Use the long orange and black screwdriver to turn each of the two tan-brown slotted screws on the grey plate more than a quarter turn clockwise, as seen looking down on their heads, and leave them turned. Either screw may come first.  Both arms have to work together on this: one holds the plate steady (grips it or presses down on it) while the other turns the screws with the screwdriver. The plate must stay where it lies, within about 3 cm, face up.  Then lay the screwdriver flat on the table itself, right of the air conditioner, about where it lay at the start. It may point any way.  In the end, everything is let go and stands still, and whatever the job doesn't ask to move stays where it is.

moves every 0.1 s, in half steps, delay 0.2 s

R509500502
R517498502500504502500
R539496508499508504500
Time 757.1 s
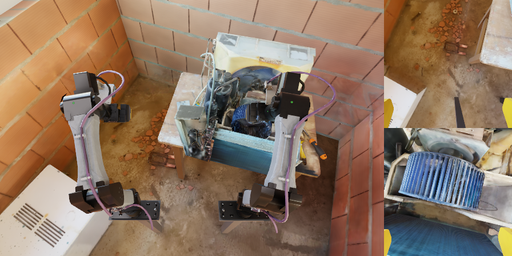C559 R565670365502587549600499497093 L423667365499585552600503497093

R556496512500510508500
R569494515503508512495
R572494513503506514495
R570498511505500515494
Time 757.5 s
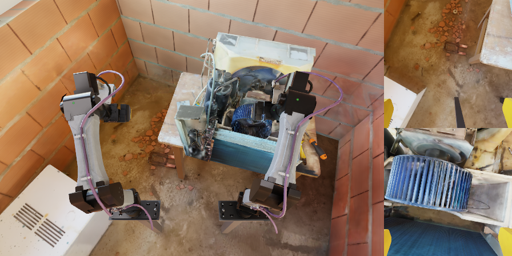C559 R573671366505588547599500490092 L423667365499585552600503497093

R568502510507498515500
R563510507508494517495
R563512507510492516500
R563512508513490513500
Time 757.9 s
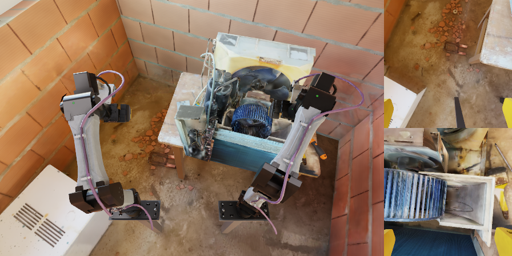C559 R587673367503588547598506483086 L423667365499585552600503497093

R564516510515488513500
R564518510519486512495
R568520512521484510495
R568522510522484507494
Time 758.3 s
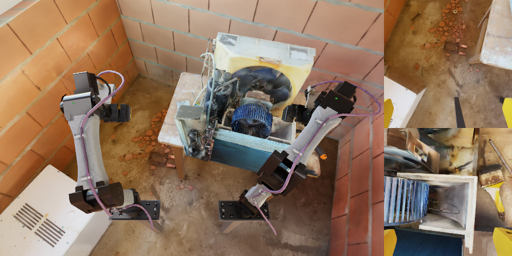C559 R599678366496587548597514482082 L423667365499585552600503497093

R565526508524484507500
R565528506526482507500
R564534504528482506500
R562542501528482506495
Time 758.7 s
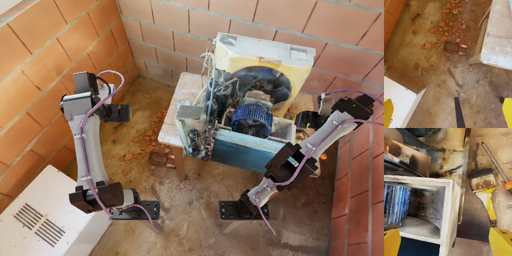C559 R611684365491584554597520486076 L423667365499585552600503497093

R558546502528482504495
R553550498527480502494
R553552498529480502500
R552556497529480502495
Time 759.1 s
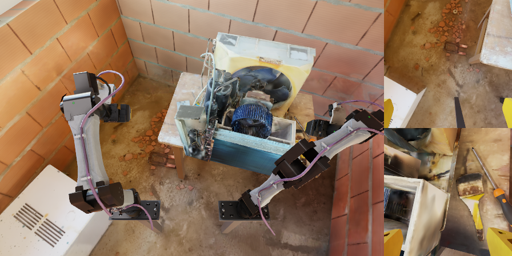C559 R623692363487578561597522493071 L423667365499585552600503497093

R550558495529482500500
R546562496528480498500
R544562496528480496500
R544564496527480494495
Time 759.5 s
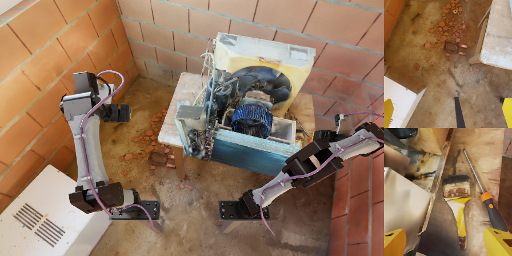C559 R633702361483573567598521501066 L423667365499585552600503497093

R542566497527480492495
R541564501526480490494
R542564503524480489500
R538560506522480487495
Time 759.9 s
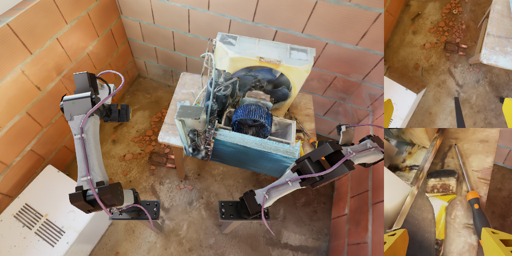C559 R641714359481568571598516511061 L423667365499585552600503497093

R539548508520482487500
R533534509518484488500
R526526508516486490500
R518520508515488493500
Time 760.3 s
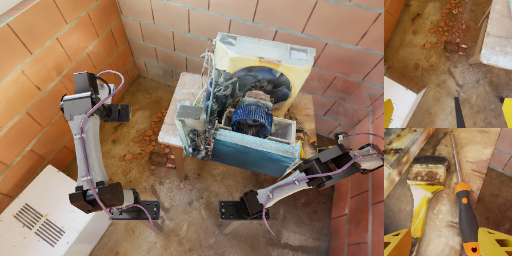C559 R646726359478566572597509521056 L423667365499585552600503497093

R514518507514490497500
R511516506512494499500
R510512506511496502500
R507508505511496502500
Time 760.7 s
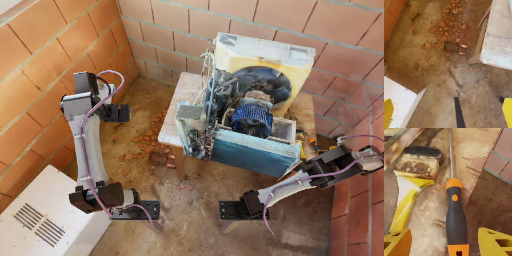C559 R649731360478565572596502527056 L423667365499585552600503497093

R507508505511496502500
R507510505511496502500
R507512505509496504500
R505508505510498506500
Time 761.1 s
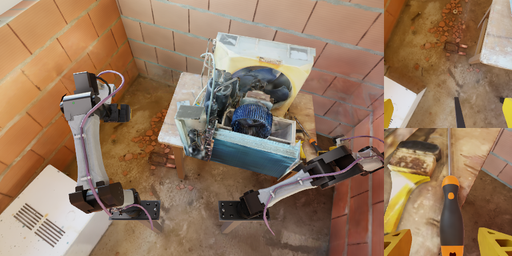C559 R651733360478565572595499530056 L423667365499585552600503497093

R503502503508500507500
R496498501508500508500
R498496500508500508500
R498496500508500508500
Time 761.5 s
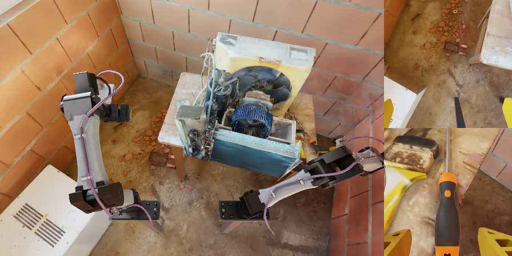C559 R652735361478565572595498531056 L423667365499585552600503497093

R496496501508502508500
R494498499507502511500
R490500500504502509500
R490502500502500508500
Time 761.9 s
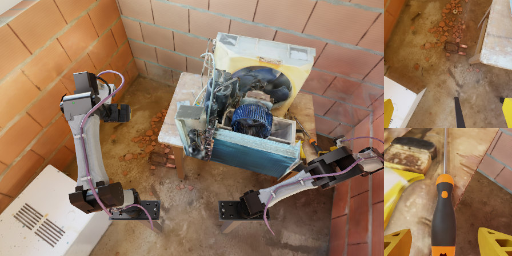C559 R653734361478564574595496531056 L423667365499585552600503497093

R490502500499500506500
R492500500
R496500499
hold
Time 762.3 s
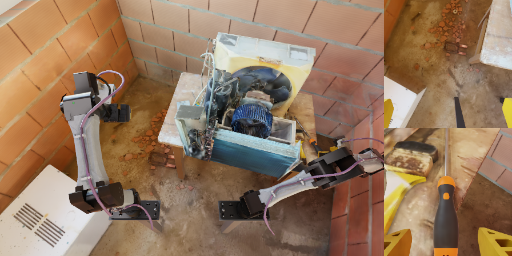C559 R652734361476562575595499531056 L423667365499585552600503497093

hold
hold
hold
R501508506
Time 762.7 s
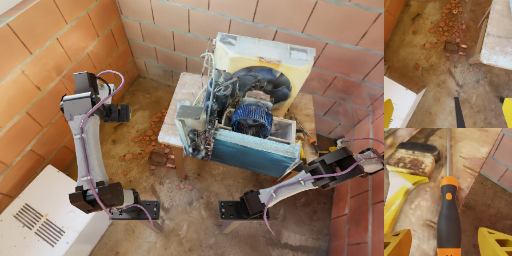C559 R651734361476562575595500531056 L423667365499585552600503497093

R500514510
R500526516500502500495
R499534523500502498495
R501538524
R499532523
R500530520
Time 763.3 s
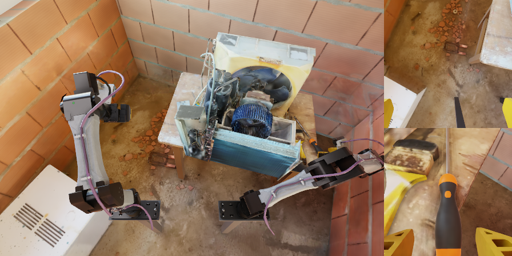C559 R651736361476562575595501530051 L423667365499585552600503497093

R500528516
R499530515
R497532515500502498500
R498530517
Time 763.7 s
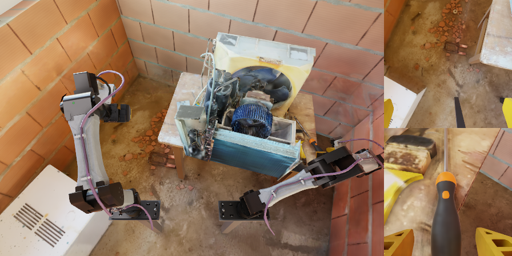C559 R652739363476562575596501530051 L423667365499585552600503497093

R497526515
R499526515
R499522513
R498518511
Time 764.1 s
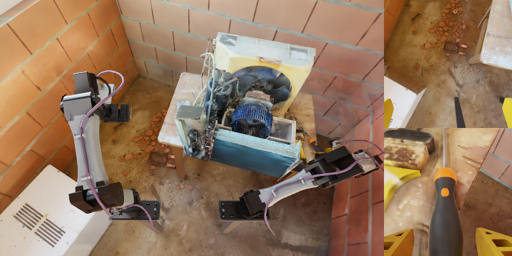C559 R651742363477562575596501529051 L423667365499585552600503497093

R498514511
R496512511
R496512511
R496512511
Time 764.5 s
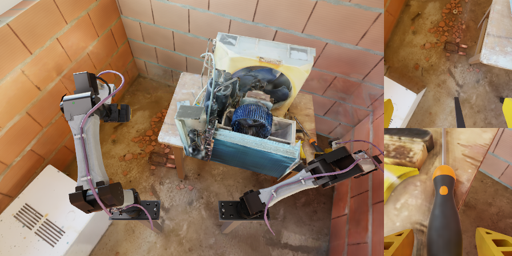C559 R652743363477562575596501529051 L423667365499585552600503497093

R498510509
R501506506
hold
hold
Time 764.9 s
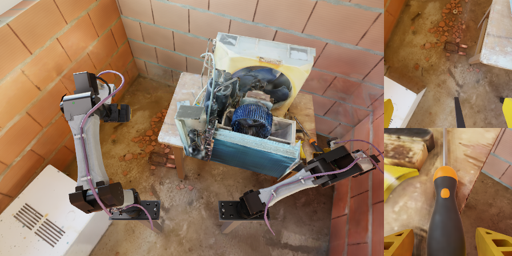C559 R651744365477562575596500529051 L423667365499585552600503497093

hold
hold
hold
R498502498500500500460
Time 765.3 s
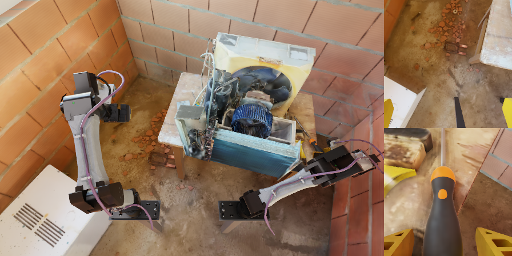C559 R651744365477562575596500529051 L423667365499585552600503497093

R500502498500500500460
R500500498500500500470
R500500498500500500472
R500500498500500500472
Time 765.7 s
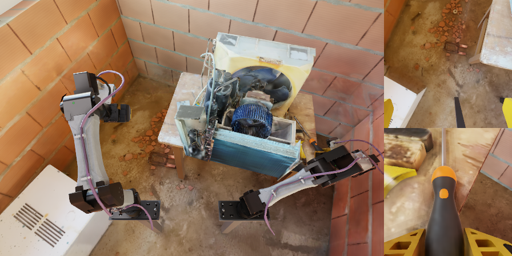C559 R651745365477561576596500529029 L423667365499585552600503497093

R500500498500500500472
R497496497500504500490
R497492495500508500490
R492482492498520500490
R487474487494528501490
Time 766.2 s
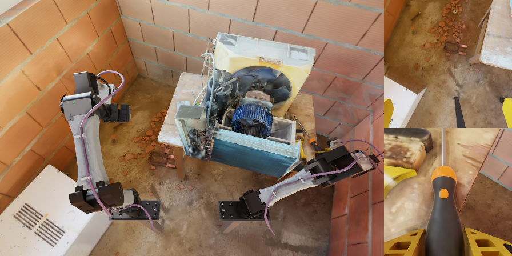C559 R651745365478560577596499528029 L423667365499585552600503497093

R484466483494540501490
R494458483495546495490
R507460484496552491490
R518462490497554486490
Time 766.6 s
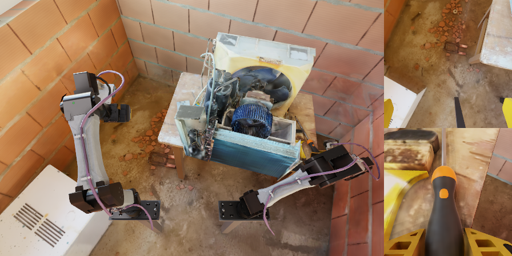C559 R645744363484560578599505516029 L423667365499585552600503497093

R530466495500550484490
R534472498500542480490
R537476500500534480490
R533482503498526480490
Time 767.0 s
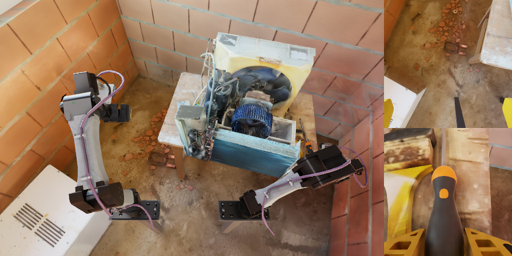C559 R640744359500562578599509492029 L423667365499585552600503497093

R529486502498520482490
R525490503497516484490
R521492502495510485490
R518494500495508487490
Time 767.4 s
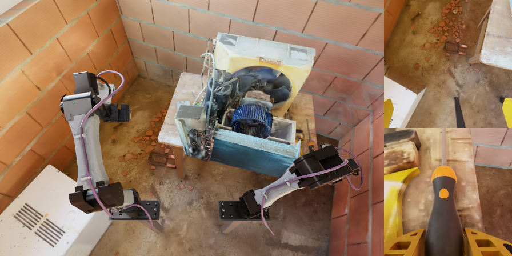C559 R642745359511561578598507481029 L423667365499585552600503497093

R516494500493506487490
R516494498493506487490
R514494499493506489490
R514494499493504489490
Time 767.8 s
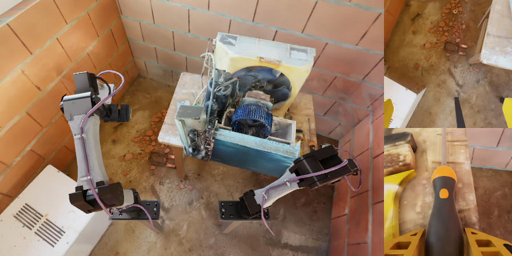C559 R643745359513560579598506479029 L423667365499585552600503497093

R514494499493504489490
R514494497492504490490
R512494497493504489490
R512494497494504491490
R512494497494504491490
R512494497494504491516
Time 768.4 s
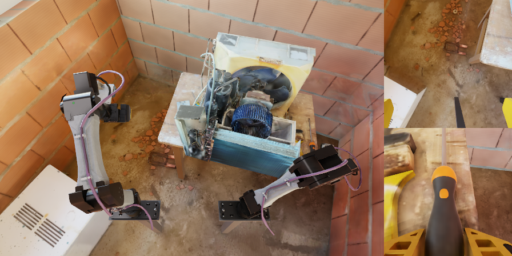C559 R643744359514560579598505479029 L423667365499585552600503497093

R512494497494504491516
R512494497494504491514
R505496497494502493500
R505494497494502493500
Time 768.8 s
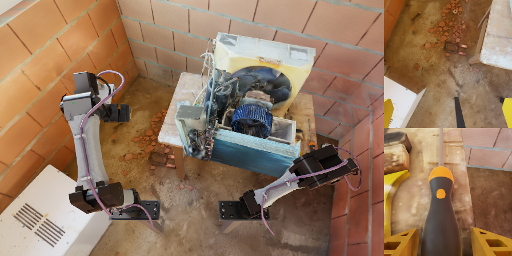C559 R644744359515561578597504478043 L423667365499585552600503497093

R504494499494502493500
R505488503497500495500
R506482507
R507470523
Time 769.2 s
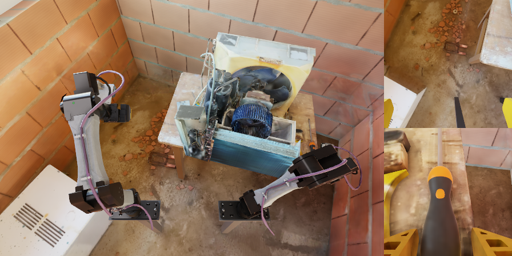C559 R644744359517562577597502477043 L423667365499585552600503497093

R509458539500498498500
R511452561498498500500
R521448577498498500500
R529452586498500500500
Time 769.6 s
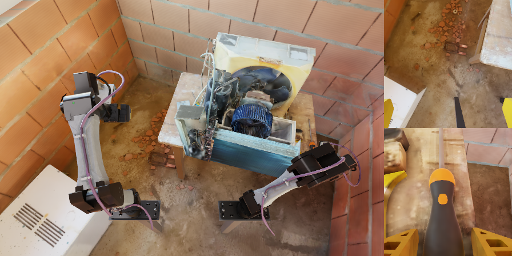C559 R644745362517565574597500477043 L423667365499585552600503497093

R530466588497502503500
R524490581494502510500
R517512568491504514500
R513516548493504514500
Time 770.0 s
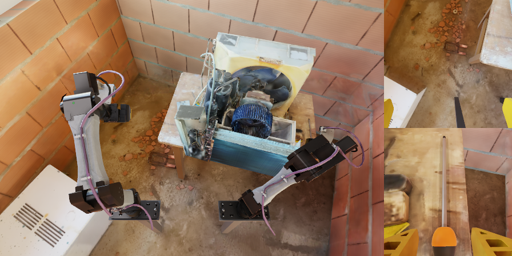C559 R647737376518567572598495480043 L423667365499585552600503497093

R512518536496504511491
R515516530498504511491
R517516529500502508495
R513516524504502507493
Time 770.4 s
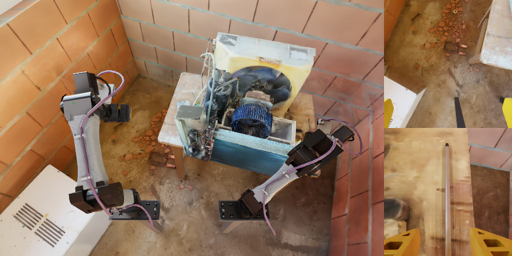C559 R647740383516571568598497480038 L423667365499585552600503497093

R511514520505502505493
R510514516505502505500
R512514518507500505500
R512510518509500502500
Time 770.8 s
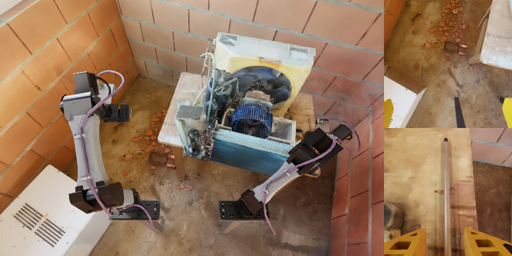C559 R648743385515574566598498479029 L423667365499585552600503497093

R515506519509500502500
R515504521510500500500
R515502521510500500500
R515502519510500500500
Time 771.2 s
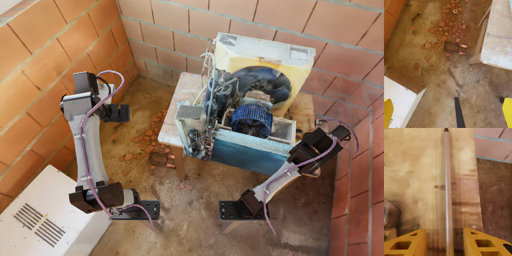C559 R647746384515575565598499479029 L423667365499585552600503497093

R514502517511500502500
R512502518509498502500
R512502518509498502500
R512502516509498502500
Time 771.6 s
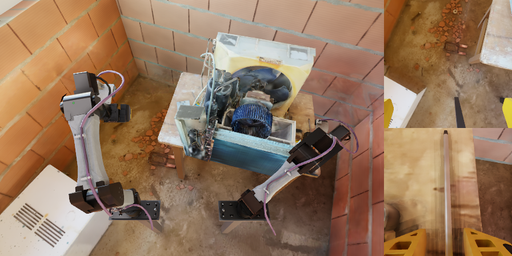C559 R648746385515574565598499479029 L423667365499585552600503497093

R509502514509498502500
R504502507507500503500
R501502504
hold
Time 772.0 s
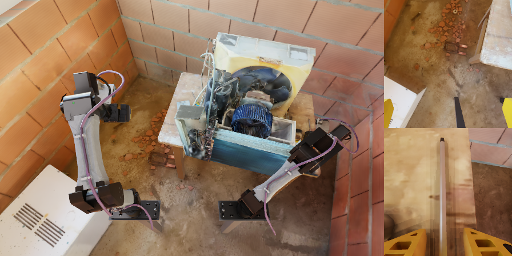C559 R649746387515572567598499479029 L423667365499585552600503497093

hold
hold
hold
R498502498
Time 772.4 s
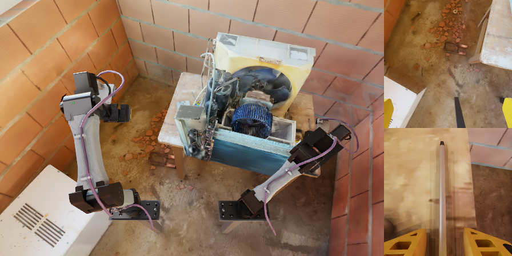C559 R649746388515571569598499479029 L423667365499585552600503497093

R498502498
R498502498
R498502498
R498502498
R498502498
R498502498
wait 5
R498502498498498502472
R498502498498498502472
R498502498498500500490
hold
R498502498
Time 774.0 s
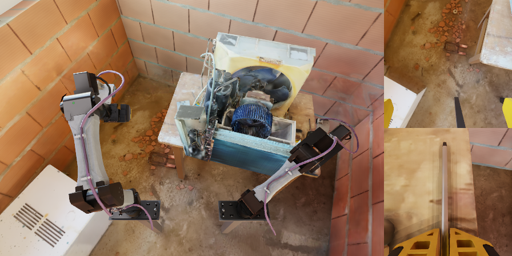C559 R649746388515571569598500479005 L423667365499585552600503497093

R497502497
R498492492
R500482490
R498454480
R500424471
R500424473
R505396476501502496496 L506498501502502500500
R511370485505504493496 L513498501506502499500
R514364491508504488496 L513498501506502499500
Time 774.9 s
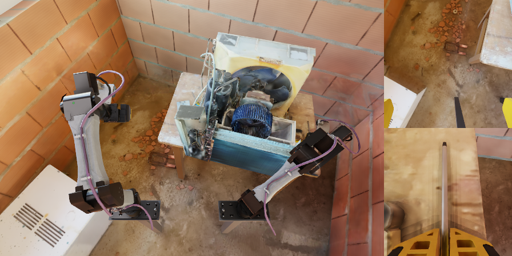C559 R647745384510575566597506478005 L423667365499585552600503497093

R515344505510510488496 L531494501516506498500
R509338512507518492496 L548486504526510496500
R509360514507518492496 L544482505526508496500
R498362517503524495496 L551476509532510495500
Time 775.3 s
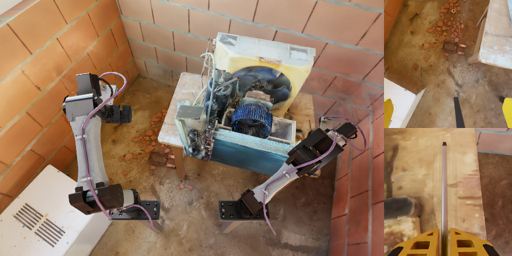C559 R645736382508577564597510476005 L426668365501585553600502494093

R480364523500530500496 L559478516537512492500
R480372521500528500496 L556486514533512493500
R478360519502532498496 L559478516537512490495
R476356511503536497496 L562472519541514489495
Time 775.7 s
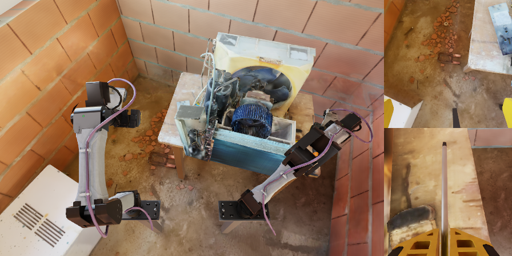C559 R642726384509579560593515467005 L434668364506579562599502487093

R479364507503534497496 L559476518539514489500
R470360505505536497496 L561474517539514489500
R466360502505538497496 L562472519540516487500
R465368498505536495496 L557472518538514487500
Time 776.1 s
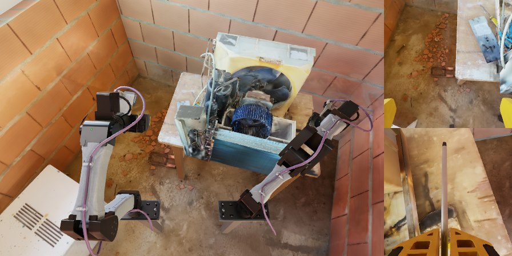C559 R636716387511582556587520454005 L444669364515569571598501478089

R460364497507536494496 L557472518540514487500
R457364493509536494496 L561468517542516485500
R461370488509534494496 L557468516540514485500
R454370486511534493496 L558464514540514485495
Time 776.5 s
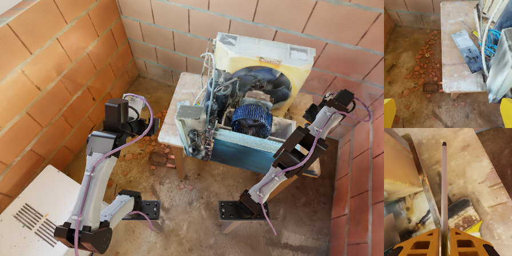C559 R628706388513585551578523442005 L454670364526559577595500468089

R449370483513536493496 L562460513541516483495
R459384482512532491496 L550462512538512485500
R455382481514532491496 L547460510537510484500
R454382479516532490496 L551458509539512483500
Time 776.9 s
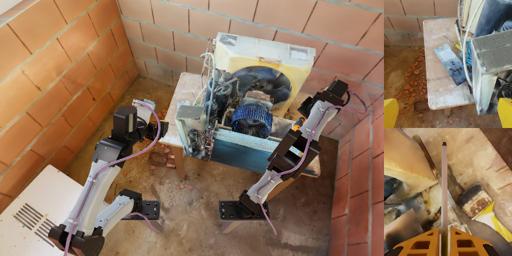C559 R619697387515586548569526432005 L464671364538547580590500457084

R445382475517534492496 L558458503541514481500
R439380473519532492496 L562456501541514481500
R438382471521532493496 L559452499542514478500
R438386469521532493496 L559448497542514476500
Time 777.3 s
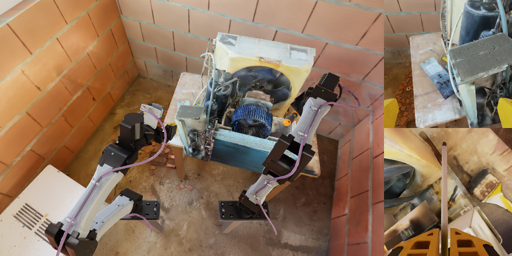C559 R609689386517587546560528425005 L473671363548536580586501448084

R437394467523532493496 L556446494542514476495
R437398465523532495496 L557442491541514474495
R436404463526530496496 L557440487541514474500
R436412461524528497496 L554440484541514474500
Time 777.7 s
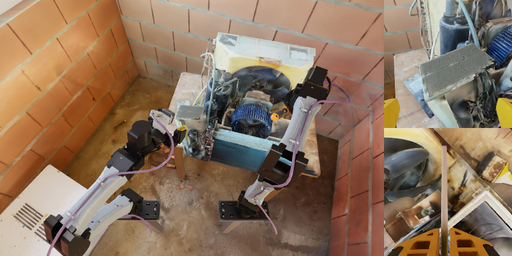C559 R597681384519586547550532420005 L483671361559522578579503439081

R434420461524526499496 L553442482539514475500
R434428459525526501496 L553444482539512475500
R433434457525524503496 L553446480538512475500
R435440457526522505496 L550446477538512475500
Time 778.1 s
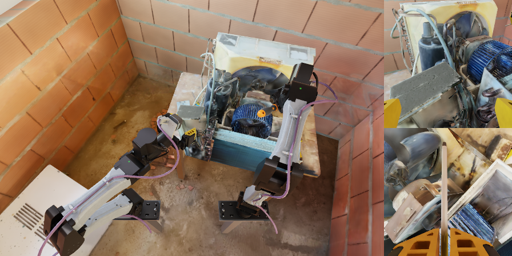C559 R584673381520584550543538418005 L493669358568506573573505431080

R436444459526520505496 L548444475538510475494
R436448461526518507496 L545442474537510473494
R434454461526516508496 L543442472537510473500
R436454463529514510496 L541442471535508474500
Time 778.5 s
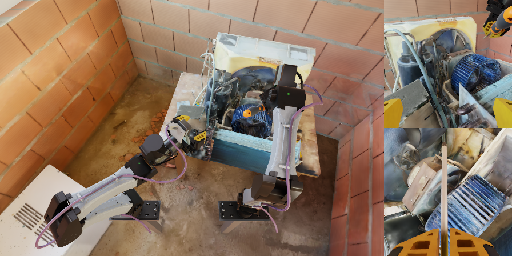C559 R570669377517583553537545419005 L503667354575493565566509425075

R441456464527512510496 L536444469533508474500
R452458468526512508496 L528446471531506475500
R463460473526512507496 L520454477528502477500
R475464479524512507496 L513458483522500479500
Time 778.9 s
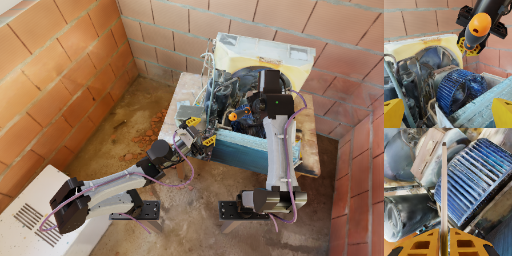C559 R556667373510581557533552421005 L512664349579480557560514421074

R484462483524510505496 L509462484518500482500
R489460486524510505496 L505468487517500484500
R493460487525508503496 L504472489513498487500
R495460489525508501496 L502478491512498487500
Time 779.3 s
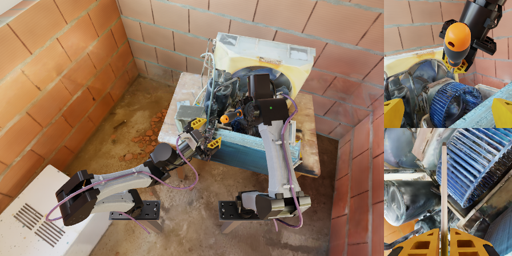C559 R549667370506581559530555422005 L516661347580471553559517421074

R502460489525508501496 L500480492510498490500
R501458494525508501496 L501482494510498490500
R501458494525506501496 L503484493508498490500
R497458495525506501496 L505486493508500492500
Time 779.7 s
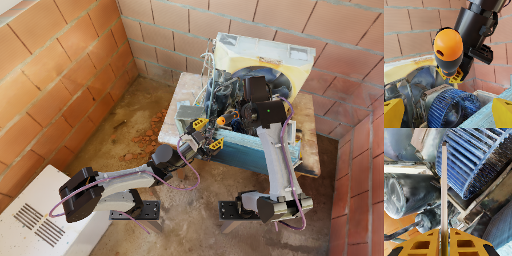C559 R546667369504581559529556422005 L518660346579466551558518421074

R503458495525506501496 L501486494507498492500
R509458496524508499496 L497484495507498492500
R514458499524508499496 L495484495505498493500
R514458499524508499496 L495486497505498493500
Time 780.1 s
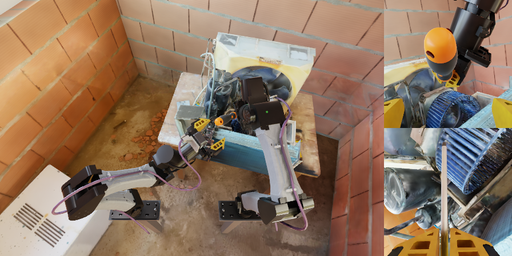C559 R543667368503581559528556422005 L519660345579465550558519421074

R512458499524506499496 L496488499505498493500
R512458499524506499496 L496488499505498493500
R511458502524506499496 L496492499
R508468507518504498496 L498496498
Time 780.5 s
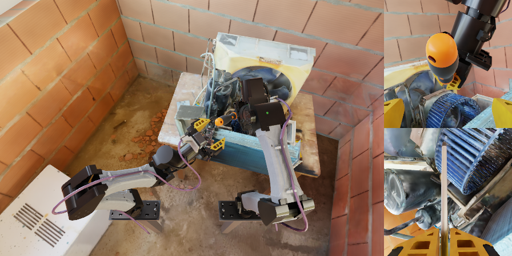C559 R544667367503580560528557423005 L519659345579463549558519421074

R503484512510502498496 L498500498
R499496513
R498500509 L500506502
R497502505 L500504502
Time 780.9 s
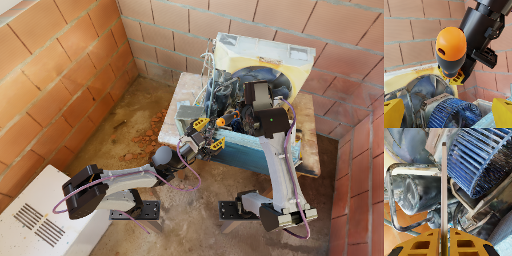C559 R545662367505574567526564428005 L518657345577460549559519422074

R499504504
R498504502
hold
hold
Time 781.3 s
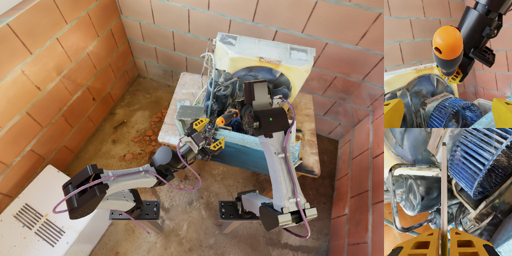C559 R545662368506574568527564428005 L518657345577460549559519422074

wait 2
L502498502
L507492503
L513478505
L518464508
L528450514502502498500
L534442517
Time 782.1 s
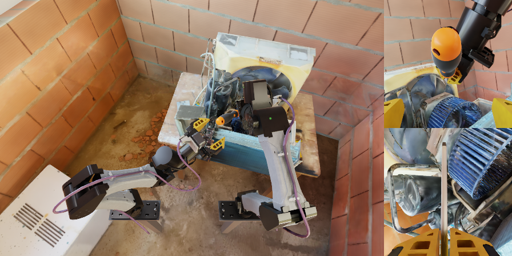C559 R545662368506574567527564428005 L519657345578461549559519422074

L535452519
L534462515
L525472511
L523480509
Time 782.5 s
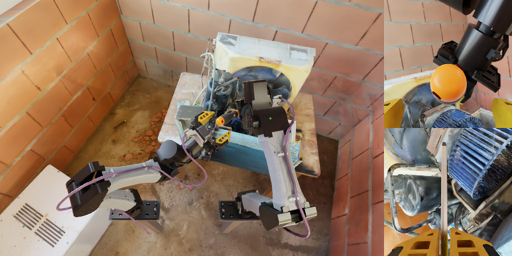C559 R545662368506574567527564428005 L523650347577458549560518422074

L516486507
L513486503
L509486502
L508484500
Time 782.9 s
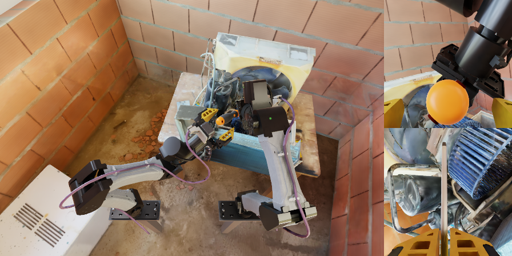C559 R545662368506574567527564428005 L525649348577459549560518422074

L508482500
L508482500
L506486501
L504496501
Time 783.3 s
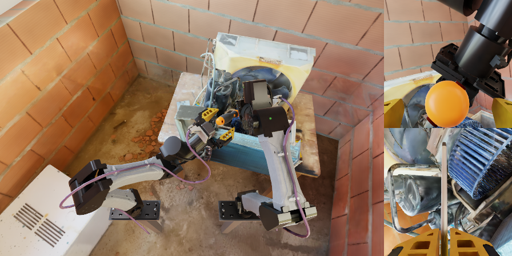C559 R545662368506574567527564428005 L525648349577459549560518422074

L504502499
L502502500
hold
hold
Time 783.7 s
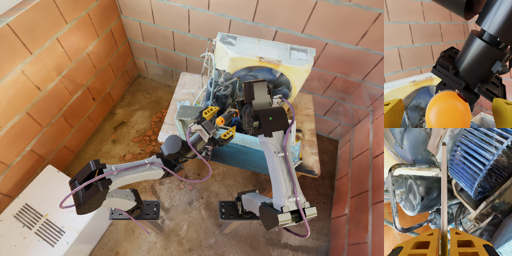C559 R545662368506574567527564428005 L526647349577460549560519422074

L500496498
L500496498
hold
L500498498502500498460
L500498498502500498460
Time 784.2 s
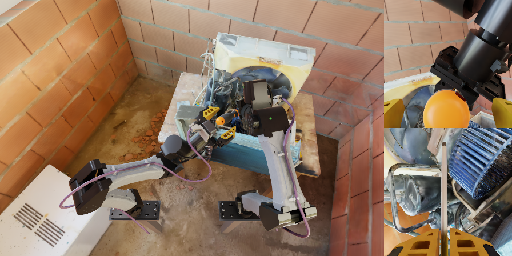C559 R545662368506574567527564428005 L526647349578460549559519422074

L498498498502500498460
L498496500502500498465
L498496498502500498471
L498496498502500498471
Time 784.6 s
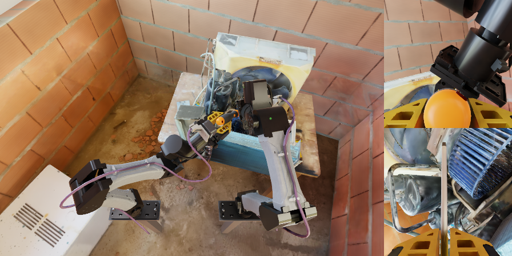C559 R545662368506574567527564428005 L526647349578460549559519422030

L498496498502500498471
L498496498
L498496498
L498496498
L498496498
hold
L498496498
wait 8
R500502500500500500514
hold
hold
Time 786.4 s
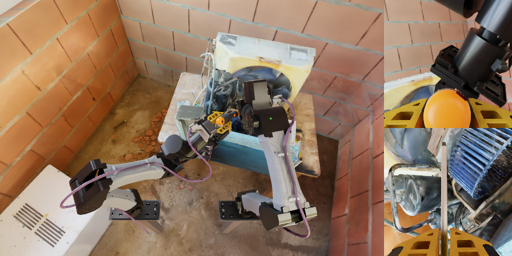C559 R545662368506574567527564428006 L526647349577460549559519422030

R502502500500502500491 L500506502
R502502500500502500491 L503510503
L503510503
R502504498 L502508502
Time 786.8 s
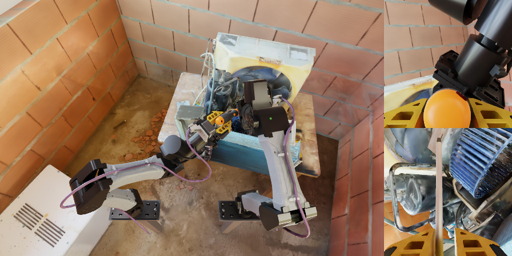C559 R545662368505573568526565428010 L526646348577457548559519422030

R502504498 L502508502
R502504498 L503506503
R502504498498500498515 L501508504
R502504498498500498515 L501506504
R504494491500500498520 L502506502
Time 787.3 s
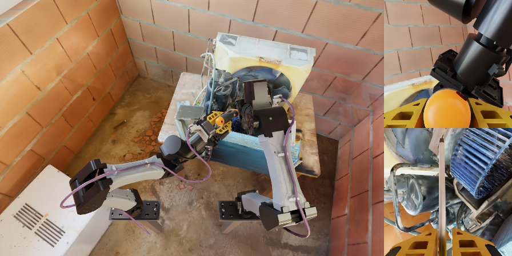C559 R545661368505573568526565428011 L526646348577458548559519421030

R507484486500500500512 L502506502
R508470474502500500508 L497500503
R508452463 L489494507496500499490
R495450450508494500500 L468472511492504492490
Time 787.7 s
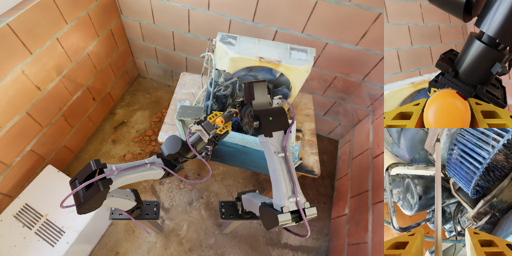C559 R545662367505575566526563427033 L526647348577459548559519421030

R487456439510492500500 L447448518488508484490
R489474451508494498500 L449444511492508483490
R489480457509496496500 L446432504491512479490
R488486466511498495500 L449428499489514480490
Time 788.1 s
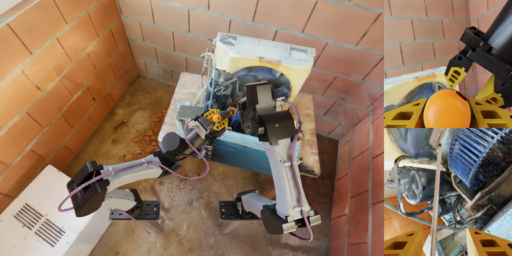C559 R543656360502573568529565430035 L522646352576461552561514422030

R483488469511498495500 L446428504488514482490
R488494472511498493496 L437414504487512480490
R487500478510498492500 L434410500487514478490
R495504489508500492500 L452430496490512484490
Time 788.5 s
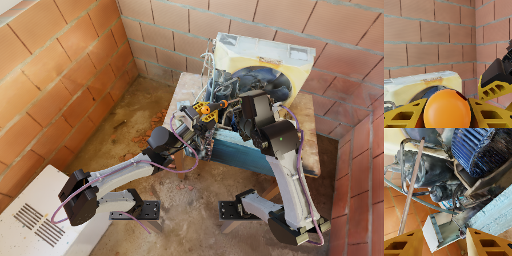C559 R538654354497570572534568435034 L514640356574459554560505420030

R490504494510498490500 L450436497489510486490
R483502498512496487500 L449440499485510489490
R463504500515488484500 L434434506481504490490
R457504508518488482500 L426424506481502490490
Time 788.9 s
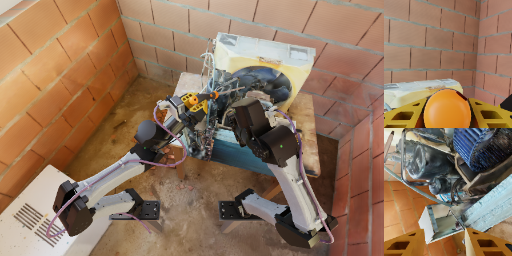C559 R534655350495568573541568439032 L505632358571457556560495420030

R449504518520488479494 L429426505477498491490
R440500526524488478494 L434438506474496493490
R431502532525488476494 L443456511471494498490
R424508535525486474500 L446470516469492501490
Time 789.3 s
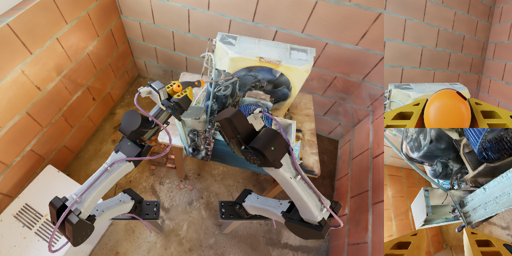C559 R525658348491566575556565449028 L493622362566460563563485424030

R418514537523486472500 L452480517470490503490
R418514535522486471500 L457484518470488503490
R417514531522486471500 L462490521470486505490
R420514528524486470500 L463496527468484505490
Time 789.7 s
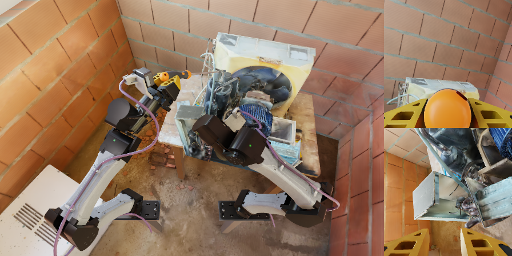C559 R513662350491563577570559460024 L484617366561469573569475432030

R422520528522488471495 L462506533466480505490
R422526526522488469495 L461510537466478505490
R424532525519488467495 L461514537467476507490
R425534523519488467500 L461516537469474507490
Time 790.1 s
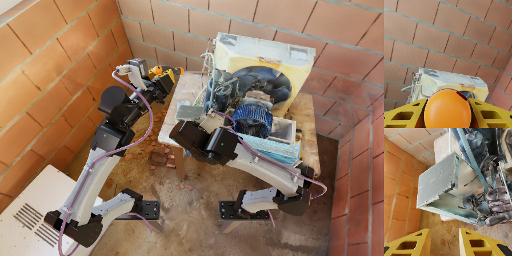C559 R500668352492560580582549471020 L479616370556482581575469442030

R427538522519490465500 L463520535469474507490
R427542522519490465500 L463522535469474507490
R432548525517492466500 L463526537467472507490
R436548526517494466500 L463528537467472507490
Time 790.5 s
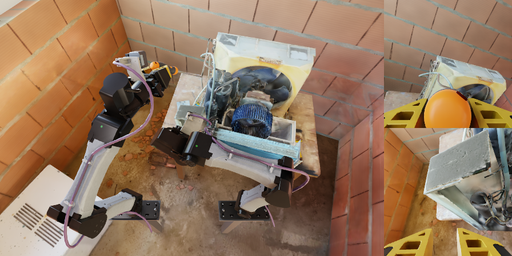C559 R488675354495558581591536480017 L475619376547500588583465456030

R441552528515496466495 L467536536467472509490
R441554529515496466495 L467540536465470510490
R444552533513498468500 L471546535465470510490
R447546536514498472500 L475548534465470510490
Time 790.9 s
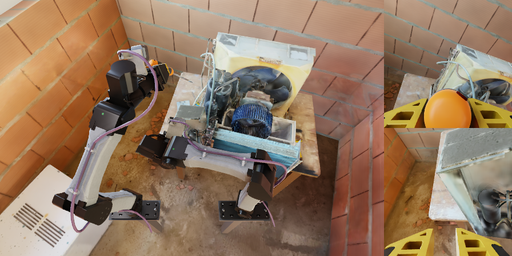C559 R479687356502557582597518485014 L472624383536518592589464473030

R452544541513500475500 L480554531466470512490
R459550546513502475500 L484558530466470512490
R467552552511506475500 L494560528466470512490
R476556559508510474500 L497564525466468512490
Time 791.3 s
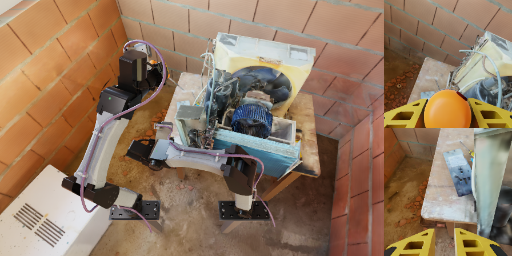C559 R471698360509555583599502487013 L469633389521538590594467492030

R490556568507514476495 L501566522468468513490
R500556572507516476495 L502570520470466513490
R512554573505518478500 L506570517472466514490
R517554576504520481500 L508570517474464514490
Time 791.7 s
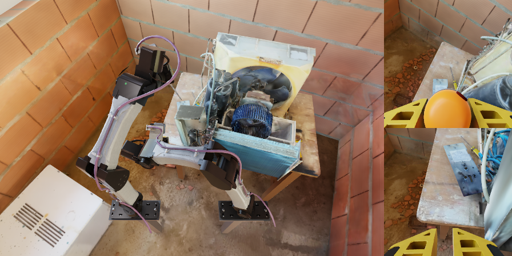C559 R467710366518555582598491484008 L471644395506555584596475509030

R527550576502524483500 L513570513479464515490
R538550578502526483500 L514570509483462514490
R549546571500528484500 L515566505487464515490
R553540562498526484500 L513556503490466512490
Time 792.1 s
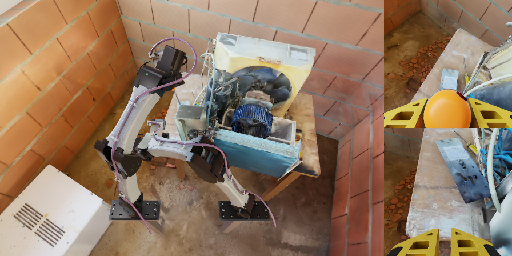C559 R468719376528555579596486475006 L476656399492566575595483525030

R548530549499524486500 L506542501494470511490
R544524539499520488495 L502532498498474511490
R539520530499518488495 L499524496500478510490
R539522526499516488500 L499520496500480510490
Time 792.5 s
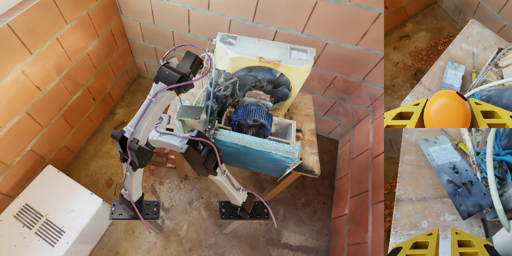C559 R473725386539555574592483464003 L481666400480570569592490537030

R536520525499514488500 L500518498500484510490
R535520521497512488500 L497516497500486510490
R533518517497510488500 L493514495498488511490
R531516518498510490500 L495512495499488513490
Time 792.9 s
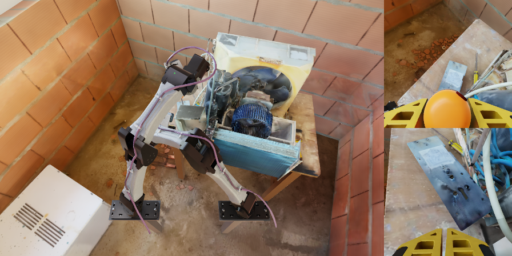C559 R476726389543556571589483459000 L483669401475570567590490543030

R528518516498510490500 L495514497499488513490
R529520518498510490500 L497518495499488513490
R528520514497508488500 L494514493499490513490
R525518509497508488500 L490508494498492511490
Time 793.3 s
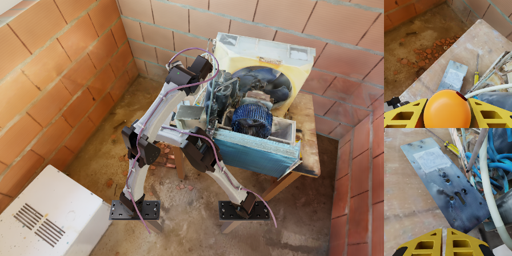C559 R478727391546556570588483456000 L485671401472570566588491546030

R522516505497506488500 L489502494500494510490
R518514506497504488500 L487500495500494510490
R519514504497504488500 L487500495500494510490
R520514506497504488500 L487500495500496510490
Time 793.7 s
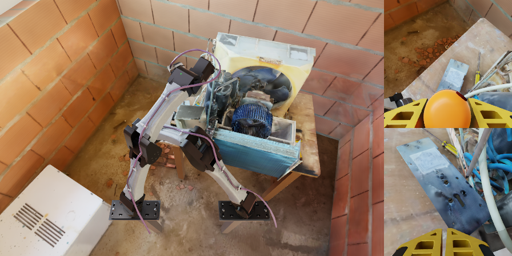C559 R479727392547556569587483454000 L485672401471570566588492548030

R517512504498504490500 L491502496500496508490
R513506505500502492500 L493502497499498506490
R507498505 L497504497
R503492503
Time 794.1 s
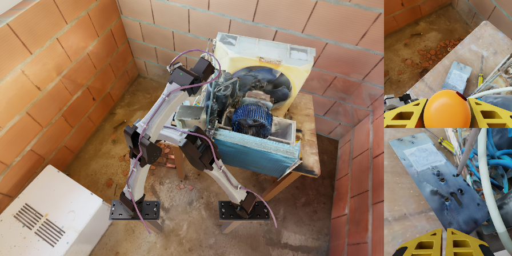C559 R481730392550556567586479454000 L484672400468568565587494549030

R500494502
R500496500
hold
hold
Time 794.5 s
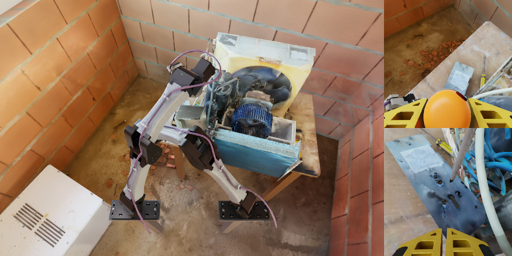C559 R481729392551554567586478453000 L484672400467568565587495550030

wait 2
R500500500
R502502502
R508508507498502502500 L500506502
R513512512 L500508502
R520518516500504502500 L502510502498500502490
R523524520 L503510503
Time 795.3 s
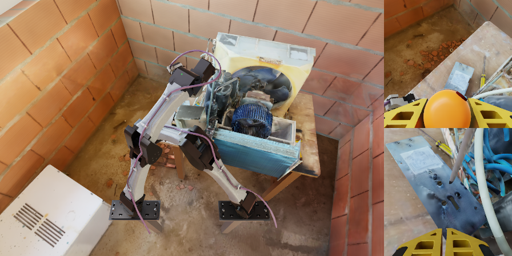C559 R482729392551554567585478453000 L484672400466568565587495550030

R516524519 L503510505498502500490
R508522517501500504500 L504512507
R501520514 L504516507
R498520511 L504520509
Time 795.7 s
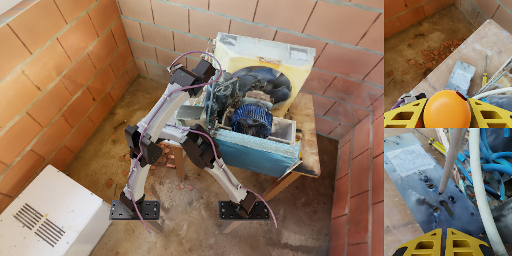C559 R486732394553554565584477451000 L484673400466568564587497549030

R499524506 L507520511498502500490
R499524506 L507512513
R499522506 L507508513
R499520504 L507510513
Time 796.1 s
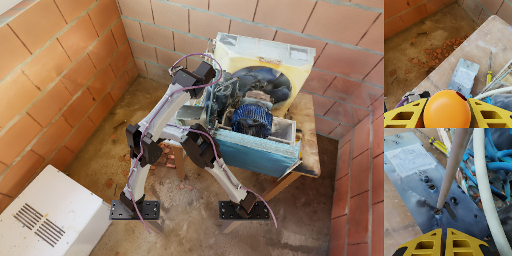C559 R486734395553554566584478451000 L484676400465569563587500550030

R500528502496500501500 L507508511502502500490
R502534498492500502500 L505506511
R501540496490500502500 L505504511
R501536496492500502500 L505504511
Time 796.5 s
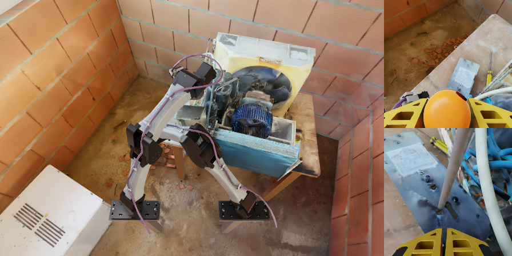C559 R486734395552554566584478451000 L484677400464569562587500550030

R501538494490500502500 L504502509
R501540494489500505500 L504502509
R500544492487500505500 L504502509
R500546490485500505500 L504502507
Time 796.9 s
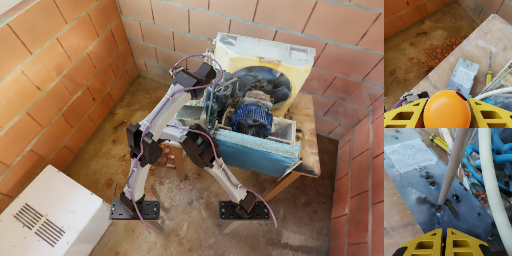C559 R486735395553554566584477451000 L484678400465569563587500549030

R500546490487500505500 L501500506
R500546490487500505500
R500546490487500505500
R500546490487500505500
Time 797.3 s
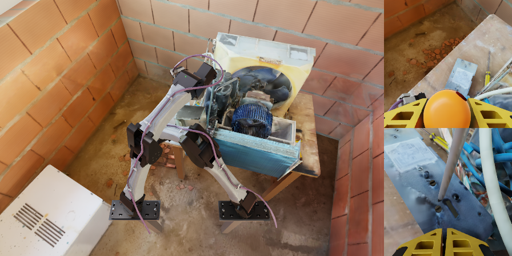C559 R486736395553554566584477451000 L485679401465569563587499549030

R500546490487500505500
R500544490487500505500
R500544490487500505500
R500544490487500505500
R500544490487500505500
R500544490487500505500 L499500496
R500544490487500505500 L499502496498500500490
R500542490487500505500 L501502496
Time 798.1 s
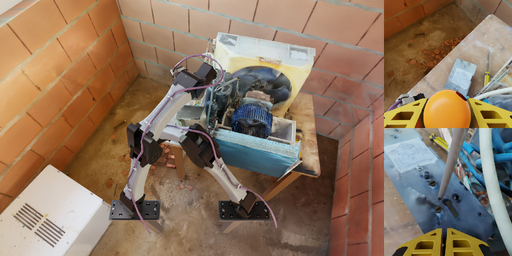C559 R486736395553553566584477451000 L485679402465569564587499548030

R500542490487500505500 L501498496
R500542490487500505500 L499498494500502500490
R500542490487500505500 L499502496
R500544490487500505500 L502500498500500500490
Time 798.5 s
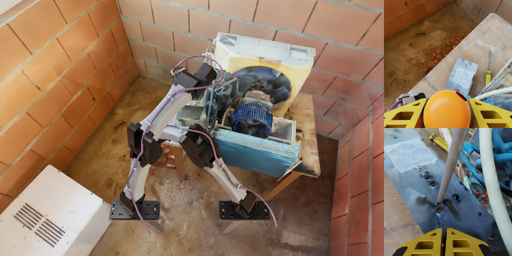C559 R486736395553553566584477451000 L485680401465569563588500548030

R500544490487500505500 L502502498
R500542490487500505500 L502504500498500500490
R500542490487500505500 L502504500
R500542490487500505500 L502504500
R500542490487500505500 L502504500
R500542490487500505500 L502504500
R500542490487500505500 L502504500
R500542490487500505500 L502504500
R500542490487500505500 L502504500
R500542490487500505500 L502504500
R500542490486500503500 L502504500
R500542490487500505500 L502504500
R500542490487500505500 L502504498
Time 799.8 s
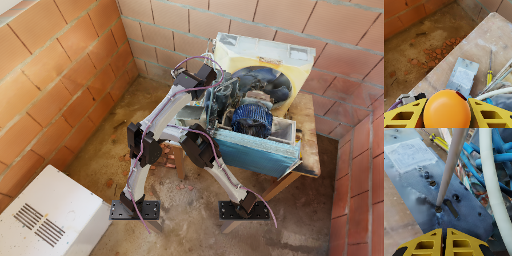C559 R486736395553553566584477451000 L485680401465569563588501548030

R500542490487500505500
R500542490487500505500
R500542490487500505500
R500542490487500505500
R500542490487500505500
R500542490487500505500
R500542490487500505500
R500542490486500503500
R500542490487500505500
R500542490487500505500
R500544490487500505500
R500542490487500505500
R500542490487500505500 L502502498
R500542490487500505500 L501502496
R500542490487500505500 L501502496
R500542490487500505500 L501502494
R500542490487500505500 L501502494
R500542490487500505500 L501502494
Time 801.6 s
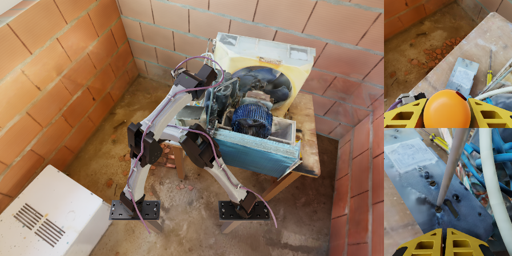C559 R486736395553553566584477451000 L485680401464569563588501548030

R500542490487500505500 L501502494498502500490
R500542490487500505500 L499502494
R500542490487500505500 L499502494
R500542490487500505500 L497502495
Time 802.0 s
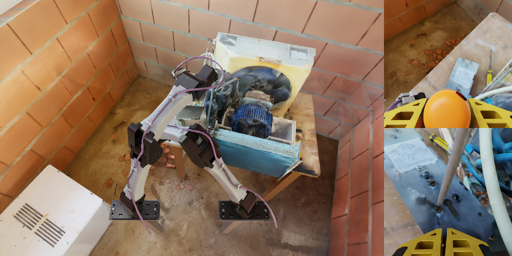C559 R486736395553553566584477451000 L485680401464568563588502548030

R500542490487500505500 L495502495
R500542490487500505500 L495502495
R500542490487500505500 L495502495
R500542490487500505500 L495502495
R500542490487500505500 L495502495
R500542490487500505500 L495502495
R500542490487500505500 L497500495
R500542490487500505500 L497500495
R500542490487500505500 L497500495
R500542490487500505500 L497498495
R500542490487500505500 L497498495500502498490
R500542490487500505500 L499496494
R500542490487500505500 L499496494
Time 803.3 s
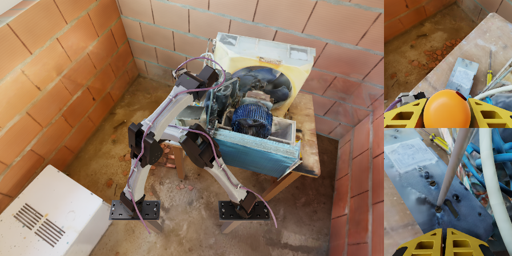C559 R486736395553553566584477451000 L486680401464568564588502548030

R500542490487500505500 L499496496
R500542490487500505500 L499496496
R500542490487500505500 L499496496
R500542490487500505500 L499496494
R500542490487500505500 L499496496
R500542490487500505500 L499496496
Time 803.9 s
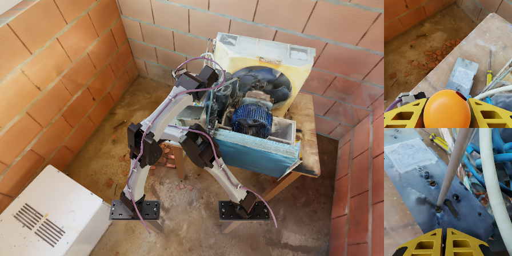C559 R486736395553553566584477451000 L486680401464568564588502548030

R500542490487500505500 L501496496
R500542490487500505500 L502496498
R500542490487500505500 L502496498
R500542490487500505500 L502496498
R500542490487500505500 L502496498
R500542490487500505500 L500496498
R500542490487500505500 L500496498
R500542490487500505500 L500496498
R500542490487500505500 L500496498
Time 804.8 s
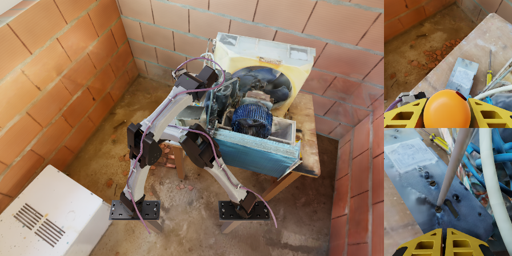C559 R486736395553553566584477451000 L486680401464568564588501548030

R500542490487500505500 L500496498
R500544490487500505500 L498494500
R500542490487500505500 L498494500
R500542490487500505500 L496494501
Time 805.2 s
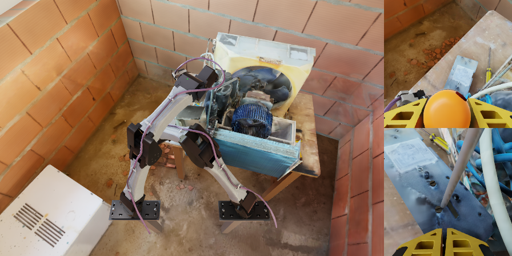C559 R486736395553553566584477451000 L486681400465569564588501547030

R500542490487500505500 L498494500
R500542490487500505500 L498494500
R500542490487500505500 L496494501
R500542490487500505500 L498494500
R500542490487500505500 L498494500
R500542490487500505500 L498494500
R500542490487500505500 L496496501
R500542490487500505500
R500542490487500505500 L499496506
R500542490487500505500 L502494510508498500490
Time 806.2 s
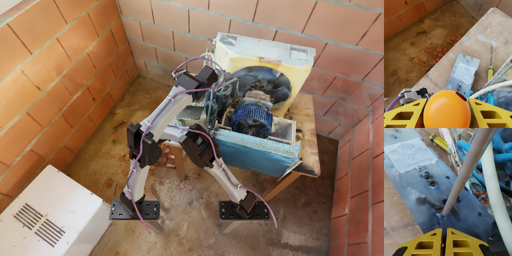C559 R486736395553553566584477451000 L485681399465570562588503547030

R500544490487500505500 L502494510506498501490
R500542490487500505500 L502486516512496499490
R500542490487500505500 L501478524518494498490
R500542490487500505500 L501476522520494496490
R500542490487500505500 L500474518518494496490
R500542490487500505500 L498472511515496495490
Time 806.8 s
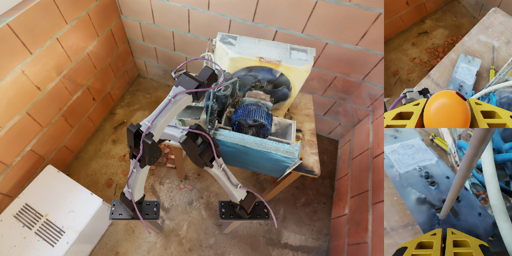C559 R486736395553553566584477451000 L485680399464570562588503547030

R500542490487500505500 L493470506511496493490
R500542490487500505500 L493470506511494493490
R500542490487500505500 L491472504508492492490
R500542490487500505500 L489476507507490492490
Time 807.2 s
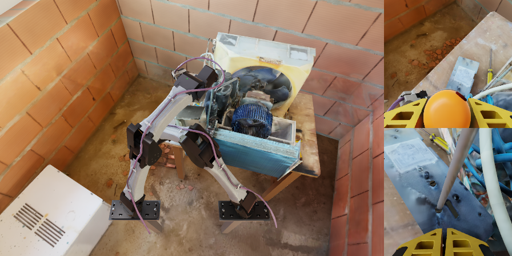C559 R486736395553553566584477451000 L485680400465568564588502547030

R500542490487500505500 L485488505501488494490
R500542490487500505500 L488504503495490497490
R500542490487500505500 L490520502492492500490
R500542490487500505500 L491534504488494503490
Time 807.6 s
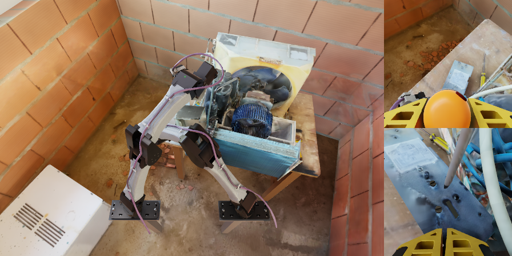C559 R486736395553553566584477451000 L485674400467567566587496548030

R500542490487500505500 L493540508488494503490
R500544490486500503500 L496536509490494502490
R500542490487500505500 L496534511492494500490
R500542490487500505500 L496530511494494499490
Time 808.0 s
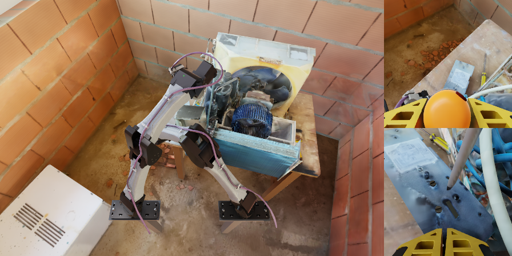C559 R486736395553553566584477451000 L485673399466568565587496549030

R500542490487500505500 L496528511494494499490
R500542490487500505500 L496524509494496501490
R500542490487500505500 L499518506
R500542490487500505500 L500506500
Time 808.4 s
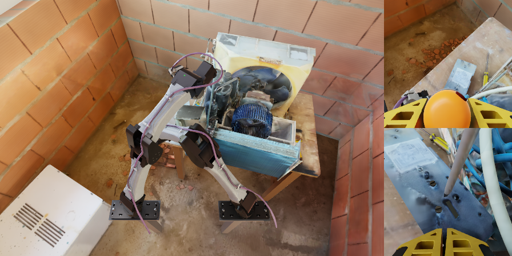C559 R486736395553553566584477451000 L484676400465569563586498551030

R500542490487500505500
R500542490487500505500
R500542490487500505500
R500542490487500505500
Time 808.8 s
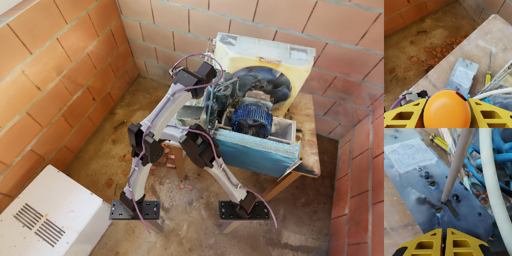C559 R486736395553553566584477451000 L484678400464570562586499551030

R500542490487500505500
R500542490487500505500
R500542490487500505500
R500542490487500505500
R500542490487500505500
R500542490487500505500 L498500500
R500542490487500505500 L496504501500498500490
R500542490487500505500 L495506503498498502490
R500542490487500505500 L493510504
R500542490487500505500 L493512504
R500542490487500505500 L495516505497498503490
R500542490487500505500 L497518505
R500542490487500505500 L499520506
R500542490487500505500 L499520506
R500542490487500505500 L499520506
R500542490487500505500 L499520506
R500542490487500505500 L499520506
R500542490487500505500 L499520506
R500542490487500505500 L499520506
R500542490487500505500 L499520506
R500542490486500503500 L501516504
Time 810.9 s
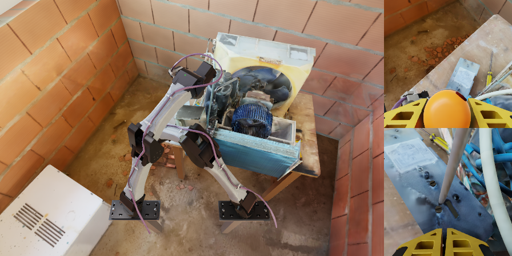C559 R486736395553553566584477451000 L484678401464570561586499552030

R500542490487500505500 L503510503
R500542490487500505500 L503502503
R500542490487500505500
R500542490487500505500
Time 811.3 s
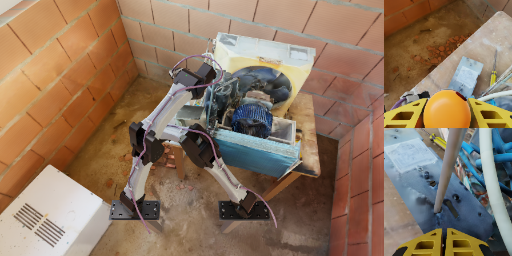C559 R486736395553553566584477451000 L483680401462571560585502552030

R500542490487500505500
R500542490487500505500
R500542490487500505500
R500542490487500505500
R500542490487500505500
R500542490487500505500
R500542490487500505500
R500542490487500505500
R500544490487500505500
R500542490487500505500
R500542490487500505500
R500542490487500505500
R500542490487500505500 L500498500500500500490
R500542490487500505500 L500498498
R500542490487500505500 L499494496
R500542490487500505500 L499490496
R500542490487500505500 L497484495502500498490
R500542490487500505500 L496476493503502497490
R500542490487500505500 L496474493505502497490
R500542490487500505500 L497472495505502497490
R500542490487500505500 L499474496505502497490
R500542490487500505500 L499472496507502496490
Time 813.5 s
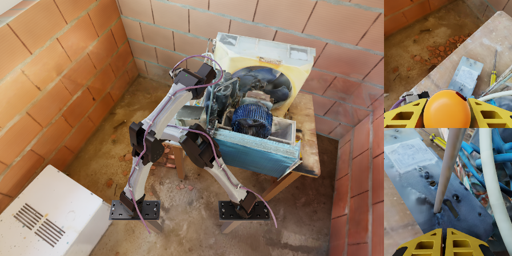C559 R486736395553553566584477451000 L483681401462571560585502552030

R500542490487500505500 L500472498507502494490
R500542490487500505500 L500474498507502494490
R500544490487500505500 L500474498507502494490
R500542490487500505500 L500474498507502494490
R500542490487500505500 L499472496507500494490
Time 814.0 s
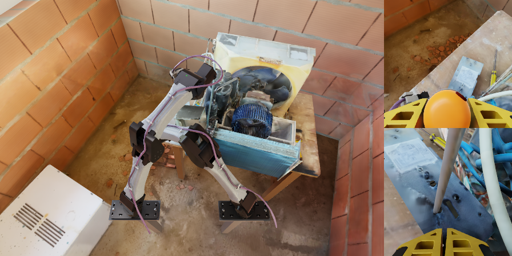C559 R486736395553553566584477451000 L484681401462571560586502552030

R500542490485500505500 L499472496507500494490
R500542490485500505500 L499474496507500494490
R500542490487500505500 L499474496507500494490
R500542490487500505500 L499476496505500495490
R500542490485500505500 L499488496
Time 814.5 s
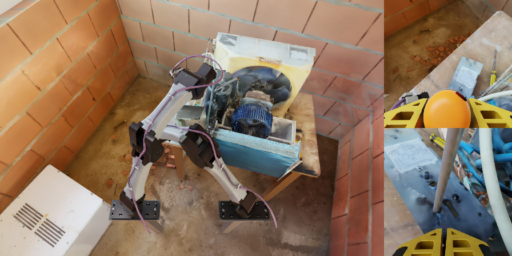C559 R486736395553553566584477451000 L484680401463570561586501551030

R500542490485500505500 L499502494
R500542490485500505500 L497510495495500505490
R500542490487500505500 L496512493493500506490
R500542490487500505500 L496516493491500506490
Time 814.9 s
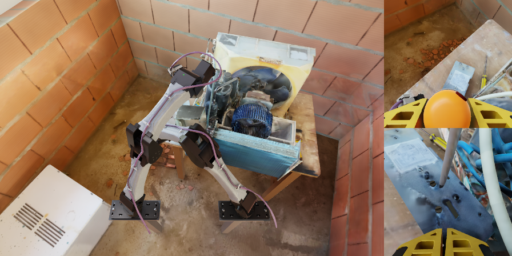C559 R486736395553553566584477451000 L484676402466569564585495552030

R500542490485500505500 L496514493493502506490
R500542490485500505500 L499512496495502505490
R500542490485500505500 L500512498495502503490
R500542490485500505500 L500512498
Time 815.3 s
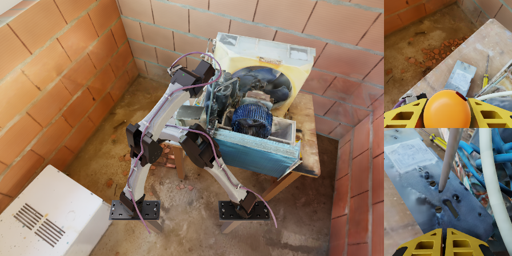C559 R486736395553553566584477451000 L484676401465569563585496552030

R500542490485500505500 L502512498
R500542490487500505500 L502510500
R500542490485500505500 L500510502
R500542490487500505500 L500510502
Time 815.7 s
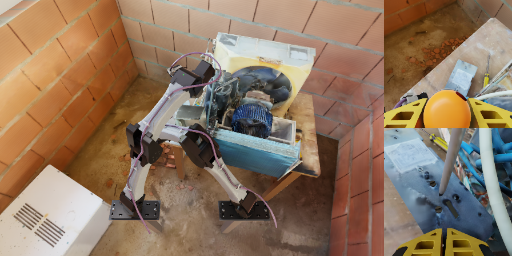C559 R486736395553553566584477451000 L483676401465570563586497552030

R500542490485500505500 L502508502
R500542490485500505500 L502508502
R500542490487500505500 L500508502
R500542490487500505500 L500506502
R500542490485500505500 L500506502
R500542490485500505500 L500506502
R500542490485500505500
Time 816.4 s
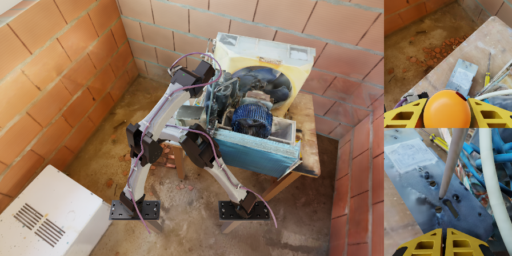C559 R486736395553553566584477451000 L483677401465570562586498551030

R500542490487500505500
R500542490485500505500
R500542490485500505500
R500542490487500505500 L502502500
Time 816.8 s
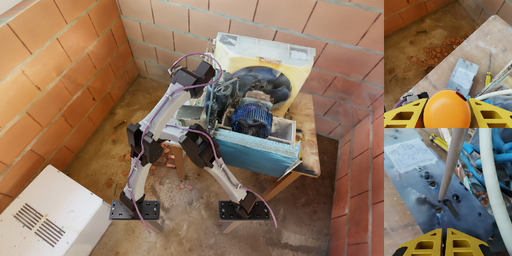C559 R486736395553553566584477451000 L484677401465570562586498551030

R500542490487500505500 L502506500498500502490
R500542490485500505500 L504508499
R500542490485500505500 L504506499498502500490
R500544490484500503500 L504506499
R500542490487500505500 L504506501
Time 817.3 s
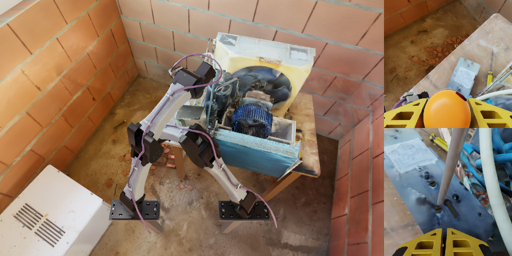C559 R486736395553553566584477451000 L484679401464571561586500551030

R500542490485500505500 L507504503500500500490
R500542490485500505500 L507500505
R500542490485500505500 L507498505
R500542490487500505500 L505494503
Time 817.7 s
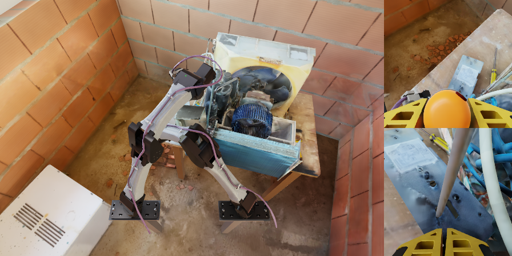C559 R486736395553553566584477451000 L483681401463571559586502551030

R500542490487500505500 L505494503
R500542490485500505500 L505494503
R500542490485500505500 L505494503
R500542490487500505500 L505494503
R500542490487500505500 L505494503
R500542490485500505500 L505494503
R500542490485500505500 L503494503
R500542490487500505500 L503494505
R500542490487500505500 L503494505
R500542490485500505500 L503494503
R500542490484500503500 L500494502
R500542490485500505500 L500494502
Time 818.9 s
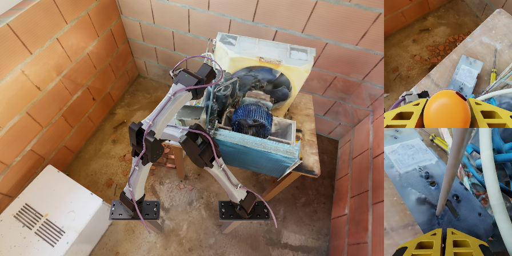C559 R486736395553553566584477451000 L484681401463571559586502551030

R500542490485500505500 L500494502
R500542490485500505500 L500494502
R500542490487500505500
R500542490487500505500
R500542490485500505500
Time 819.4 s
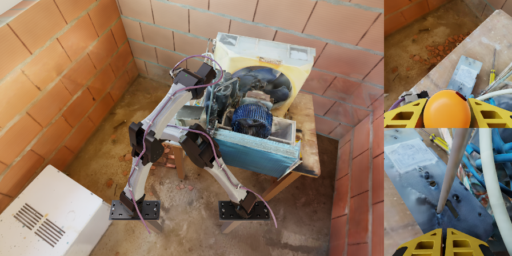C559 R486736395553553566584477451000 L484681401463571560586502551030

R500542490485500505500
R500542490485500505500
R500542490485500505500
R500542490485500505500
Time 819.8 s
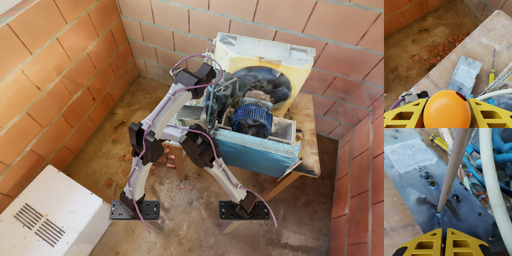C559 R486736395553553566584477451000 L484680401464571560586501551030

R500542490485500505500
R500542490485500505500
R500542490485500505500 L498502498
R500542490485500505500 L496500499
R500542490485500505500 L498502500
R500542490485500505500 L498504500
R500542490485500505500 L500506500
R500542490485500505500 L500508502
R500542490484500503500 L500508500
R500542490485500505500 L498508498
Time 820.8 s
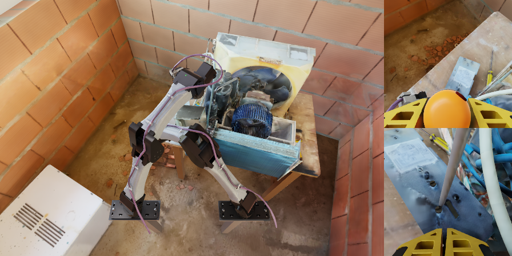C559 R486736395553553566584477451000 L484680402464571561586500551030

R500542490485500505500 L498508498
R500542490485500505500 L498508498
R500542490485500505500 L498510498
R500542490485500505500 L498508498
R500542490487500505500 L498506498
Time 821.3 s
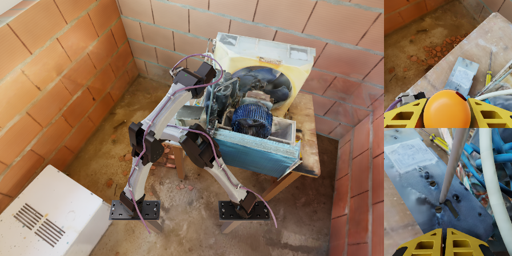C559 R486736395553553566584477451000 L484680402464571561586499551030

R500542490485500505500 L500504498
R500542490485500505500 L500504498
R500542490485500505500 L498504498
R500542490485500505500 L498504498
R500542490485500505500 L497504497
R500542490485500505500 L499502496
R500542490485500505500 L499502494
R500542490485500505500 L499500494
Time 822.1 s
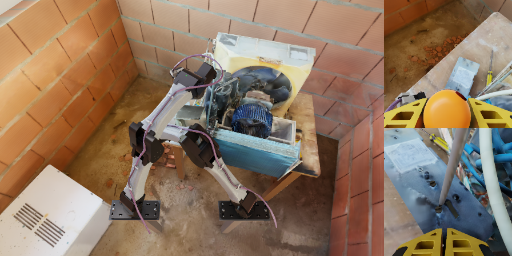C559 R486736395553553566584477451000 L484680402464571561586500551030

R500542490485500505500 L499500494
R500542490484500503500 L496500493
R500542490485500505500 L496498493
R500542490485500505500 L496498493
R500542490485500505500 L496498493
R500542490485500505500 L496498493
R500542490484500503500 L496498493
R500542490485500505500 L496498493
R500542490485500505500 L496498493
R500542490485500505500 L496498493
R500542490485500505500 L496498493
R500542490485500505500 L496498493
R500542490485500505500 L499498494
R500542490485500505500 L499498494
R500542490485500505500 L497498495
R500542490485500505500 L497498497
R500542490485500505500 L497498497
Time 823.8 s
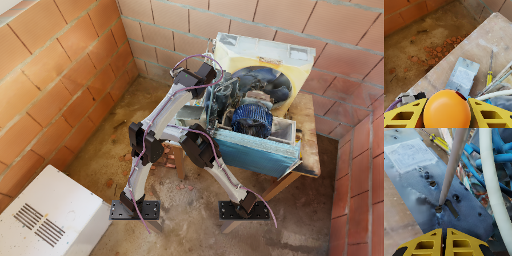C559 R486736395553553566584477451000 L484680402464570561586500551030

R500542490485500505500 L499498496
R500542490485500505500 L499498496
R500542490485500505500 L499498496
R500542490485500505500 L499498496
R500542490485500505500 L499498496
R500542490485500505500 L499498496
R500542490485500505500 L497498497
R500542490485500505500 L497498497
R500542490485500505500
R500542490485500505500
R500542490485500505500
R500542490485500505500 L504508499498502498490
R500542490485500505500 L508520498493502497490
R500542490485500505500 L512530497491502496490
R500542490485500505500 L518540496487502495490
R500542490485500505500 L518540496487502495490
R500542490485500505500 L516538497489502494490
R500542490485500505500 L516538498487506497490
R500542490485500505500 L516538498487510499490
R500542490485500505500 L518538500487518499490
R500542490485500505500 L520540500486524501490
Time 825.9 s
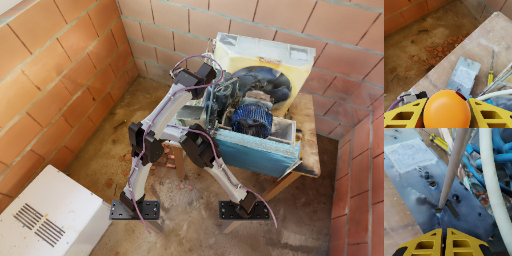C559 R486736395553553566584477451000 L484680401463571561586500551030

R500542490485500505500 L520540500486534501490
R500542490485500505500 L520540500484540502490
R500542490485500505500 L518542500484550502490
R500542490485500505500 L516542500484556502490
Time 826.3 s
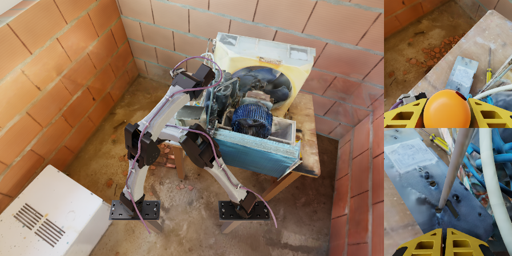C559 R486736395553553566584477451000 L484680401468570564590500544030

R500542490485500505500 L514544499482560502490
R500542490485500505500 L516544498482562504490
R500542490485500505500 L516544497483564506490
R500542490485500505500 L515546495483564506490
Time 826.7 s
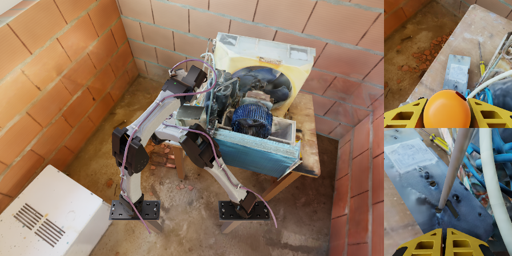C559 R486736395553553566584477451000 L484680401483570569597499525030

R500542490485500505500 L513546495483564506490
R500542490485500505500 L513548495483564506490
R500542490485500505500 L511548495485564505490
R500542490485500505500 L509548496485562505490
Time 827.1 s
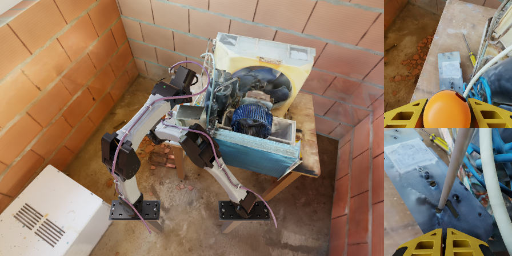C559 R486736395553553566584477451000 L484680401502571570600498499030

R500542490485500505500 L509548494484562503490
R500542490484500503500 L509548494484560503490
R500542490485500505500 L508548492486560503490
R500542490485500505500 L508548490486560503490
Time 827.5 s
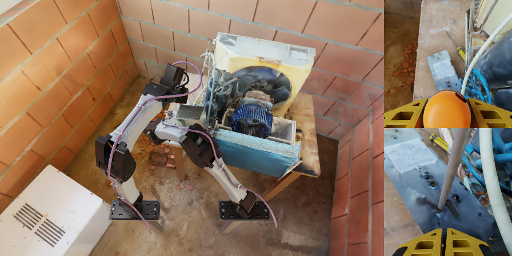C559 R486736395553553566584477451000 L484680402521572566596498472030

R500542490485500505500 L508546490488560503490
R500542490484500503500 L506546490488558503490
R500542490484500503500 L506544490490558502490
R500542490484500503500 L507542492490556500490
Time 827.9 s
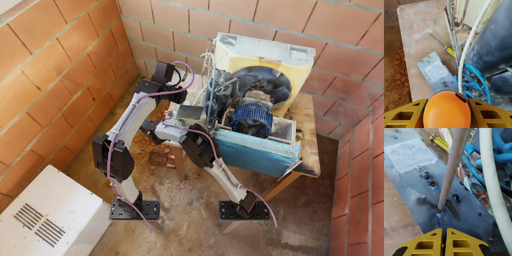C559 R486736395553553566584477451000 L484680402538572558585497448030

R500542490485500505500 L510538498492556500490
R500542490484500503500 L513534505495558497490
R500542490484500503500 L514532507497558497490
R500542490484500503500 L514530507497558497490
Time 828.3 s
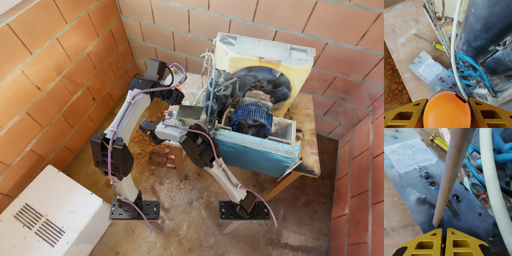C559 R486736395553553566584478451000 L483681400550573546570497428030

R500542490484500503500 L514530507499558496490
R500542490484500503500 L514528507499558496490
R500542490484500503500 L512528508499550496490
R500542490484500503500 L512528510499542494490
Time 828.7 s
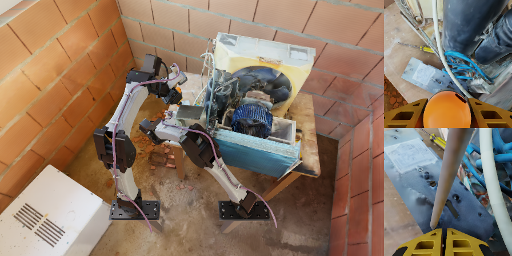C559 R486736395553553566584478451000 L483681400560573531549497413030

R500542490484500503500 L510528510499528494490
R500542490484500503500 L511526514499518494490
R500542490484500503500 L510526516499510494490
R500542490484500503500 L511526520497506495490
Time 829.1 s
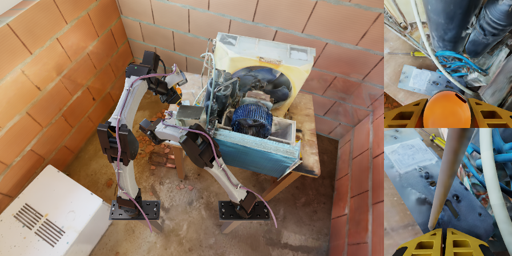C559 R486736395553553566584478451000 L484681399565573521532498405030

R500542490485500505500 L509526521497504495490
R500542490484500503500 L509526523496502493490
R500542490484500503500 L509526521497502495490
R500542490484500503500 L510526516497502495490
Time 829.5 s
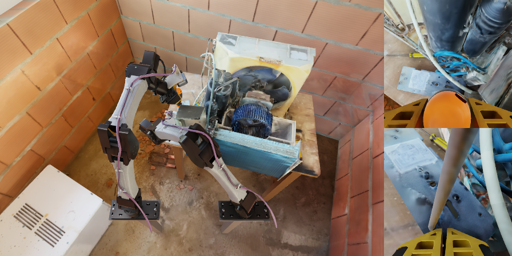C559 R486736395553553566584478451000 L484681399565573519530498405030

R500542490484500503500 L512526516
R500542490484500503500 L511526514
R500542490485500505500 L511526514
R500542490485500505500 L511494520509502494490
R500542490484500503500 L510460526520502489490
R500542490484500503500 L510458525522502489490
R500542490484500503500 L509458523522502489490
R500542490484500503500 L508454519522502489490
R500542490485500505500 L507448515523502491490
R500542490484500503500 L507442511525502490490
R500542490484500503500 L506434507525500490490
R500542490484500503500 L505428505526490490490
R500542490484500503500 L505422503526482490490
R500542490484500503500 L505418505526468490490
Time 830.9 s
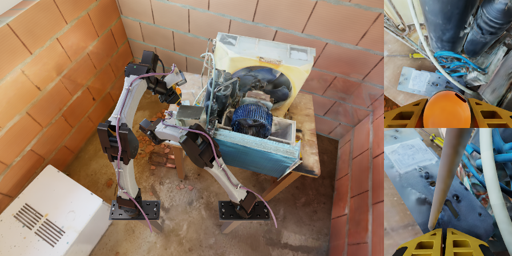C559 R486736395553553566584478451000 L483681400566572519530498405030

R500542490484500503500 L504418509524456489490
R500542490484500503500 L507428513520448489490
R500542490485500505500 L506434517518442490490
R500542490485500505500 L505438521516438490490
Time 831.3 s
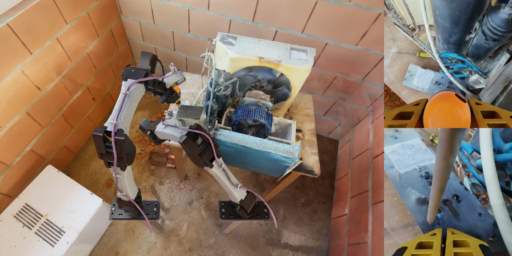C559 R486736395553553566584478451000 L483678399563571530542500409030

R500542490484500503500 L501440524514436489490
R500542490484500503500 L500442527516436488490
R500542490485500505500 L498444527516436488490
R500542490484500503500 L498444527518434488490
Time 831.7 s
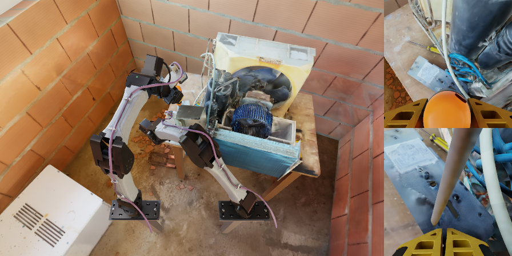C559 R486736395553553566584478451000 L483677399553573543564500423030

R500542490484500503500 L496446528518434488490
R500542490484500503500 L495448526518434490490
R500542490484500503500 L493450526520432489490
R500542490484500503500 L493448526520432489490
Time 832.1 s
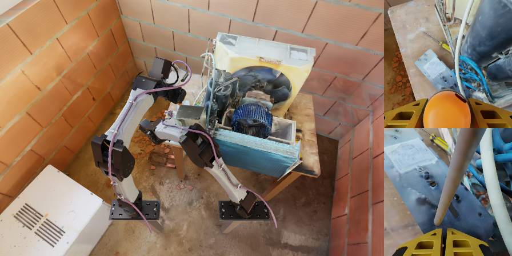C559 R486736395553553566584478451000 L484678400538575554582499443030

R500542490485500505500 L493448526522432489490
R500542490485500505500 L494448530522432489490
R500542490484500503500 L496448536522432489490
R500542490484500503500 L497454540520432489490
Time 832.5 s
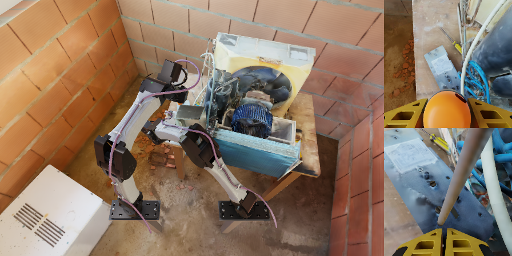C559 R486736395553553566584478451000 L484678400521575562594500467030

R500542490484500503500 L495458540520432489490
R500542490484500503500 L492462537521432491490
R500542490485500505500 L491462533523432491490
R500542490485500505500 L490466527523432493490
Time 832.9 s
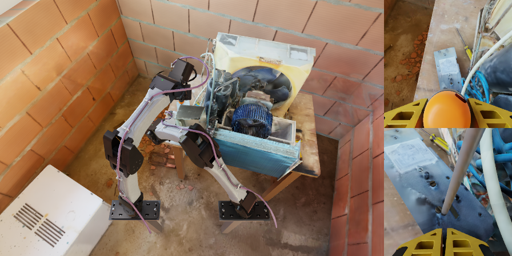C559 R486736395553553566584478451000 L485678402504576565600501493030

R500542490484500503500 L488468521523432493490
R500542490484500503500 L487472515521434493490
R500542490484500503500 L484474512521436495490
R500542490484500503500 L484476510522446497490
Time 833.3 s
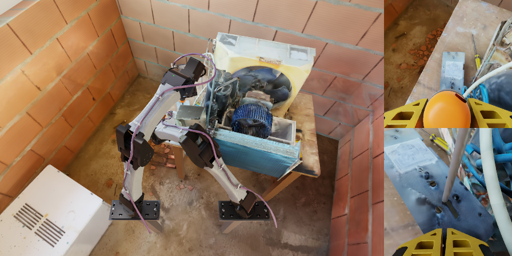C559 R486736395553553566584478451000 L486679405486576564598501521030

R500542490484500503500 L483478508520454500490
R500542490484500503500 L485478507520468500490
R500542490485500505500 L490474512520478500490
R500542490484500503500 L492472512521484502490
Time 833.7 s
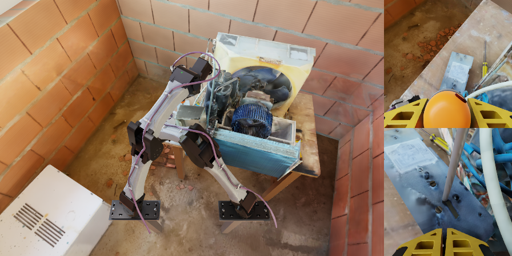C559 R486736395553553566584478451000 L485681405473576559591500542030

R500542490484500503500 L495472513519488502490
R500542490485500505500 L497472515519490502490
R500542490484500503500 L498472517519492502490
R500542490484500503500 L500472516519492502490
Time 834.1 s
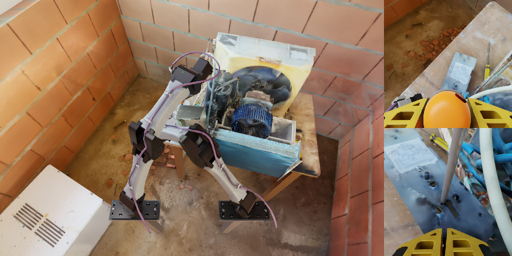C559 R486736395553553566584478451000 L484681404470576558589500546030

R500542490484500503500 L500472516519494502490
R500542490484500503500 L501476514516494500490
R500542490484500503500 L501484512512496499490
R500542490484500503500 L503486512510498498490
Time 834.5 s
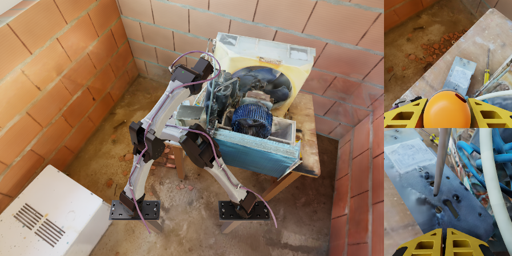C559 R486736395553553566584478451000 L484679405468573560588499548030

R500542490485500505500 L504490509505500497490
R500542490485500505500 L503494505
R500542490484500503500 L503498503
R500542490484500503500 L500504502
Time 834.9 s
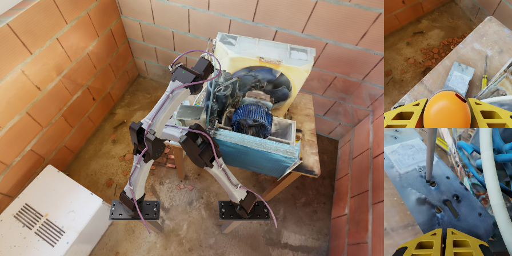C559 R486736395553553566584478451000 L484677406467570563587497549030

R500542490485500505500 L500504500
R500542490485500505500 L500506500
R500542490484500503500 L500506500
R500542490485500505500 L500504500
R500542490485500505500 L500504500
R500542490484500503500 L500504500
R500542490484500503500
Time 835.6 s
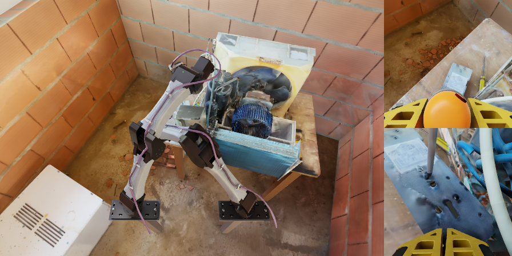C559 R486736395553553566584478451000 L484677406467570563587496549030

R500542490484500503500
R500542490485500505500
R500542490485500505500
R500542490484500503500
R500542490484500503500
R500542490485500505500 L503502497
R500542490485500505500 L506504499
R500542490484500503500 L506506499
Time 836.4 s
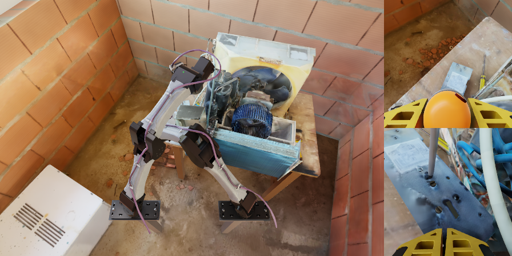C559 R486736395553553566584478451000 L485678406467570563587497549030

R500542490484500503500 L506508501498502502490
R500542490485500505500 L506510501
R500542490484500503500 L507514503
R500542490485500505500 L507514503
R500542490485500505500 L507518503497500503490
R500542490484500503500 L506518501
R500542490485500505500 L506516501
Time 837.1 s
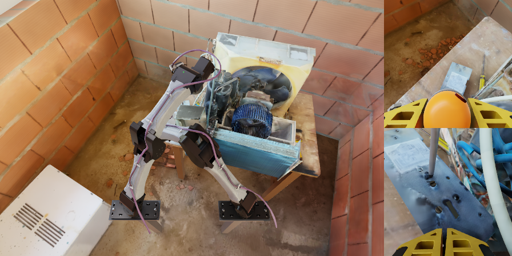C559 R486736395553553566584477451000 L485678407468570563587497548030

R500542490485500505500 L503510497
R500542490484500503500 L501502496
R500542490484500503500 L501500494
R500542490485500505500 L501500494
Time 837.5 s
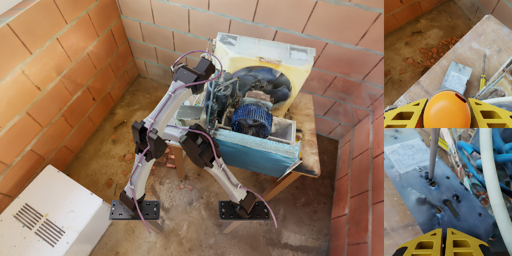C559 R486736396553553566584477451000 L486680408467571563588498548030

R500542490485500505500 L501502494
R500542490484500503500 L498506492
R500542490484500503500 L499506494
R500542490485500505500 L497506495
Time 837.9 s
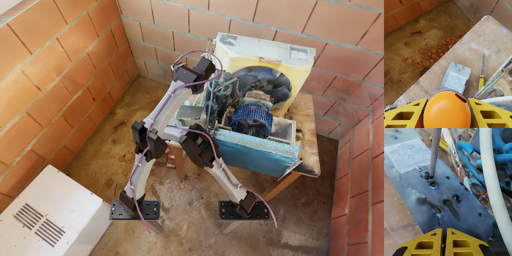C559 R486736396553553566584477451000 L486679407468571563588497548030

R500542490485500505500 L497506497
R500542490484500503500 L498504498
R500542490484500503500 L498504498
R500542490485500505500 L498504498
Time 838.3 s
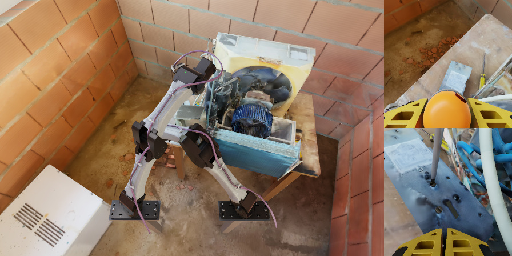C559 R486736396553553566584477451000 L486680407467571563588498548030

R500542490485500505500
R500542490484500503500
R499544488484500503500
R500542490485500505500
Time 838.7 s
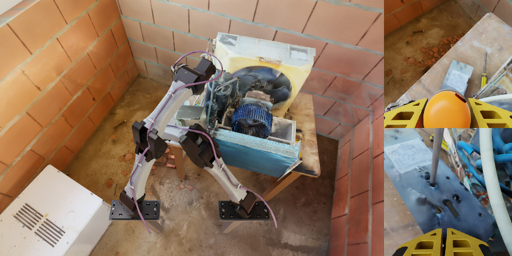C559 R486736396553553566584477451000 L486680407467571562588499548030

R500542490484500503500
R499542488484500503500 L500502502
R499542488485500505500
R500542490484500503500 L499502504
R500542490484500503500 L499502504
R500542490485500505500 L501504504
R499542488485500505500 L501504504
R500542490484500503500 L501504504
R500542490484500503500 L501504504
R499542488485500505500 L501504504
R500542490485500505500 L501502504
R500542490485500505500 L501502504
R500542490484500503500 L501502504
R499542488485500505500 L501502504
R500542490485500505500 L503502503
R500542490484500503500 L503502503
R499542488484500503500 L503502503
R500542490485500505500 L503502503
R500542490485500505500 L503502503
R500542490485500505500 L503502503
R500542490485500505500 L503502503
R499544488484500503500 L503502503
R500542490484500503500 L503502503
R500542490485500505500 L503502503
R499542488485500505500
R500542490484500503500
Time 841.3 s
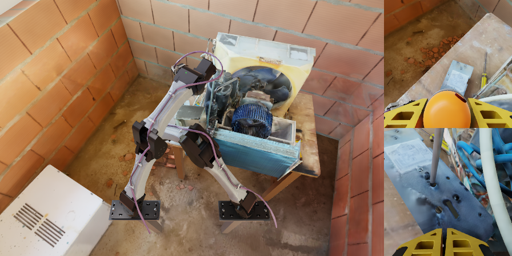C559 R486736396553553566584477451000 L486680407467571562588499548030

R500542490484500503500
R500542490485500505500
R500542490485500505500 L500500502
R499542488484500503500
R499542488485500505500
R500542490485500505500 L500496498
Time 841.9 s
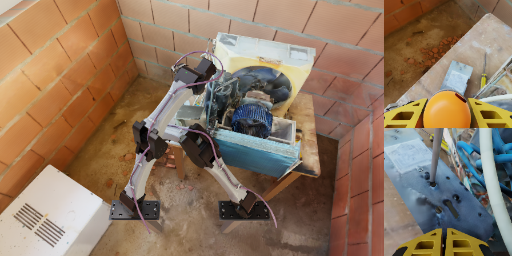C559 R486736396553553566584477451000 L486680407467571562588499548030

R500542490485500505500 L500494500
R499542488484500503500 L500494500502500498490
R500542490484500503500 L498494500
R500542490485500505500 L498494498
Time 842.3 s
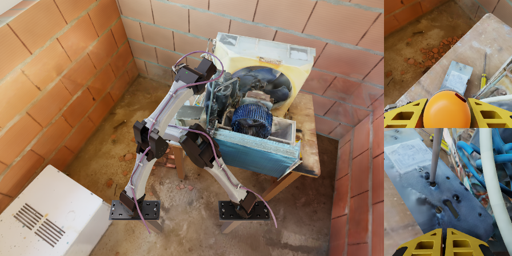C559 R486736396553553566584477451000 L486680407466571562588500548030

R499542488485500505500 L498494498
R500542490484500503500 L498494498
R500542490484500503500 L498494498
R499542488485500505500 L498494500
R500542490485500505500 L498494500
R500542490485500505500 L500494500
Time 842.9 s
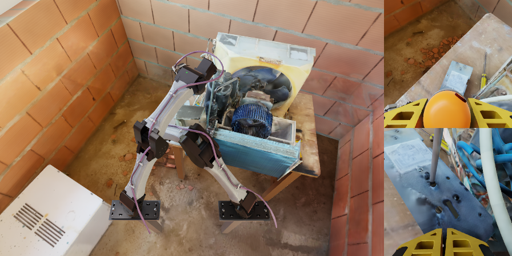C559 R486736396553553566584477451000 L486680407466571562588500548030

R499542488484500503500 L500494500
R499542488484500503500 L497506495496500501490
R500542490485500505500 L495520489489502505490
R500542490485500505500 L494528483483504508490
R500542490485500505500 L491538477477504509490
R499542488484500503500 L491538477477504509490
R499542488485500505500 L491536477477504509490
R500542490485500505500 L493538477477508509490
R500542490484500503500 L493538479478512511490
R500542490484500503500 L494540481476518511490
R499542488485500505500 L494540483474524512490
R500542490485500505500 L494542483472532512490
R499542488484500503500 L492544483472538512490
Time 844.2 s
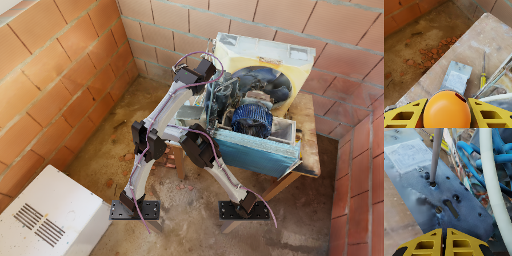C559 R486736396553553566584477451000 L487681407468570564589500545030

R499542488484500503500 L492544483472544512490
R500542490485500505500 L492546483470550513490
R500542490485500505500 L494548483470556513490
R500542490485500505500 L495552479468560513490
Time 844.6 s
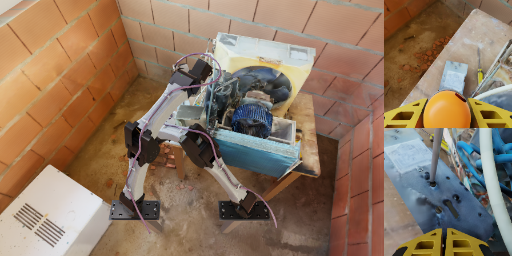C559 R486736396553553566584477451000 L487680408478571567595500531030

R500542490484500503500 L495552477468560513490
R499542488485500505500 L494554475469562515490
R499542488485500505500 L494556471470562515490
R500542490485500505500 L493558467470562515490
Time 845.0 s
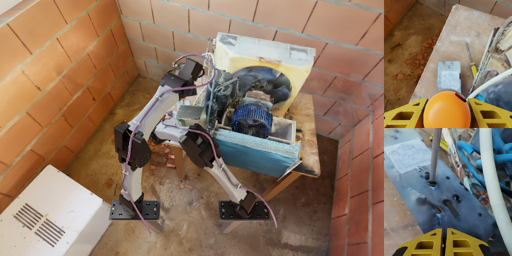C559 R486736396553553566584477451000 L487681409494572569600500508030

R500542490484500503500 L492558465470560515490
R499542488484500503500 L492560465470560515490
R500542490485500505500 L492560463470560515490
R499542488485500505500 L491560461472560514490
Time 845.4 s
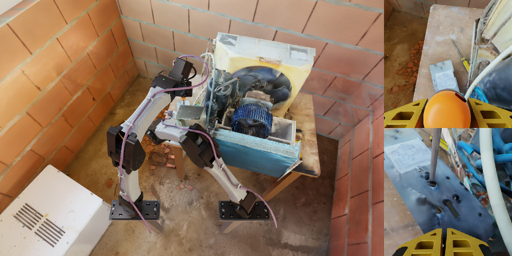C559 R486736396553553566584477451000 L487681410512572568598500482030

R499542488485500505500 L489560459472560514490
R499542488484500503500 L489560457472560514490
R500542490484500503500 L489558457472560512490
R500542490485500505500 L489558457474558512490
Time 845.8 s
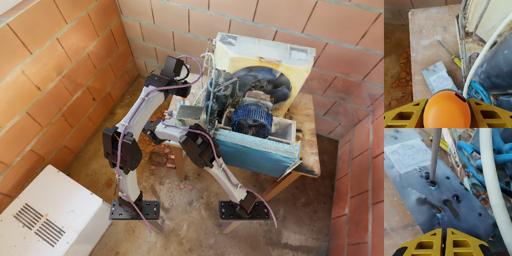C559 R486736396553553566584477451000 L488681410529572563591500458030

R500542490485500505500 L487556460474558512490
R499542488484500503500 L487554462474558512490
R499542488484500503500 L487552462474558514490
R500542490485500505500 L487550462476558513490
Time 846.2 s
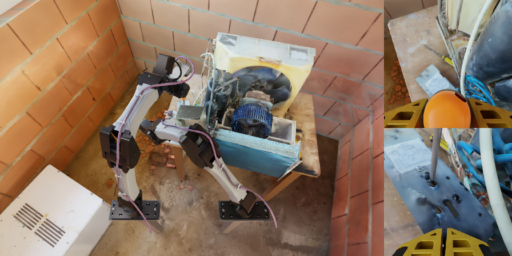C559 R486736396553553566584477451000 L488680410545571554577499436030

R499542488485500505500 L487548462478558513490
R500542490485500505500 L485546462480558513490
R500542490484500503500 L484544463482556510490
R500542490485500505500 L481542461482556510490
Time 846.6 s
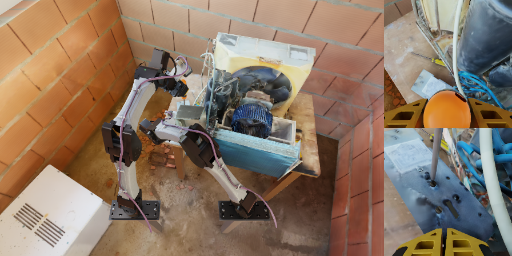C559 R486736396553553566584477451000 L488680411557572540558499419030

R499542488485500505500 L479542462482550512490
R500542490485500505500 L480542464482542512490
R499544488484500503500 L480540464485528514490
R499542488484500503500 L478542466483518514490
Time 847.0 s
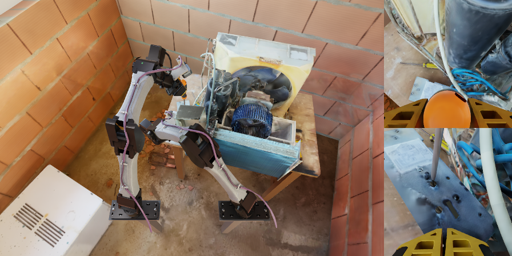C559 R486736396553553566584477451000 L489680410566571526537499407030

R500542490485500505500 L477540470483510514490
R500542490485500505500 L478540474482506512490
R500542490484500503500 L476540477480504513490
R499542488484500503500 L476540477480502513490
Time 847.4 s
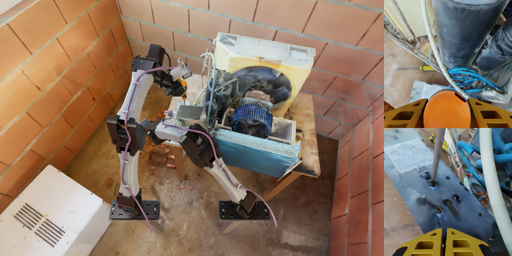C559 R486736396553553566584477451000 L489680409568571521529501404030

R500542490485500505500 L477538479480500513490
R499542488485500505500 L477540479480498513490
R500542490485500505500 L477540479480498513490
R500542490485500505500 L487518480487502505490
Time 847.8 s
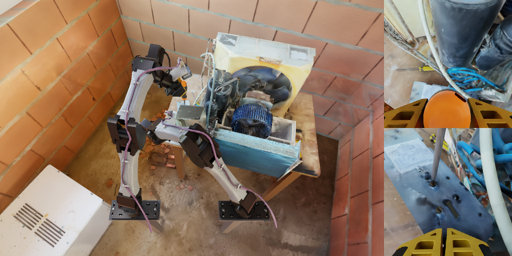C559 R486736396553553566584477451000 L489680409568571520527501404030

R500542490485500505500 L496496480494504499490
R499542488484500503500 L506476482500506492490
R499542488485500505500 L513456485505508487490
R500542490485500505500 L512456481505508487490
R500542490485500505500 L512454481505508487490
R499542488484500503500 L510452479506506489490
R499542488485500505500 L507448478508506488490
R500542490485500505500 L507442476508504490490
R500542490485500505500 L505438474510504490490
R499542488485500505500 L501434469510496490490
R499542488484500503500 L498432466510490490490
R500542490484500503500 L495432460508476490490
R500542490485500505500 L493432461508466492490
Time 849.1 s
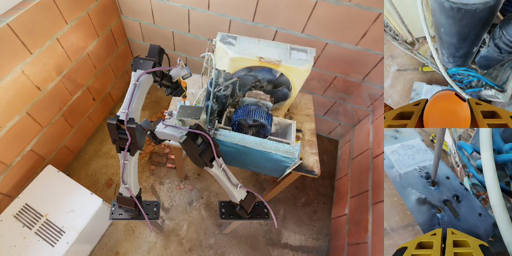C559 R486736396553553566584477451000 L489680408568570520527502404030

R499542488485500505500 L495434468508458492490
R499542488484500503500 L495438479508452490490
R499542488484500503500 L502446489506454490490
R500542490485500505500 L505452497506458490490
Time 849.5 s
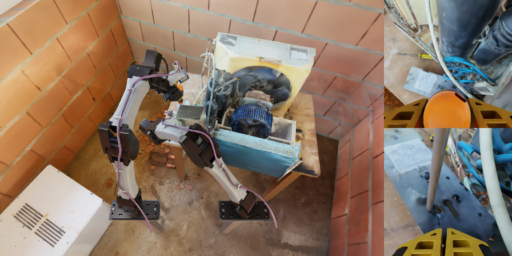C559 R486736396553553566584478451000 L485681403562573529544499410030

R500542490485500505500 L506452501508470490490
R499542488484500503500 L508456500508478492490
R499542488484500503500 L510462498509484494490
R499542488484500503500 L510466498509486494490
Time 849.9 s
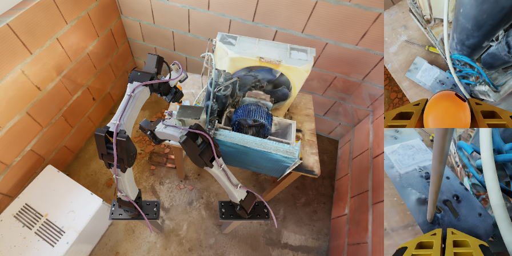C559 R486736396553553566584478451000 L484681403555574539560497420030

R500542490485500505500 L510470498509490496490
R499542488485500505500 L510474498507494496490
R499542488484500503500 L510474498508498498490
R499542488484500503500 L511474495508500498490
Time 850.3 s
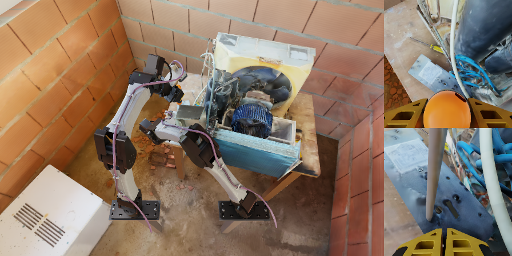C559 R486736396553553566584478451000 L483681404552574542566496425030

R500542490485500505500 L511474495508500498490
R499542488485500505500 L513474495507502496490
R499542488484500503500 L513474495507502496490
R499542488484500503500 L513474495507502496490
R500542490485500505500 L511474495508502498490
R500542490485500505500 L509476496507502496490
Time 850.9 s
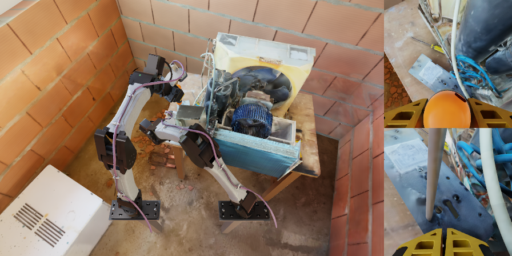C559 R486736396553553566584478451000 L483681404552574543567496426030

R499542488484500503500 L505476497507502496490
R499542488484500503500 L503476497507500494490
R499542488485500505500 L502478498505500495490
R499542488484500503500 L501480496
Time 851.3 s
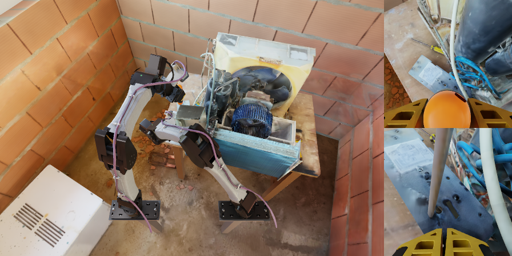C559 R486736396553553566584478451000 L484681404551574543566498425030

R499542488484500503500 L501486496
R499542488485500505500 L502492498
R500542490485500505500 L502496500
R499542488485500505500
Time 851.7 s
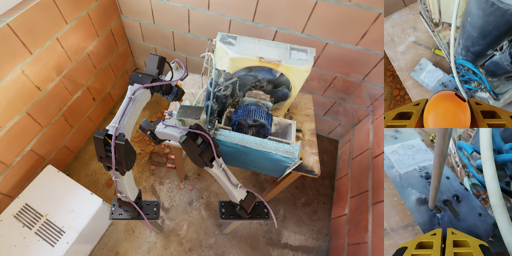C559 R486736396553553566584478451000 L484679403552572545567499425030

R499542488484500503500
R499542488484500503500
R500542490485500505500
R499542488485500505500
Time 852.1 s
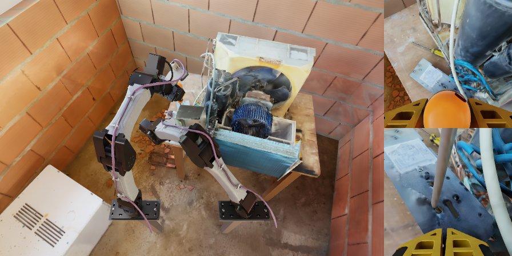C559 R486736396553553566584478451000 L484678403553572545566498425030

R499542488484500503500
R499542488485500505500
R499542488485500505500 L502504502
R499542488484500503500 L505506503
R500542490484500503500 L507506503498502500490
R500542490485500505500 L507510505
R499542488485500505500 L507512505
R500542490485500505500 L508516507
R499542488484500503500 L508518508497502503490
R499542488484500503500 L508522508
R499542488484500503500 L508522508
R500542490485500505500 L508522508
R499542488485500505500 L508522508
R499542488484500503500 L508520508
R500542490484500503500 L508520508
R499542488485500505500 L504516507
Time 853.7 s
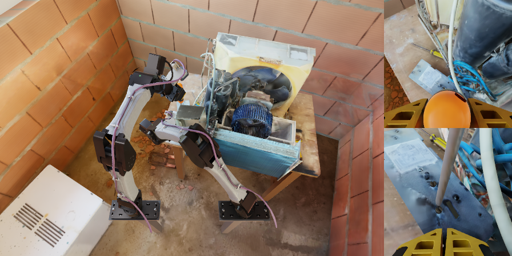C559 R486736396553553566584477451000 L485678403553572545566497425030

R499542488485500505500 L501504506
R499542488484500503500
R499542488485500505500
R499542488485500505500
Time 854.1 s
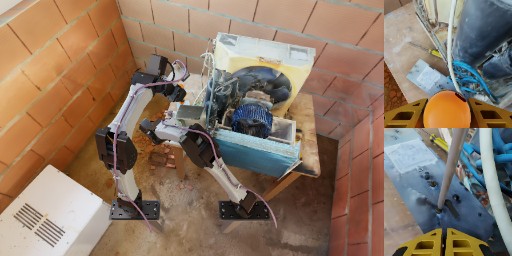C559 R486736396553553566584478451000 L486681404553573543566497425029

R499544488484500503500
R499542488484500503500 L492524490489498507490
R499542488485500505500 L486542483481498508490
R499542488485500505500 L485546479480498511490
R499542488484500503500 L481558471474496514490
R499542488484500503500 L478568466470496515490
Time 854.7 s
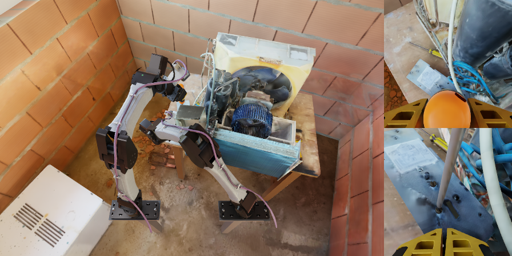C559 R486736396553553566584478451000 L486681404553573543566497425029

R500542490485500505500 L475576462467496518490
R499542488485500505500 L472582459463496518490
R499542488484500503500 L472588457461494519490
R499542488484500503500 L472588457462494521490
R499542488485500505500 L472586457463494518490
R500542490484500503500 L472586457463496518490
R499542488484500503500 L472586457463498518490
R499542488485500505500 L474586457463502518490
R499542488485500505500 L474584457463510516490
R499542488485500505500 L474582457463516516490
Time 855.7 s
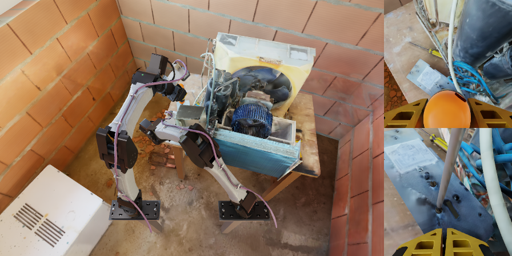C559 R486736396553553566584477451000 L486681404553573543565497425029

R499542488484500503500 L476580456462524515490
R499542488484500503500 L476580456464528514490
R499542488485500505500 L474576457464534512490
R500542490485500505500 L474574457466540512490
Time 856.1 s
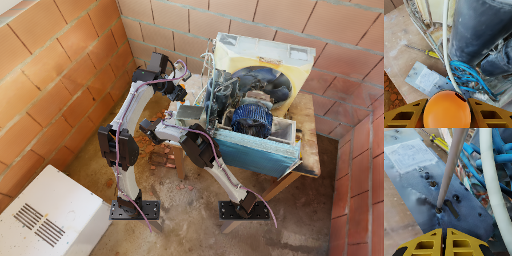C559 R486736396553553566584477451000 L487681404556574538558497419029

R499542488485500505500 L476572458466544512490
R499542488484500503500 L476568458466548512490
R499542488484500503500 L474566459468542511490
R499542488485500505500 L474566459470536511490
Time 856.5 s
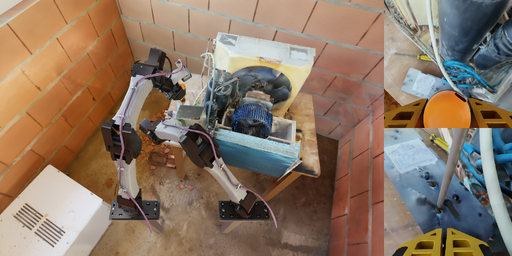C559 R486736396553553566584477451000 L488681405563574525541496409029

R499542488485500505500 L472566459470524513490
R499542488484500503500 L473566461470512515490
R499542488485500505500 L471566463469506515490
R499542488485500505500 L472566467469500515490
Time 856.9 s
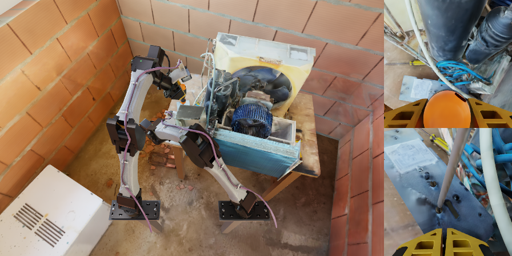C559 R486736396553553566584477451000 L488681404567573515525497403029

R499542488485500505500 L470566468469498515490
R499542488484500503500 L471566470467498516490
R499542488485500505500 L471566470467498516490
R500542490485500505500 L471566470467498516490
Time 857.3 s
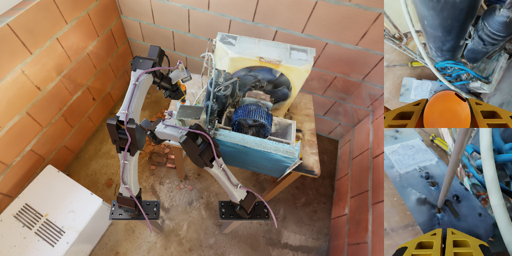C559 R486736396553553566584477451000 L488681404567573514522497403029

R499542488485500505500 L471566470467496516490
R499542488484500503500 L471566470467496516490
R500542490484500503500 L478542474475498508490
R499542488485500505500 L485520479484500502490
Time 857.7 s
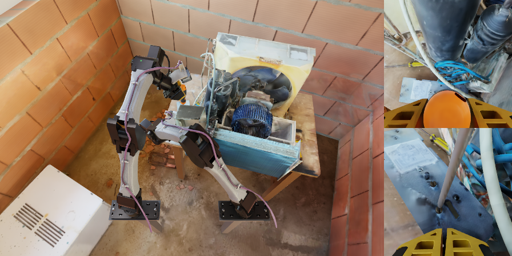C559 R486736396553553566584478451000 L488681404567573513522498402029

R499542488485500505500 L490498484491500496490
R499542488485500505500 L497474488500502490490
R499542488485500505500 L497472486500502490490
R499542488484500503500 L496470482500502490490
R499542488484500503500 L496462480502502491490
R500542490485500505500 L495456479507500492490
R499542488485500505500 L495448477509500494490
R499542488484500503500 L492442475511500495490
R499542488485500505500 L493442477512500497490
R499542488485500505500 L491442477514498499490
R499542488485500505500 L491442477514498499490
R499542488484500503500 L489442480512498499490
R501542487484500503500 L489446480512498497490
R499542488484500503500 L491448479511500495490
R499542488484500503500 L493454479507500496490
R499542488484500503500 L496468482
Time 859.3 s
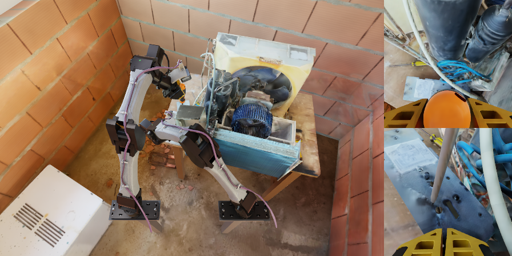C559 R486736396553553566584478451000 L488678403566573516522501403029

R499542488484500503500 L499488488
R499542488484500503500 L501502494
R499542488484500503500 L501504496
R499542488484500503500 L502504498
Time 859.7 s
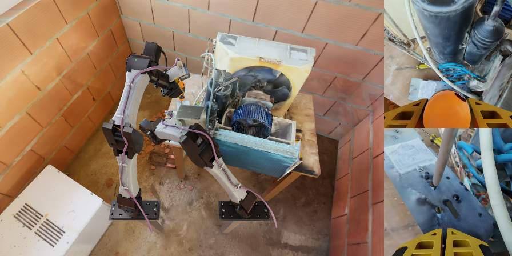C559 R486736396553553566584478451000 L487673401567572519522505403029

R499542488484500503500
R501542487484500503500
R499542488484500503500
R499542488484500503500
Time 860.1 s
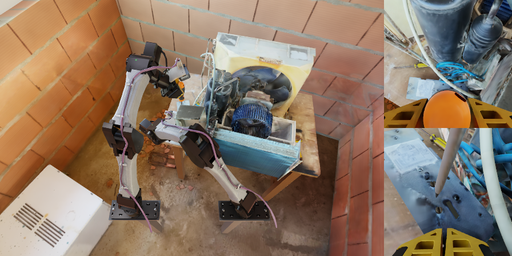C559 R486736396553553566584478451000 L487673401567572518522504403029

R499542488484500503500
R497514495495500503500 L503500503
R494484501504498501500 L501502504
R494480499 L501504504
R494476499 L501512504
R490466494 L501512504
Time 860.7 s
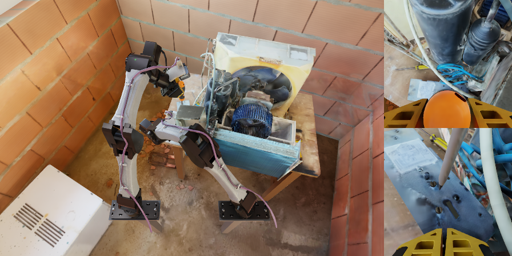C559 R486736396553553566584478451000 L487671400568571519522505403029

R486454491 L501512506498500500490
R470440476499496504514 L495502505499496496490
R456426467498494509505 L487492507501494494490
R433412449495486515500 L469466509501484485490
R424404435493478522500 L451436511505476478490
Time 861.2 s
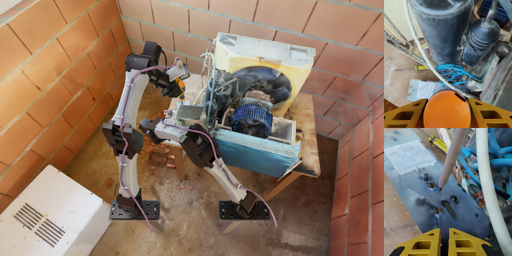C559 R485734395553554566584477451005 L487672400568571518522504402029

R423388429488472529507 L438406508508468470490
R423362431487468536507 L432376499513464464490
R448378452492476530506 L457388491516474472490
R455380453490472529500 L464384484516478470490
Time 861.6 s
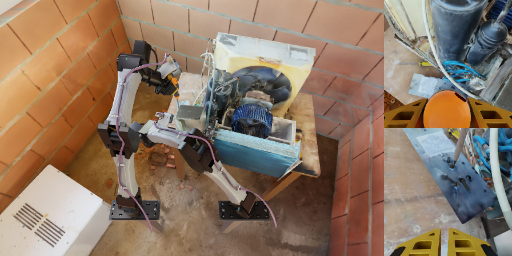C559 R474728386542561567590481461004 L479668403571566524533498406029

R456388448488466527500 L463390482513478468490
R454376441485460532500 L456388479511476465490
R453358435486454538500 L450382476512474462490
R462348439489452541506 L456378469512478462490
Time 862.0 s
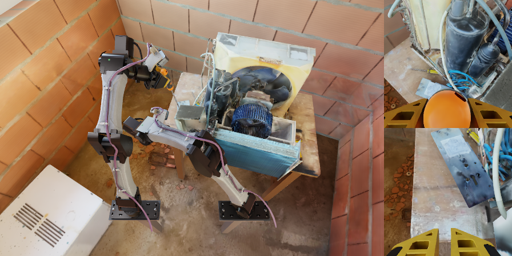C559 R467715380526570567596490474006 L472655401576555535545496411029

R473350443490450539506 L467380462512484462490
R484354448492450539507 L475386461513488464490
R490356455495448540500 L479390460511490467490
R502362461498450539506 L487398458512492469490
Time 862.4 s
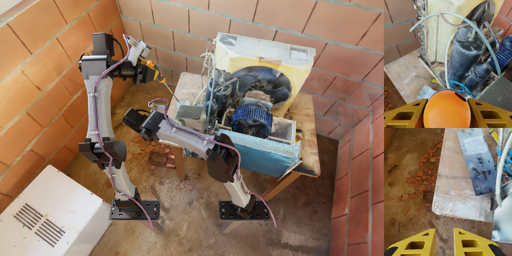C559 R464698372501578563600503494012 L464641398579541545554488417029

R512366473502454538500 L492404457510494471490
R514378479506460536500 L497414460511498477490
R516380482510460535500 L500426463508500480490
R522382481512460534500 L501434469506500480490
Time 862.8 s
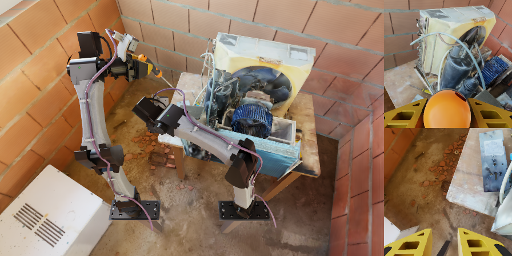C559 R466683367479580557598516513019 L461631394582530549556480419029

R527378482516460535500 L501434469506500482490
R535372482520462536507 L505434468506502482490
R539370481525460538507 L510432463509504484490
R539376481526462535500 L512434462509504484490
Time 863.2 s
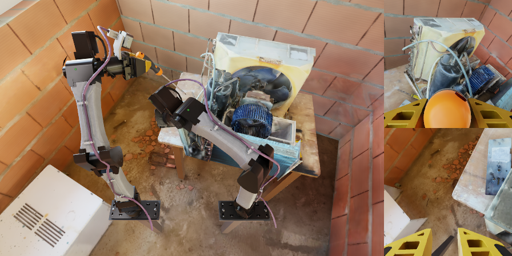C559 R472673366465578552593525526020 L461627391585524547553470420029

R543380480530462534500 L515438464507504486490
R544384478532462534500 L519442465507506486490
R532398479531466530500 L518450469506506489490
R534396476535468529507 L523456472504506489490
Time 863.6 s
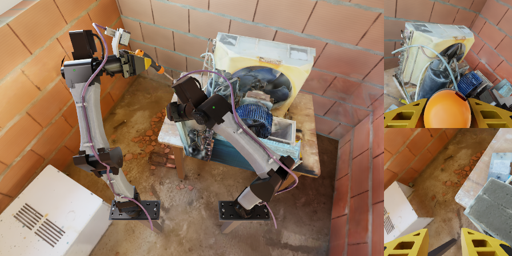C559 R482663366452571551587532538025 L463622389588518545548463421029

R539396475539466528507 L529458473502508489490
R554398476545468527507 L539462475500512490490
R561394472551468526500 L546468475498514490490
R562398466556468522505 L549474481496514491490
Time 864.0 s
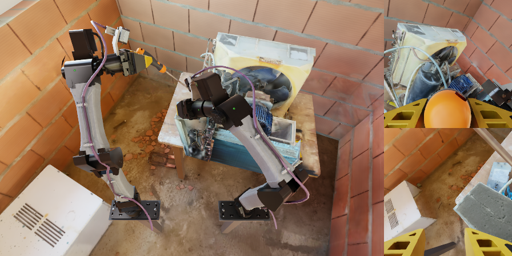C559 R491657366443565551581534548032 L465620388590515541543456421029

R560404466560468520500 L553484490492514490490
R562416466561468515505 L559494499488516490490
R560424466564470512500 L565504506484516491490
R558436465565470508506 L570518511480516494490
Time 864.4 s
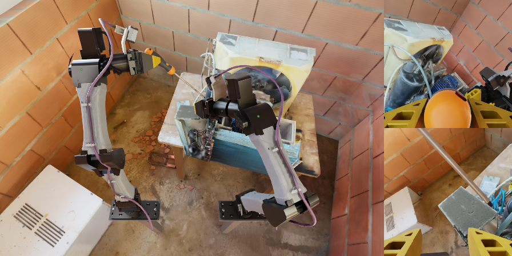C559 R506651365437554556576531557038 L473618385594513533534449421029

R553444464567472506505 L575526516479514497490
R547452463568474501506 L577532516479514498490
R542460466567474499500 L579536515480512500490
R536466467565476496500 L578540518480508504490
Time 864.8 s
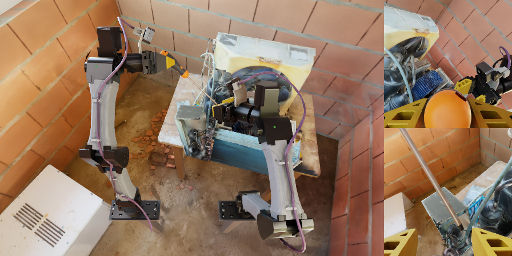C559 R520652364435543562575523562045 L485621384597512520523439424029

R534470470562478494500 L578546520481506506490
R526476470560480493505 L574546518483502508490
R518476469556480492505 L565540516488500509490
R508472470552482493500 L553532517492498508490
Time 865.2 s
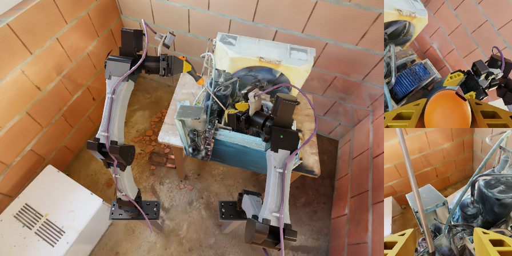C559 R532656364435534568575513565048 L498627383599515508516429431029

R504468472547484492500 L545528517495496507490
R501468475543484490500 L538522514497496505490
R497466476539486491500 L531514512499496504490
R493466477537486492500 L527514510
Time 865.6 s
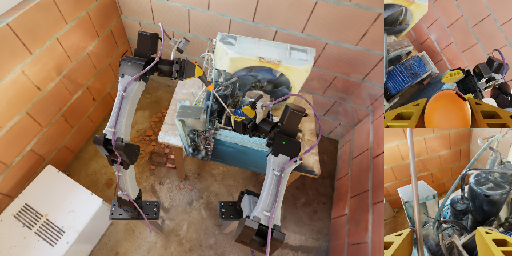C559 R537660363434527571574506567052 L506633383598519503517425436029

R493468477533488493500 L525514511501496504490
R491466479531488491500 L523512511
R491466479531490491500 L523510511501496504490
R492470481531490491500 L523514511
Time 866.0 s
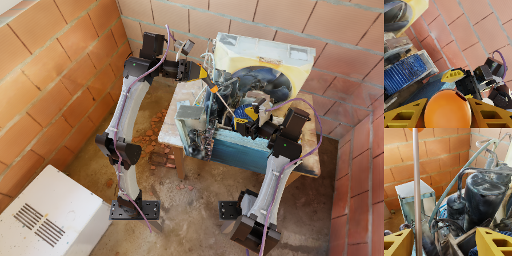C559 R539661362434523571574503568052 L509634382598520502517424437029

R494474481529492492500 L523514511498498502490
R489468480529490492500 L519510510
R485464481526490490500 L514506509
R484462483525490490500 L510502510
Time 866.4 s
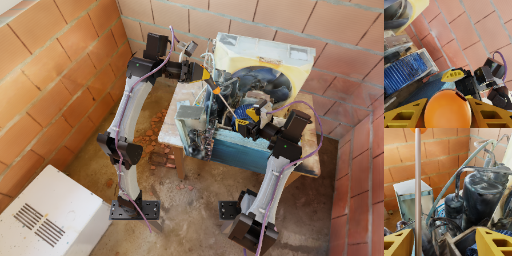C559 R541663362434522572574501568052 L511636382598522501518423439029

R484462483525490492500 L510502510
R484462483523490493500 L510502510
R484462483523492493500 L510502510
R486466485521492493500 L508502510504496501490
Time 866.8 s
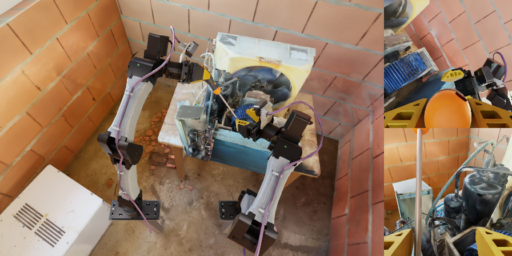C559 R541662362434521572573499568052 L512636382598522501518423439029

R489474488515494495500 L505504511504496501490
R495488495508496498500 L502506510
R500496500 L500506508
hold
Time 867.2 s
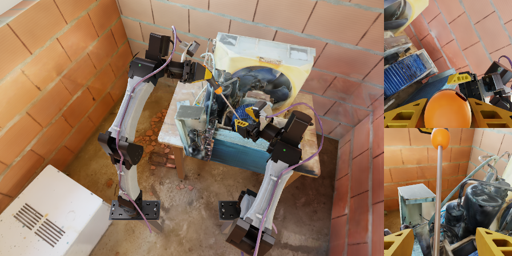C559 R539658360432516571571490570052 L513636383598522502518423439029

hold
L500496498
L500496498
L500496498
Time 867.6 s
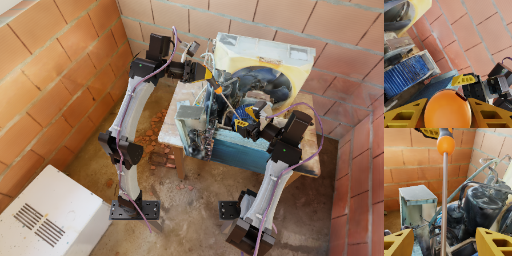C559 R539658360431515571570489570052 L513637384597522503519424438029

L499496496
L499496496
L500498498
L500498498
L500498498
L500496498
L500498498
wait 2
L500498498
R497500503
R492500508498502498500
R482500518496502499496
R475498526495504497500
R479498525497504497500
R486498528497508497494
R492498526497508497494
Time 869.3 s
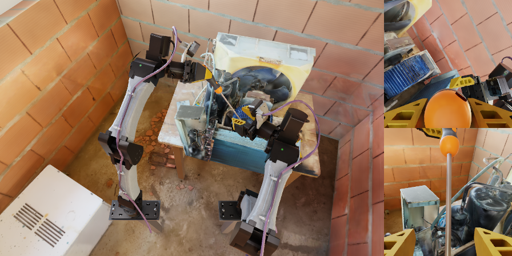C559 R535658361431517570569491571049 L513637384597522503519424438029

R489496525498508498500
R491494525500508498500
R491490523502506498500
R491490523503506497500
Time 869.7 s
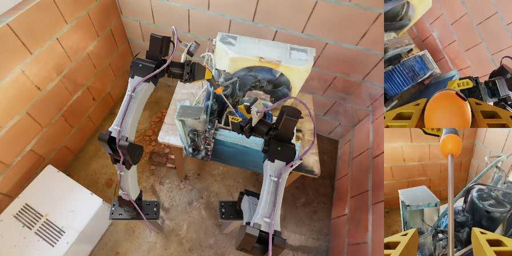C559 R533658363432520570570491571043 L513637384597522503519424438029

R490488521503506497500
R493486516503506497500
R497486513506504499500
R500482508508504498500
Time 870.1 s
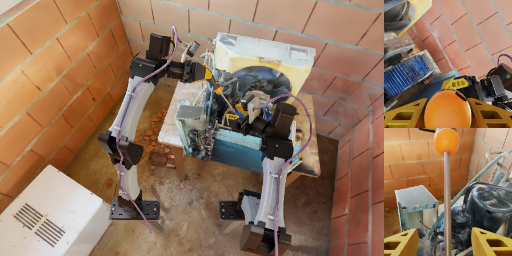C559 R531660366433522570571493570043 L513637384597522503519424438029

R497482507508502498500
R497484507506502499500
R497484507506502499500
R497484505506502499500
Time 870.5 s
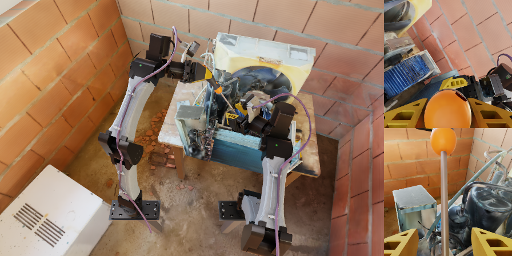C559 R532660366433523571572493569043 L513637384597522503519424438029

R499488504
R500494502
hold
hold
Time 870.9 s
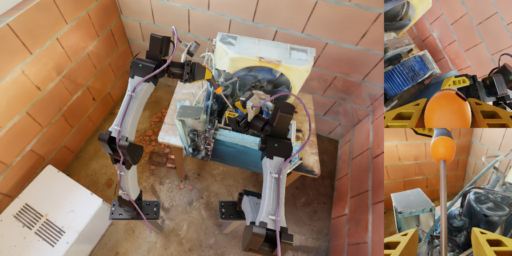C559 R531658367434521572572491569043 L513637384597522503519424438029

hold
R500500500500500500460
R500500500500500500460
R500500500500500500480
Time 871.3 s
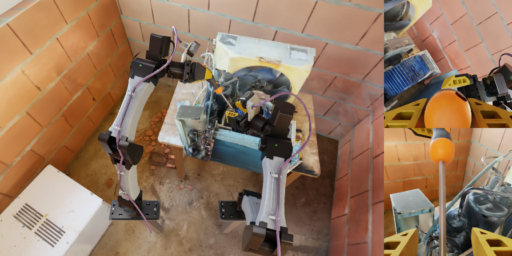C559 R531658367434521572572491568032 L513637384597522503519424438029

hold
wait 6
L500498498500500500504
hold
hold
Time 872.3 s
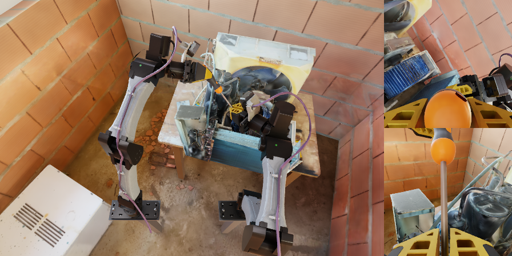C559 R531658367434521572572491569005 L513637384597522503519424438029

L500498498500500500490
hold
L500498498500500500532
L500500498500500500533
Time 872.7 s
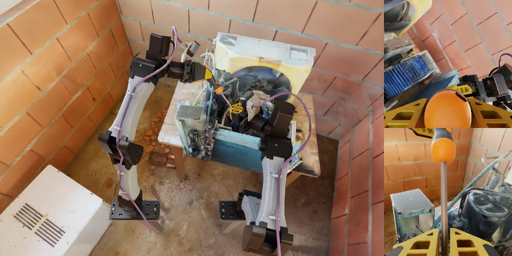C559 R531658367434521572572491569005 L513637384597522503519424438029

L500498498500500500521
hold
R497500497
R497500497
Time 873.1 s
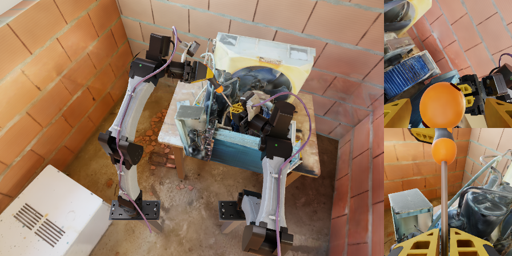C559 R532658368435521573573491568005 L513637384597522503519424438061

R497500497
R497500497 L496498499500500500514
L493498497500500500514
R501502494 L483498496500500500508
R504504491 L472496494
R510508488 L459496491
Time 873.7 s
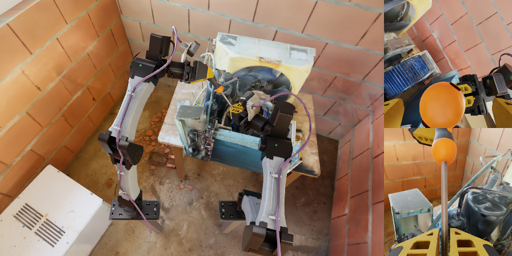C559 R532658368435521573573491568005 L513637384597522503519424438075

R519510484500500500496 L447498491
R535508484499506496496 L437502492497496503500
R546504484501510496496 L434504490495492507500
R561496487501516494496 L429510485495484513500
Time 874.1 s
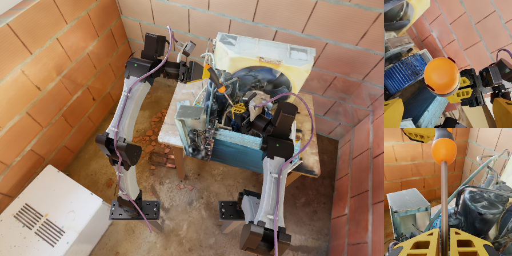C559 R534658367436521574574491566005 L508636382598522503519425437075

R569484487502520491496 L422518482496476517500
R573478488502522489496 L415532484495466526500
R575486489500522490496 L410548489493460532500
R577498489494522493496 L408560500489454535500
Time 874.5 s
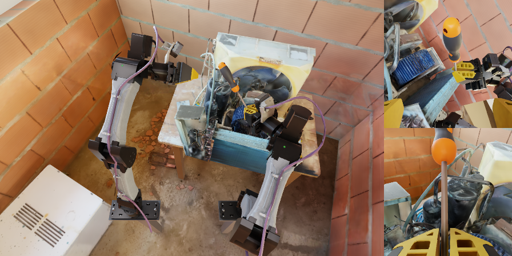C559 R546657367448522582582488555005 L498634380596525510526426438075

R577504487493524495496 L405572507488452538500
R577506485491522498496 L402578510486450540500
R575506485491522498496 L401576508488450539500
R577510485492520500496 L399574506488450539500
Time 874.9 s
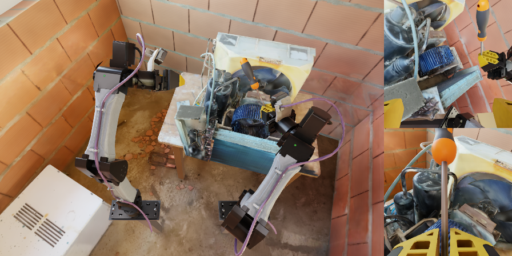C559 R562655366464525590590484540005 L485637376588537529547432444075

R575514485490520500496 L398574502488450539500
R574518484490518502496 L396572503490452539500
R574518484490518502496 L394572503488452539500
R574522482489518505496 L392572501488450539500
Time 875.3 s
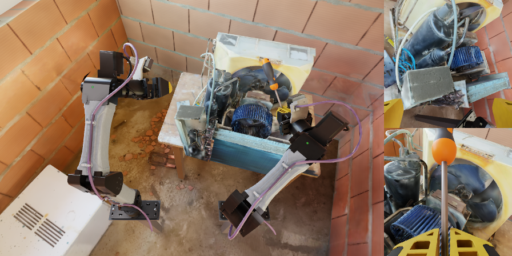C559 R577656365479530593595484527005 L472643374573550547568441458075

R574526482489516505496 L392572501488450538500
R574532484487516505496 L391572498488450538500
R574536484487516505496 L389566500490450537500
R572542484487516507496 L394560501490452537500
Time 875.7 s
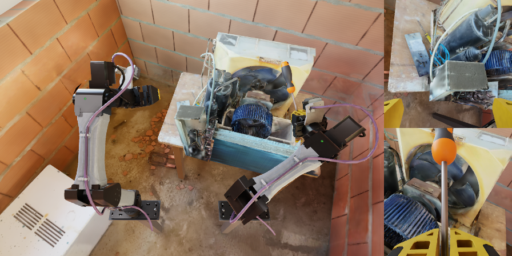C559 R591658363490534594598485516005 L459650371552561559584453474075

R574544482485516507496 L398556502491454535500
R574546482485516507496 L413546507492462528500
R574548484485514507496 L428538508493468524500
R570554484485514507496 L448526514496476517500
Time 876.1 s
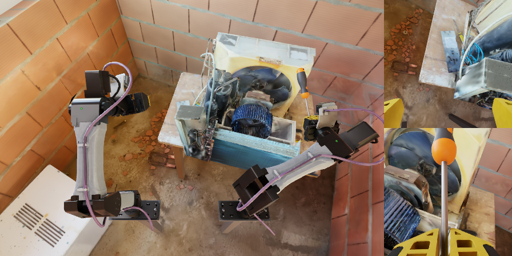C559 R604664361498539592599489507005 L447656369531569565594465492075

R569556487485512507496 L462522513496482511500
R567558487485512507496 L469518515498486509500
R570558491485510505496 L472518514497488507500
R568560493484510503496 L474516514499488504500
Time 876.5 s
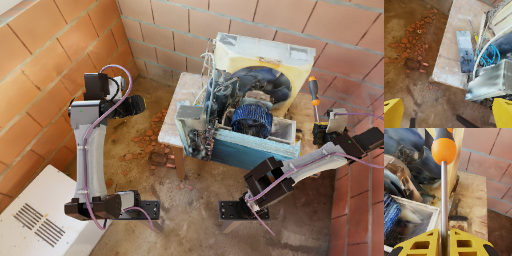C559 R615673359503546589600495500005 L443658368523572566596471499075

R569562495486508501496 L474516514499488504500
R567564497486508501496 L480512513499490504500
R567566499485506499496 L488506509500494502500
R564568504485506499496 L493502508
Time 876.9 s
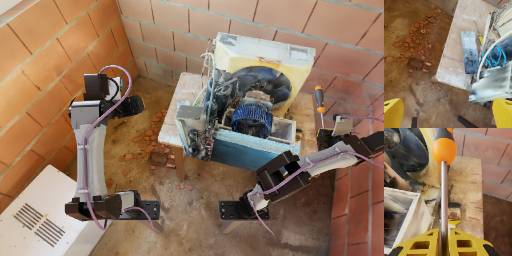C559 R625684358504554584600500495005 L441659369519572566596473502075

R561570507485506499496 L497504505
R556572512485504499496 L500504502
R553572517485504499496 L502504502
R550572524485502499496 L502504502
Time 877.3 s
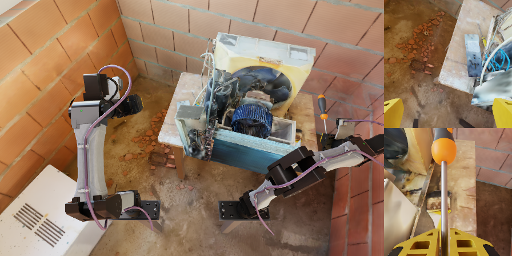C559 R634696359506561579600502491005 L440659370517572567596474504075

R544574531485502499496
R539574536485500499496
R535576537485502499496
R531578538489502498496
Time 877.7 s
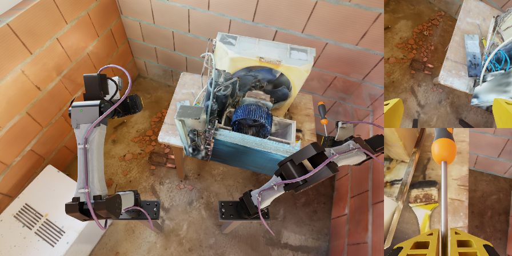C559 R641708361507568573599502489005 L440660370517572567596473504075

R527580537491502498496
R520580536
R513576532
R506570525
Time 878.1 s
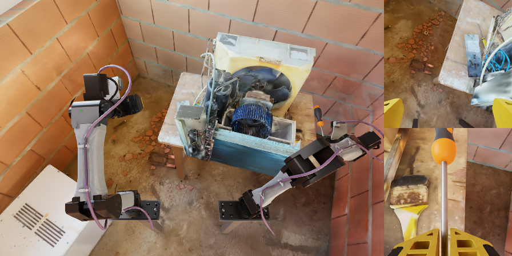C559 R645719367507572569599501489005 L440660370517572567596473504075

R498566519
R495560515
R493556514
R492552512
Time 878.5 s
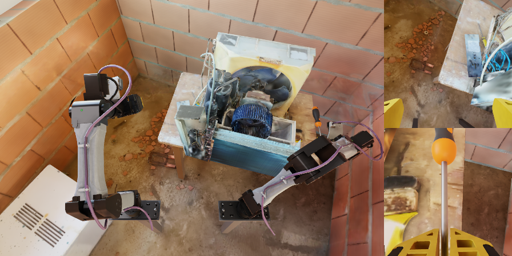C559 R647727371509572569599499488005 L440660370517572567596473504075

R490548508
R489544507497500507496
R487546505497500507496
R487546505497500507496
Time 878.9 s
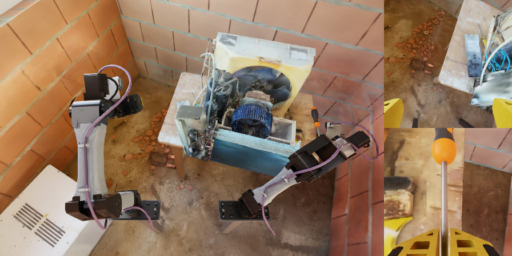C559 R648730373510572569599498488005 L440660370517572567596473504075

R485548505497500507496
R484544503497500507496
R486538501497500507496
R485534499497500507496
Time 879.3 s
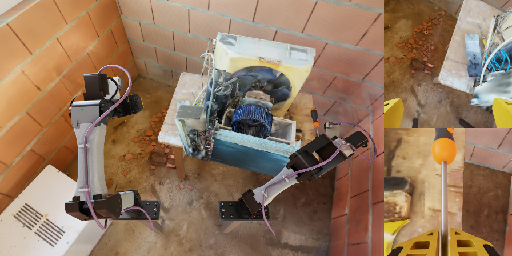C559 R648732374510572569599498488005 L440660370517572567596473504075

R485532499497500507496
R485532497495500507496
R485532497496500509496
R485528497495498507496
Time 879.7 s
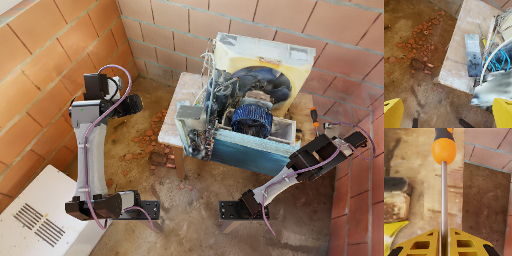C559 R648733374511571569599497488005 L440660370517572567596473504075

R489520498
R494508499
hold
hold
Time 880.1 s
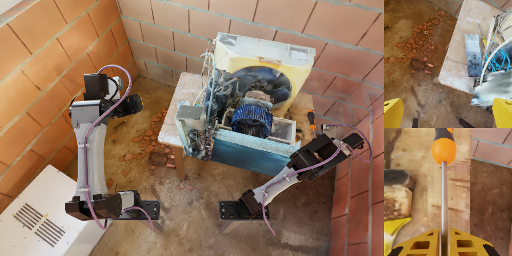C559 R647737374508573568599500488005 L440660370517572567596473504075

hold
R498504500
R500506500
R498516500
R500526500
R500522500
R502522500
R502516502
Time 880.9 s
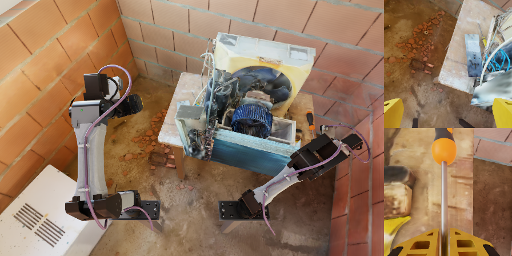C559 R646739373507573568599501488005 L440660370517572567596473504075

R505516503
R505514503
R505514503
R505514503
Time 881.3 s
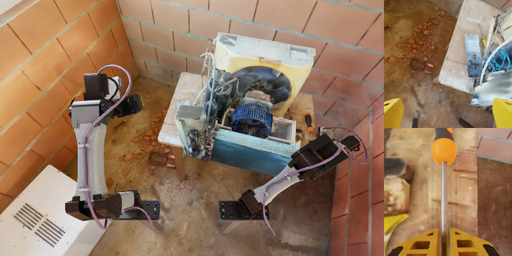C559 R646743373507574567599502488005 L440660370517572567596473504075

R505512503
R505510503
R502506502
R502504502
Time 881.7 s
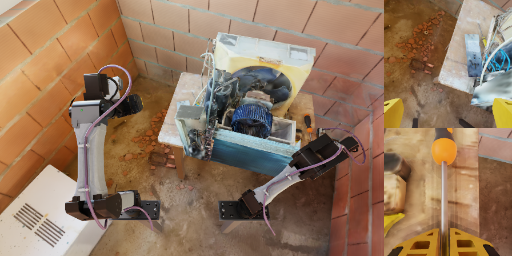C559 R646745373507573567599502488005 L440660370517572567596473504075

R502504500
R500504500
hold
hold
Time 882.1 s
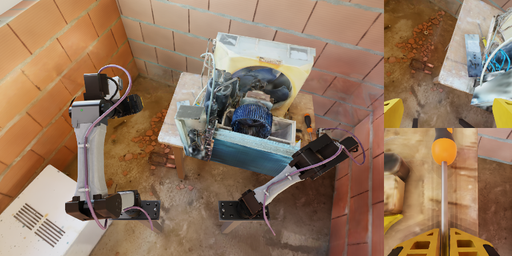C559 R646745374507573568599501488005 L440660370517572567596473504075

hold
hold
R500502500500500500522
R500502500500500500522
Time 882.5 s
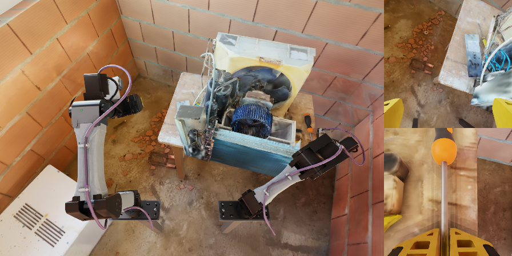C559 R646745374508573568599500488005 L440660370517572567596473504075

R498502498500500502516
R495504497
R495504497
R495504497
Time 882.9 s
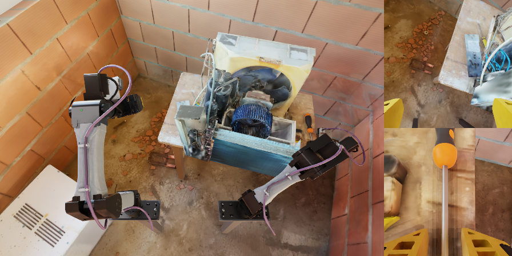C559 R647745374509572568599499488025 L440660370517572567596473504075

R495496497
R495490497
R496464493
R497440486
R498410474
R505376466
R513366466505500493500
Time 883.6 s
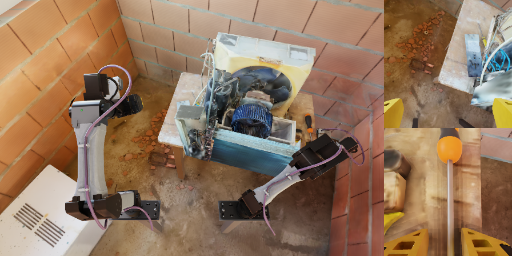C559 R645745373506574567599503488025 L440660370517572567596473504075

R515374468507502492500
R505412478505500495500
R499442486
R500454490
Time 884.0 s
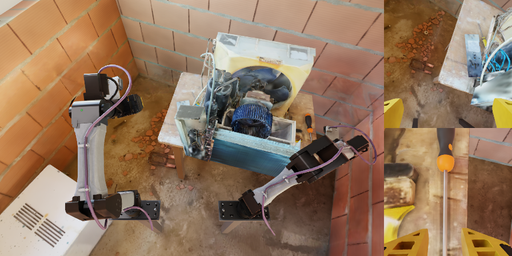C559 R646733369507573568599501488025 L440660370517572567596473504075

R504452491
R507452492
R509450494503502495500
R509452496505502493500
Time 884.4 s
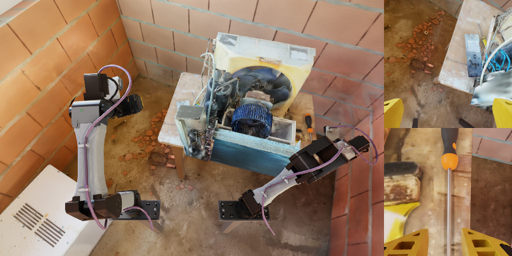C559 R645733368505574567599503489025 L440660370517572567596473504075

R508460498503502493500
R504480499
hold
R498510498
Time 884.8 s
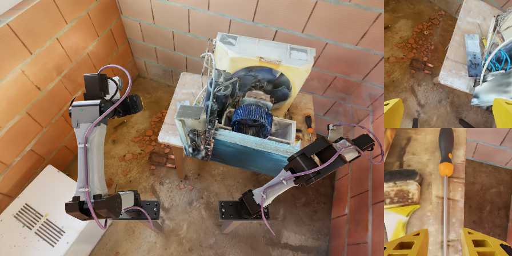C559 R646726368508572569599500488025 L440660370517572567596473504075

R498510498
R500510500
R500508500
R500510500
R500508500
R500508500
R500508500
R500508500
R500508500
R500508500
R500508500
R500508500
R500508500
R500508500
R500508500
R500506500
hold
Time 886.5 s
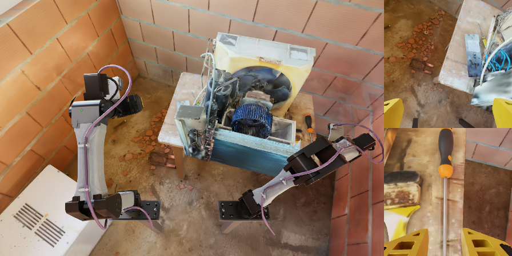C559 R646726368508572568599500488025 L440660370517572567596473504075

hold
hold
hold
hold
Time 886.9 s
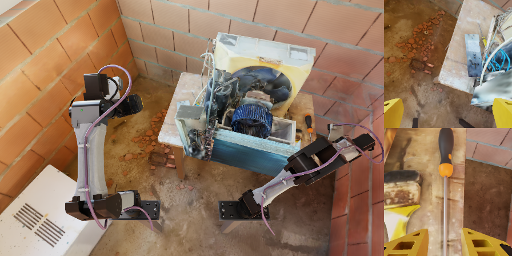C559 R646726368508573568599500488025 L440660370517572567596473504075

hold
hold
hold
hold
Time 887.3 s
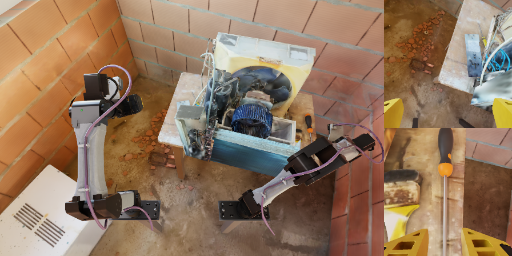C559 R646726368508573568599500488025 L440660370517572567596473504075

done
